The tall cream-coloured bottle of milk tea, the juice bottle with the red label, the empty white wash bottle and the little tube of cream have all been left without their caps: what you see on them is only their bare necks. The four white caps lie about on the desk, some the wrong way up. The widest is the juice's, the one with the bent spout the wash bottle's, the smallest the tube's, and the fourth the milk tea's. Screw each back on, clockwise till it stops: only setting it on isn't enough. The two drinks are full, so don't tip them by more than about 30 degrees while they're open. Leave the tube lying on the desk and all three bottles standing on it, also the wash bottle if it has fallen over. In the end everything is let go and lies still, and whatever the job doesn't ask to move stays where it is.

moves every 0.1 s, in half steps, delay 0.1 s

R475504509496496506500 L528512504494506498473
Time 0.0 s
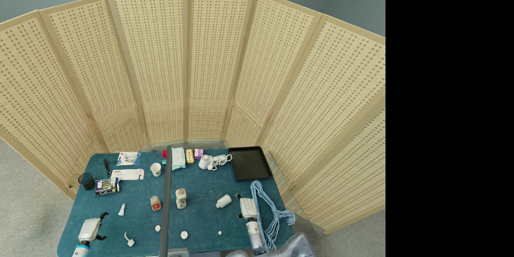C548 R569780349451581533502463593100e604706280 L388783324541584537497461592101e365700258

R451510517491492510500 L554524505488512497473
R437510523489490511500 L568528506486514495492
R459506514494494508500 L542518502492508498500
R459506512493494510492 L542520504492510498474
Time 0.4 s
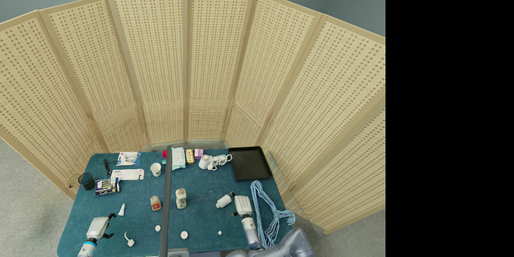C548 R562782351446580527500468595100e603706284 L396787325544585529503467594075e365700261

R449512515489492511492 L556526505488512497473
R437512521489488513500 L570530506486514495492
R461506514494492508500 L542518504492508496500
R463508514494494506500 L542518504492510498500
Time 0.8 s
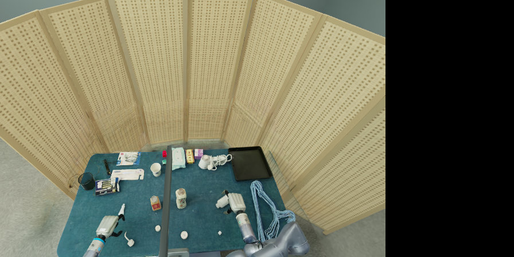C548 R551784355438576518496474597095e601706289 L408792326548586518510474596048e365702266

R449510517491492510500 L556524507488512497500
R435510520489490513500 L570528508486514495500
R461508514494494508500 L542518504492508496500
R461508514494494508500 L544518502492510496500
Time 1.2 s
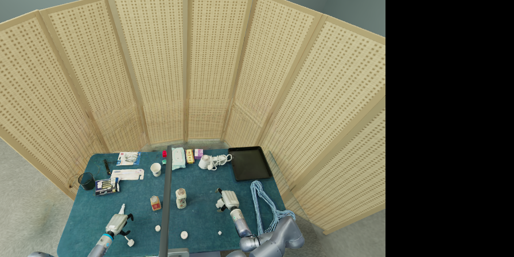C548 R543785358433573511493479598095e599706294 L417796327550586509517480596048e366704271

R451512517489492511500 L556524505488512497500
R437510521489490513500 L568528508486514497500
R463506514494494506500 L544518504492508498500
R461506514494492508500 L544518504492510496500
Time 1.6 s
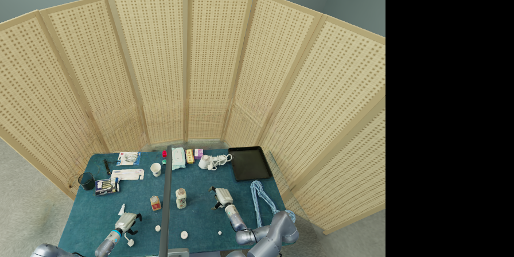C548 R533787361427568502489485598095e595707300 L429801328552585498525487596048e368708279

R451512519491492510500 L556524505488512495500
R439512521489490511500 L568526508486514495500
R459506512494494508500 L542518504492510498500
R463508514494494506500 L542518504492510500500
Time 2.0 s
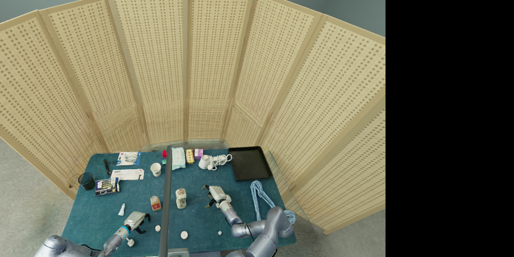C548 R523789364422563494484490598095e591708305 L440805329554583487532493594048e371711286

R451512517491492510500 L554526505488512497500
R445510519491490512500 L562524505488514495500
R461508512494492508500 L540518504492510498500
R467506512496494506500 L520508501
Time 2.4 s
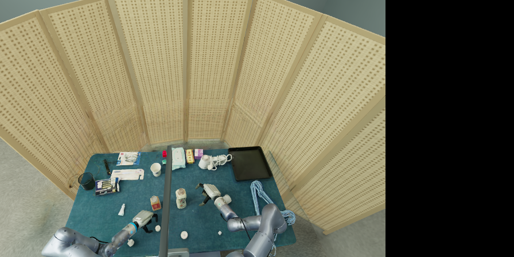C548 R514791368419557486480495598095e588710308 L449810330554581477540499592048e375714293

R467506512494494506500 L504504500
R469506510496494506500
R475504509496496504500
R482506505
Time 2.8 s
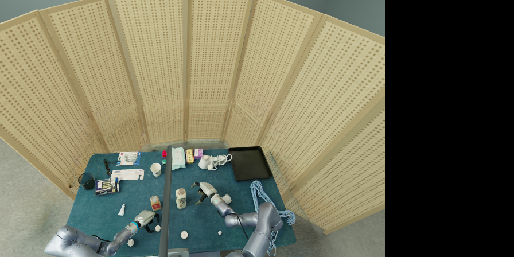C548 R508792370417553481477497597095e585711311 L451810331554581476541500591048e377714295

R484502505498498504500
R486502503
R488502503498498502500
R486504503
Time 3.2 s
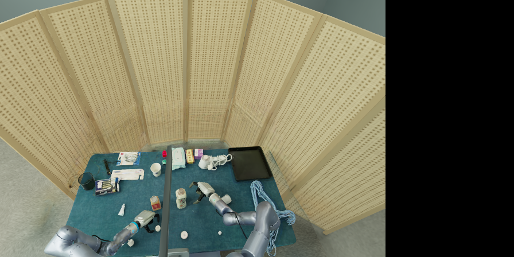C548 R505793371416551480476499597095e583712312 L451811330554581476541500591048e377714295

R486504505498498502500
R490502503
hold
hold
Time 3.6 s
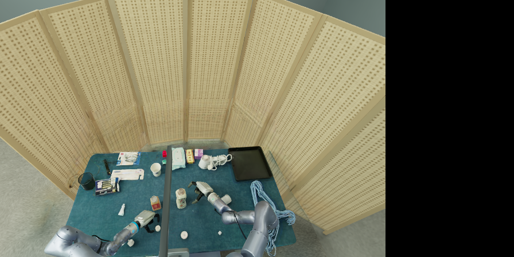C548 R503793371416550478475500597095e582713313 L451811330554581476541500591048e377715295

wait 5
R478504493 L504514498
R460508490 L506524498
R455508484 L506524496
R474506491 L500514496
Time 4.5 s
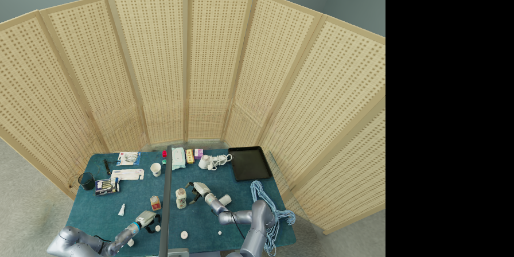C548 R499794371416550478474499597095e580714314 L452813331554580476541500591048e377717295

R480504493 L500512496
R482506495 L500514498
R478506493 L502514496
R484506493 L500512498
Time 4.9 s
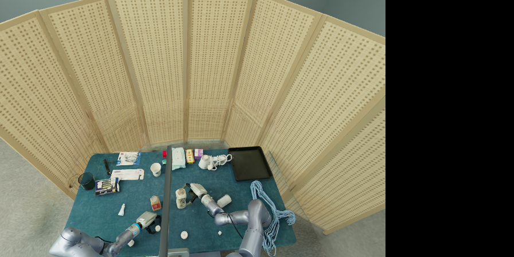C548 R494795369416550478474500597095e576716316 L453816330554580476541500591048e378720295

R486504495 L500510498
R488504495 L500508498
R488502495 L500508498
R488504495 L498508498
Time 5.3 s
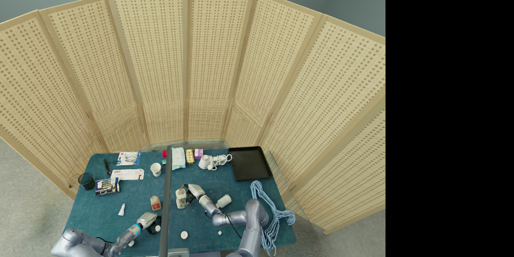C548 R491796368416550478475500597095e574717317 L453818330554580476541500591048e379721294

R490502497 L498508496
R496502498500500500460 L498504498500498502460
R502502500500500500460 L498502500500498502460
R502502500500500500460 L500500500500498500477
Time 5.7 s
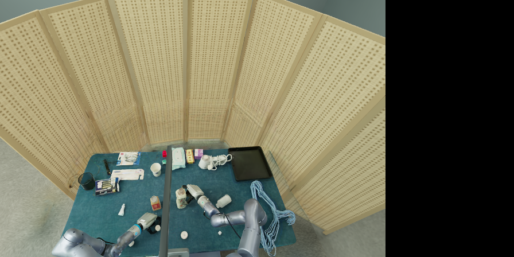C548 R489796368416550478474500597063e573718317 L453819330554581476541500591029e379722294

R502502500500500500460 L502500500500500498476
R502502500500502500460 L500500500500500500476
R502502500500502500460
hold
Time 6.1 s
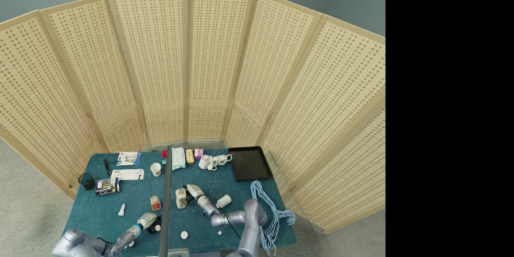C548 R489796368416549478475499597058e573718317 L453819330554581476541500591030e379722294

hold
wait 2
R509490486500502500490 L510470501502502500490
R514480473500506500490 L520442503504504500490
R512476473 L520440507
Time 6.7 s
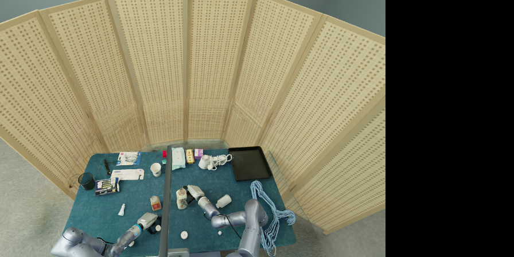C548 R491796366416550479476500597058e574718316 L454815329553581476542500591030e379720295

R510478466502508502490 L525446511504504500490
R518486459502510502490 L537446514504506500490
R519492449500510504490 L545442516506508498490
R519492449502510502490 L539444522
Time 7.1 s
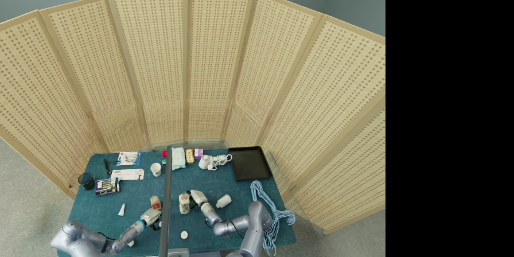C548 R495795357415551484482501598058e578719314 L461804331552582476546497589030e380713300

R517490449502512504490 L532444530498502500490
R515488451502512504490 L530446532
R506488472502506504490 L528448534498498502490
R496488494 L528448538496498502490
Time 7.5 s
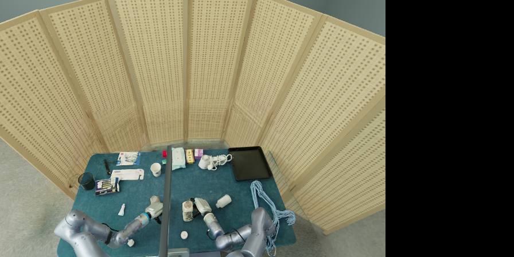C548 R500795347414551490489501599058e581724309 L468792337552582475547497588030e385703307

R494488506 L526448541496498500490
R494488506 L526448537494496500490
R494488504 L526448537494496500490
R494488504 L528448540494496500490
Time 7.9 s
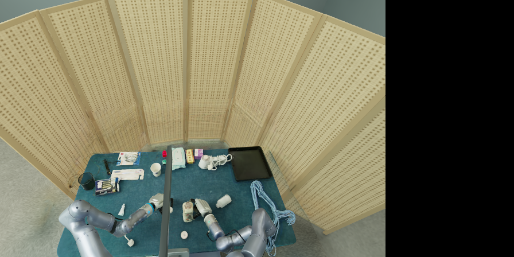C548 R500795346414550490490501599058e582724308 L472783344552581474544500590030e392691312

R494490504 L530448536
R496494502 L536444530498496500490
R498496502 L537448524
L523468513
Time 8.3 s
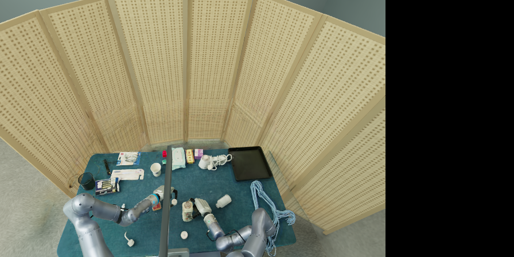C548 R499794347414549491490500599058e582724308 L479771352553580473542503591030e401677314

L520476507502500500490
L522476505
L522474507
L518478507502498500490
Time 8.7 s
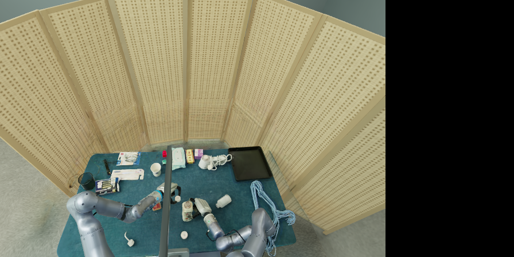C548 R499793347413549491490500599058e582724308 L484766354553580474541502591030e405672314

L514482505
L510486503
L508490502
L508490502
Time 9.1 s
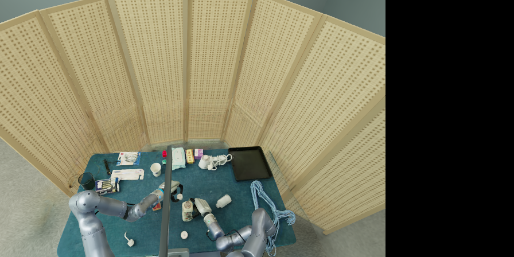C548 R499793347413549491489500599058e582724308 L487762355554581475540501591030e409669313

L508490502502500500490
L508490502
L506492502
L504496500
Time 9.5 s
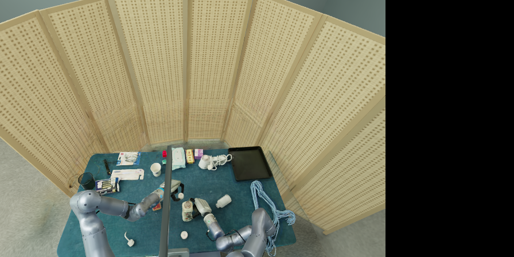C548 R499793347413549491489500599058e582724308 L488760355554581476540500592030e410667313

hold
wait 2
L521500481
L538502466
L536504462496502500490
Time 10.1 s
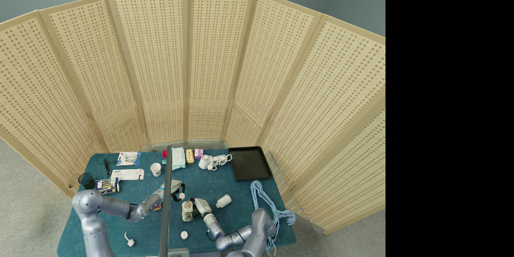C548 R499793347413549491489500599058e582724308 L491760354554581476540500592030e413667314

L527506473
L523508479
L519508479
L509512490
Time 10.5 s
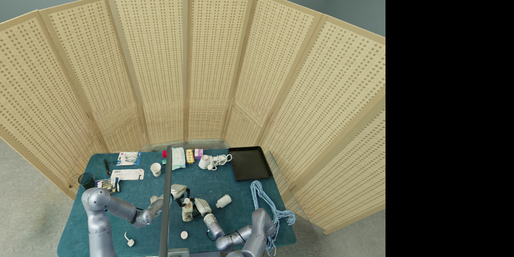C548 R499793347413549491489500599058e582724308 L497761348554581475541501591030e419667316

L504516496
L500516498
L498516500
L500512500
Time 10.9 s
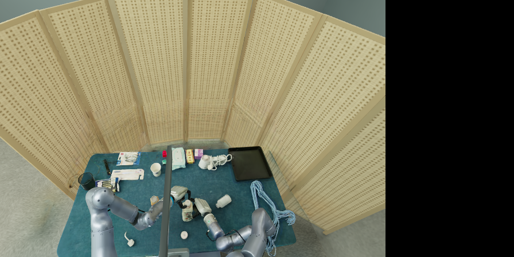C548 R499793347413549491489500599058e582724308 L498763347554581475541501591030e420670317

L496512500
L494512498
L492512496
L492512496
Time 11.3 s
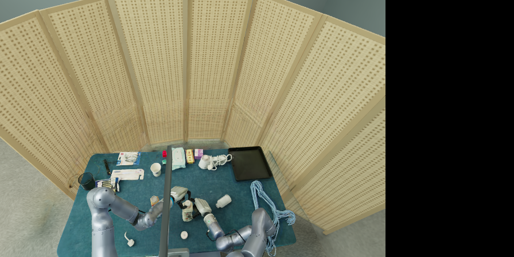C548 R499794347414549491489500599058e582724308 L498765347554580475541500591030e420672318

L492510496
L492508496
L492508498
L494508498
L494508498
L494508498
L494508496
L494508496
L494508498
L494508498
L494508498
L494508498
R500498500500486500490 L492510496496514502490
R500498502500470500490 L490510495496528502490
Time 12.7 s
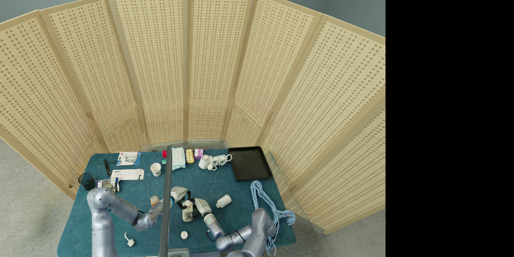C548 R499794347414549489488500599058e582723309 L498765347554580474543500590030e419673318

R500500504502464498490 L490512497498532502490
R502502504502464498490 L492512498498534502490
R504502504502464498490 L492510500498534502490
R504502504502464496490 L492508500498534502490
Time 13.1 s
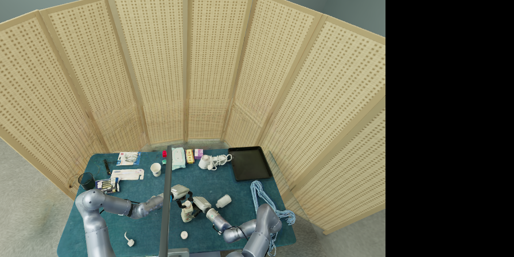C548 R498794346418548468464500593058e585714310 L497766347546580462563501578030e409675317

R504502506502466496490 L492506502500534502490
R503500510504466498490 L492506504500534502490
R505500512504482498490 L492506506500520502490
R505502512506496496490 L492508504
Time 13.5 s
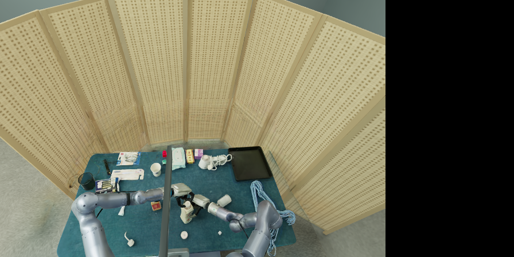C548 R498794346428548450443500582058e584709312 L497766346536579451579502561030e403681317

R504500506 L492506504
R502498506 L492506506
R502498506 L492506506
R502498506 L494504506
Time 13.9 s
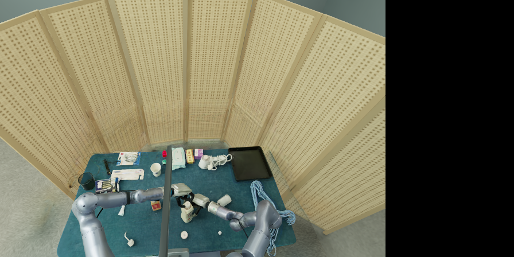C548 R498794347430550449441499581058e584709312 L497766346535579450580502560030e402682317

R504498506 L494504506
R504498506 L492506506
R502500506 L492506506
R502500504 L494506504
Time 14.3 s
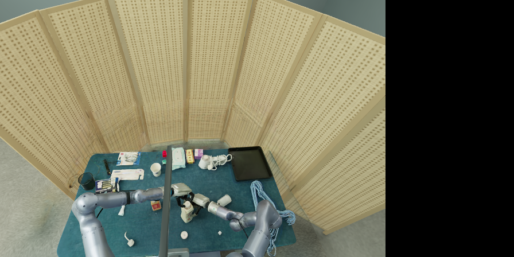C548 R499794347429550450442499581058e584708312 L497766347536579451580502560030e402683317

L492506504
L492506502
L492506502
R500500500500486500490 L496506502502514502490
R500500502500472500490 L498506504502530502490
R500502506504464498490 L496508504500534502490
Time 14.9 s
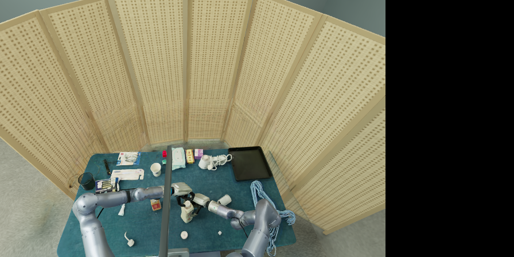C548 R499793347431547445438500578058e582708314 L498766347532580449584501555030e402685317

R498502502504462498490 L494508500500534500490
R498502502506462498490 L494508498500536500490
R496502502504462500490 L494508500500536502490
R496502502504462500490 L494508500500536504490
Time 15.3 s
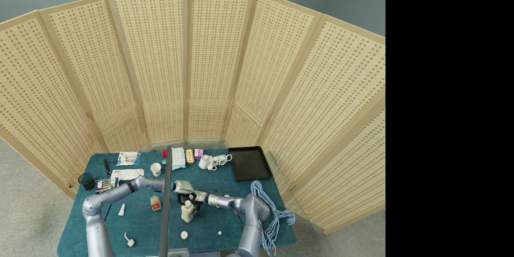C548 R499793348447547430420500560058e572708320 L498766348520580443595500533030e404696320

R498502502506462500490 L494508498500536502490
R498502498504478500490 L494508496500522502490
R498502500504492498490 L494508496500506504490
L496506500
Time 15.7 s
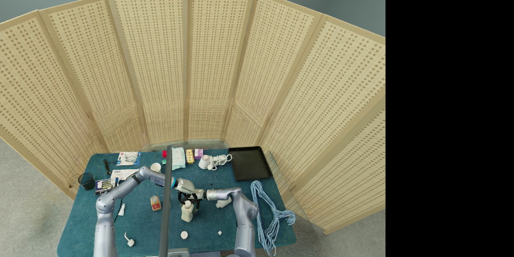C548 R498793348461549422410499544058e563715323 L497766347509579440599500515029e413701323

L496506502
L496506502
L496506502
L496506502
L496504502
L496504502
L496504502
L498504502
L498504502
L498504502
L498504500
L498504500
L496504500
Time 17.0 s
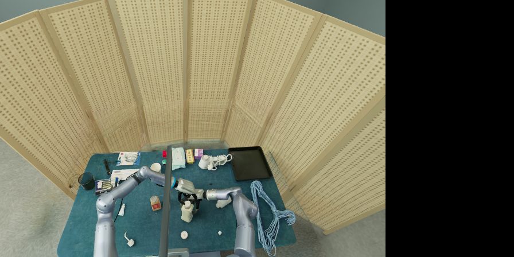C548 R498794348462549422410499543058e563714323 L497766347508579440599501515029e413701323

R500500502500494502490 L498504500502508500490
R498500502500488502490 L500504500502514500490
R500500496502488500490 L500504494500512500490
R499500490500492500490 L499504490498508502490
R498498492 L498502492
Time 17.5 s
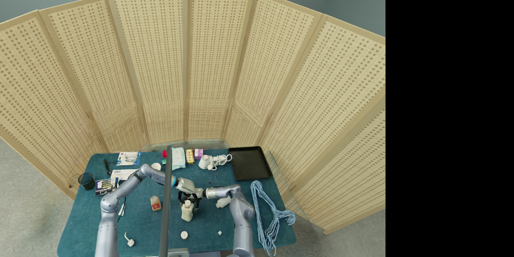C548 R498794349465549420408499539058e560719322 L497767349505580440600501510029e417702324

R500500496 L500502494
R500500498 L500504496
L500504496
L500504498
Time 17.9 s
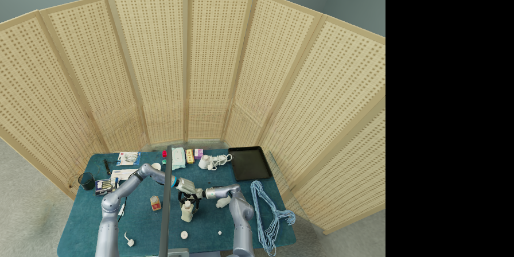C548 R498794348467549419407499538058e560719322 L497766348504580440600501508029e417702324

hold
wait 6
L500500498
L502496498
L502496498500500500535
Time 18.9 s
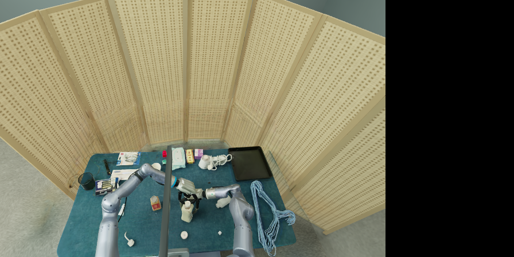C548 R498794348467549419407499538058e560719322 L497766348504580440600501508029e418702324

L502498498500500500535
L502498498500500500522
R504508500 L504494500498498498506
R504508498 L504494500
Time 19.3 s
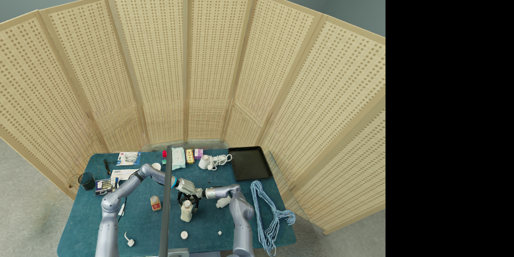C548 R498793348466548419408498538058e560719322 L497767347502580441600503507050e418702324

R502506498 L504494500
R502504498 L502494500
R502502500500514500490 L502496500500486498500
R500500498500526500490 L502498500500474500500
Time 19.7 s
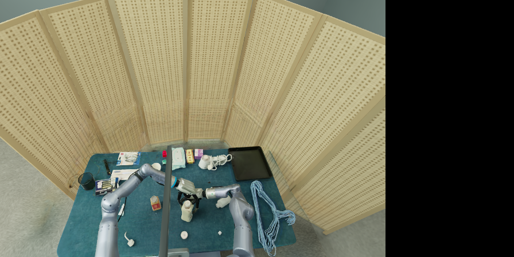C548 R498794348465549420408498539058e561718322 L497766347505580440599502510050e416701324

R502496496496532500490 L496502504502470500500
R502496500498532500490 L496502506504470500500
R502496498496532500490 L496504506502470502500
R500496496496532502490 L496502506502470502500
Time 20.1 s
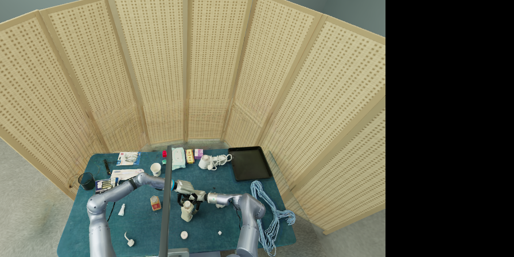C548 R498794348452550429417498555058e569709321 L498766347516579441596501528050e406697321

R500496496498532502490 L496502504502470500500
R500496494496532502490 L496502504504470500500
R498494494496518502490 L496502504504482502460
R496494496496504502490 L498500504502496502460
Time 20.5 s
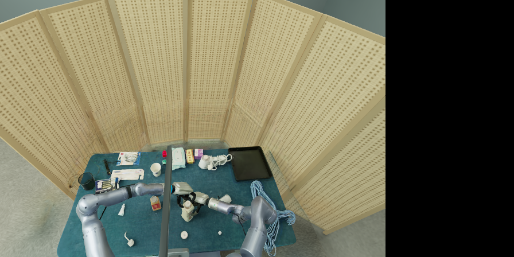C548 R499794348436550442432499574058e579707316 L497766347529580447587502550042e401689318

R496496500 L500500502500500500472
L500502500500500500477
L500502498500500500477
L500500498500500500477
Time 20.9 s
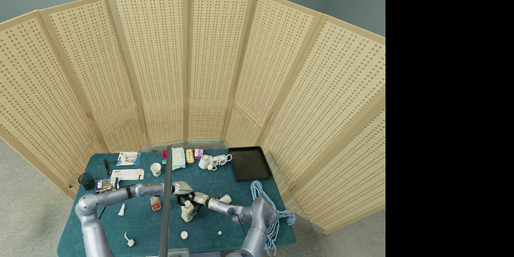C548 R499794348435549442433500574058e579707316 L497766347529580448586502551029e401688318

R498498500500488502490 L500502498500512500490
R498498500500478502490 L498502500500522500490
R498500502506472500490 L498504498498526500490
R496500500504472500490 L498506494498528500490
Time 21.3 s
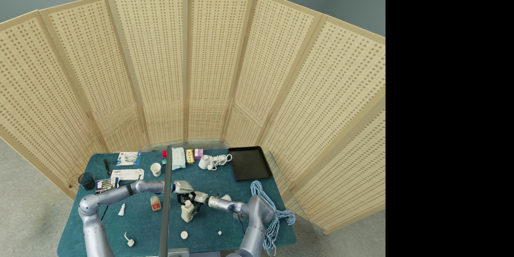C548 R499793348440548436427500568058e576707318 L497766348524580446591501542029e402692319

R496500498502482500490 L498504494500518500490
R496498496504492500490 L498504492500506502490
R496498496 L498502494
R498496500 L498502496
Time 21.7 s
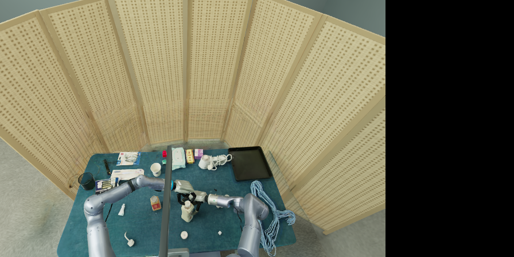C548 R499794348447549431420499560058e572708320 L497766348519580443594501534029e404697320

R498496502
R498496502
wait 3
R498498502500484502490 L498502500500518500490
R498498502500468502490 L498504500500534500490
R498500502504476500490 L498504494496522500490
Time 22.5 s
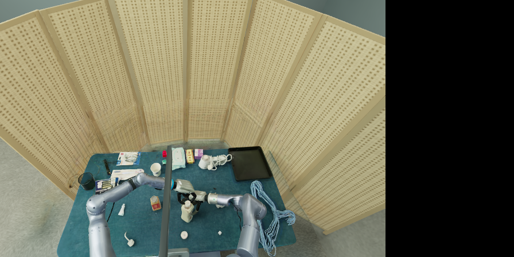C548 R499794348452548426416499555058e569709321 L497766349515581443597501526028e406698321

R498500500504490498490 L499504490496508502490
L500502494498502500479
R500500504 L500502496500500500480
R500498506 L500502496500500500480
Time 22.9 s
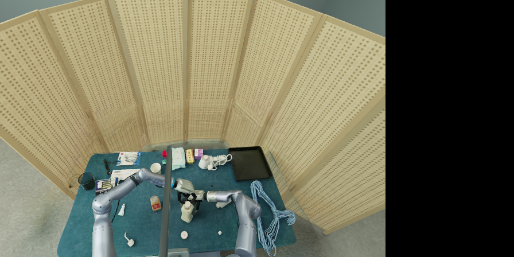C548 R498794347458549423412499547058e565712322 L497766348511580441598501520026e410700322

R500498506
R500498506
R500498504
R500498504
L500502496
L500502496
L500502496
L500502496
L500502496498500500538
L500502496498500500538
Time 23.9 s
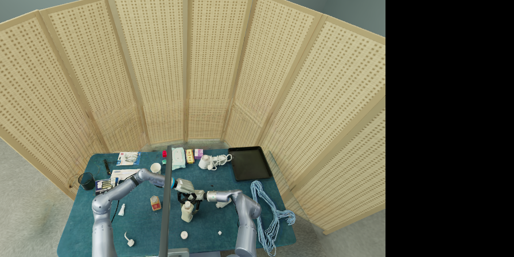C548 R498794348458549424412499548058e565712322 L497766348511581442598501520027e409700322

L500502494498500500523
R507512488 L502496500498500498506
R507512490 L502496504
R502508494 L502498502
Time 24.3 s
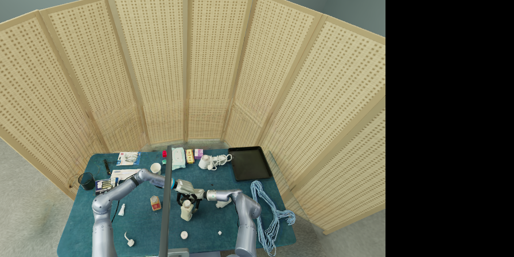C548 R498793349457549424413498548058e565711322 L496767347510580441598502519050e409701322

R502506496
hold
hold
hold
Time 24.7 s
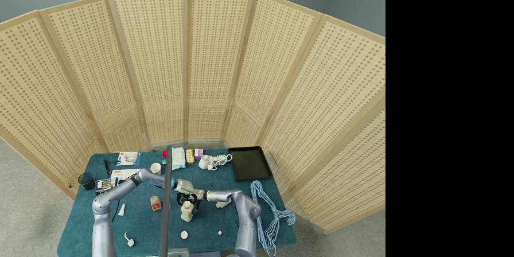C548 R498793348458549424412499548058e565712322 L497767347510580441598501519050e409701322

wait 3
L495474512
L493446524502498502500
L469464508510492505500
L447500481516488507500
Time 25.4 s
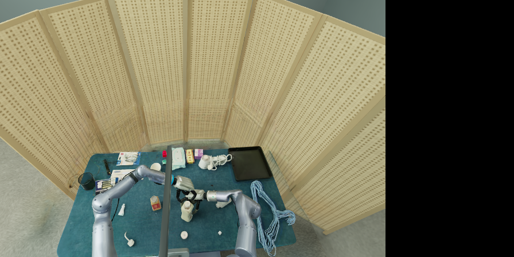C548 R498793348458549424412499548058e565712322 L496762350511580441598502520050e410698322

L451518485512490509500
L455518489512490507496
L443526479514488509500
L435532474513486511500
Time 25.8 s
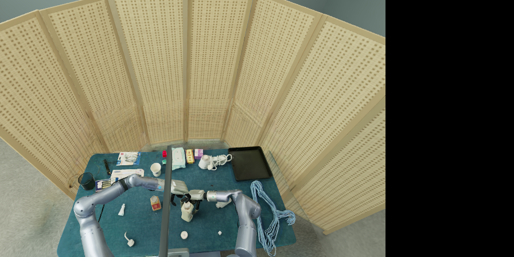C548 R498794348458549424412499548058e565712322 L487762345512586450596503528050e396691315

R498494502 L433538478515486511500
L441532481518486507500
L437534479516486509500
L461520486510492505500
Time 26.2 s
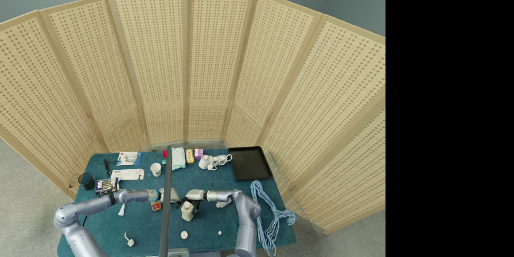C548 R498794348458549424412499548058e565712322 L474770340510591460593506537050e386685306

R493498524500510500490 L460522490510492505500
R487498549500522500490 L449530485514490505500
R485498561500526500490 L437538479516488507500
R492500538500516498490 L463522488510492505500
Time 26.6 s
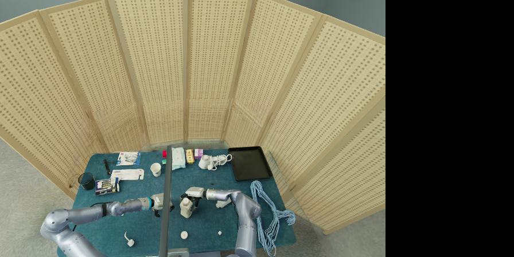C548 R497793354450549428417499556058e565712322 L464775336509595469590506543050e381683300

R488502535500514500490 L462524490510492503500
R481502547500520500490 L451532487516490503500
R479500561500524500490 L439542477514488505500
R486500535500514500490 L465524486508492502500
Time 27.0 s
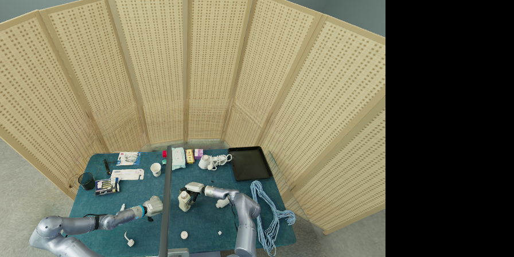C548 R494793364441549436426499567058e564712323 L455782333508597479587504549050e377684294

R486504535500514500490 L465522484508492502500
R482506545498520500490 L453528479514490505500
R481504551500522500490 L448536471512488507500
R488502533500514500490 L469522482508492504500
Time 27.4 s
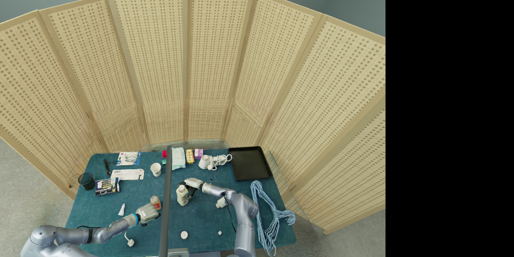C548 R490793373433548444435498576058e563713323 L446788330505599487584503555050e372689288

R493508514498506498490 L475516485508494502500
R496512508500504498490 L475514485510494503500
R497512510 L475516481506492504500
R498512508 L481512485506494502500
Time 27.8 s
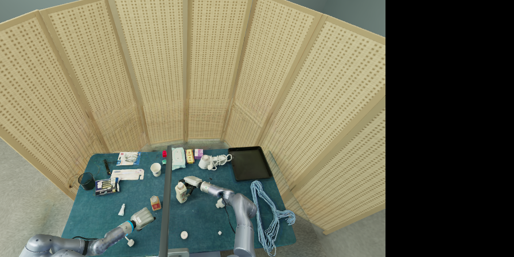C548 R489794376430548447440499580058e561714323 L439792326502600494581502559050e369693282

R500510504 L485510487504496502500
R498508500500502498490 L486508491504496502500
R498506502 L490504493
R500504504 L492504494502498500500
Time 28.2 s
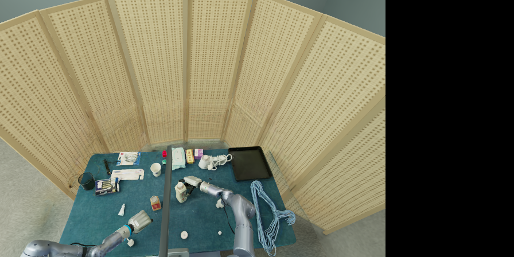C548 R488796377430549448440499580058e561715323 L436793324501600497579501561050e368696278

R502506504 L490506493502498502500
R500508502 L488506493504498502500
R500506500 L492504494
R500506500500500498538 L496502498
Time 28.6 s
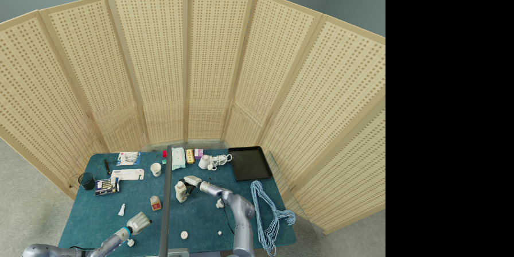C548 R488796378429548449441499581058e560716323 L435794323500600499578501562050e367697276

R502506498500500498538
R502506498500500498524
R504510496500500498506
R504510496
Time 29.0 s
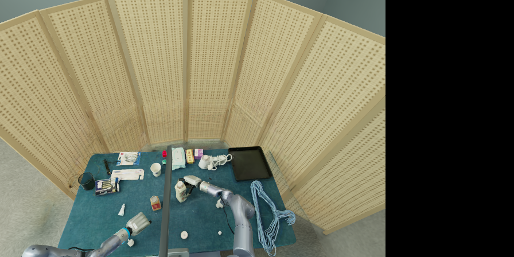C548 R488796379428548449442498581083e560716323 L434795323500600499578501562050e367697275

R502508496
R500506496
R500506496
R500504498
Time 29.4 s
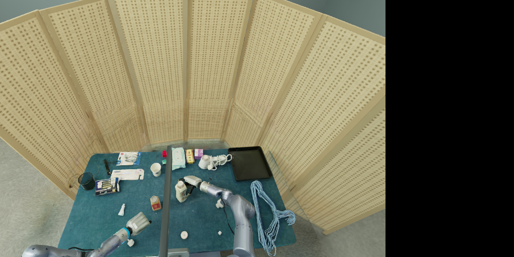C548 R488796379428548450442499581083e560716323 L434795323500600499578501562050e367697275

hold
hold
hold
R523494515 L479516485506494506500
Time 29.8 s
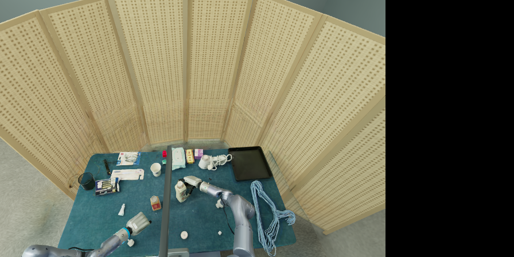C548 R488797378429548449442499581083e560717323 L434795323500600499578501562050e367698274

R542488530 L460532470511488511500
R538490530 L468530468508488506500
R537494518506498492500 L467526472510490507500
R543496512507498490500 L458532470513488511500
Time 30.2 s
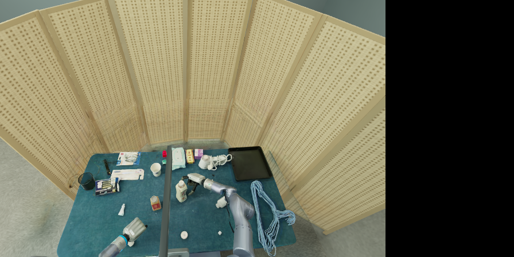C548 R495795382429549449442499581083e560717323 L428800318494600506574501567050e366704267

R539492514506502492500 L467528472508490508500
R540494508509502488500 L469526474508490506500
R546496499511502485500 L458530470513490511500
R538494502509502488500 L468528470510492509500
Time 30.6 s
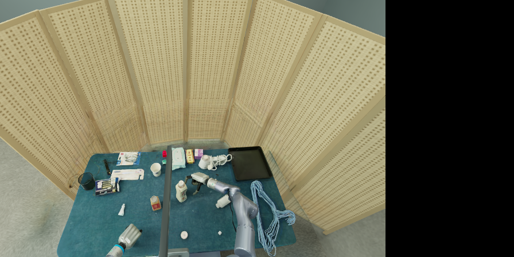C548 R503795383434558452441499581083e564713323 L419806313486598513569500573050e366711257

R540496496511504485496 L491508489
R551500489517502477500
R559500483515506475500
R559500483518506473500
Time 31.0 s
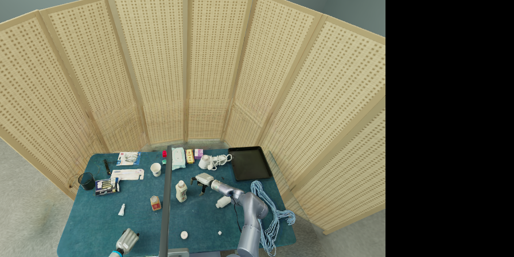C548 R513796382445574460441499581083e572706320 L417808310483597515567500574050e367714252

R531496488507506488500
R525496489504506492500
R534498492513502483500
R535500488509504486500
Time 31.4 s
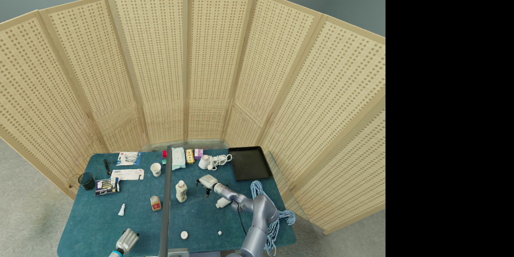C548 R521797379457585469442500581083e580702316 L417808310483597515567500574050e367714252

R516496493502504494500
R514496497504504494500
R518498497506502492500
R518498495504502494500
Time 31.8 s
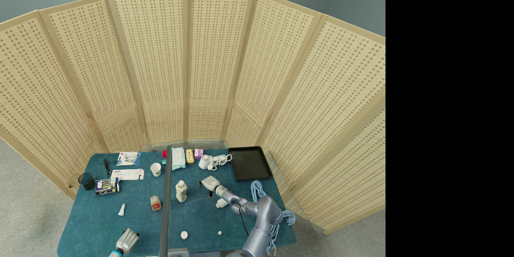C548 R526798377463589473443501582083e583701314 L417808310483597515567500574050e367714252

R518500497504502494500
R514498499504502496500
R514498499504502494500
R514498499506502494500
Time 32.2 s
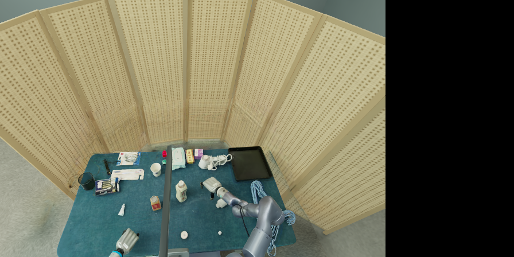C548 R529798376467591476443501582083e584700313 L417808310483597515567500574050e367714252

R512498499504502496500
R510498501
R506496502
R504496504
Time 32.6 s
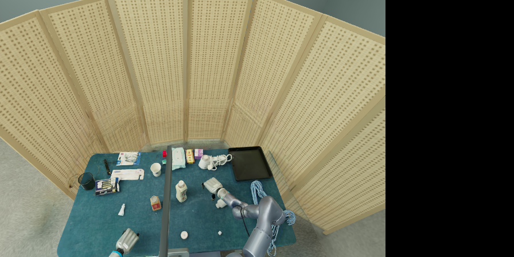C548 R530798375469593478444501583083e584699313 L417808310483597515567500574050e367714252

R504498504
R504498504
R504498502
hold
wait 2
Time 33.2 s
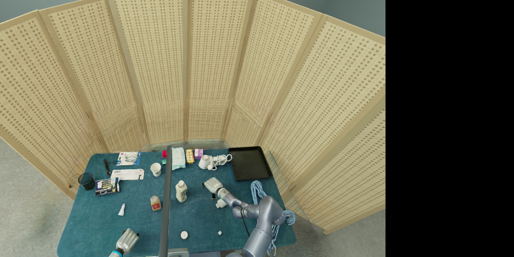C548 R531798375469593478444500583083e584699313 L417808310483597515567500574050e368715252

hold
R524502493509500486500 L500518500
R547506485517502475500 L498536502
R551508477517504475500 L498544504
R551508477518504473500 L500542504
R555508479518504473500 L502524504
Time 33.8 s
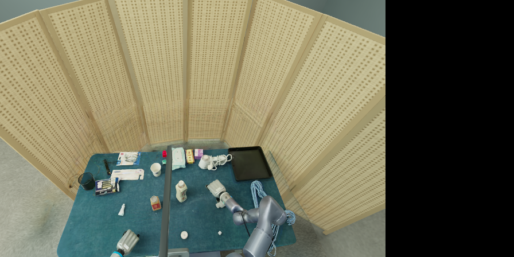C548 R541799373487599491444500583083e584698312 L416815310483597515566500575050e369719253

R551510477517502475500 L502508502
R549514477517502477500
R545518478515502479500
R529532486509500484500
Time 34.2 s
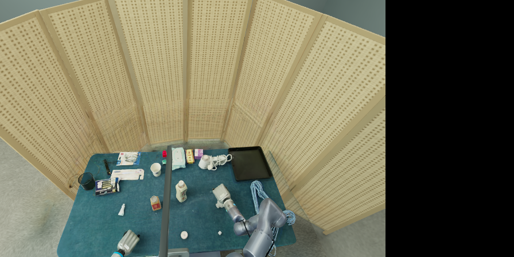C548 R552801369507600504445500584083e585703311 L416817310483597515567500575050e369721253

R513540491504500492500
R506532496
R502526498
R500524502
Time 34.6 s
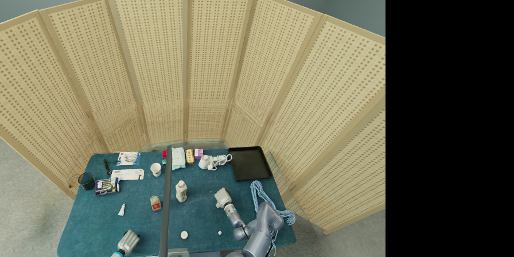C548 R556807367513599508446500584083e585710310 L416817310483597515567500574050e369721253

R498522500
R498518498
R498516498
R498516498
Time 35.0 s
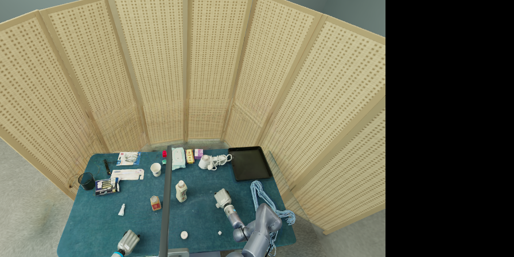C548 R556811368513599508446500584083e585714310 L416817310483597515567500574050e369721253

R498516500
R498516500
R498512498
R498506498500498500460 L500500500500500500460
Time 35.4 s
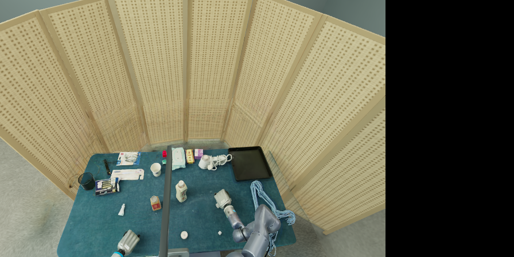C548 R556813368513599508446500584083e584716310 L416817310483597515567500574050e369721253

R498502498500498500460 L500500500500500500460
R498502500500500500460 L500500500500500500477
R498502500500500500460 L500500500500500500476
R496500500500500500460 L500500500500500500476
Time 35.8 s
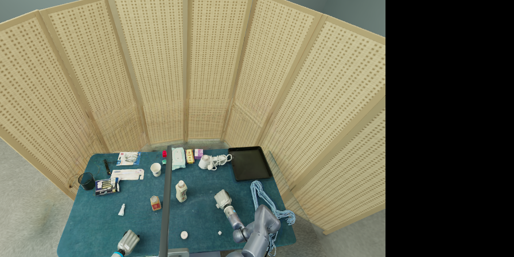C548 R556814368513599508445500584050e584716310 L416817310483597515567500574030e369721253

R498500500500500500460
hold
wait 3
R486472495498500506490 L510468505504504500490
R475444489495500514490 L518436509508510502490
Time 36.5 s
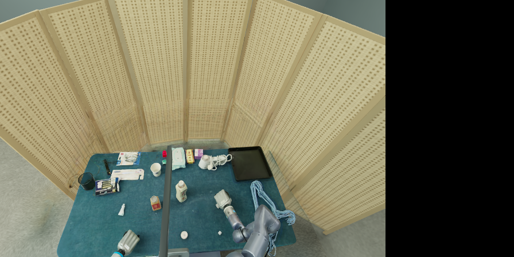C548 R556814368513599508445500584050e584717310 L416817310483597515567500574030e369721253

R461444486493502524490 L527432514516518505490
R451460479488504529490 L535442516522522509490
R465478484491502520490 L526464509514516507490
R465476486493502520490 L527464512514516505490
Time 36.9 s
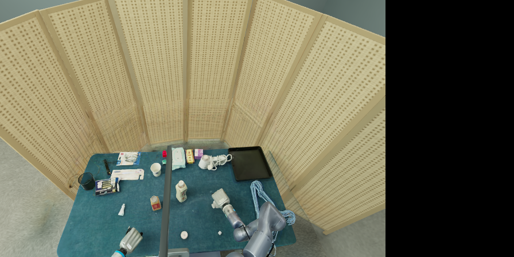C548 R547804364495600501447497585050e587707310 L423804313482594529576495565030e368716254

R453472479490502528490 L533454516520522507490
R465478484493500520490 L529464514514516503490
R467478484493502520490 L525466513514516507490
R453472477488504527490 L535454516520522509490
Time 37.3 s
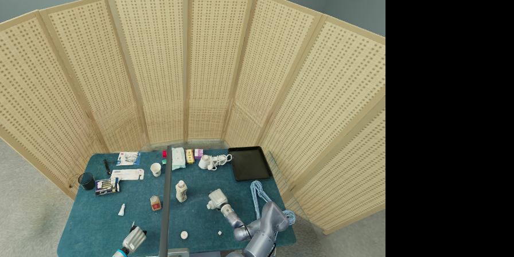C548 R539800360479598495449493586050e588704309 L428797316483590541584492554030e367715256

R465480484493502520490 L529466512514516505490
R467480484493502520490 L527466512516516505490
R453474477488504527490 L535454516520522509490
R465478484493500520490 L527464512514516505490
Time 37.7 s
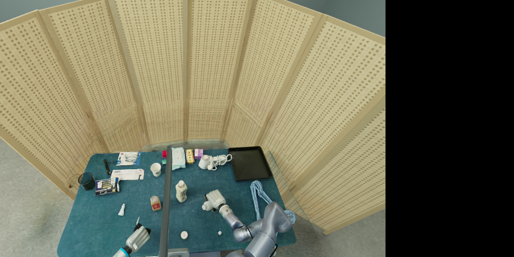C548 R530795356461592489453491588050e590703307 L435789319485583554591490541030e367713258

R465478484493502520490 L525466511514516505490
R455474480488504527490 L533454516522522509490
R463478484491502520490 L527464514516516505490
R467480484493502518490 L527466514514516505490
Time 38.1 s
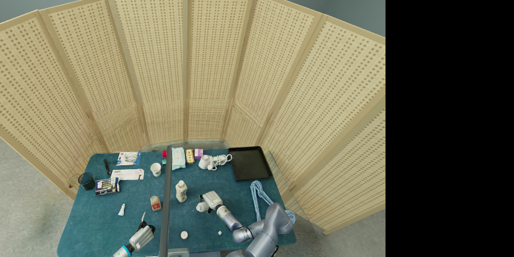C548 R521790352446583484456489589050e591703306 L441780322489575565596490527030e366711262

R453472477488502527490 L535454516520522509490
R463480482493500522490 L527462514516518507490
R463482482493502520490 L527466512514518507490
R451476477488504527490 L537456516520522509490
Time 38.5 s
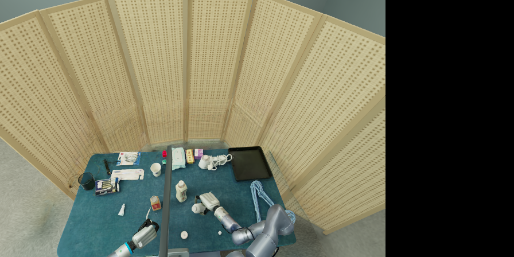C548 R513786348434572480459488590050e592704305 L447773325495567574599492514030e366708267

R463480484493502522490 L527464514516516505490
R463480484493502522490 L527466512516516505490
R451474477488504529490 L535454516520522509490
R463478482493502520490 L527462514516516507490
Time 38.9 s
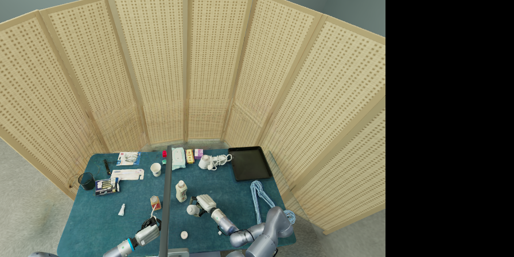C548 R504782344421557477464487592050e592708304 L454765327503557582600496500030e366705272

R463480484493502520490 L527464514516516507490
R451472481488504529490 L535456516520522509490
R461480482491502522490 L527462514516518505490
R467482484493502520490 L525468511514516505490
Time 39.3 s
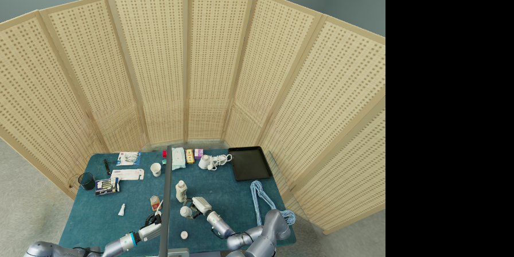C548 R495777340412541474467488594050e591714303 L460757330512547587599501486030e368699279

R463478484493504524490 L527464514516518507490
R461480482493502522490 L527464514516516507490
R478488491495502512490 L516480507510508505490
R484492495496502508490 L504494502
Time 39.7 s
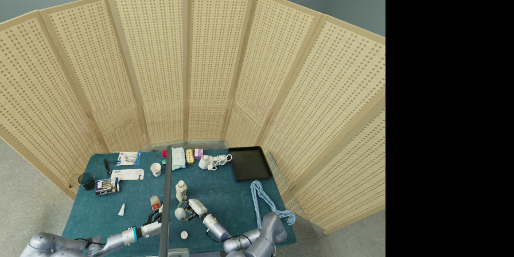C548 R488773337407527474470489595050e590720302 L465750333520539590597507476030e370694284

R482490495495502512490
R480488491495502512490
R486492493498502508490
R488492495498500508490
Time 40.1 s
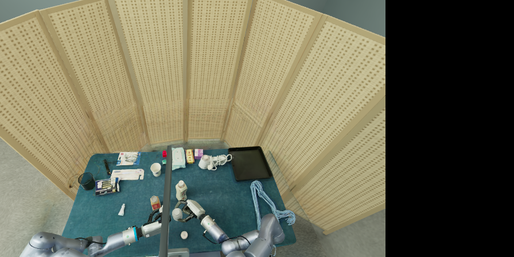C548 R484771335405519474472489595050e589723301 L465750333520539590597507475030e370694284

R490494497498500506490
R492496498498502504490
R490494495498502506490
R490492495498500508490
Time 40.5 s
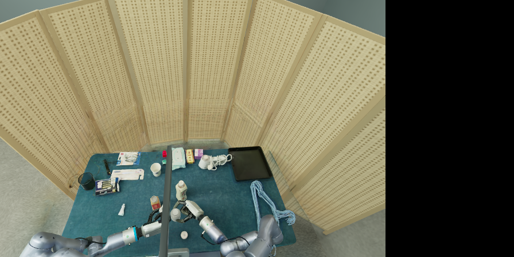C548 R482770334404515474473490596050e588725301 L465750333520539590597507476030e370694284

R494496498
hold
hold
hold
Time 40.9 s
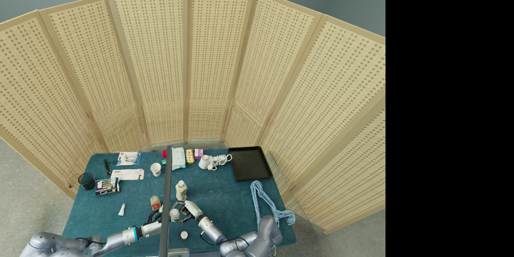C548 R481769334404512474473490596050e588727301 L465750333520539590597507476030e370695284

hold
L526502499
L550504497
L564504494498502500490
L556506495
L536504496
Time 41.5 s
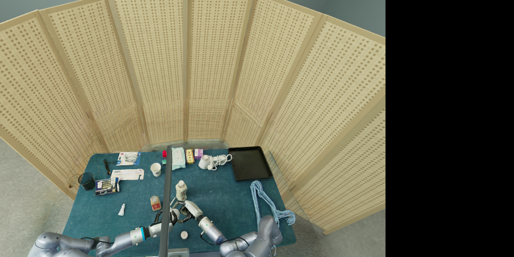C548 R481769334404512474473490596050e588727301 L475751333520537591596509475030e370702286

L524508497
L524512499498498500490
L514520499
L504522498
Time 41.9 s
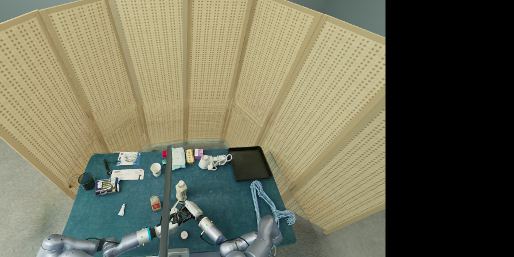C548 R481769334404512474473490596050e588727301 L480752333519538590597509476030e371710286

L498516500
L498512500
L498512502
L500512502
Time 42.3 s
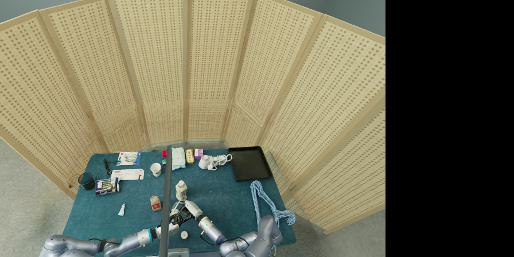C548 R481769334404512474473490596050e588727301 L480756332519539590597509475030e372713286

L500510502
L498510502
L496514502
L496514502
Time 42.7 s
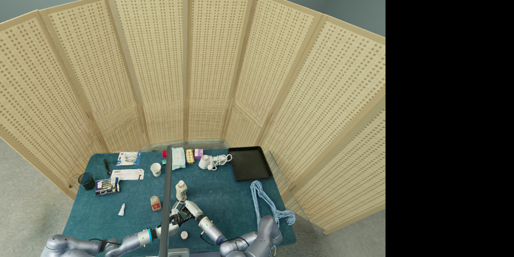C548 R481770334404512474473490596050e588727301 L481757333520538590597508475030e372714287

L496514500
L496512500
L496512500
L496512502
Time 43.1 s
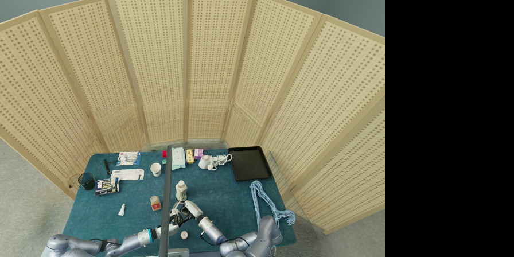C548 R481770334404512474473490596050e588726301 L481757333520538590597508475030e373713288

L496512502
L496510500
L496510500
L496510500
L496510500
L496512500
L496512500
L496510500
L496510500
R500498500502486498490 L496512502496514504490
R500498502502472498490 L494512502496530506490
R498498504506464496490 L494512502501536510490
R498500504508464494490 L494512502502534508490
R500498504508464494490 L494512502502534508490
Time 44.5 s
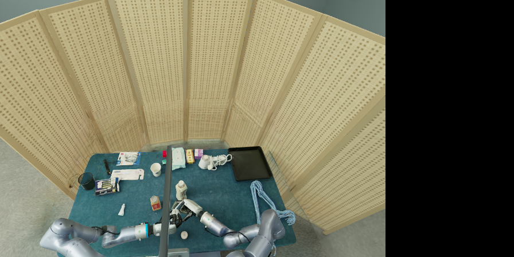C548 R481770334411512457455491589050e588717306 L481757333537541583590507456030e378700299

R498498506508464496490 L494510502502536508490
R500500506508480496490 L494510504502520506490
R500500506506496496490 L496508504502504504490
L496506504
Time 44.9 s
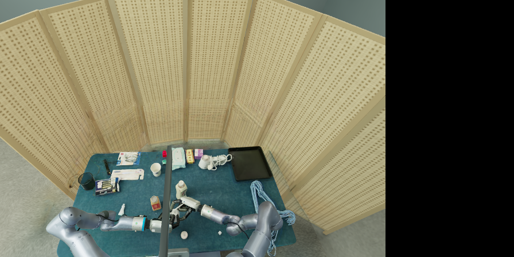C548 R481770334421516441439489579050e585710311 L480758332551542575580509440030e384693306

R502498504 L496506504
R502498504 L498506504
R502498504 L498508504
R502498504 L496508504
L496508504
L496508504
L496508504
L496508504
L496508504
L496508504
R500500502502484500490 L498508504500514504490
R500500502502470498490 L498508504498528504490
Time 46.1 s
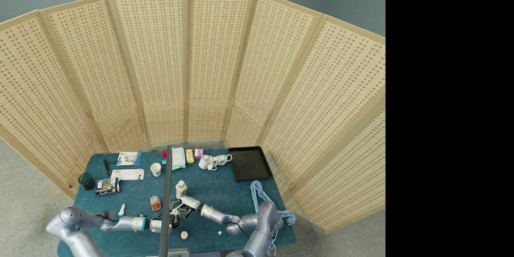C548 R481770334421516441439489579050e585709311 L481758333551542575580509441030e384693306

R500502504510464497490 L496510502500534504490
R498504502508464496490 L496508500500534504490
R498504502508464496490 L496510500500534506490
R500504502508464496490 L498510500500536506490
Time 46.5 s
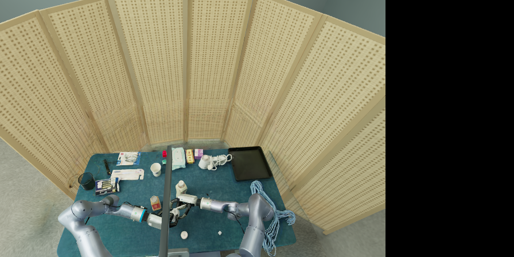C548 R480769335438517423421490561050e575705319 L481758333568544559562508422030e392694313

R500504500506478498490 L498508500500522504490
R500504498504492500490 L496508498502506502490
R500504496 L496508498
L496510500
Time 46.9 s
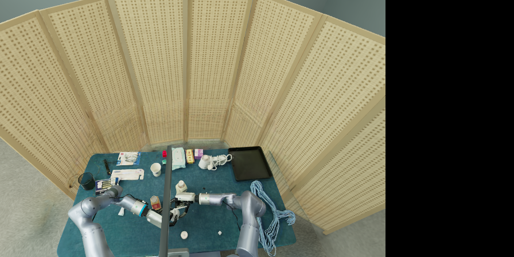C548 R480769335449520416414488550050e568705322 L481758333574545550552509415030e398696317

L496508500
L496508500
L498508502
L498506502
L498506502
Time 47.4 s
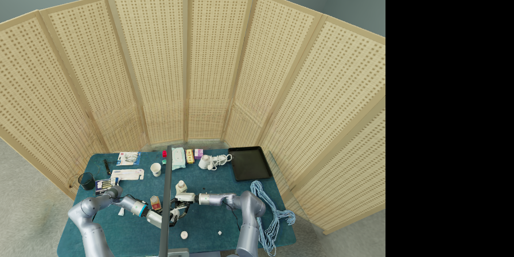C548 R480769335449520416414488550050e568705322 L481758333574545550552509415030e397696317

L498506502
L498504502
L498504502
L498504502
L498504502
L498504502
L498504502
L498504502
R500500500500490498490 L498504502500510502490
R498500500502480498490 L498504502498520504490
R498498500504476498490 L498502498498524504490
R498498498504476498490 L498502496500524502490
R498500498504484500490 L498502496500516502490
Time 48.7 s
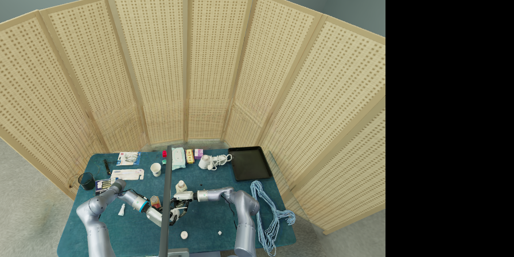C548 R480770335460520411408490539050e562707324 L481758334579547540541509409030e403700320

R498500496502494502490 L498502496500506502490
R500498496 L498502496
R500498496
hold
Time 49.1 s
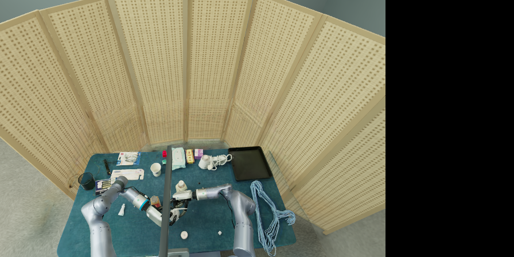C548 R480770335464521409407489535050e559709325 L480759333580547536537509407030e407703321

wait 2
R500498500500486498490 L500502500500514502490
R500498500502472498490 L500502500498528502490
R498500496504478500490 L498502494498522502490
R499500490502490500490 L499504490500508502490
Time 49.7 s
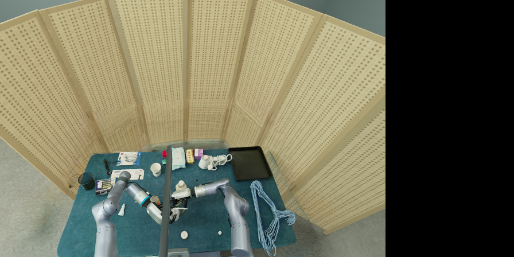C548 R480769336472522407404491527050e554713325 L481758335583548529528509404030e412709322

R498498496 L498502496
hold
hold
hold
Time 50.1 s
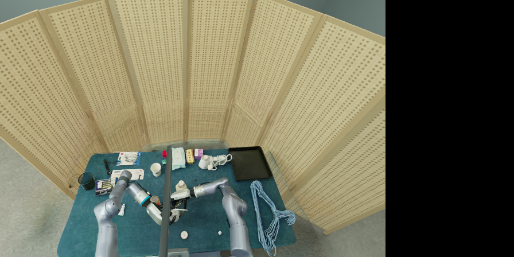C548 R480770335476523406403490523050e552715325 L480759333584548526525508404030e414711322

L500500498
L500496498
L500498500500502500535
L500500500500502500535
L500500498500500500522
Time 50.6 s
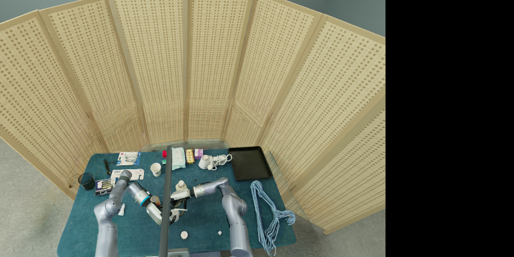C548 R480769335476522406403490523050e552715325 L480758333584548526525508404031e414711322

R500506508 L500494492498502498506
R500504508 L500492492
R500502506 L502494494
R500502504 L502496496
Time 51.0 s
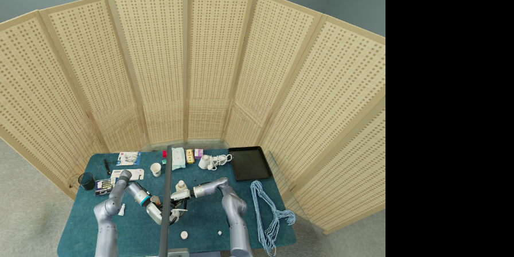C548 R480769334476522405403490522050e552714325 L480759334583549526525509404052e413710322

R500500502500516502490 L502496496500486498500
R502500502500530502490 L502498498502472498500
R506496498494534502490 L494504506504464500500
R502496498494536504490 L496504506504464500500
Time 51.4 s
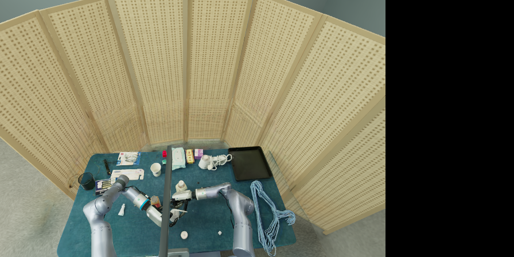C548 R480770335467523409406489532050e558709325 L481758332582547534534509406052e407703321

R502498498496522502490 L496502506500478500460
R502496498494506500490 L498502506500492502460
R500496504 L500500504500498500470
L498500504500500500476
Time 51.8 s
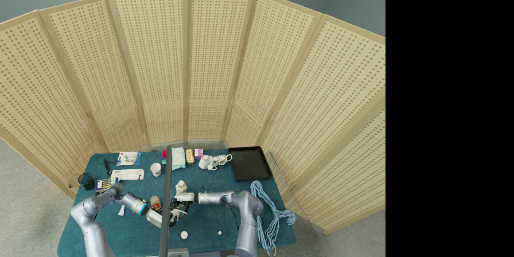C548 R480770335452520414412489546050e566705323 L480758333575546546548510413030e399696318

L498500502500500500476
L500502500500500500476
R500498498502490500490 L498502500500508502490
R500498500502482500490 L498504502500516502490
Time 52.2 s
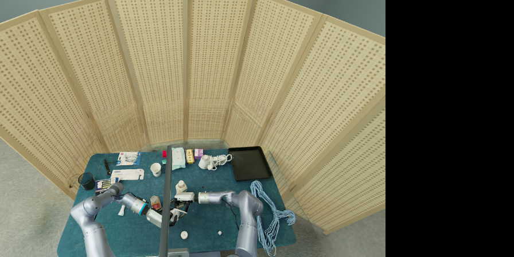C548 R480769335453520414412489545050e565706323 L480758333576546546547509412030e400697318

R498500498504480498490 L498504500500520502490
R498502494504478498490 L498506492498522504490
R498500494502486500490 L500504494498514502490
R498500494502492500490 L500504494500506500490
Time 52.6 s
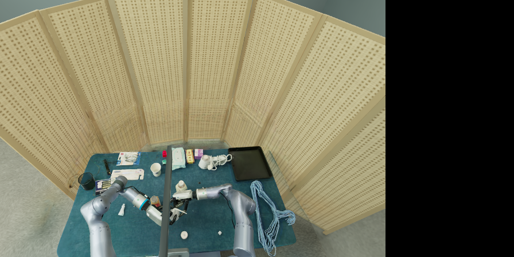C548 R480769336464522409407490535050e559708325 L480758334580547537537509408030e405702321

R500498492 L498504494
R498498494 L498502496
R498498494 L498502494
R498498496 L498502496
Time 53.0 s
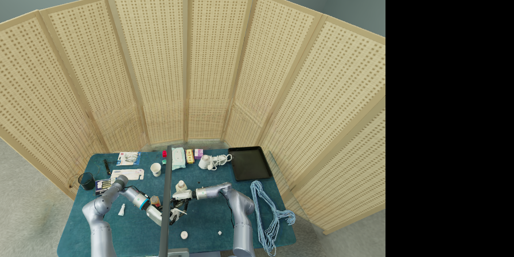C548 R480770335466522409406490533050e558709325 L480758334581547536536509407030e406703321

R498498496 L498502496
hold
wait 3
L500502500500500502534
L500502500500500502534
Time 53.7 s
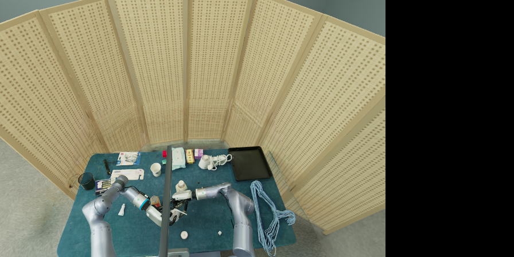C548 R480770335466522408406490532050e558709325 L480758333581547535535509407031e406703321

L500502502500500500521
R502504506 L504494504500500498506
R502504506 L504494502
R502504504 L502494502
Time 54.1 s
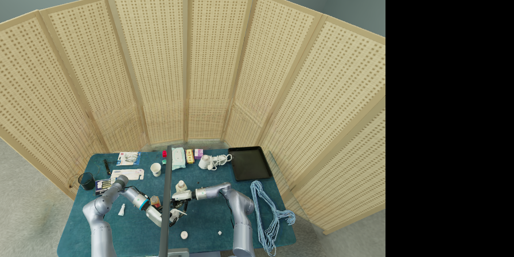C548 R480769334467522408406489532050e558709325 L480759333581548534534509407051e407703321

L502496502
hold
hold
hold
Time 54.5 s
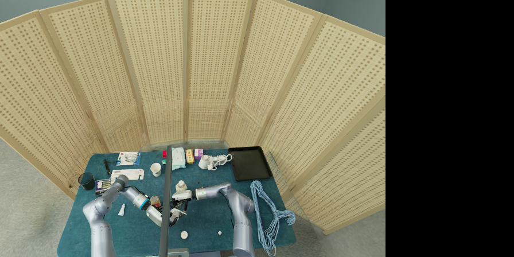C548 R480769335466522408406489532050e558709325 L480759333581548535534509407051e407703321

hold
L482478491
L463456482
L469468488
L468492494506504506500
L458500496511510513500
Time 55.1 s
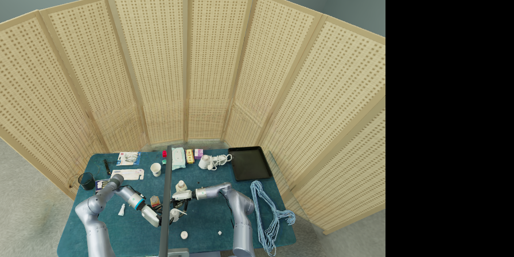C548 R480769335466522408406489532050e559709325 L475753331581548534534510406051e403696319

R526512509498514500490 L454508499515514519496
R551524521498528500490 L458516504515516521500
R543518518498524500490 L472514504509510513500
R541514518496524500490 L470520504513512515500
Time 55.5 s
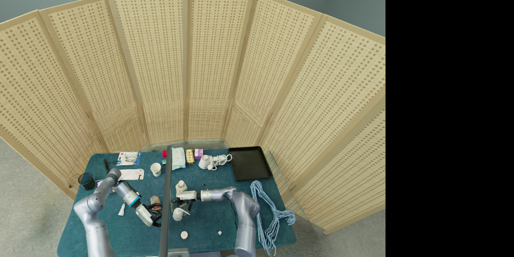C548 R486773337456521413410490543050e565709323 L467754331578554532524522405051e404692320

R551520523498528500490 L462532506517518521500
R543518518498522498490 L470524506513512517500e530488510
R541516516498522500490 L470524504511512517500e532484510
R551520523498530500490 L462530506515516523500
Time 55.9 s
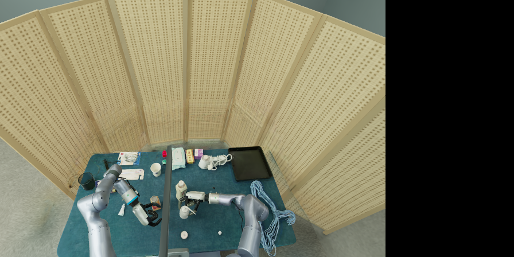C548 R495776341442520421419491557050e573710319 L461759333575559530511534406051e408690321

R543518518498524500490 L472522504513512517500
R541514516498522500490 L469524508513512517492
R551518523498528500490 L461530510517518521492e534484506
R541518518498522500490 L469524508513514517500e534486506
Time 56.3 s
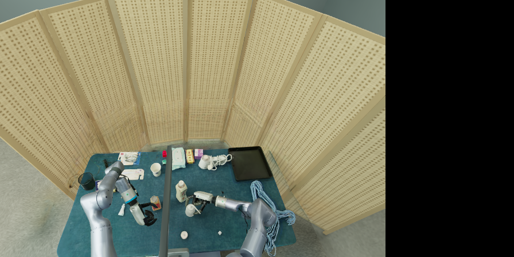C548 R504781345429520433431492571050e580711314 L454764334570566529496543410048e412687322

R539516518498522500490 L469524508511512519500
R549520523500528500490 L461530512515516523500
R543518516498522500490 L469524508511512517500
R541516516498522500490 L467522510511512517500
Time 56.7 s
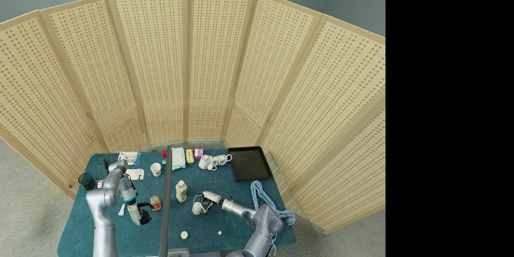C548 R514785349418520446444493583050e586714309 L448769336563572528481550415047e419684322

R551520523500530500490 L457528514515518523500e546490503
R541518516498522500490 L465520514511514519500e546494503
R539516516498522502490 L465522514509510519500
R549520525500528500490 L457528516513516523500
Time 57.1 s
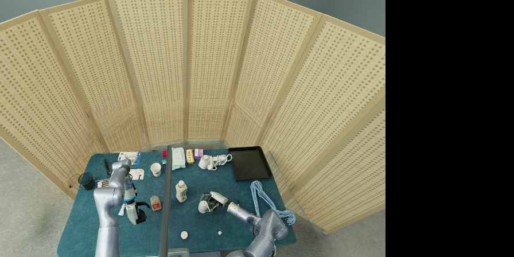C548 R523789353410519461459494591050e590716303 L441773338557577529467553422047e425682323

R539518516498522500490 L467522512509514519500
R537516516498522502490 L465520514509514519500e542506500
R549522523498530500490 L455526518511518525500e554506499
R539518516498522500490 L465520516509512521500
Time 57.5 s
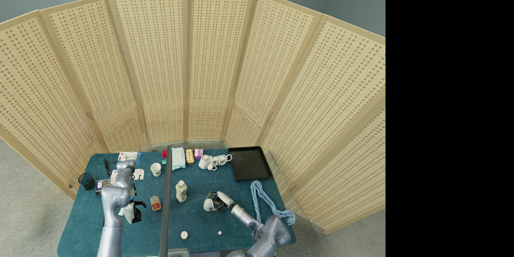C548 R532793357404519478476495597050e593720298 L434778341548583528451553431047e432682323

R537516516498522502490 L467520514509512519500
R549520525500528500490 L455526518513518525500
R541518518498522500490 L465520514509514519500e544510496
R539516516498522500490 L465520514509514519500e548516495
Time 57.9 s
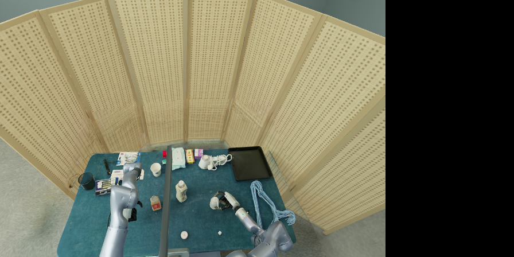C548 R542798361402519495494497600050e595723293 L427783345539587530436549440046e439683322

R549522523500528500490 L457526518513516525500
R537518516498522500490 L467520514509514519500
R529516514498518500490 L471516510509512515500
R531512518500520500490 L467518510509512517500
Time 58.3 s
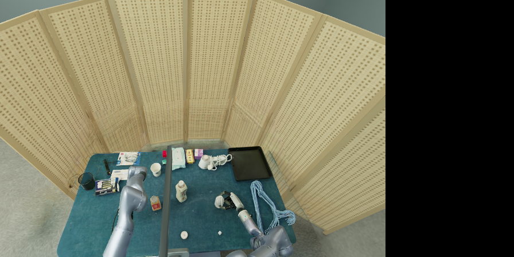C548 R550802364403520510510498599050e595726290 L420787347531589533425544450046e448685321

R533516516500518500490 L471518512509514517500e547524489
R523510511500512502490 L477514509507510512500e543526488
R514512507500508500490 L481512509507506510500
R508512504 L482510507506508508500
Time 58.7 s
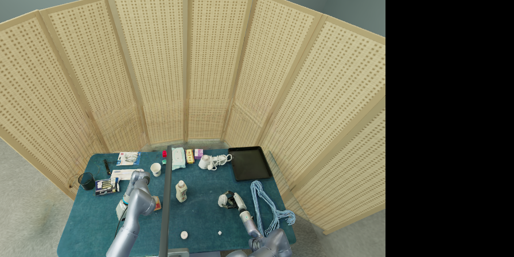C548 R555805367404520521521499598050e595729288 L415790349524590536418539459046e455688319

R504512502 L484510505506508508500
R504510502500502500490 L486508505506508508500
R502508502 L488506503504506506500
R502506502500502500490 L486506503504506506500
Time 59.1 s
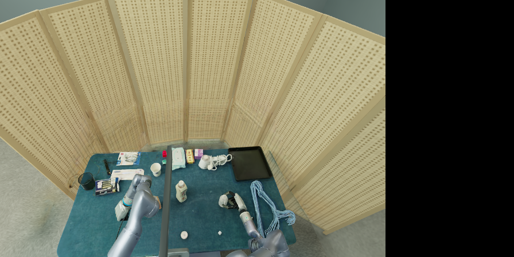C548 R557807367405520523523499597050e593731288 L413792350522590538414536464046e458690317

R502508502 L486506503504506508500e521518491
R502508502 L488506505504504506500e521520491
R502506502500502498537 L494504504
R500504500500500498537 L496500502
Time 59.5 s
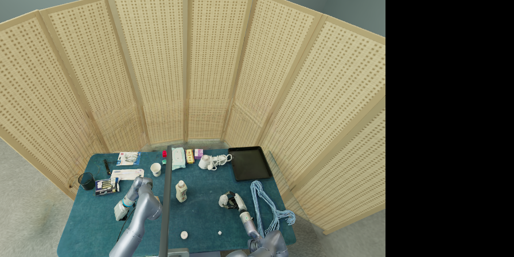C548 R557808368405519524524498597050e593733288 L411794351520590539411533468046e461693316

R500504498498500500523
R500500498500500500506
R500500500
hold
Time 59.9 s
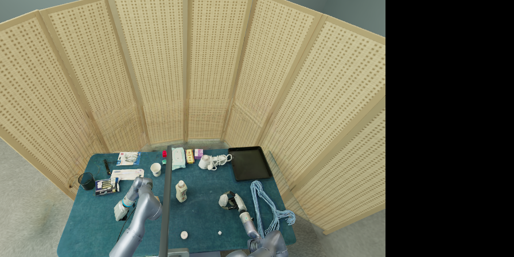C548 R557809367405520524525499597072e593733287 L411794351519590539411533468046e461693316

hold
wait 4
R528492494 L482518507501512510500
R557486485 L465534514503522520500
R553492489 L473526509503516514500
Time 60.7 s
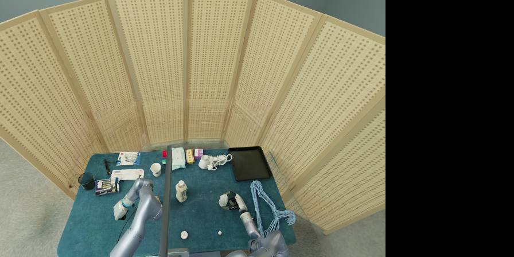C548 R560808367405518524524499597073e593732287 L408796352517590539408529473046e463696316

R535498482501494490500 L471526510503516514500
R526498471501486490500 L463536516503522520500
R524502463501482484483 L457546516503526524500
R512506459501478480483 L455546516505528524500
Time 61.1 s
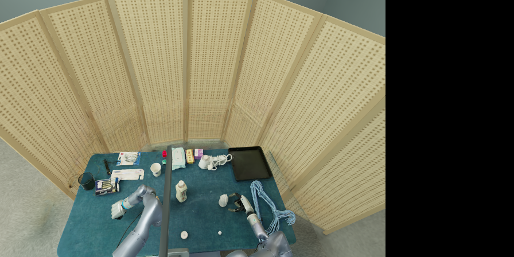C548 R567807362405524518518497598072e595729286 L401803355511591539402517488046e466706313

R495508454501472478477 L455544516505528524500
R489508451503470476485 L455544516503526524500
R483506451503468478484 L473526509501516514500
R479506453503468480489 L492508502500504504500
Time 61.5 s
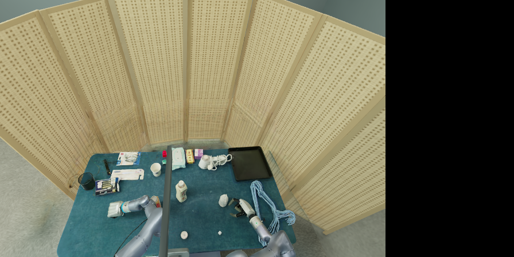C548 R565808353408538500497494600041e597726286 L393812358503591541400501506046e467721308

R477504453503468480500
R473504452503468480500
R472502454505466480500 L496500498
R470500454505466482500
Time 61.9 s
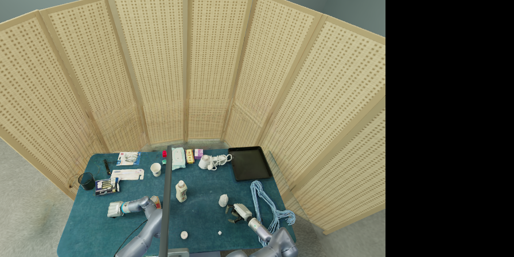C548 R560810343417552480472494596033e598722288 L393812358503591541400500507046e467722308

R472500454505466482500
R472502454505468482500
R485502473503482490500
R487502475501484490500
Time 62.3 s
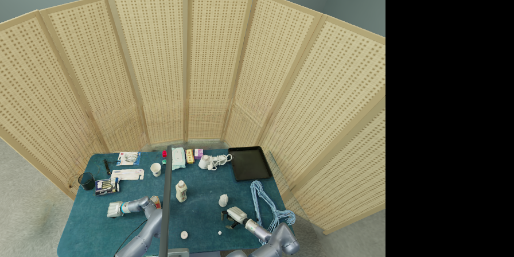C548 R554810334431563465451494587033e598717291 L393812358503591541400500507046e467722308

R487504473505480486500
R485502473503480488500
R495504484500490492500
R497502488500492494500
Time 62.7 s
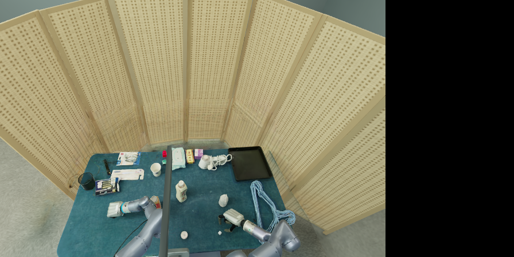C548 R551810329440569458440496580033e598714293 L392812358503591541400500507046e467722308

R495504486502490494500
R495502486502490494500
R495502486500492494500
R497502488500492494500
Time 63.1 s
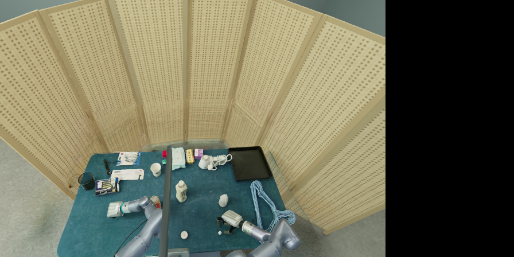C548 R549811327446571456435498576033e598713294 L392812358503591541400500507046e467722308

R497502488500492494500
R497502488502492494500
R498502492502494496500
R502502496
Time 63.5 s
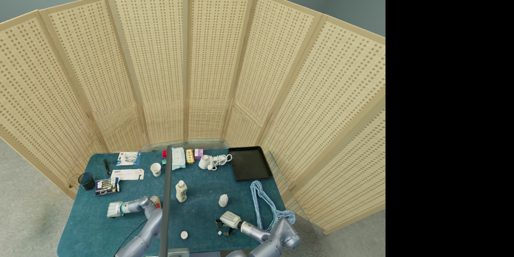C548 R548811324451574454430499572033e598711295 L392812358503591541400500507046e467722308

hold
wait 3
R500514498 L500514500
R496526496 L502524502
R492528492 L500526500
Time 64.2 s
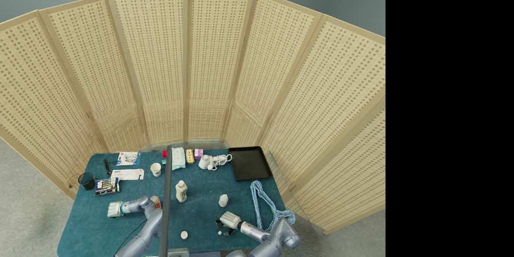C548 R548813324452574453430499571033e598712295 L393813359503591542400500506046e466723308

R496516496 L498514500
R498512498 L498512498
R498514498 L500514500
R494514496 L500516498
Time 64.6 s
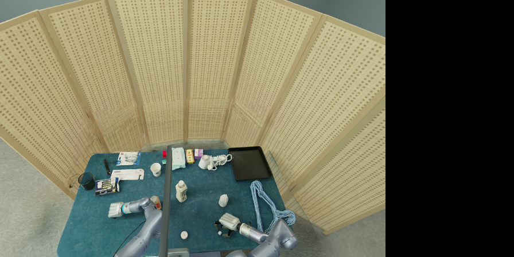C548 R548817323452575453430499571033e597716294 L393817359503591541400500506046e464726308

R494512496 L500514500
R496512496 L500514498
R498512498 L500514498
R496510498 L500512496
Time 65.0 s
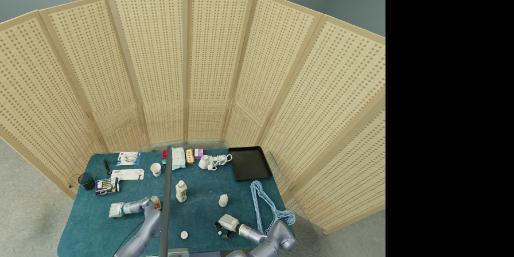C548 R547819323452574453430500571033e596718294 L393819360503591542400500506046e462727308

R496504498498500500469 L500508496498502500460
R498504498498500500469 L500504496498502500460
R498500500500500500490 L502502496500500500483
R498500500500500502490 L502502496500500500483
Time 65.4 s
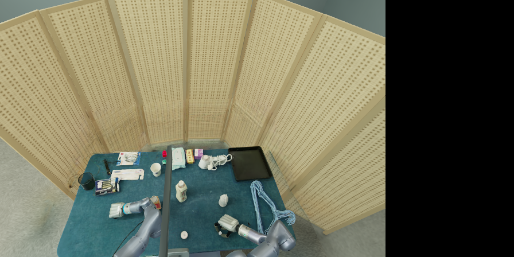C548 R547820323453574453430500571016e596719294 L392820360503591541400500507022e462728309

R498500498500500502490 L502502498498500500483
hold
hold
hold
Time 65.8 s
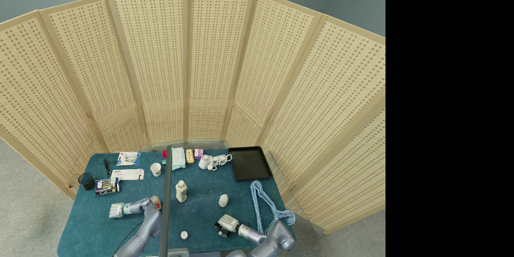C548 R547820323452574453430500571016e596719294 L393820360503591541400500507022e462727309

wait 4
R492472502506496500490 L506474496502506496490
R484444501510492503490 L514448493505512490490
R472442506520488505490 L528446498509520484490
R462456508528482506490 L540460498511526479490
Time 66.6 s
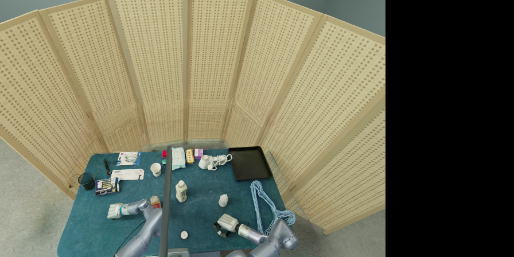C548 R544814322454577455426495568016e597715294 L394814357509591541401504513022e467720309

R454462503530480508490 L542468494511528475490
R456462504530480506490 L542466494511528475490
R454462501528480508490 L542466494511530475490
R456462504530480508490 L540468492509530476490
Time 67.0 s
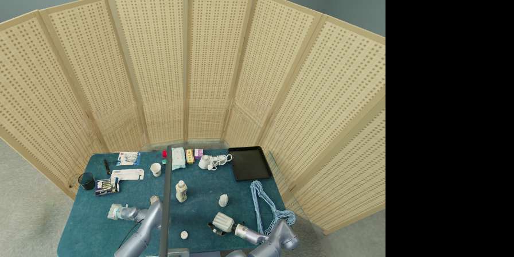C548 R536806323457583466418479553016e597715294 L402808355533585542408520533022e467705312

R454462505532478508490 L539468490509528476490e413424551
R454462503530478508490 L539468490509528474490e389426552
R454464505530480506490 L534462498516520473490
R456464506530480506490 L537468488509528476490
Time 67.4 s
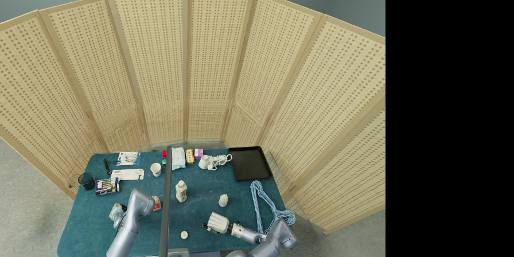C548 R527799324457588479412465533016e596716295 L410802352555575537421532553022e447691320

R452462503530478508490 L537468488509528474490e181424475
R454462503530478508490 L532458500514520469490e130472384
R456464504530480506490 L532450504516520469490e166528309
R456464506532480506490 L526438509520524469490e232564267
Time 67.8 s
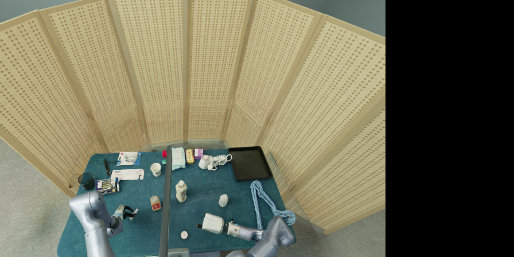C548 R518791324456589492410457511016e594717298 L420800346573564523440543568022e401683314

R454462503530478508490 L519430513522526469490e310566271
R454462503530478508490 L513426513524528469490e379554299
R454464505532478506490 L514434509522528469490e434538348
R454464503530478506490 L526454495514524471490
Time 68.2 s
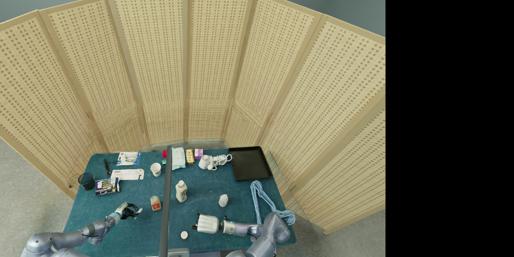C548 R509784325452588505413453487016e591717302 L426790345587547512464545582022e369693282

R456462506530478506490 L545466482508528472490
R456464506532480506490 L543470480507528474490
R456464504532480506490 L541470482507528474490
R454464501530478506490 L541470482507530474490
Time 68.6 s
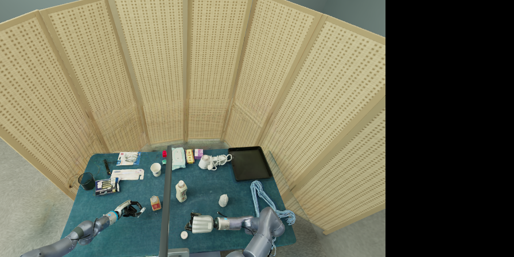C548 R500777325448583517418456463016e587716307 L433783343596529497489543590022e366698271

R454462505530478508490 L541470482507530474490
R456462506530478508490 L543470480507530474490
R456464504532478506490 L545468480507530476490e508516536
R454464503532478506490 L543468480507530476490e511516547
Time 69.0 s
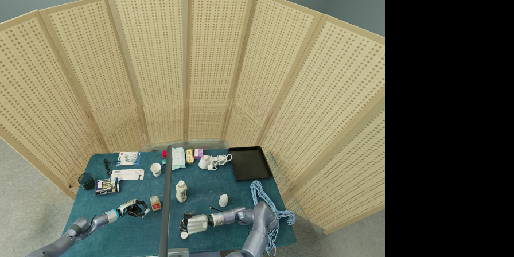C548 R491770326441576525428463442016e581714313 L440777340597514478516537592022e366703272

R454462503530478506490 L543468484506528472490
R456462504532480506490 L543472480505530474490
R456462504532480506490 L543470478507532474490
R456464506532478506490 L543470478507532474490e527528560
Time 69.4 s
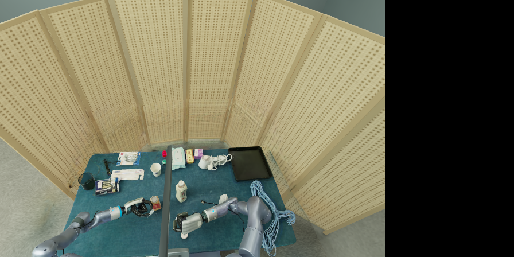C548 R482762326433567532439475425016e574710318 L448770337591498459540527588022e369709281

R456462506532478506490 L543472478507532476490e534524566
R454464503532478506490 L543468480505530474490
R454462503532478506490 L541468478507530474490
R454462503532478506490 L541470478507532476490
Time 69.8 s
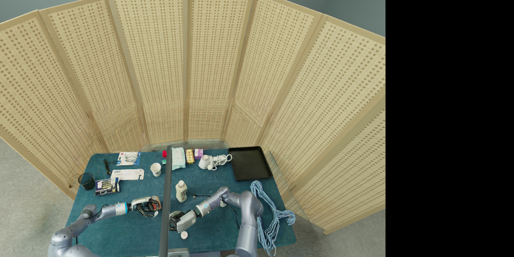C548 R473755327426557535453492412016e566707323 L456764334579487440561513578022e376715293

R474476503518488505490 L525482485503520486490e536516542
R492492502504496502490 L511494491500508496490e513496519
hold
hold
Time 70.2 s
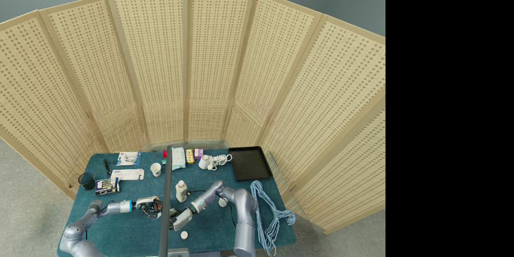C548 R468752327422552535459500409016e561705325 L460761331571482432570506571022e381719299

hold
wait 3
R480498505502500502490
R465496510
R469496512
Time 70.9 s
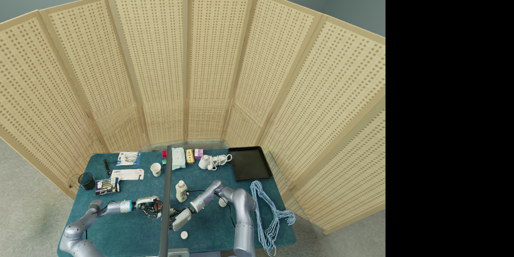C548 R467752328421551535460500408016e560705325 L460761331571482432570506571022e381719299

R477502511502502502490
R480506507
R486504505
R492506506
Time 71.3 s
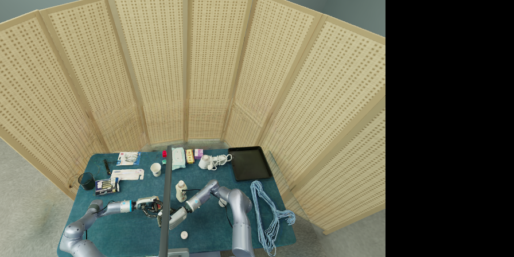C548 R462752329421550535459501409016e555707326 L460761331571482432570506571022e381719299

R496510504
R496512502
R498512500
R498514502
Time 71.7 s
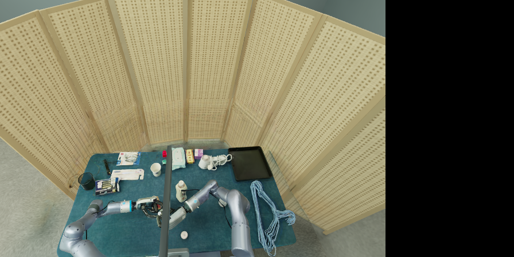C548 R461754330421550535459501409016e554709326 L460762331571482431570506571022e381719299

R498514504
R498510502
R500506502
hold
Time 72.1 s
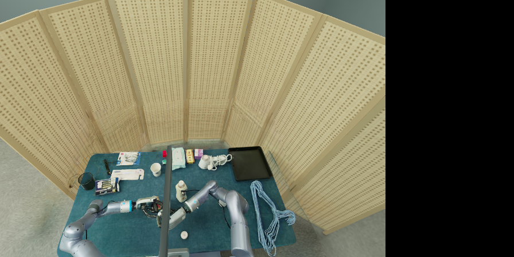C548 R460756330421550535460500409016e553711326 L460762331571483432570506571022e381719298

L502496500
hold
R500504502
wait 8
R498504502500508500490 L500498500502486498490
R498504502498514502490 L500498500504474496490
R498504502496518500490 L500498502504470496490
R500504504496518500490 L500496502504470496490
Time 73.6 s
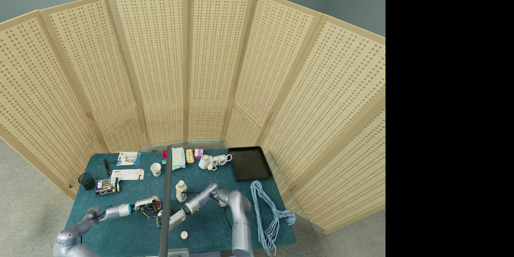C548 R460756330422549540454499411016e556710325 L460762331578484440561504579022e376719292

R500502502496518500490 L500494500504470496490e473498442
R498502502498518500490 L500494500504470496490e477504439
R498504500496518500490 L500496498502470494490
R500504500496518500490 L500496498504472494490
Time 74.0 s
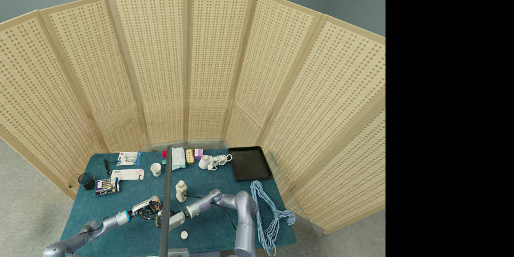C548 R460756331428549548443497418016e563709324 L459762331589485458542499591022e371719279

R500502498498510500490 L502494498500484496490
R500502498 L502494498
L502496498
R500504498 L502496498
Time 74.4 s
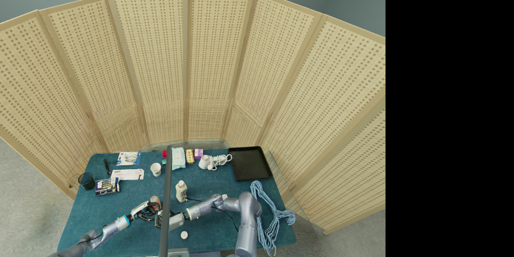C548 R460756331431550552438495422016e566709322 L459762331593483467533498594022e370722270

R500504498 L502496498
R500504498 L502496498
R500504498 L502496498
R500504498 L502496498
R500504496 L502496498
R500504496 L502498498
R500504498 L502498498
R500506498 L502498498
R500506498 L502498498
R500504498498508500490 L502498498504486498490
R500506498496516500490 L502498496506472496490
R500506498494518500490 L502498496504468494490
R500504498496518500490 L502498498504468494490
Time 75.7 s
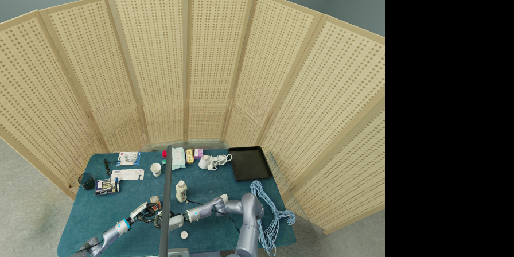C548 R460756331434549556432494427016e569711321 L459762331596484479520494598022e371726261

R502504498496520500490 L502500498504466496490
R502506498494520500490 L502500496502466496490
R500506498494510498490 L502502498500482496490
R500506498 L502504498
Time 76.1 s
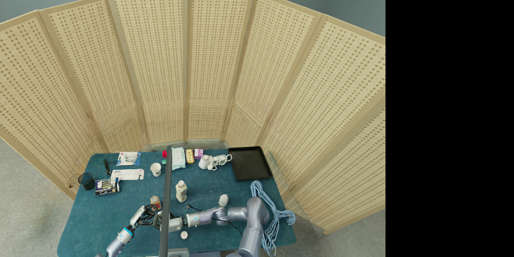C548 R460756331441550564424491436016e575713318 L459761331598482500498490599022e378734243

R500506498 L502502498
R500504496
R500504496 L502502498
R500504496 L502502498
R500504496
R500504496
R500504496
R500504496
R500504496
R500504496
R500504496
R500504496498510500490 L500502498502484498490
R498506498496518502490 L500502498506468498490
R498506498492522502490 L500502498504460496490
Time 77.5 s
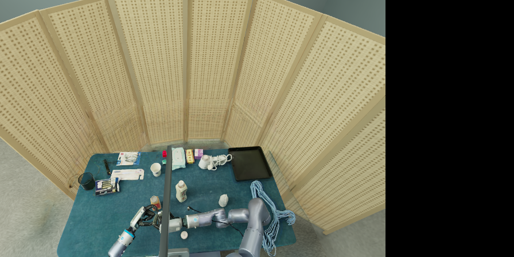C548 R460756331445550566420491440016e576716316 L459761331598481508489487599022e384737237

R500504498492522502490 L502502498504460494490
R500504498492522502490 L502502498504462494490
R500506498492522500490 L502502498506462496490
R500506496494512500490 L502504498502478496490
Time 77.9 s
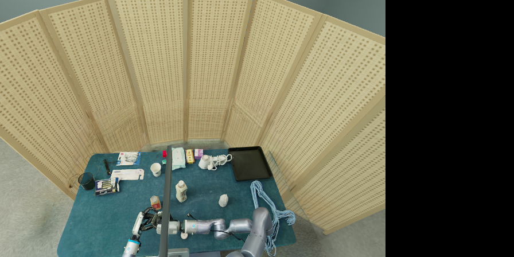C548 R460756331455551573412488454016e581725309 L459761331591477534461483591022e404743222

R500506496494502500490 L502504498
R500506496
R500506496 L502504498
R500506496 L502504498
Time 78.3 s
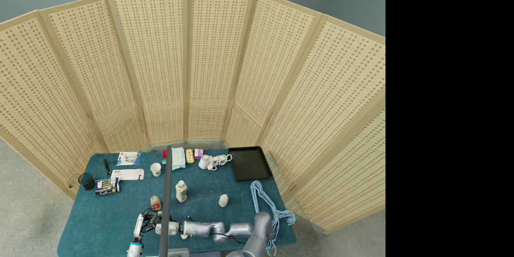C548 R460756331457552574411487457016e582728306 L459761331588476540456483588022e411744219

R500506498
R500506498
R500504498
R500504498
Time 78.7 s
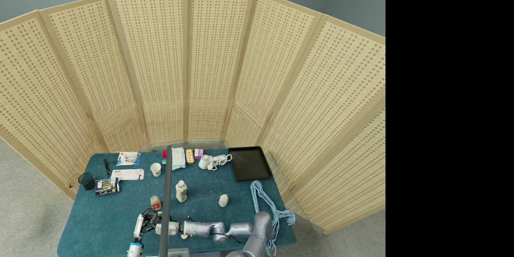C548 R460756331457553573411487457016e582728306 L460761331588476540456484588022e411744219

R500504498
R500504498
R500504498
R500504498
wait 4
R500500498
R500498498
R500498498500500500532
R500498498500500500532
R498498498500500500517
R500494502502502502505 L496506502
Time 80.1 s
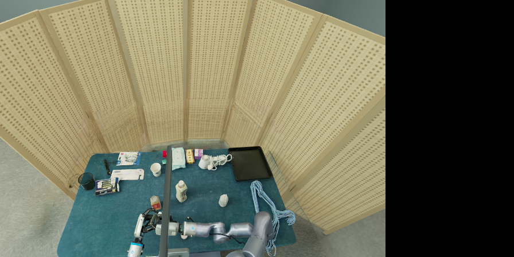C548 R460757330458554573411488457034e582728306 L460761331589475539456483588022e411744219

R500494504 L496506502
R500494502 L496504502
R500496502
R500498502502492500500 L500502500498514502490
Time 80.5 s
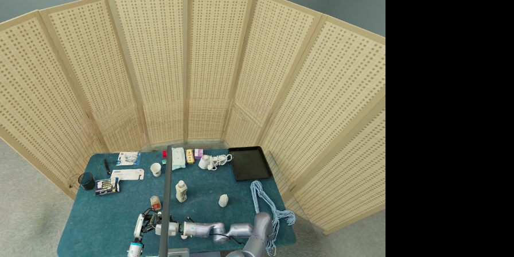C548 R460756331458553573410487457035e582728306 L460761331588475540456483588022e409744220

R500498502504484498500 L500502500496530504490
R502500502506480496500 L498500502494534506490
R502500502506480498500 L498500502494534506490
R502500502508480498500 L500500500494534506490
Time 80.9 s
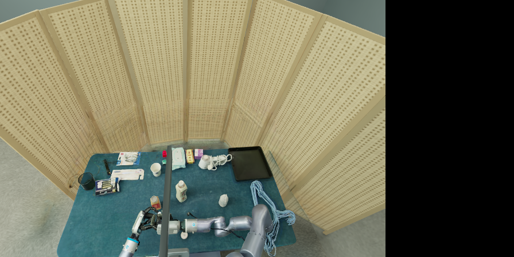C548 R460756330450553568416488447035e579720312 L460761331595478522474487596022e395741227

R500502502506480498500 L500502500496534506490
R500502500506480498500 L500504502494536506490
R500500502506480496500 L500500502496536506490
R500500502506480496500 L500498502496534504490
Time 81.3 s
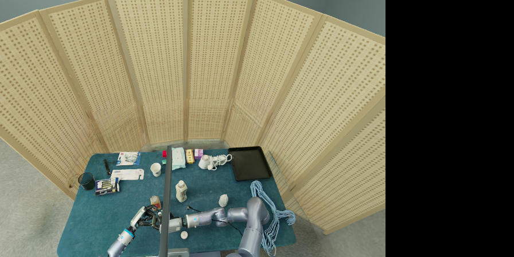C548 R460756330441552562424491435035e574713318 L460762331598480499500491600022e379734243

R502500502506482498500 L500500500496534504490
R502502500504490500461 L500500500500520504490
R500500500502496500461 L500500498502506504490
R498500498500498500490
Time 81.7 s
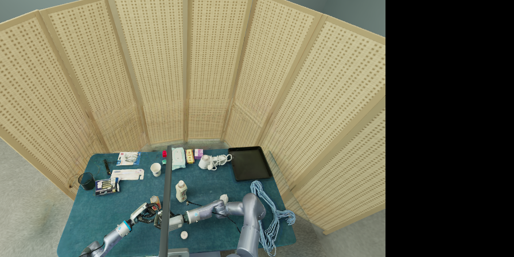C548 R460756331436550558431494428015e570710321 L460761331597482482517493598022e371727258

R500500498500500500490
R500500498500500500490
R500502498498506500490 L500500498502490498490
R500502498498512502490 L500500498504478498490
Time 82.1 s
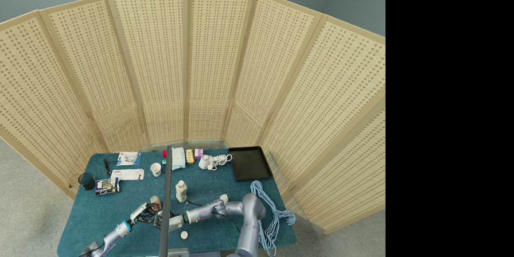C548 R460756331436551558430494428015e570710321 L460761331597483483516493598021e372728256

R500502500496516502490 L500498500502472496490
R500502500496516502490 L500498502502472494490
R500502500496516502490 L500498502504474494490
R500502500496516502490 L500498500504474496490
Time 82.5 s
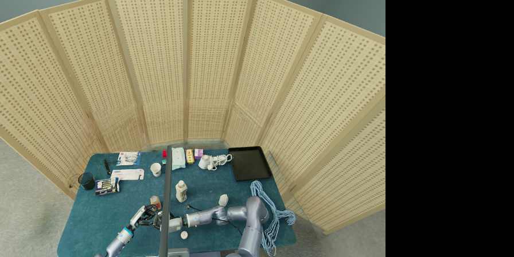C548 R460756331442550564423492436015e574713318 L460762331598482500498490599021e378734243

R498502498496508500490 L500498500502484498490
hold
hold
hold
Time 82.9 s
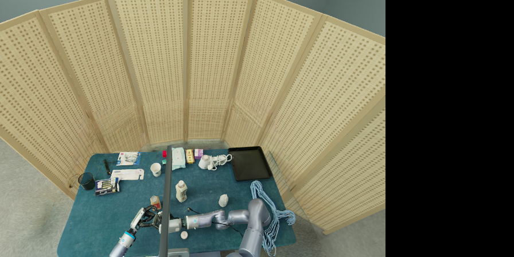C548 R460757331445551566420491441015e576715316 L460762331598481509488489599021e384737235

hold
R500500498498506500490 L500498500502490498490
R500500498498512502490 L500498500504480498490
R500502498498508502490 L500498498502486496490
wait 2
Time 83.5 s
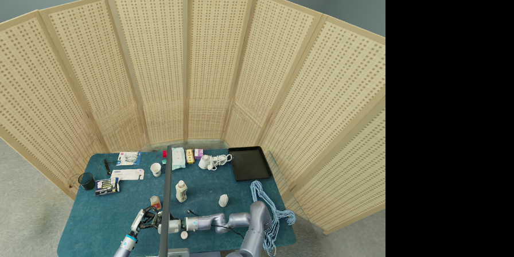C548 R460757331448551568417490445015e578718314 L460762331596480517480487597021e391740229

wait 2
R500502498498506500490 L500498500502490498490
R500502498496510500490 L500498500504480498490
R500502498496506500490 L500498500502486498490
hold
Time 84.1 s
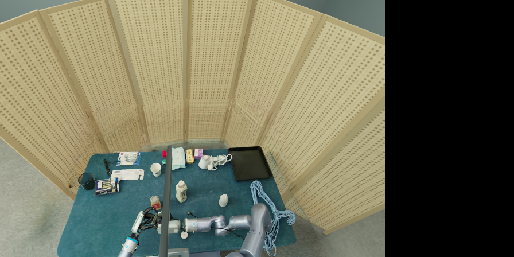C548 R461757331451552570415490448015e579720312 L460762331595479524473486595020e396741226

hold
R502502504 L500506500
R500500500 L500500500
hold
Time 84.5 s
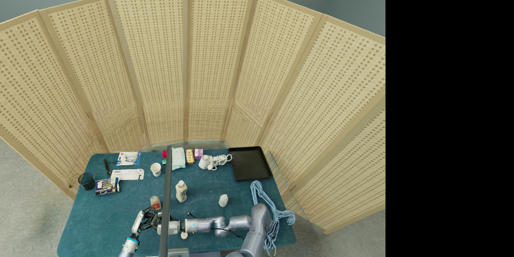C548 R460757330451553570415489448015e579721312 L460761331594478525471485595000e398742225

hold
hold
L498504500
L492504498
L484506497
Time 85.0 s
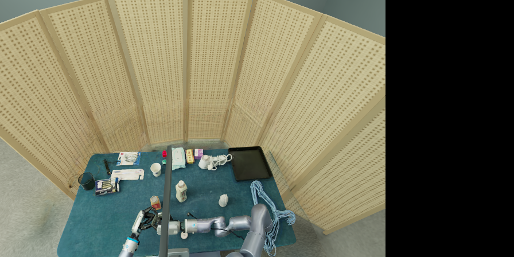C548 R460757330451553570415489449015e579721312 L460761331594478525471485595000e397741225

L480506495
L482504495
L484502497
L488502497
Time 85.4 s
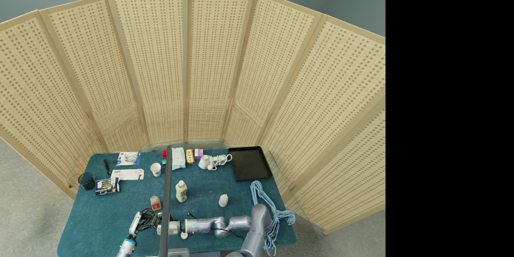C548 R460757330451552570415489449015e579721312 L456762330594478525471486595000e395740225

L490502497502500498540
L488502497502500498540
L488502497500500500526
L494502498500500500510
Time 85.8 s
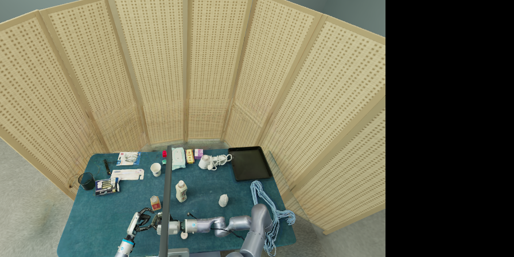C548 R460757330451552570415489449015e579721312 L454762329594478526471485594033e394739225

L496500498500500500506
L496500500
hold
hold
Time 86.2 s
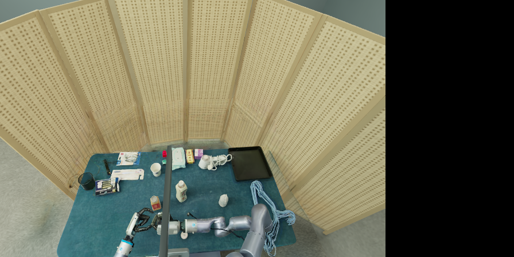C548 R460757330451552570415489449015e579721312 L453762329594478526471485594037e392738226

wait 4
L500504502498516502500
L500508506496532504500
L499508510498538506500
L504508508498538506500
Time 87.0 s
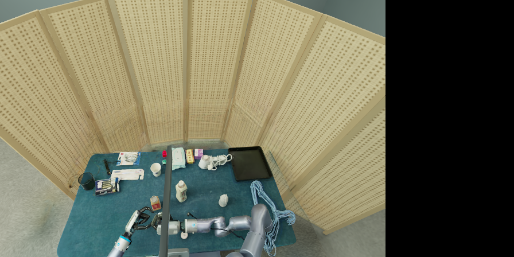C548 R460757330451552570415489449015e579721312 L452763330597479512485488598037e384736234

L514504505500530506500
L522502503500520506500
L516500499500510502500
L514502497
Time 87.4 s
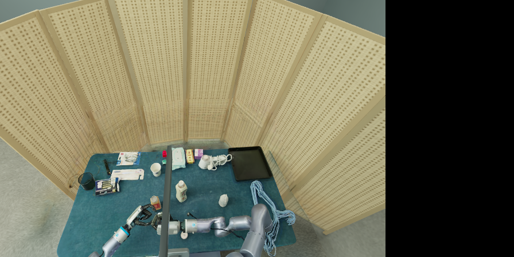C548 R460757330451552570415489449015e579721312 L455764331598481494503488599037e376732248

L516500497
L518498497
L514500497
L514500497
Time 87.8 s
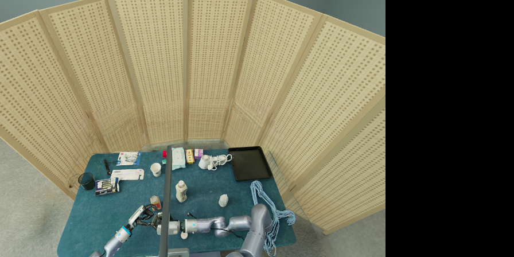C548 R460757330451552570415489449015e579721312 L458763331598482493504488599037e376733248

L516500497
L514498499
L508500498498500500460
L502502498500500500460
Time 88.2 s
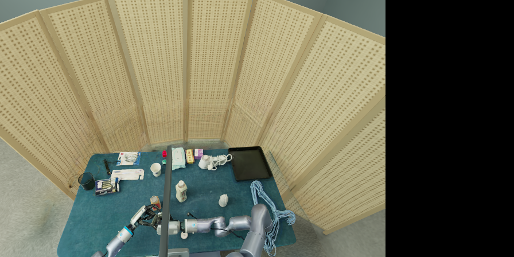C548 R460757330451552570415489449015e579721312 L460763331598482493505488599030e377734248

L500502500500500500483
L500500500500500500483
L500500500500500500483
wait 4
R500500500500500500532
R500500500500500500532
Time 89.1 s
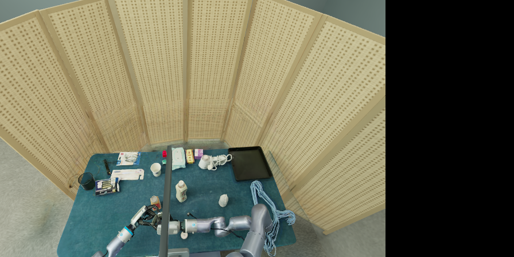C548 R460757330451552570415489449017e579721312 L460763331598481493505488599023e377734248

R500500500500500500518
R500502500500500500505
hold
hold
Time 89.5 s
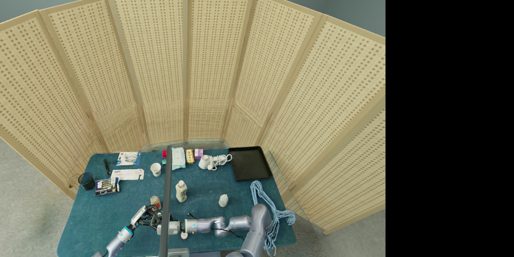C548 R460757330451552570415489449035e580720312 L460763331598481493505488599023e377734248

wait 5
R513478485
R526458469498500500500
R529476474486502495506
R529508486476504491506
R524524495477504489508 L476516505499500512490
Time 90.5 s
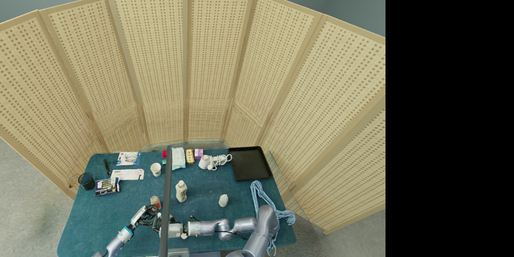C548 R465753325453558566414487450037e585716309 L460763331598481493505488599023e376733248

R520526497479504489507 L451532509499500524490
R516526499478504491505 L441540513498498528490
R516526499478502491507 L443538511501498526490
R516530499479502489507 L441538511501500526490
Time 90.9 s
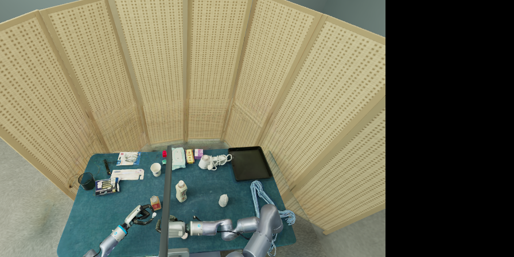C548 R468758325459572556412485455043e586712309 L451769333600496494505490599023e373728249

R516528501478504491505 L441536511501500526490
R516530501478504491507 L443534511501500526490
R518530501479504489507 L443538511500500528490
R518530503479504489505 L443538511498500528490
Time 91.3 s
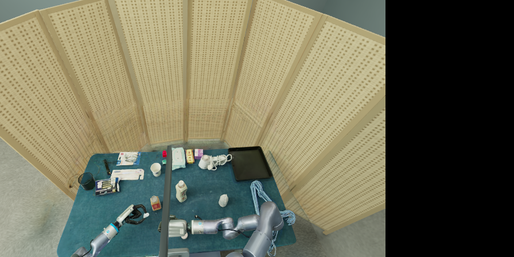C548 R472764324465583544410483460048e586708311 L439777335599515495506491599023e370722250

R516530503478504491500 L443538511499500526490
R516530503478504491500 L441538511501500526490
R516530501478504491500 L441538511501498526490
R518530503479504489500 L443536513501498526490
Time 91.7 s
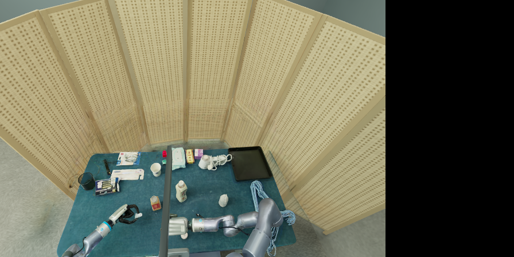C548 R475771324472592529408483465049e584704313 L427785337594533496507493599023e369718253

R518530503477504489500 L441538513498500528490
R516528505478502491500 L441538511498500528490
R516528505480502491500 L441538511501500526490
R516530505481504489500 L441538511501500526490
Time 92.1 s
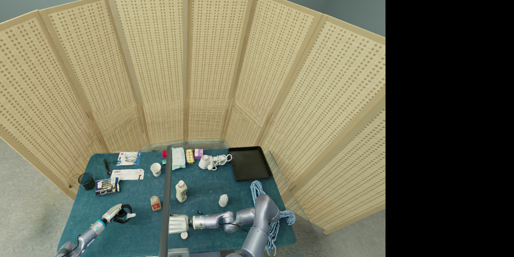C548 R478777324480597512406484471049e580700316 L414793340586551496508495600023e368716254

R516530503478504491500 L443536511501500526490
R516530503478504491500 L443536511499498526490
R516530503480502491500 L441538513498498528490
R514528501480502491500 L441538513501500526490
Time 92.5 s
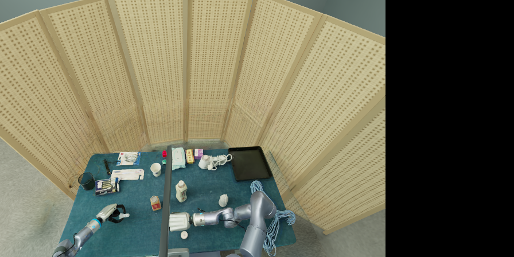C548 R482784324487599496404486477049e575698319 L402801342575566497508496600023e368717256

R516530501478502491500 L443536513501500526490
R516530501478502491500 L445538511499498526490
R514530503480502491500 L447536511499498524490
R512528501480502491500 L447536511499500524490e501508518
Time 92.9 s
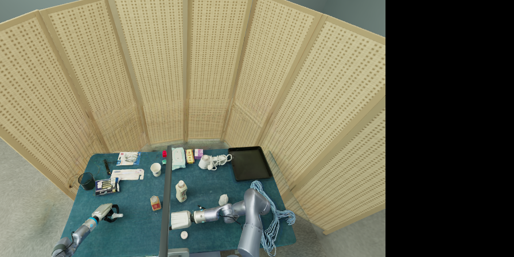C548 R485789324492598481403489481049e570697321 L391807344563578497508498600023e368718258

R512526501482502491500 L453532511499500522490e501508518
R510522503484502493500 L466526508499498514490
R508518502488502495500 L472522504499498512490
R506512500494500496500 L480516505499500510490
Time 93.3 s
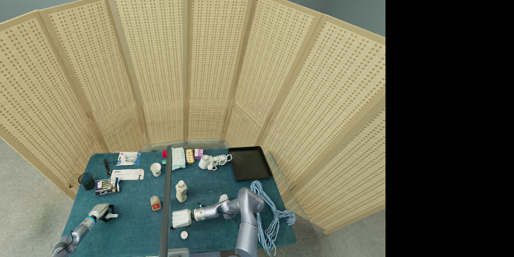C548 R487794324497594467402492485050e565698324 L381814346550587497507499600023e369720260

R506514498490500495500 L488516503500500506490
R506514500488500495500 L492518502500500504490
R508514502492500496500 L496516502500500504490
R504512500492500498500 L498512502
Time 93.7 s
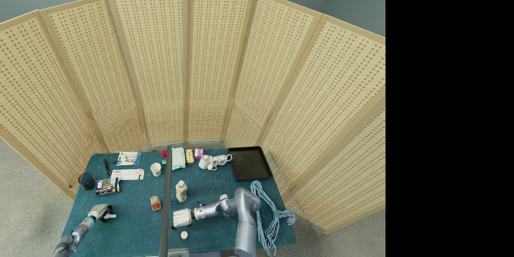C548 R489797324500592460401494486050e562699325 L378818347545589497506500600023e369723261

R504512500492502498500 L496512502502500502490
R504510500494502498500 L496512502500502504490
R504510500492500498500 L498512502e501502512
R504508500494500498500 L498510502
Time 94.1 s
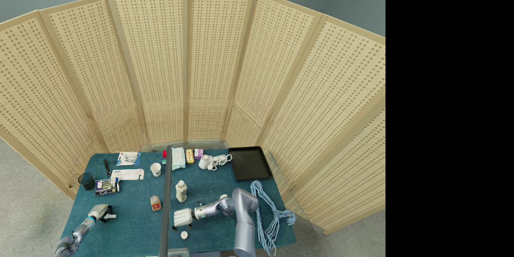C548 R490800324502589454401495488050e560701325 L377820348543590497507500600023e370725262

R502504502 L498508496500500502523
L498508494498500502523
L498508492498498500511
L500504498
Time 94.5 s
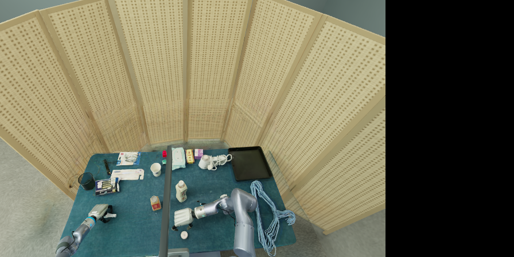C548 R490801324502588453401496488050e559702326 L376821348543590497507500600032e370725263

hold
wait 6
R508528496488502495500 L500480498
R516558493476504491500 L500458500
R518560493480500491500 L496456502500498498500
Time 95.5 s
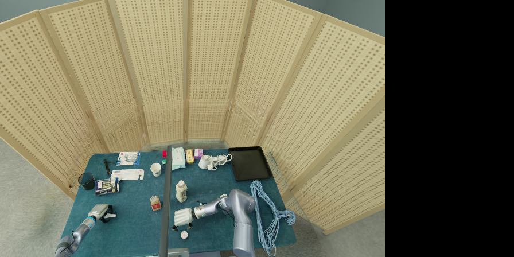C548 R491804324503584446401497490050e557704326 L377818347543590497507500600033e370724262

R508530494492498496500 L524468505501492488524
R502508498 L554476509503488480524
L546484507503492482512
L544488506501492482528
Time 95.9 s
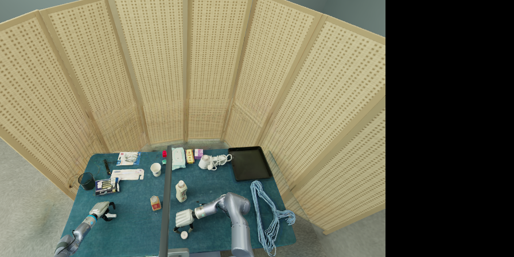C548 R493810323506581441401500490050e554711326 L383812349551586501502498600053e369721259

L558486509501488478527
L559486511503490478514
L556488509503488480507
L562488509501486478505
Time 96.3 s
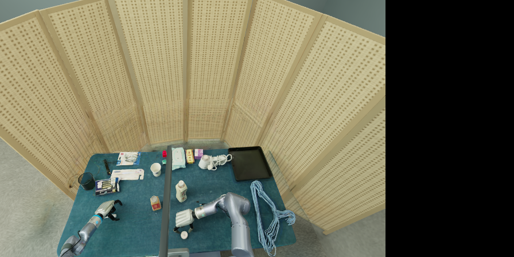C548 R493810323506581441401500490050e554711326 L394809351562578506495497600077e370724256

L562488509501488478500
L559488511503488478500
L563488511503488476500
L560488509503490476500
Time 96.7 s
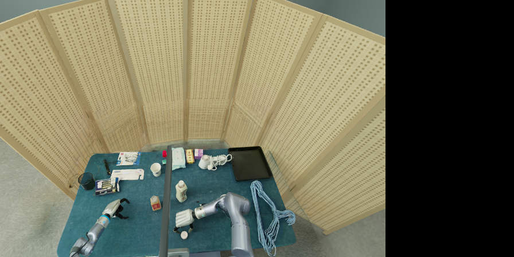C548 R493810323506581441401500489050e554711326 L407807353573567513486497599079e375732251

L559486511503488478500
L561488511501486478500
L558488509501490478500
L530494506501494488500
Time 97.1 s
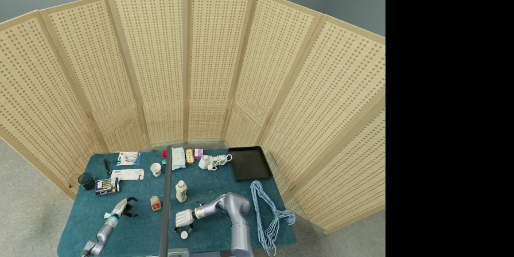C548 R493810323506581441401500489050e554711326 L420804355582554520478498597079e383742247

L526494505503494490500
L528494506503494490500
L530494504501494490500
L522494505500496492500
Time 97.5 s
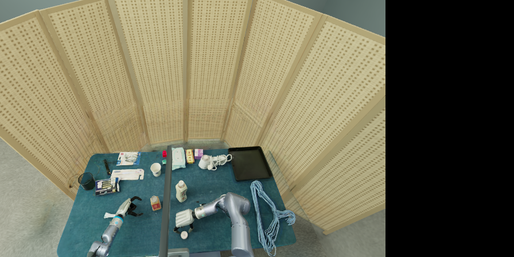C548 R493810323506581441401500489050e554711326 L426803356585547524474499596079e388746246

L516496503500496494500
L512496503500496494500
L512496503
L512496503502498496500
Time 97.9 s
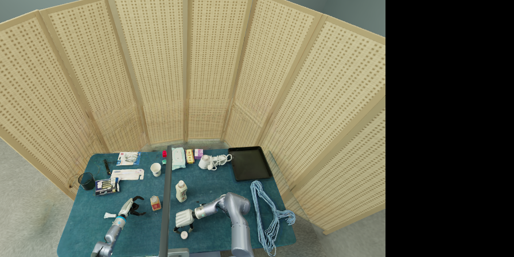C548 R493810323506581441401500489050e554711326 L430802357586543526471500596079e392749245

L512498503502498496500
L512498501500498496500
L506500500
hold
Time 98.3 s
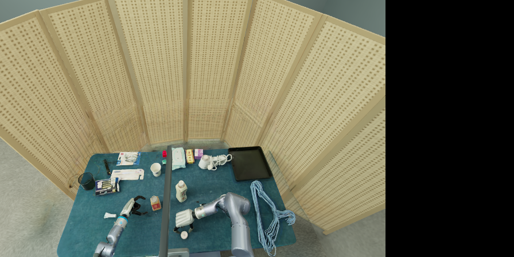C548 R493810323506581441401500489050e554711326 L432802358587541527470500595079e394751244

hold
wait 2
R500514498 L522504507
R500526494 L541506512
R500528492 L543506512
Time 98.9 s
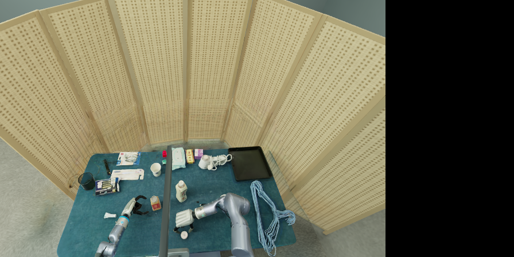C548 R493812323506581442401500490050e554712326 L435802358587541527470500595079e397752245

R498514494 L522502507
R498510496 L518502505
R498512496 L520504507
R498514496 L522504507
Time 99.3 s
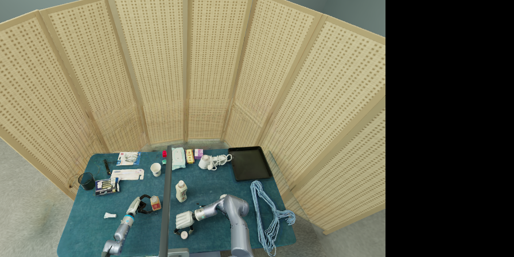C548 R493815322506581442401500490050e554716325 L441803360587541527470500595079e403756246

R498510496 L516504505
R498508496 L514502503
R500508496 L512502503
R500508496 L510502503
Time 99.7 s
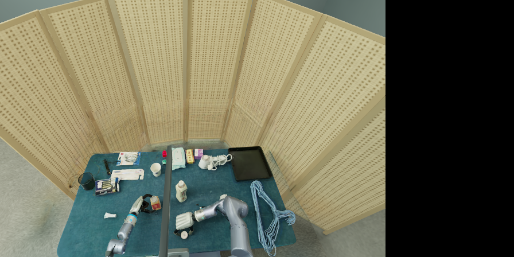C548 R493817321506581442401500490050e553718324 L444803361587540528470500595079e406758246

R498508496 L512504503
R498506498 L512504503
R498502498498500502460 L508502500502502502460
R498500498498500500460 L504502500502502500460
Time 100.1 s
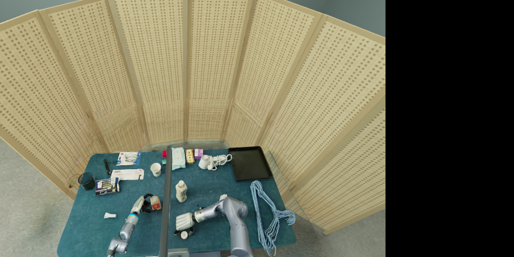C548 R493819321506581441401500490044e553719324 L446804362587540528470500595070e407758247

R500500498500500500468 L502500500500500498460
R500500500500500500468 L502500500500500500460
R500500502500502500468 L502500500500500500460
L502500498500500500460
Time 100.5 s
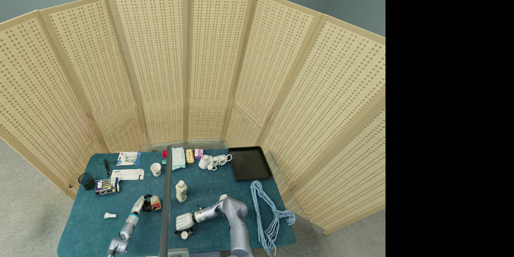C548 R493819321506581441401500490038e553720324 L446804362587540528470500595046e407758247

hold
hold
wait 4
R496470508 L502490496500506500490
R491442518 L504478492498514500490
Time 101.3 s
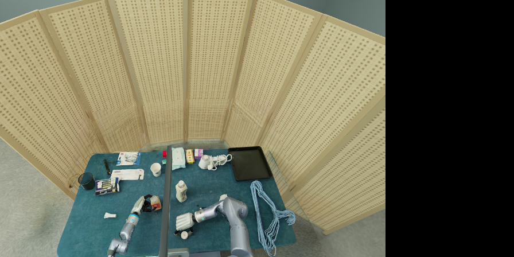C548 R493818321506581441400500490038e553718324 L446804361588540527470500596046e405757248

R489440521 L506474496500516500490
R488446529 L510480497502518500490
R486446535 L513488491502522500490e440468533
R482442543 L511492491500524500490
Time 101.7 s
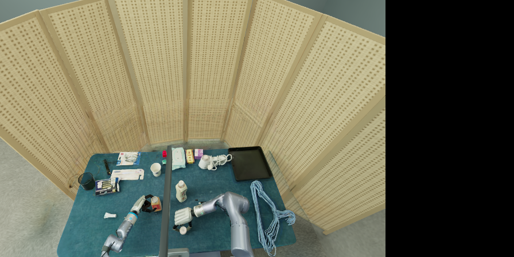C548 R491806326506580441400500491038e552709326 L448802359590541516482502598046e394752252

R491466526 L506492496502514500490
R490466528 L506490498502516500490
R486454531 L510492493500522498490
R482440545 L508490492502524500490
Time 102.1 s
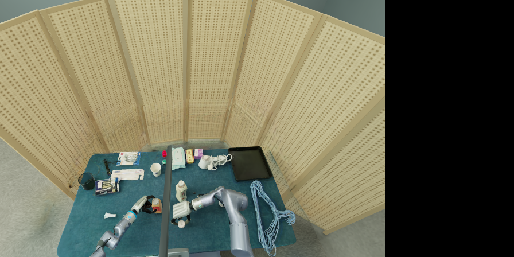C548 R488797332506580440400500491038e550703327 L449802357591541503495503600046e385745259

R490464528 L508490496502514500490
R490466528 L508490498502514498490
R486454531 L510492495502520498490
R482442545 L510490493502524500490
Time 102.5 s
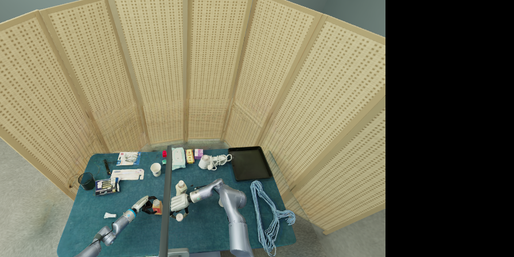C548 R485788339506580440400500491038e547698328 L451802355591541491508504600046e378738268

R490466528 L510490497502516498490
R491468526 L508490496502516498490
R486456531 L510490493500520500490
R482450539 L510490495502522500490
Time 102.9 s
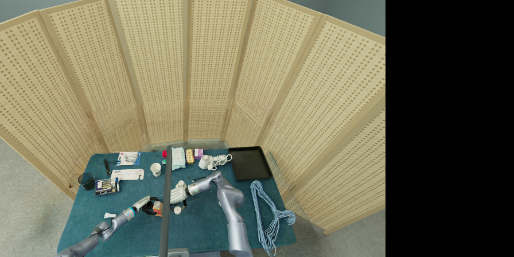C548 R482779346505580440400500491038e544696328 L452802353589541479521505598046e376731278

R489468523 L510490497502516498490
R498488508 L512492493502524500490
L517490487500534500490
R500502496 L519490485502538500490
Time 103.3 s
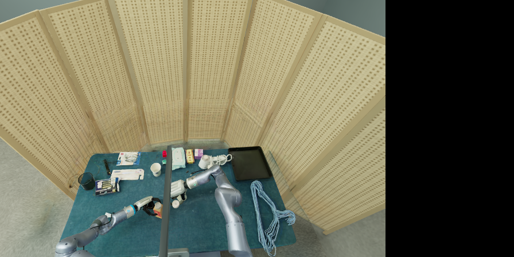C548 R480773350505581441400500491038e542696328 L453802351585541468532506594046e377726287

R500502496 L519492481502538498490
L519492483500534498490
L519490485500530498490
L517492487500524498490
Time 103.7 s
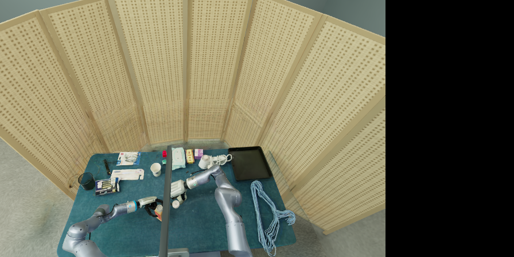C548 R481773350506581441400500490038e542696328 L456802347573541446557507582046e384722300

L510494493500514498490
L510492493500514498490e525496525
L510492493500518500490e532498530
L514490493500520498490
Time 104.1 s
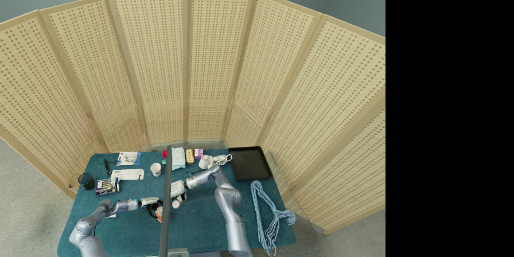C548 R480773350506581441400500490038e542696328 L457802345567541438565508576046e389723305

L515492491500520498490
L510492495500512498490
L508490498
L502494500
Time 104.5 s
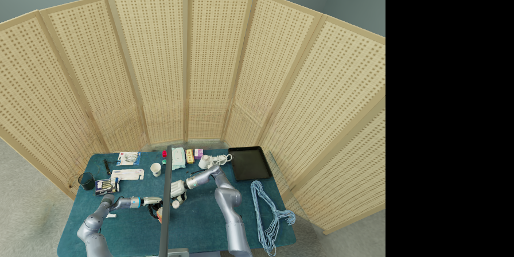C548 R480773350506581441400500490038e542696328 L459802343559541431573508568046e395724309

L502494502
L504494502
L504492500
L504494500
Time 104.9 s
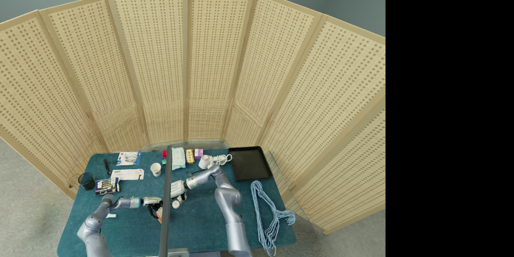C548 R480773350506581441400500490038e542696328 L459802343559541431573508568046e395725309

L502496504
L500496504
hold
hold
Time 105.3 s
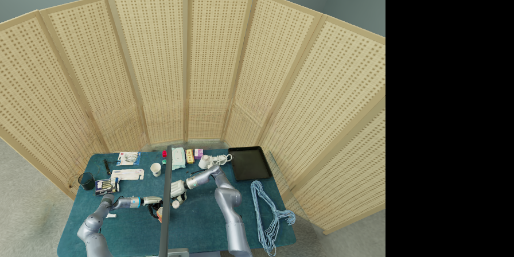C548 R480773350506581441400500490038e541696327 L459801344559541431573508567046e395724309

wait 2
R470500492
R443502483
R451500485
R453500487
R445502489
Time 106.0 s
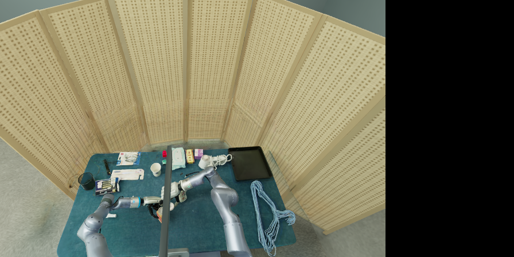C548 R472774347506581441401500490038e537694327 L459801344559541431573508567046e395724309

R449500485
R462504490
R466508492500502502490
R470508492
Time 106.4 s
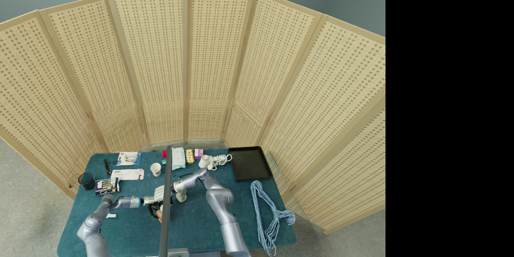C548 R463775345506581441400500490038e532694326 L459801344559541431573508567046e395724309

R484512497
R494514502
R500516502
R500516502
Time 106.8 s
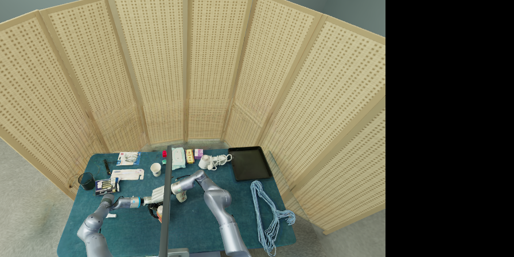C548 R460777344505580441400499490038e531696326 L459801344559541431573508567046e395724309

R500512502
R504510504
R506512504
R506514504
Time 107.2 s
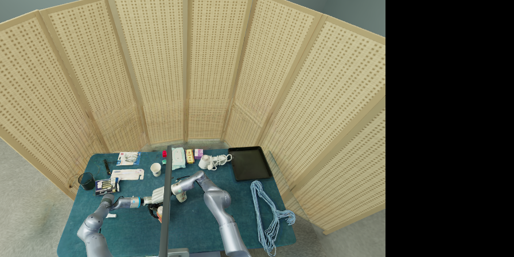C548 R460778344505580441400499491038e531698326 L459801344559541431573508567046e395724309

R506512502
R508510502
R508510502
R508510504
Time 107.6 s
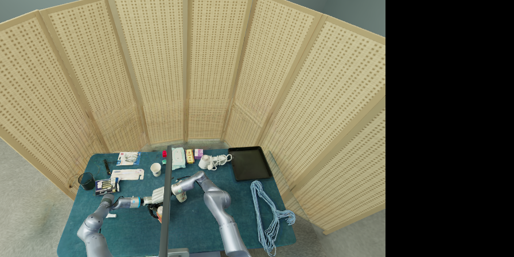C548 R460779344504580440400498491038e531699326 L459801344559541431573508568046e395724309

R508510504
R508510504
R508510502
R508510502
R508510504
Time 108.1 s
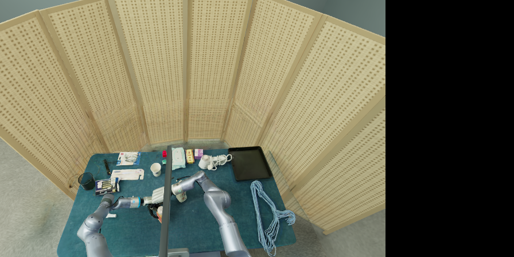C548 R460779344504580440400498491038e531698327 L459801344559541431573508567046e394724309

R508510504
R508512504
R508512504
R508512504
R510512503500516496490 L502500498500486500490
R510512503500530496490 L500500498500472500490
R510510505500538496490 L500498500498466498490
R512510507500540496490 L500498504500466498490
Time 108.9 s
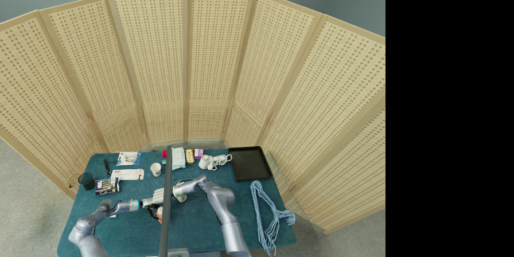C548 R460779343496580440400497503038e535693327 L459802343567542439565508576046e387721304

R512510503498542496490 L502498500500468498490
R512510503498542496490 L500496498498468498490
R514510499496540496490 L502496496498468498490
R514510499494540496490 L502498494498468500490
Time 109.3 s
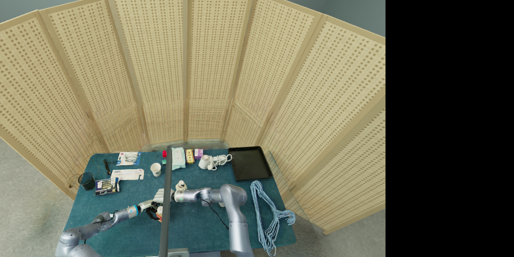C548 R460779344480581445405496530038e546688326 L459801344580542457545506589046e378722293

R514510497492526496490 L502502494498480500490
R512508497492512498490 L502504494
R510508501 L500504498
R508508500 L500506496
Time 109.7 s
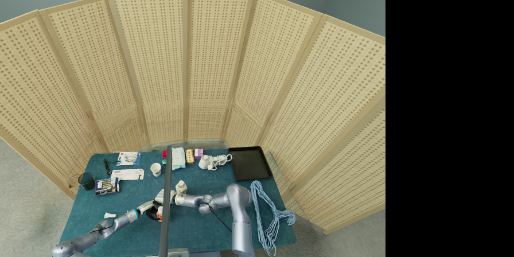C548 R460780344472580447410497544038e551689326 L459800344585540466534506594046e375726283

R508508500 L500506496
R508508500 L500506496
R508508500 L500504496
R506506500 L500504498
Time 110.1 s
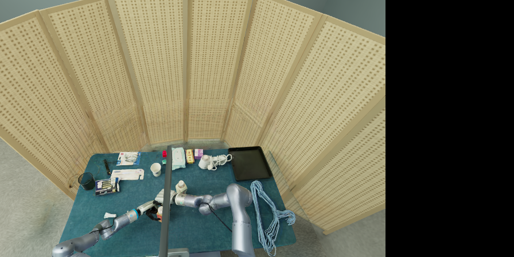C548 R461780344472580447410498544038e551689326 L459801343585541466534507594046e375726283

R504504500
R504504500
R504502502
R504502502
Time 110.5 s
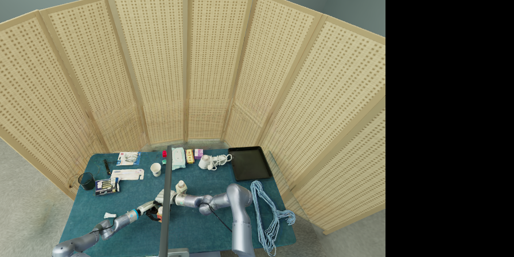C548 R461780344472580447410498544038e551689326 L459801343585541466534507594046e375726283

R504502502
R502502502
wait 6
R500502502500516498490 L500500498500488500490
R496502502500532498490 L500500498500474500490
R498500500496540502490 L502498496498466498490
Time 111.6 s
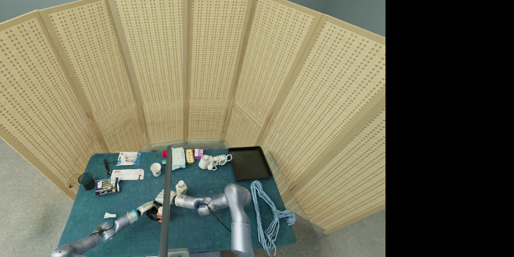C548 R461781344470581449413499550038e548688326 L459802343586542471529506595046e376729277

R500500502498540502490 L500496498498464498490
R500498500500540502490 L500496498498464496490
R500498502502540502490 L502494500500466496490
R500498502500540500490 L502496500500466498490
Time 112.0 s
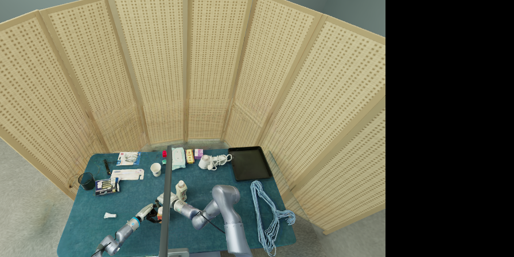C548 R461781343457580459430499572038e535685325 L459802342591541492505507600046e385744254

R498498500500540500490 L502494500500466498490
R498496500502540502490 L502494500500466498490
R500498500502540502490 L502494500500466498490
R500498500500524500490 L504496500500480498490
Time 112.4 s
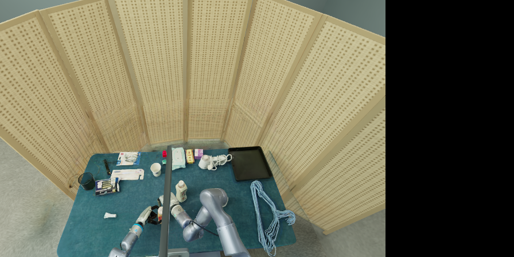C548 R461781343448580471450499587038e525687324 L459802342590541512484507599046e404753237

R500498500500508500490 L502494502500494498490
L502494502
L502494502
L502494502
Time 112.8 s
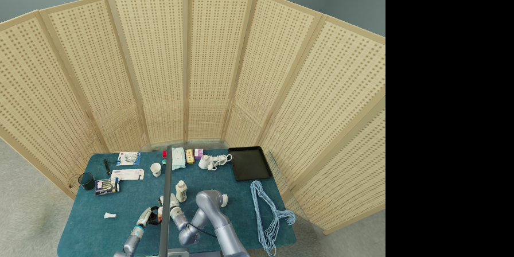C548 R461781343445580476459500591038e521689323 L459802342589541519476507597046e413754232

L502494502
L502496502
L502496500
L502496500
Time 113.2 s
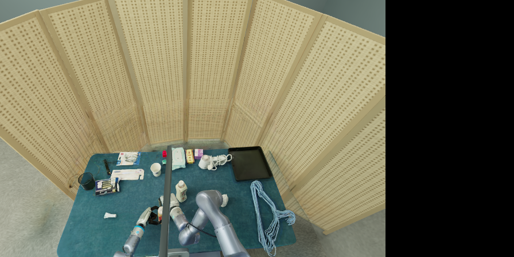C548 R461781344445580476459499591038e521689323 L459802342589541519476507597046e413754232

hold
hold
R498500500500500500536
R500500500500500500536
R500500500500500500523
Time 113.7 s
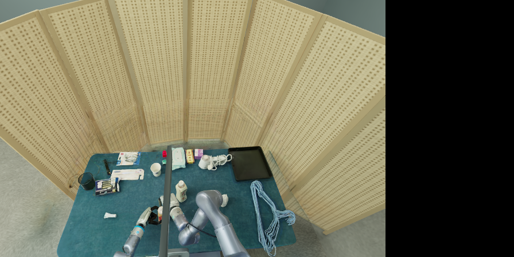C548 R461781344445580477460499592039e520689323 L459801342589541520476507597046e413754232

R496496500502498502507 L498512496
R496496500 L498512496
L498508498
L498504498
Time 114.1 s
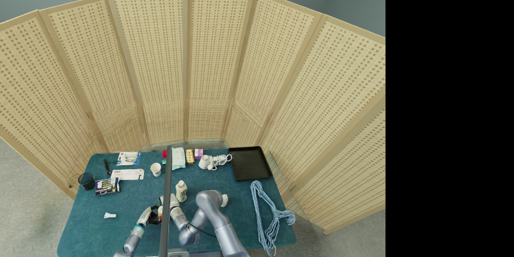C548 R461781343445580476459499591061e521689323 L459801343589540520476507597046e413754232

hold
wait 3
R512474505
R525446511
R517458513
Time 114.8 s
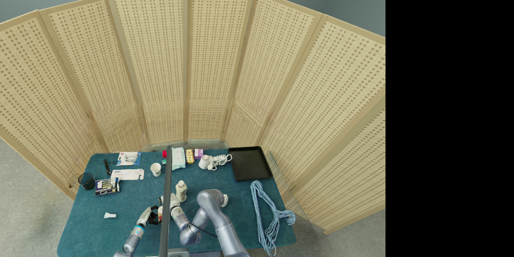C548 R463778344445580476459499591061e523686323 L459801342589540520476507597046e413754232

R533480512498498498500
R557490513494492496500
R557490521
R557494519498496498500 L483500525504498500490
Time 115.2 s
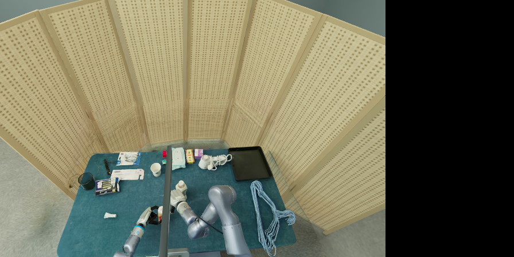C548 R471773347447580474457501590061e534679323 L459801342589540520476507597046e412754233

R561498515496492498500 L465498550508498498490
R569498522496494496500 L459494560510496497490
R569500518496496496505 L463494556510496499490e478508539
R571502514496496498505 L463496554510498499490
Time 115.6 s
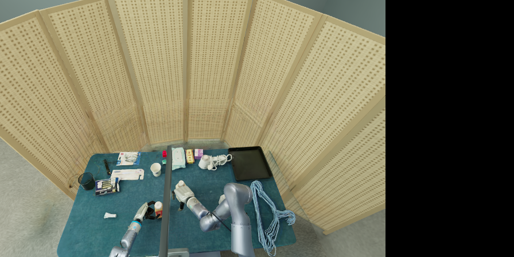C548 R483773350449581469452504588061e548675322 L453802351589539523474503597046e408756239

R573504514 L463496554510498497490
R575504512 L474504539508498498490
R576504508 L487512523
R574504506502502498500 L491516516502498498490
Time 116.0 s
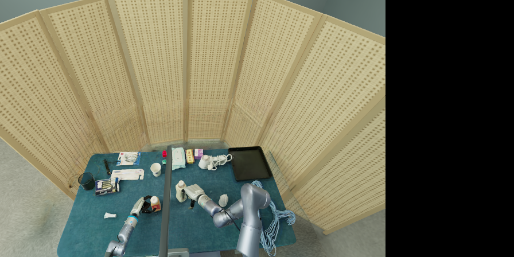C548 R498773352450580467451505587062e563674318 L446803360589538526473498596046e404756246

R572504500504504498500 L495506512
R574506496504506500500 L498504504
R574506494504508500500
R575506492506510500500
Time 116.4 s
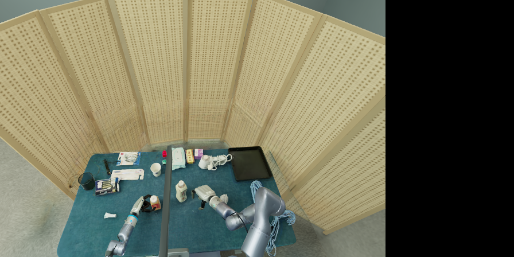C548 R512774352449581470453503588062e575675313 L446804361589536527472496596046e404757248

R573504490506510500500
R573506490506510500500
R575504492506510500500
R577506492504510500500
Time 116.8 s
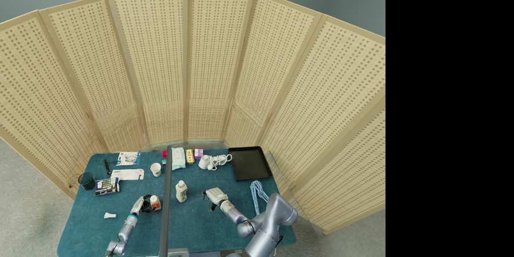C548 R527775349447581477459499591063e585677306 L446804361589536527472496596046e404757248

R578506494504508498500
R576506496504508496500
R578506498504508494500
R576506498502508494500
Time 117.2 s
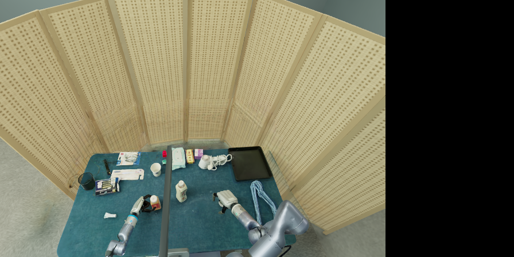C548 R541777348446582482465497594063e591677299 L446804362589536527472496596046e404757248

R578506498500506492500
R576506500500506492500
R572506500500504492500
R548504501500502494500
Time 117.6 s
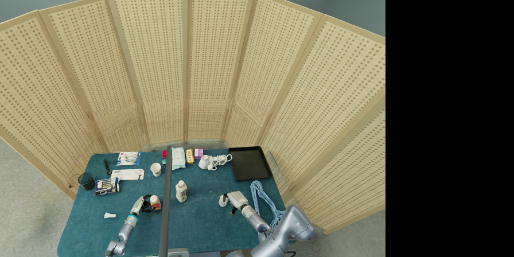C548 R556778347448584485469498595063e593675294 L446804362589536527472497596046e404757248

R540504500500502494500
R536504500
R540502500500504496500
R532500502
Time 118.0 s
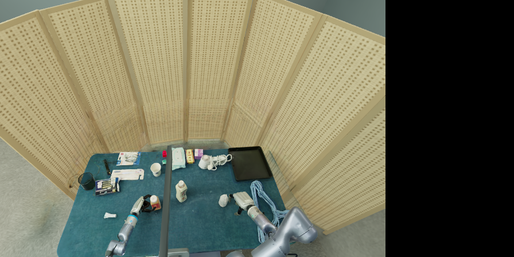C548 R564779347449585485471499596063e594675292 L446804362589536527472497596046e404757248

R524500501
R520502501500502496500
R518502501
R516500501
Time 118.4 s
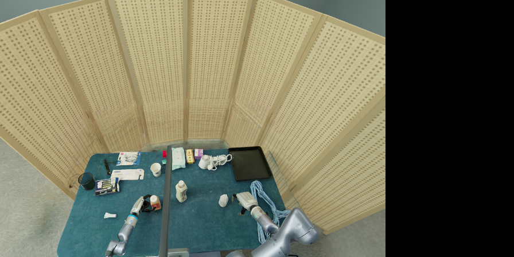C548 R568779347450586486472499596063e595675292 L446804362589536527472497596046e404757248

R518500501
R518500501
R514500501
R508500500 L500500500500500500540
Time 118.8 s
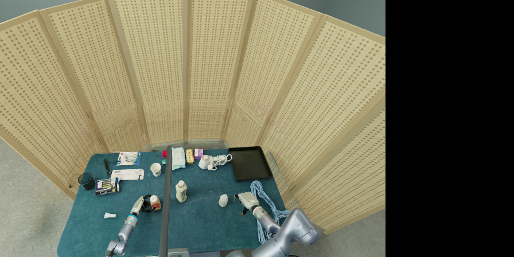C548 R571779347450586486472500596063e595675291 L446804362589536527472497596046e404757248

L500500500500500500540
L500500500500500500533
L504488504504502498513
L504488504504502498507
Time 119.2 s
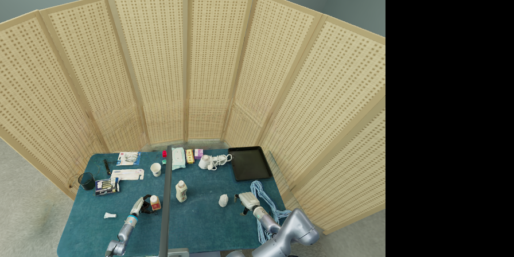C548 R571779347451586486472500596063e595675291 L445806361589537527472498596075e404757248

L504494502
hold
hold
hold
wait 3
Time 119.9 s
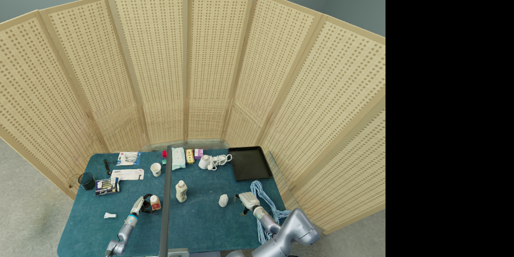C548 R571779347451586486472500596063e595675291 L446804362589536527472497596079e402756248

L472494490
L443488483
L453490487
L459486484500504506500
L451478475499508510500
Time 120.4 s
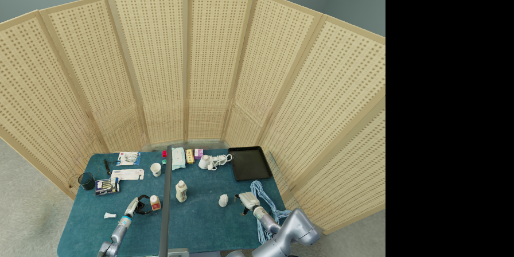C548 R571779347451586486472500596063e595675291 L437802359589536526473497596079e395751247

L455484480501506510500
L461484476501510512493
L452478467499516518493
L457480476499512516500
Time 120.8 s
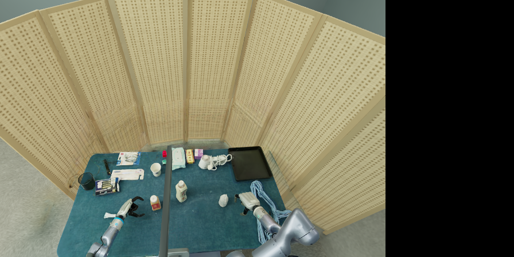C548 R571779347451586486472500596063e595675291 L428799354587544520480495598079e384742245

L461478474501514516494
L456474466501520520494
L457478474501516520500
L461476472499516520500
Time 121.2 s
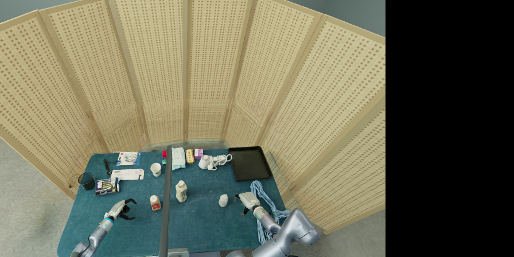C548 R571779347451586486472500596063e595675291 L418794348583555511491493599073e374727246

L454474463499520522500
L457478472501518520500
L460480470501518520500
L454476463499520522500
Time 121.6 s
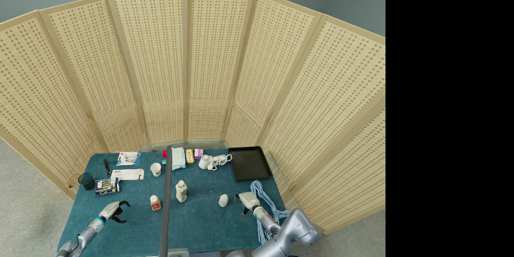C548 R571779347451586486472500596063e595675291 L409789341575566501505493600073e368712247

L458480470499516518500
L457478472501516520500
L458478468501518520500
L458480470499516518500
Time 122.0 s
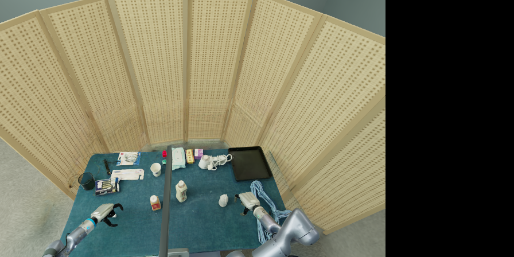C548 R571779347451586486472500596063e595675291 L400785335564576492518494598073e366699249

L477490481499508510500e501462510
L481492485499506510500e501468510
L483488485498506508500
L483488487500508508500
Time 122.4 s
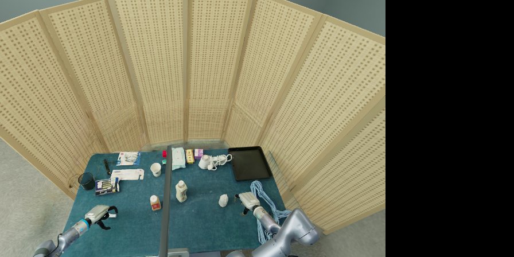C548 R571779347451586486472500596063e595675291 L394782331556582488525497597073e367691250

L485492487500508508500
L487494489500506506500
L488496491500504506500
L490496491500504506500
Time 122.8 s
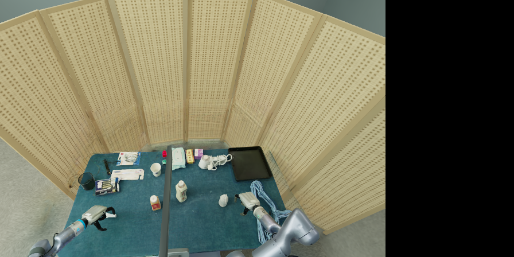C548 R571779347451586486472500596063e595675291 L391780329552584485529498596073e367687250

L490496491500504504500
L490496491502504504500
L490498493500504504500e502484508
L494498496e501486510
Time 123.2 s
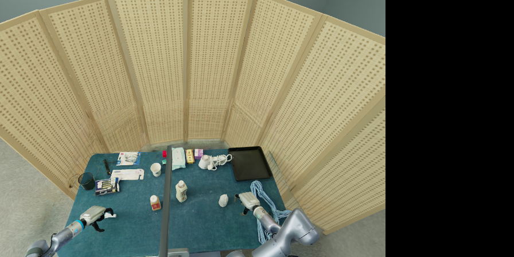C548 R571779347451586486472500596063e595675291 L390780327549586484532499595073e368686250

hold
hold
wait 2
R472494504500494498500 L514508509500494492506
R441486509500488498500 L529514520501488484506
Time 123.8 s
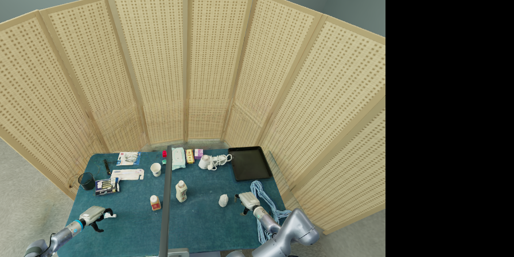C548 R571779347451586486472500596063e595675291 L389779327548586484533500595073e368684252

R423482512500484502500 L537518524499486480500
R454490507500490502500 L523512515499492488500
R456490508500490502496 L521512515501492488507
R439488509498486500500 L529516522501488482507
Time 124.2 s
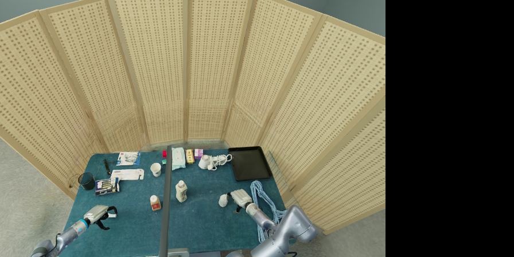C548 R560777349453586482464500593063e592672293 L395782331559580488525496597073e366691252

R423482512500482502500 L537518526499488480500
R454490505500490502500 L521510515499492488500
R456492506500490500500 L521510515499492488508
R440490507498486500500 L529516522499488482508
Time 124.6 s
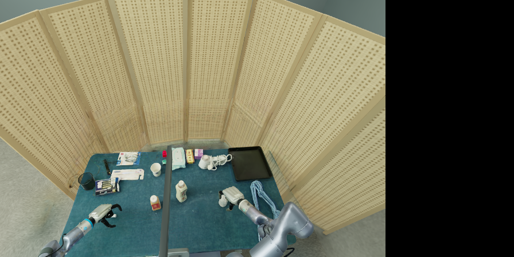C548 R549774351455587478455500589063e590671296 L400785335568573492517494598076e366698252

R421482510500482502500 L535518524499488480505
R452492503500490502500 L521512515501492488500
R452494503498488502500 L521512515501492488500
R438494507498484500500 L527514521499488482500
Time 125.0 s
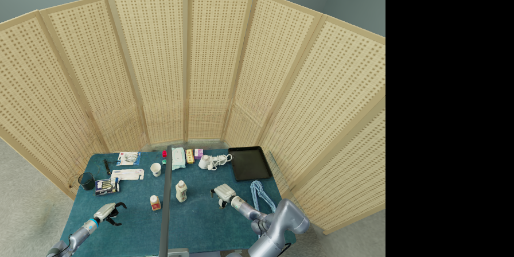C548 R538772352457586474447500585063e587670299 L406788339576565497510493599079e366706252

R423488510500482502500 L533518524499486480500
R452494503500490502500 L521510515499492488500
R454496503500488500500 L521510515499492488500
R438496505498484500500 L527516523499488484500
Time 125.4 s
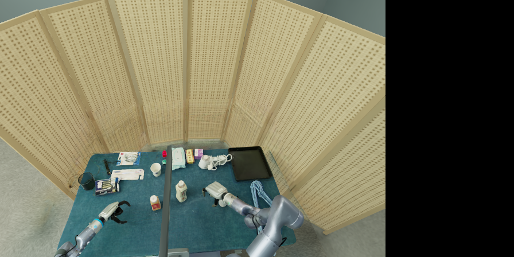C548 R527770354460586470439499579063e583669303 L411790343583556503502493600079e367714252

R422492506500482502500 L535518526499486480500
R452496503500490502500 L521510515501492488500
R452498501498488502500 L521510515501492488500
R440500505498484500500 L527516521501488482500
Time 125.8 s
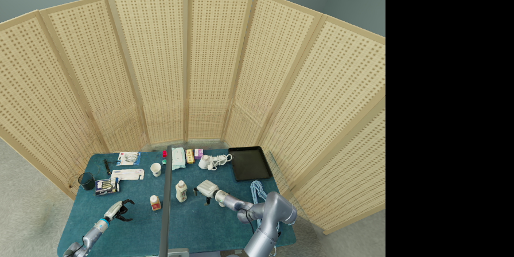C548 R515769355462586466432499573063e579670307 L417793347588546509494493600079e370722252

R422496506500480500500 L535518524499486480500
R452498503500488500500 L521510515499492488500
R452500503500488500500 L519510515499492488500
R440502505498484500500 L525516521499488482500
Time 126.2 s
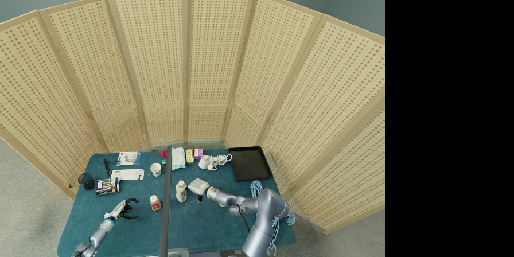C548 R505768356465586463425499566063e575671311 L422795350592538514487495599079e373729252

R422498504500480502500 L537516524501486480500
R454500503502488500500 L523508517501492488500
R454500501500488500500 L521510515499492486500
R440502505498484500500 L527516521499488482500
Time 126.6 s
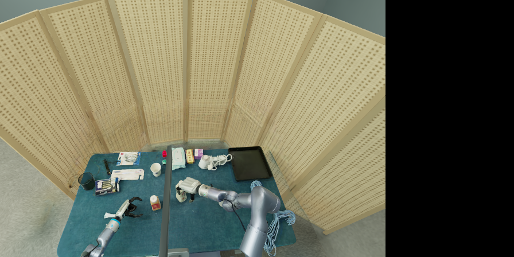C548 R493768357469586459419499558063e569674316 L427799354594526522478497598079e379739253

R423500508500480502500 L539516524499486480500
R454502505502488500500 L521506517501492488500
R456504506502488498500 L506502506
R438506505498486500500
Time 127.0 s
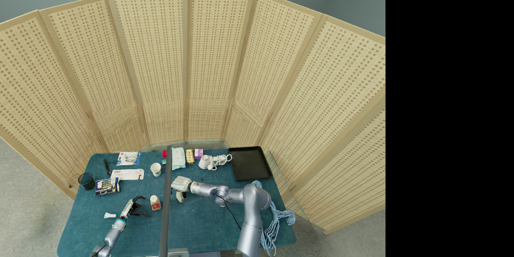C548 R481768359473585455413498550063e563677320 L432801358594517528472500596079e385745254

R425506508502480500500
R456506504502488500500
R456506506504488500500
R440506507500486500500
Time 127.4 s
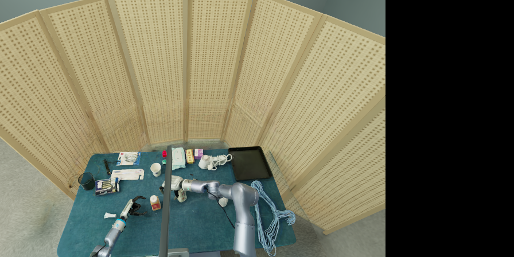C548 R470769360477585453409498542063e552680323 L432801358594517528471500596079e385745254

R430504506502482500500
R454504503502488500500
R464506502500490500500
R464506502500490500500
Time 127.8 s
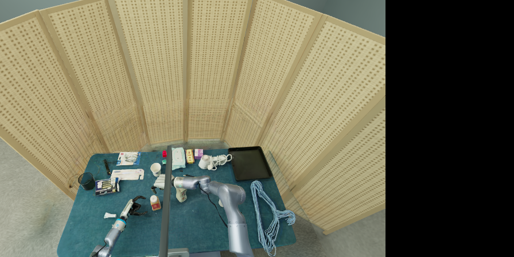C548 R459769362480585451406497534063e541683325 L432801358594517528471500596079e385745254

R466504502502490500500
R472504500500492500500
R478504501500494500500
R480504499
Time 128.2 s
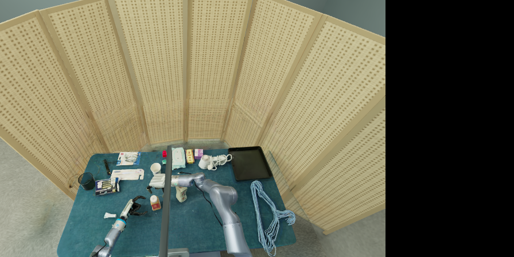C548 R453770363482585450404497528063e534686325 L432801358594517528471500596079e385745254

R484504499500496500500
R484502499
R486502499500496500500
R486502497
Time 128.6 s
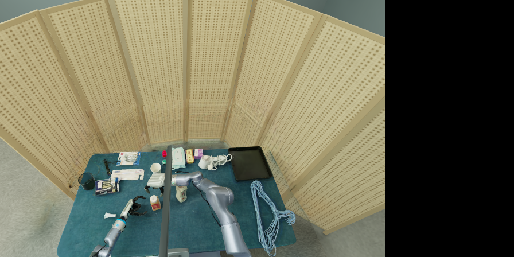C548 R450770363483585450404497526063e531688325 L432801358594517528471500596079e385745254

R488504497500496500500
R492502498
R496502498
R498502498
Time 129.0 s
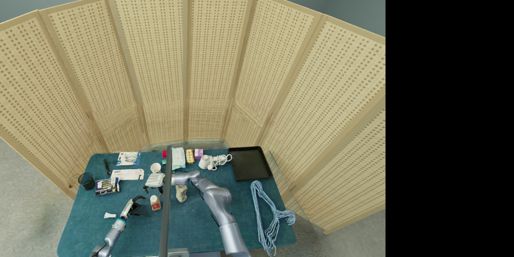C548 R448770363484585449403496525063e529689325 L432801358594517528471500596079e385745254

R498502496
R498502496
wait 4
R498522498 L522504505
R498538496 L540508510
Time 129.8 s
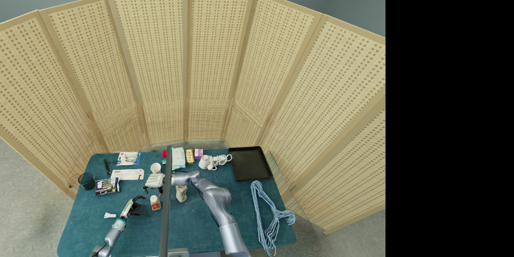C548 R448771363484585449403496524063e529690325 L433801358594517528471500596079e385746254

R500542494 L542510510
R500522500 L520508505
R500516502 L516506505
R498516502 L520508505
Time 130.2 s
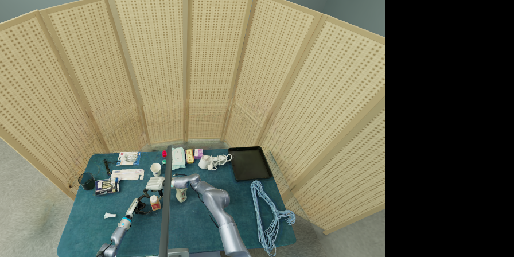C548 R448777362485585449403497524063e529695326 L439802360595516528471500596079e390750254

R498516498 L522508503
R500512500 L516506503
R500510502 L510506503
R500510502 L510506503
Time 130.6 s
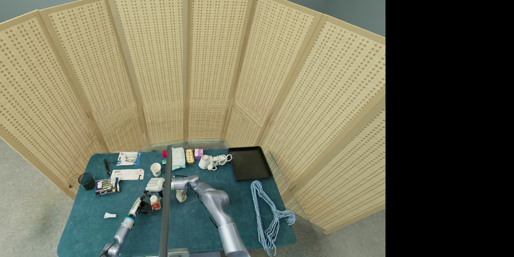C548 R447780361485585449403497524063e528697326 L443803361595516528471500596079e393752254

R500510500 L510506503
R500510502 L512506503
R500508502 L510506501
R500504502500500500460 L504506500500500500460
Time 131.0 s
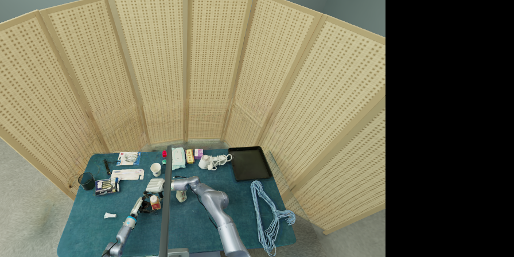C548 R447782361485585449403497524063e528699326 L446803362595516528471500596079e395753255

R500500502500500500460 L500504500500500500460e494496506
R502500502500500500466 L500502498500500502460
R500500500500500500468 L500500498498500500460
R500500500500500500468 L500500498498500500460
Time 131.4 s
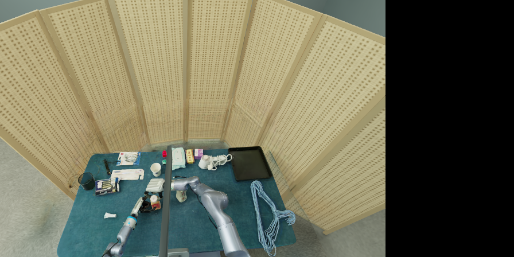C548 R447783361484585449403497524039e528699326 L446804362594517529471500596047e395753255

R500500500500500500468 L500500498500500500460
hold
hold
hold
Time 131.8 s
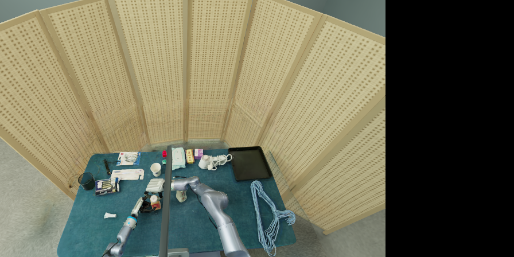C548 R447783361484585449403497524039e528699326 L446804362594516528471500596046e395753255

hold
R502500500500516502490
R502502500500534502490
R504500500494544502490
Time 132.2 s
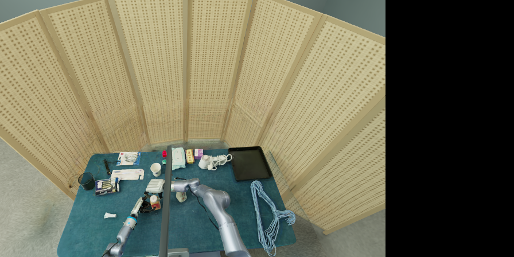C548 R447783361481586452405495529039e531698326 L446804362594517529471500596046e394753255

R500496502492536506490
R504500496488530503490
R504502494488536505490e454450493
R502502494492542506490e421436488
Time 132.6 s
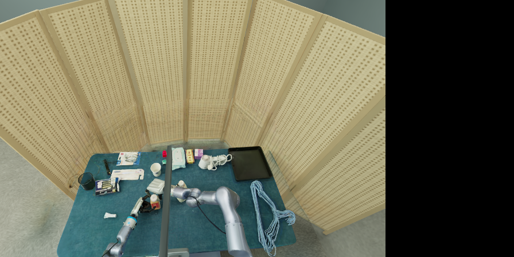C548 R447783362470585458413494550039e539699327 L446804362594517529471500596047e394753255

R502502494494546504490
R502504492496542504490 L498502502498500500460
R499504490496524504490 L494502504498500500460
R495504488496506502490 L494502504500498500460
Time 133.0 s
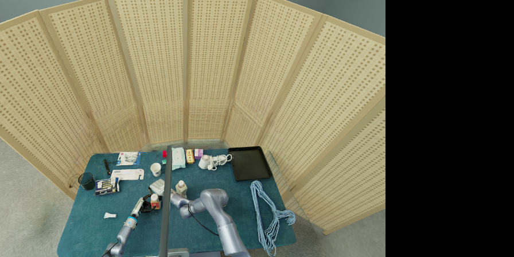C548 R448782363456584467432492572039e526690324 L447804362595517527472500596048e394753255

R495504486 L494502502
R495504486 L494502502
R495502488 L494502502
R495502488 L494502504
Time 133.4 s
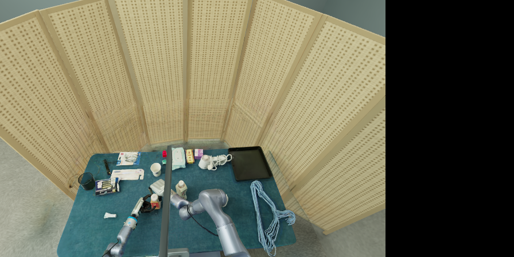C548 R448783363455584468433492574038e524690324 L447804362595517528472499596048e394753255

R495504488 L494502504
R495504488 L494502502
R495502488 L494502502
R495502488 L494502504
R495502488 L494502504
R495502488 L494502502
R495502488 L494502502
R495502488498498500538 L494502504
R495502488498498500538 L494502502
R497504488498498500524 L494502502
R502500502500500500506 L496502502
R502500504 L496502502
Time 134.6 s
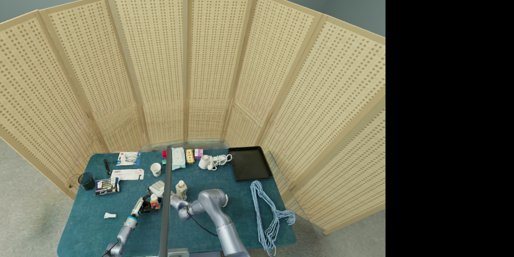C548 R447783361456583466432494573062e524690324 L446804362595516528471500596048e395753255

R502500504
hold
L500502500500500500540
L500502500500500500540
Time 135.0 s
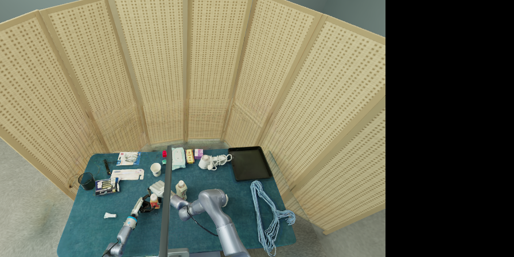C548 R447783361456583466432494573062e524690324 L446804362594516529471500596050e394753255

L500500498498502500531
L504496500500502500510
L502498500500500500505
hold
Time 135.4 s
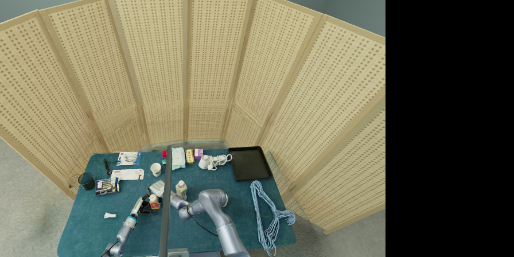C548 R447783361456583466432493573062e524689324 L446804362594517528471500596078e394753255

hold
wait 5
R506470502 L472494492
R514442507 L447488485
R510452509 L458492490
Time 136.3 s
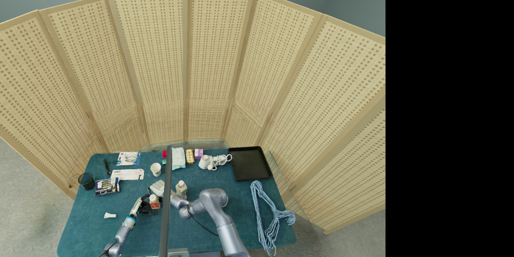C548 R449780362456583466432494573062e525687324 L442803361594517528471501596079e392751255

R530474498504502500500 L471492486502504504500
R557486487504502500500 L463486482502506506500
R558486493 L461488484502504508500
R558486495506504500500 L469486482501506510496
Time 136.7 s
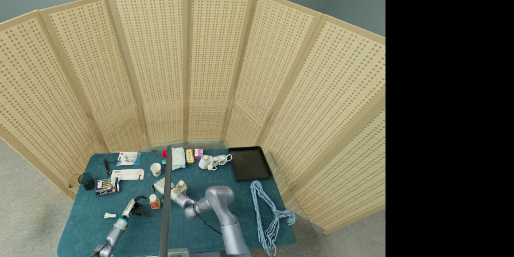C548 R456774361455584469433491574062e531681324 L434801358594519527473499596079e384745254

R565488490508504500500 L467486478499510512500
R571492490506504500500 L463486478501510514500
R571492490506504500500 L467486478501512518495
R571492490506504498500 L469482476501514518500
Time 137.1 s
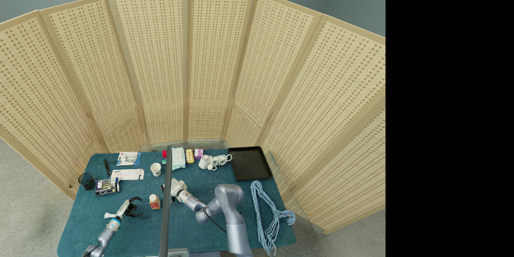C548 R469772360454585474435487575062e540679324 L426798354594528521479497598079e378737253

R573496488506504498500 L467484476501512518500
R546496495e538504500 L483490485499508512500
R547500491502504500500 L481488483499508512500
R557498487504504502500 L471488478501512518500
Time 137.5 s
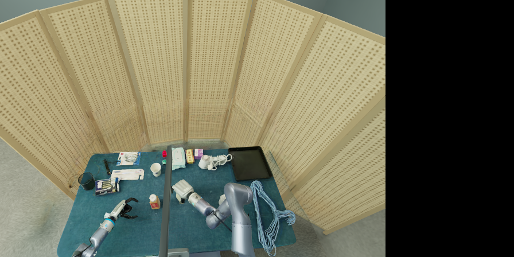C548 R482771358455587479436485576062e549679324 L421795350591538515486495599077e372728253

R573502486502506500500 L465484476501514520500
R546500493 L483490483499510512500
R545502490502504498500 L483488485501510512500
R557504485502504500500 L477486479501512516500
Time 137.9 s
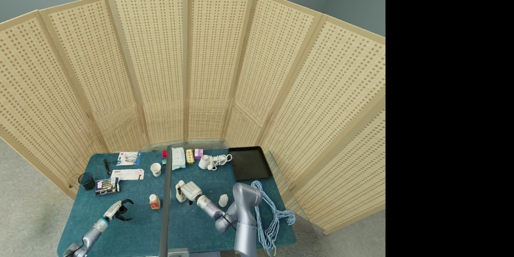C548 R493771356454587482438483577063e557680323 L415793346587548508494494600077e369719253

R573508484500508498500 L469482476501512520500
R547504491 L483490483501508512500
R545504488500504500500 L479490483501510512500
R557506483500504500500 L471486478499512516500
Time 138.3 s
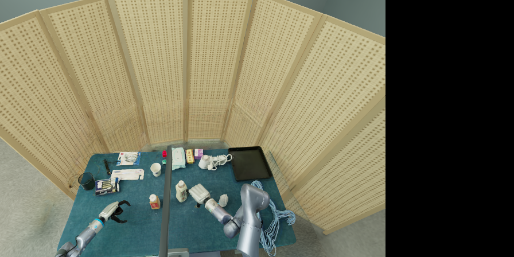C548 R504772353454587484441483579063e565681321 L410790342582557502502493600077e367711253

R573512484498508498500 L465482478501514520500
R545506488 L483488485501510512500
R547506491498506500500 L483488485501510512500
R557506487498506500500 L475486477499512518500
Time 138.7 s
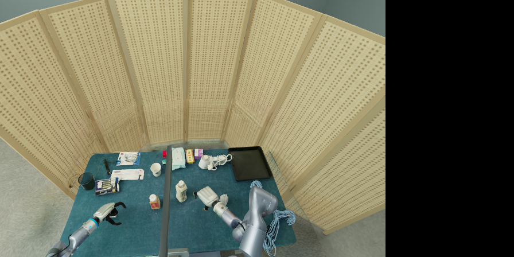C548 R515773350454588485443484581063e572682318 L404787338575566497510493599077e366703253

R575510486498510498500 L467484474501512520500
R546506493498506498500 L481490483501508512500
R546506495498506498500 L481490485499508512500
R559506491498508500500e534494472 L475484479501512518500
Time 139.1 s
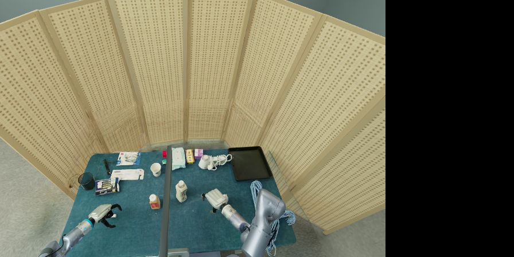C548 R526775348454588486447486584063e578681314 L399785334567574492518495598077e366696253

R577510492496512498500e538492468 L467482476501514520500
R548506497496506498500 L481488485499510512500
R546504499496506498500 L479490485499510512500
R560506497494510500500 L473486479501512516500e507474490
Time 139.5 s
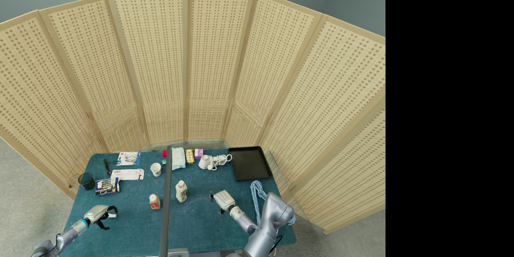C548 R538776347453587486452488587063e583680309 L394782331557581487526497597077e367689253

R578510496494514498500 L465484476501512520500e509468488
R548506499496508498500 L479490483499508512500
R546504501496508498500 L496496494
R560504501494512500500 L500500500
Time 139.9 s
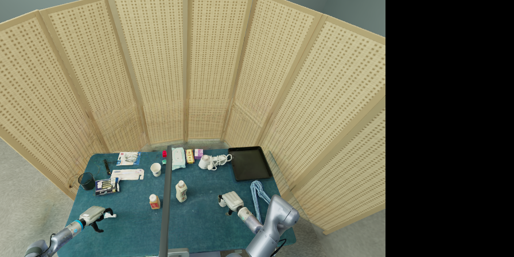C548 R549777346453587487458491590063e586679306 L389779327548586484532500595077e368684252

R574506502492514498500 L500500500
R550504501494508498500
R538504502496506498500
R536504502496508500500
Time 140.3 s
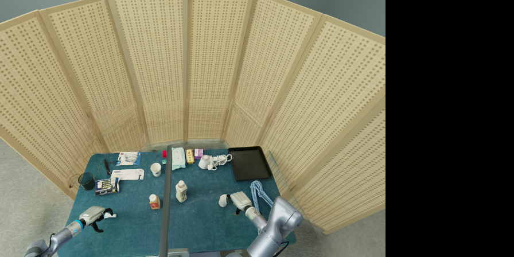C548 R560778347452587486465495594063e587677303 L389779327548586484532500595077e368684252

R538504502496508498500
R530502500496506498500
R524502499
R518502501498502500500
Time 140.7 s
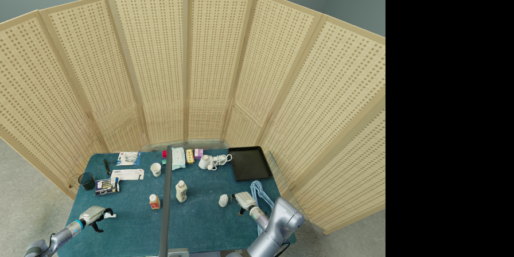C548 R567779347452586486470498595063e588676302 L389779327548586484532500595077e368684252

R516502501
R514502499498504500500
R514502499
R514500501
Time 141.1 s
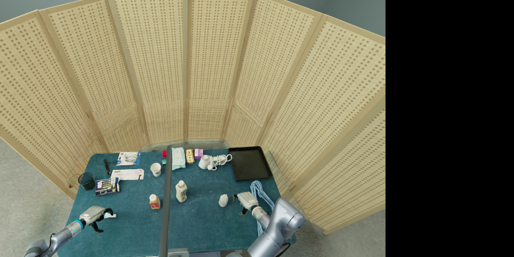C548 R570779347451586486471499596063e588676302 L389779327548586484532500595077e368684252

R512500501498502500500
R508500500
hold
hold
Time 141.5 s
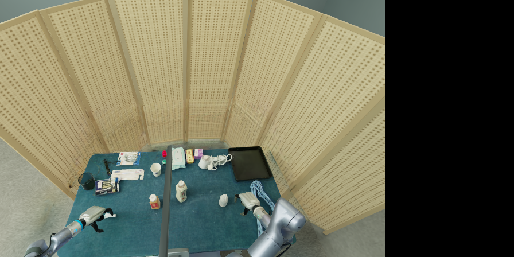C548 R571779347451586486472500596063e588676302 L389779327548586484532500595077e368684252

hold
hold
hold
hold
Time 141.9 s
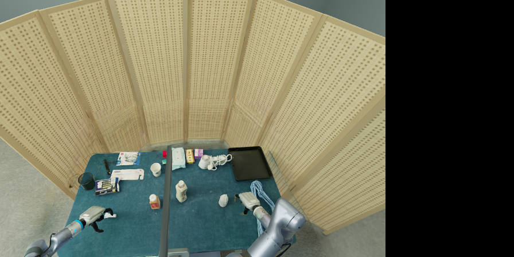C548 R571779347451586486473500596063e588676302 L389779327548586484532500595077e368684252

hold
hold
hold
hold
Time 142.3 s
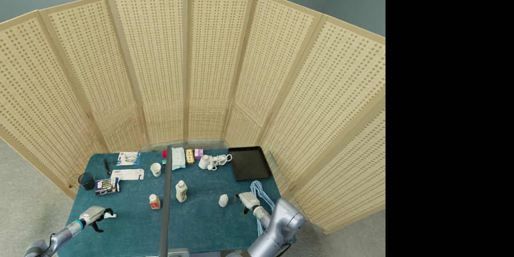C548 R572779347451586486473500596063e588676302 L389779327548586484532500595077e368684252

hold
hold
hold
hold
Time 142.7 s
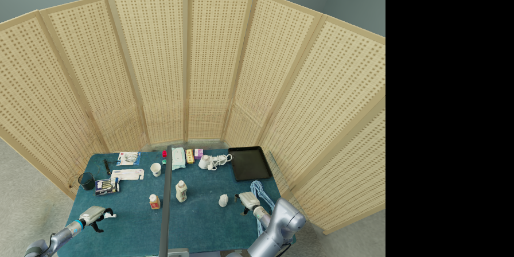C548 R571779347451586486473500596063e588676302 L389779327548586484532500595077e368684252

done
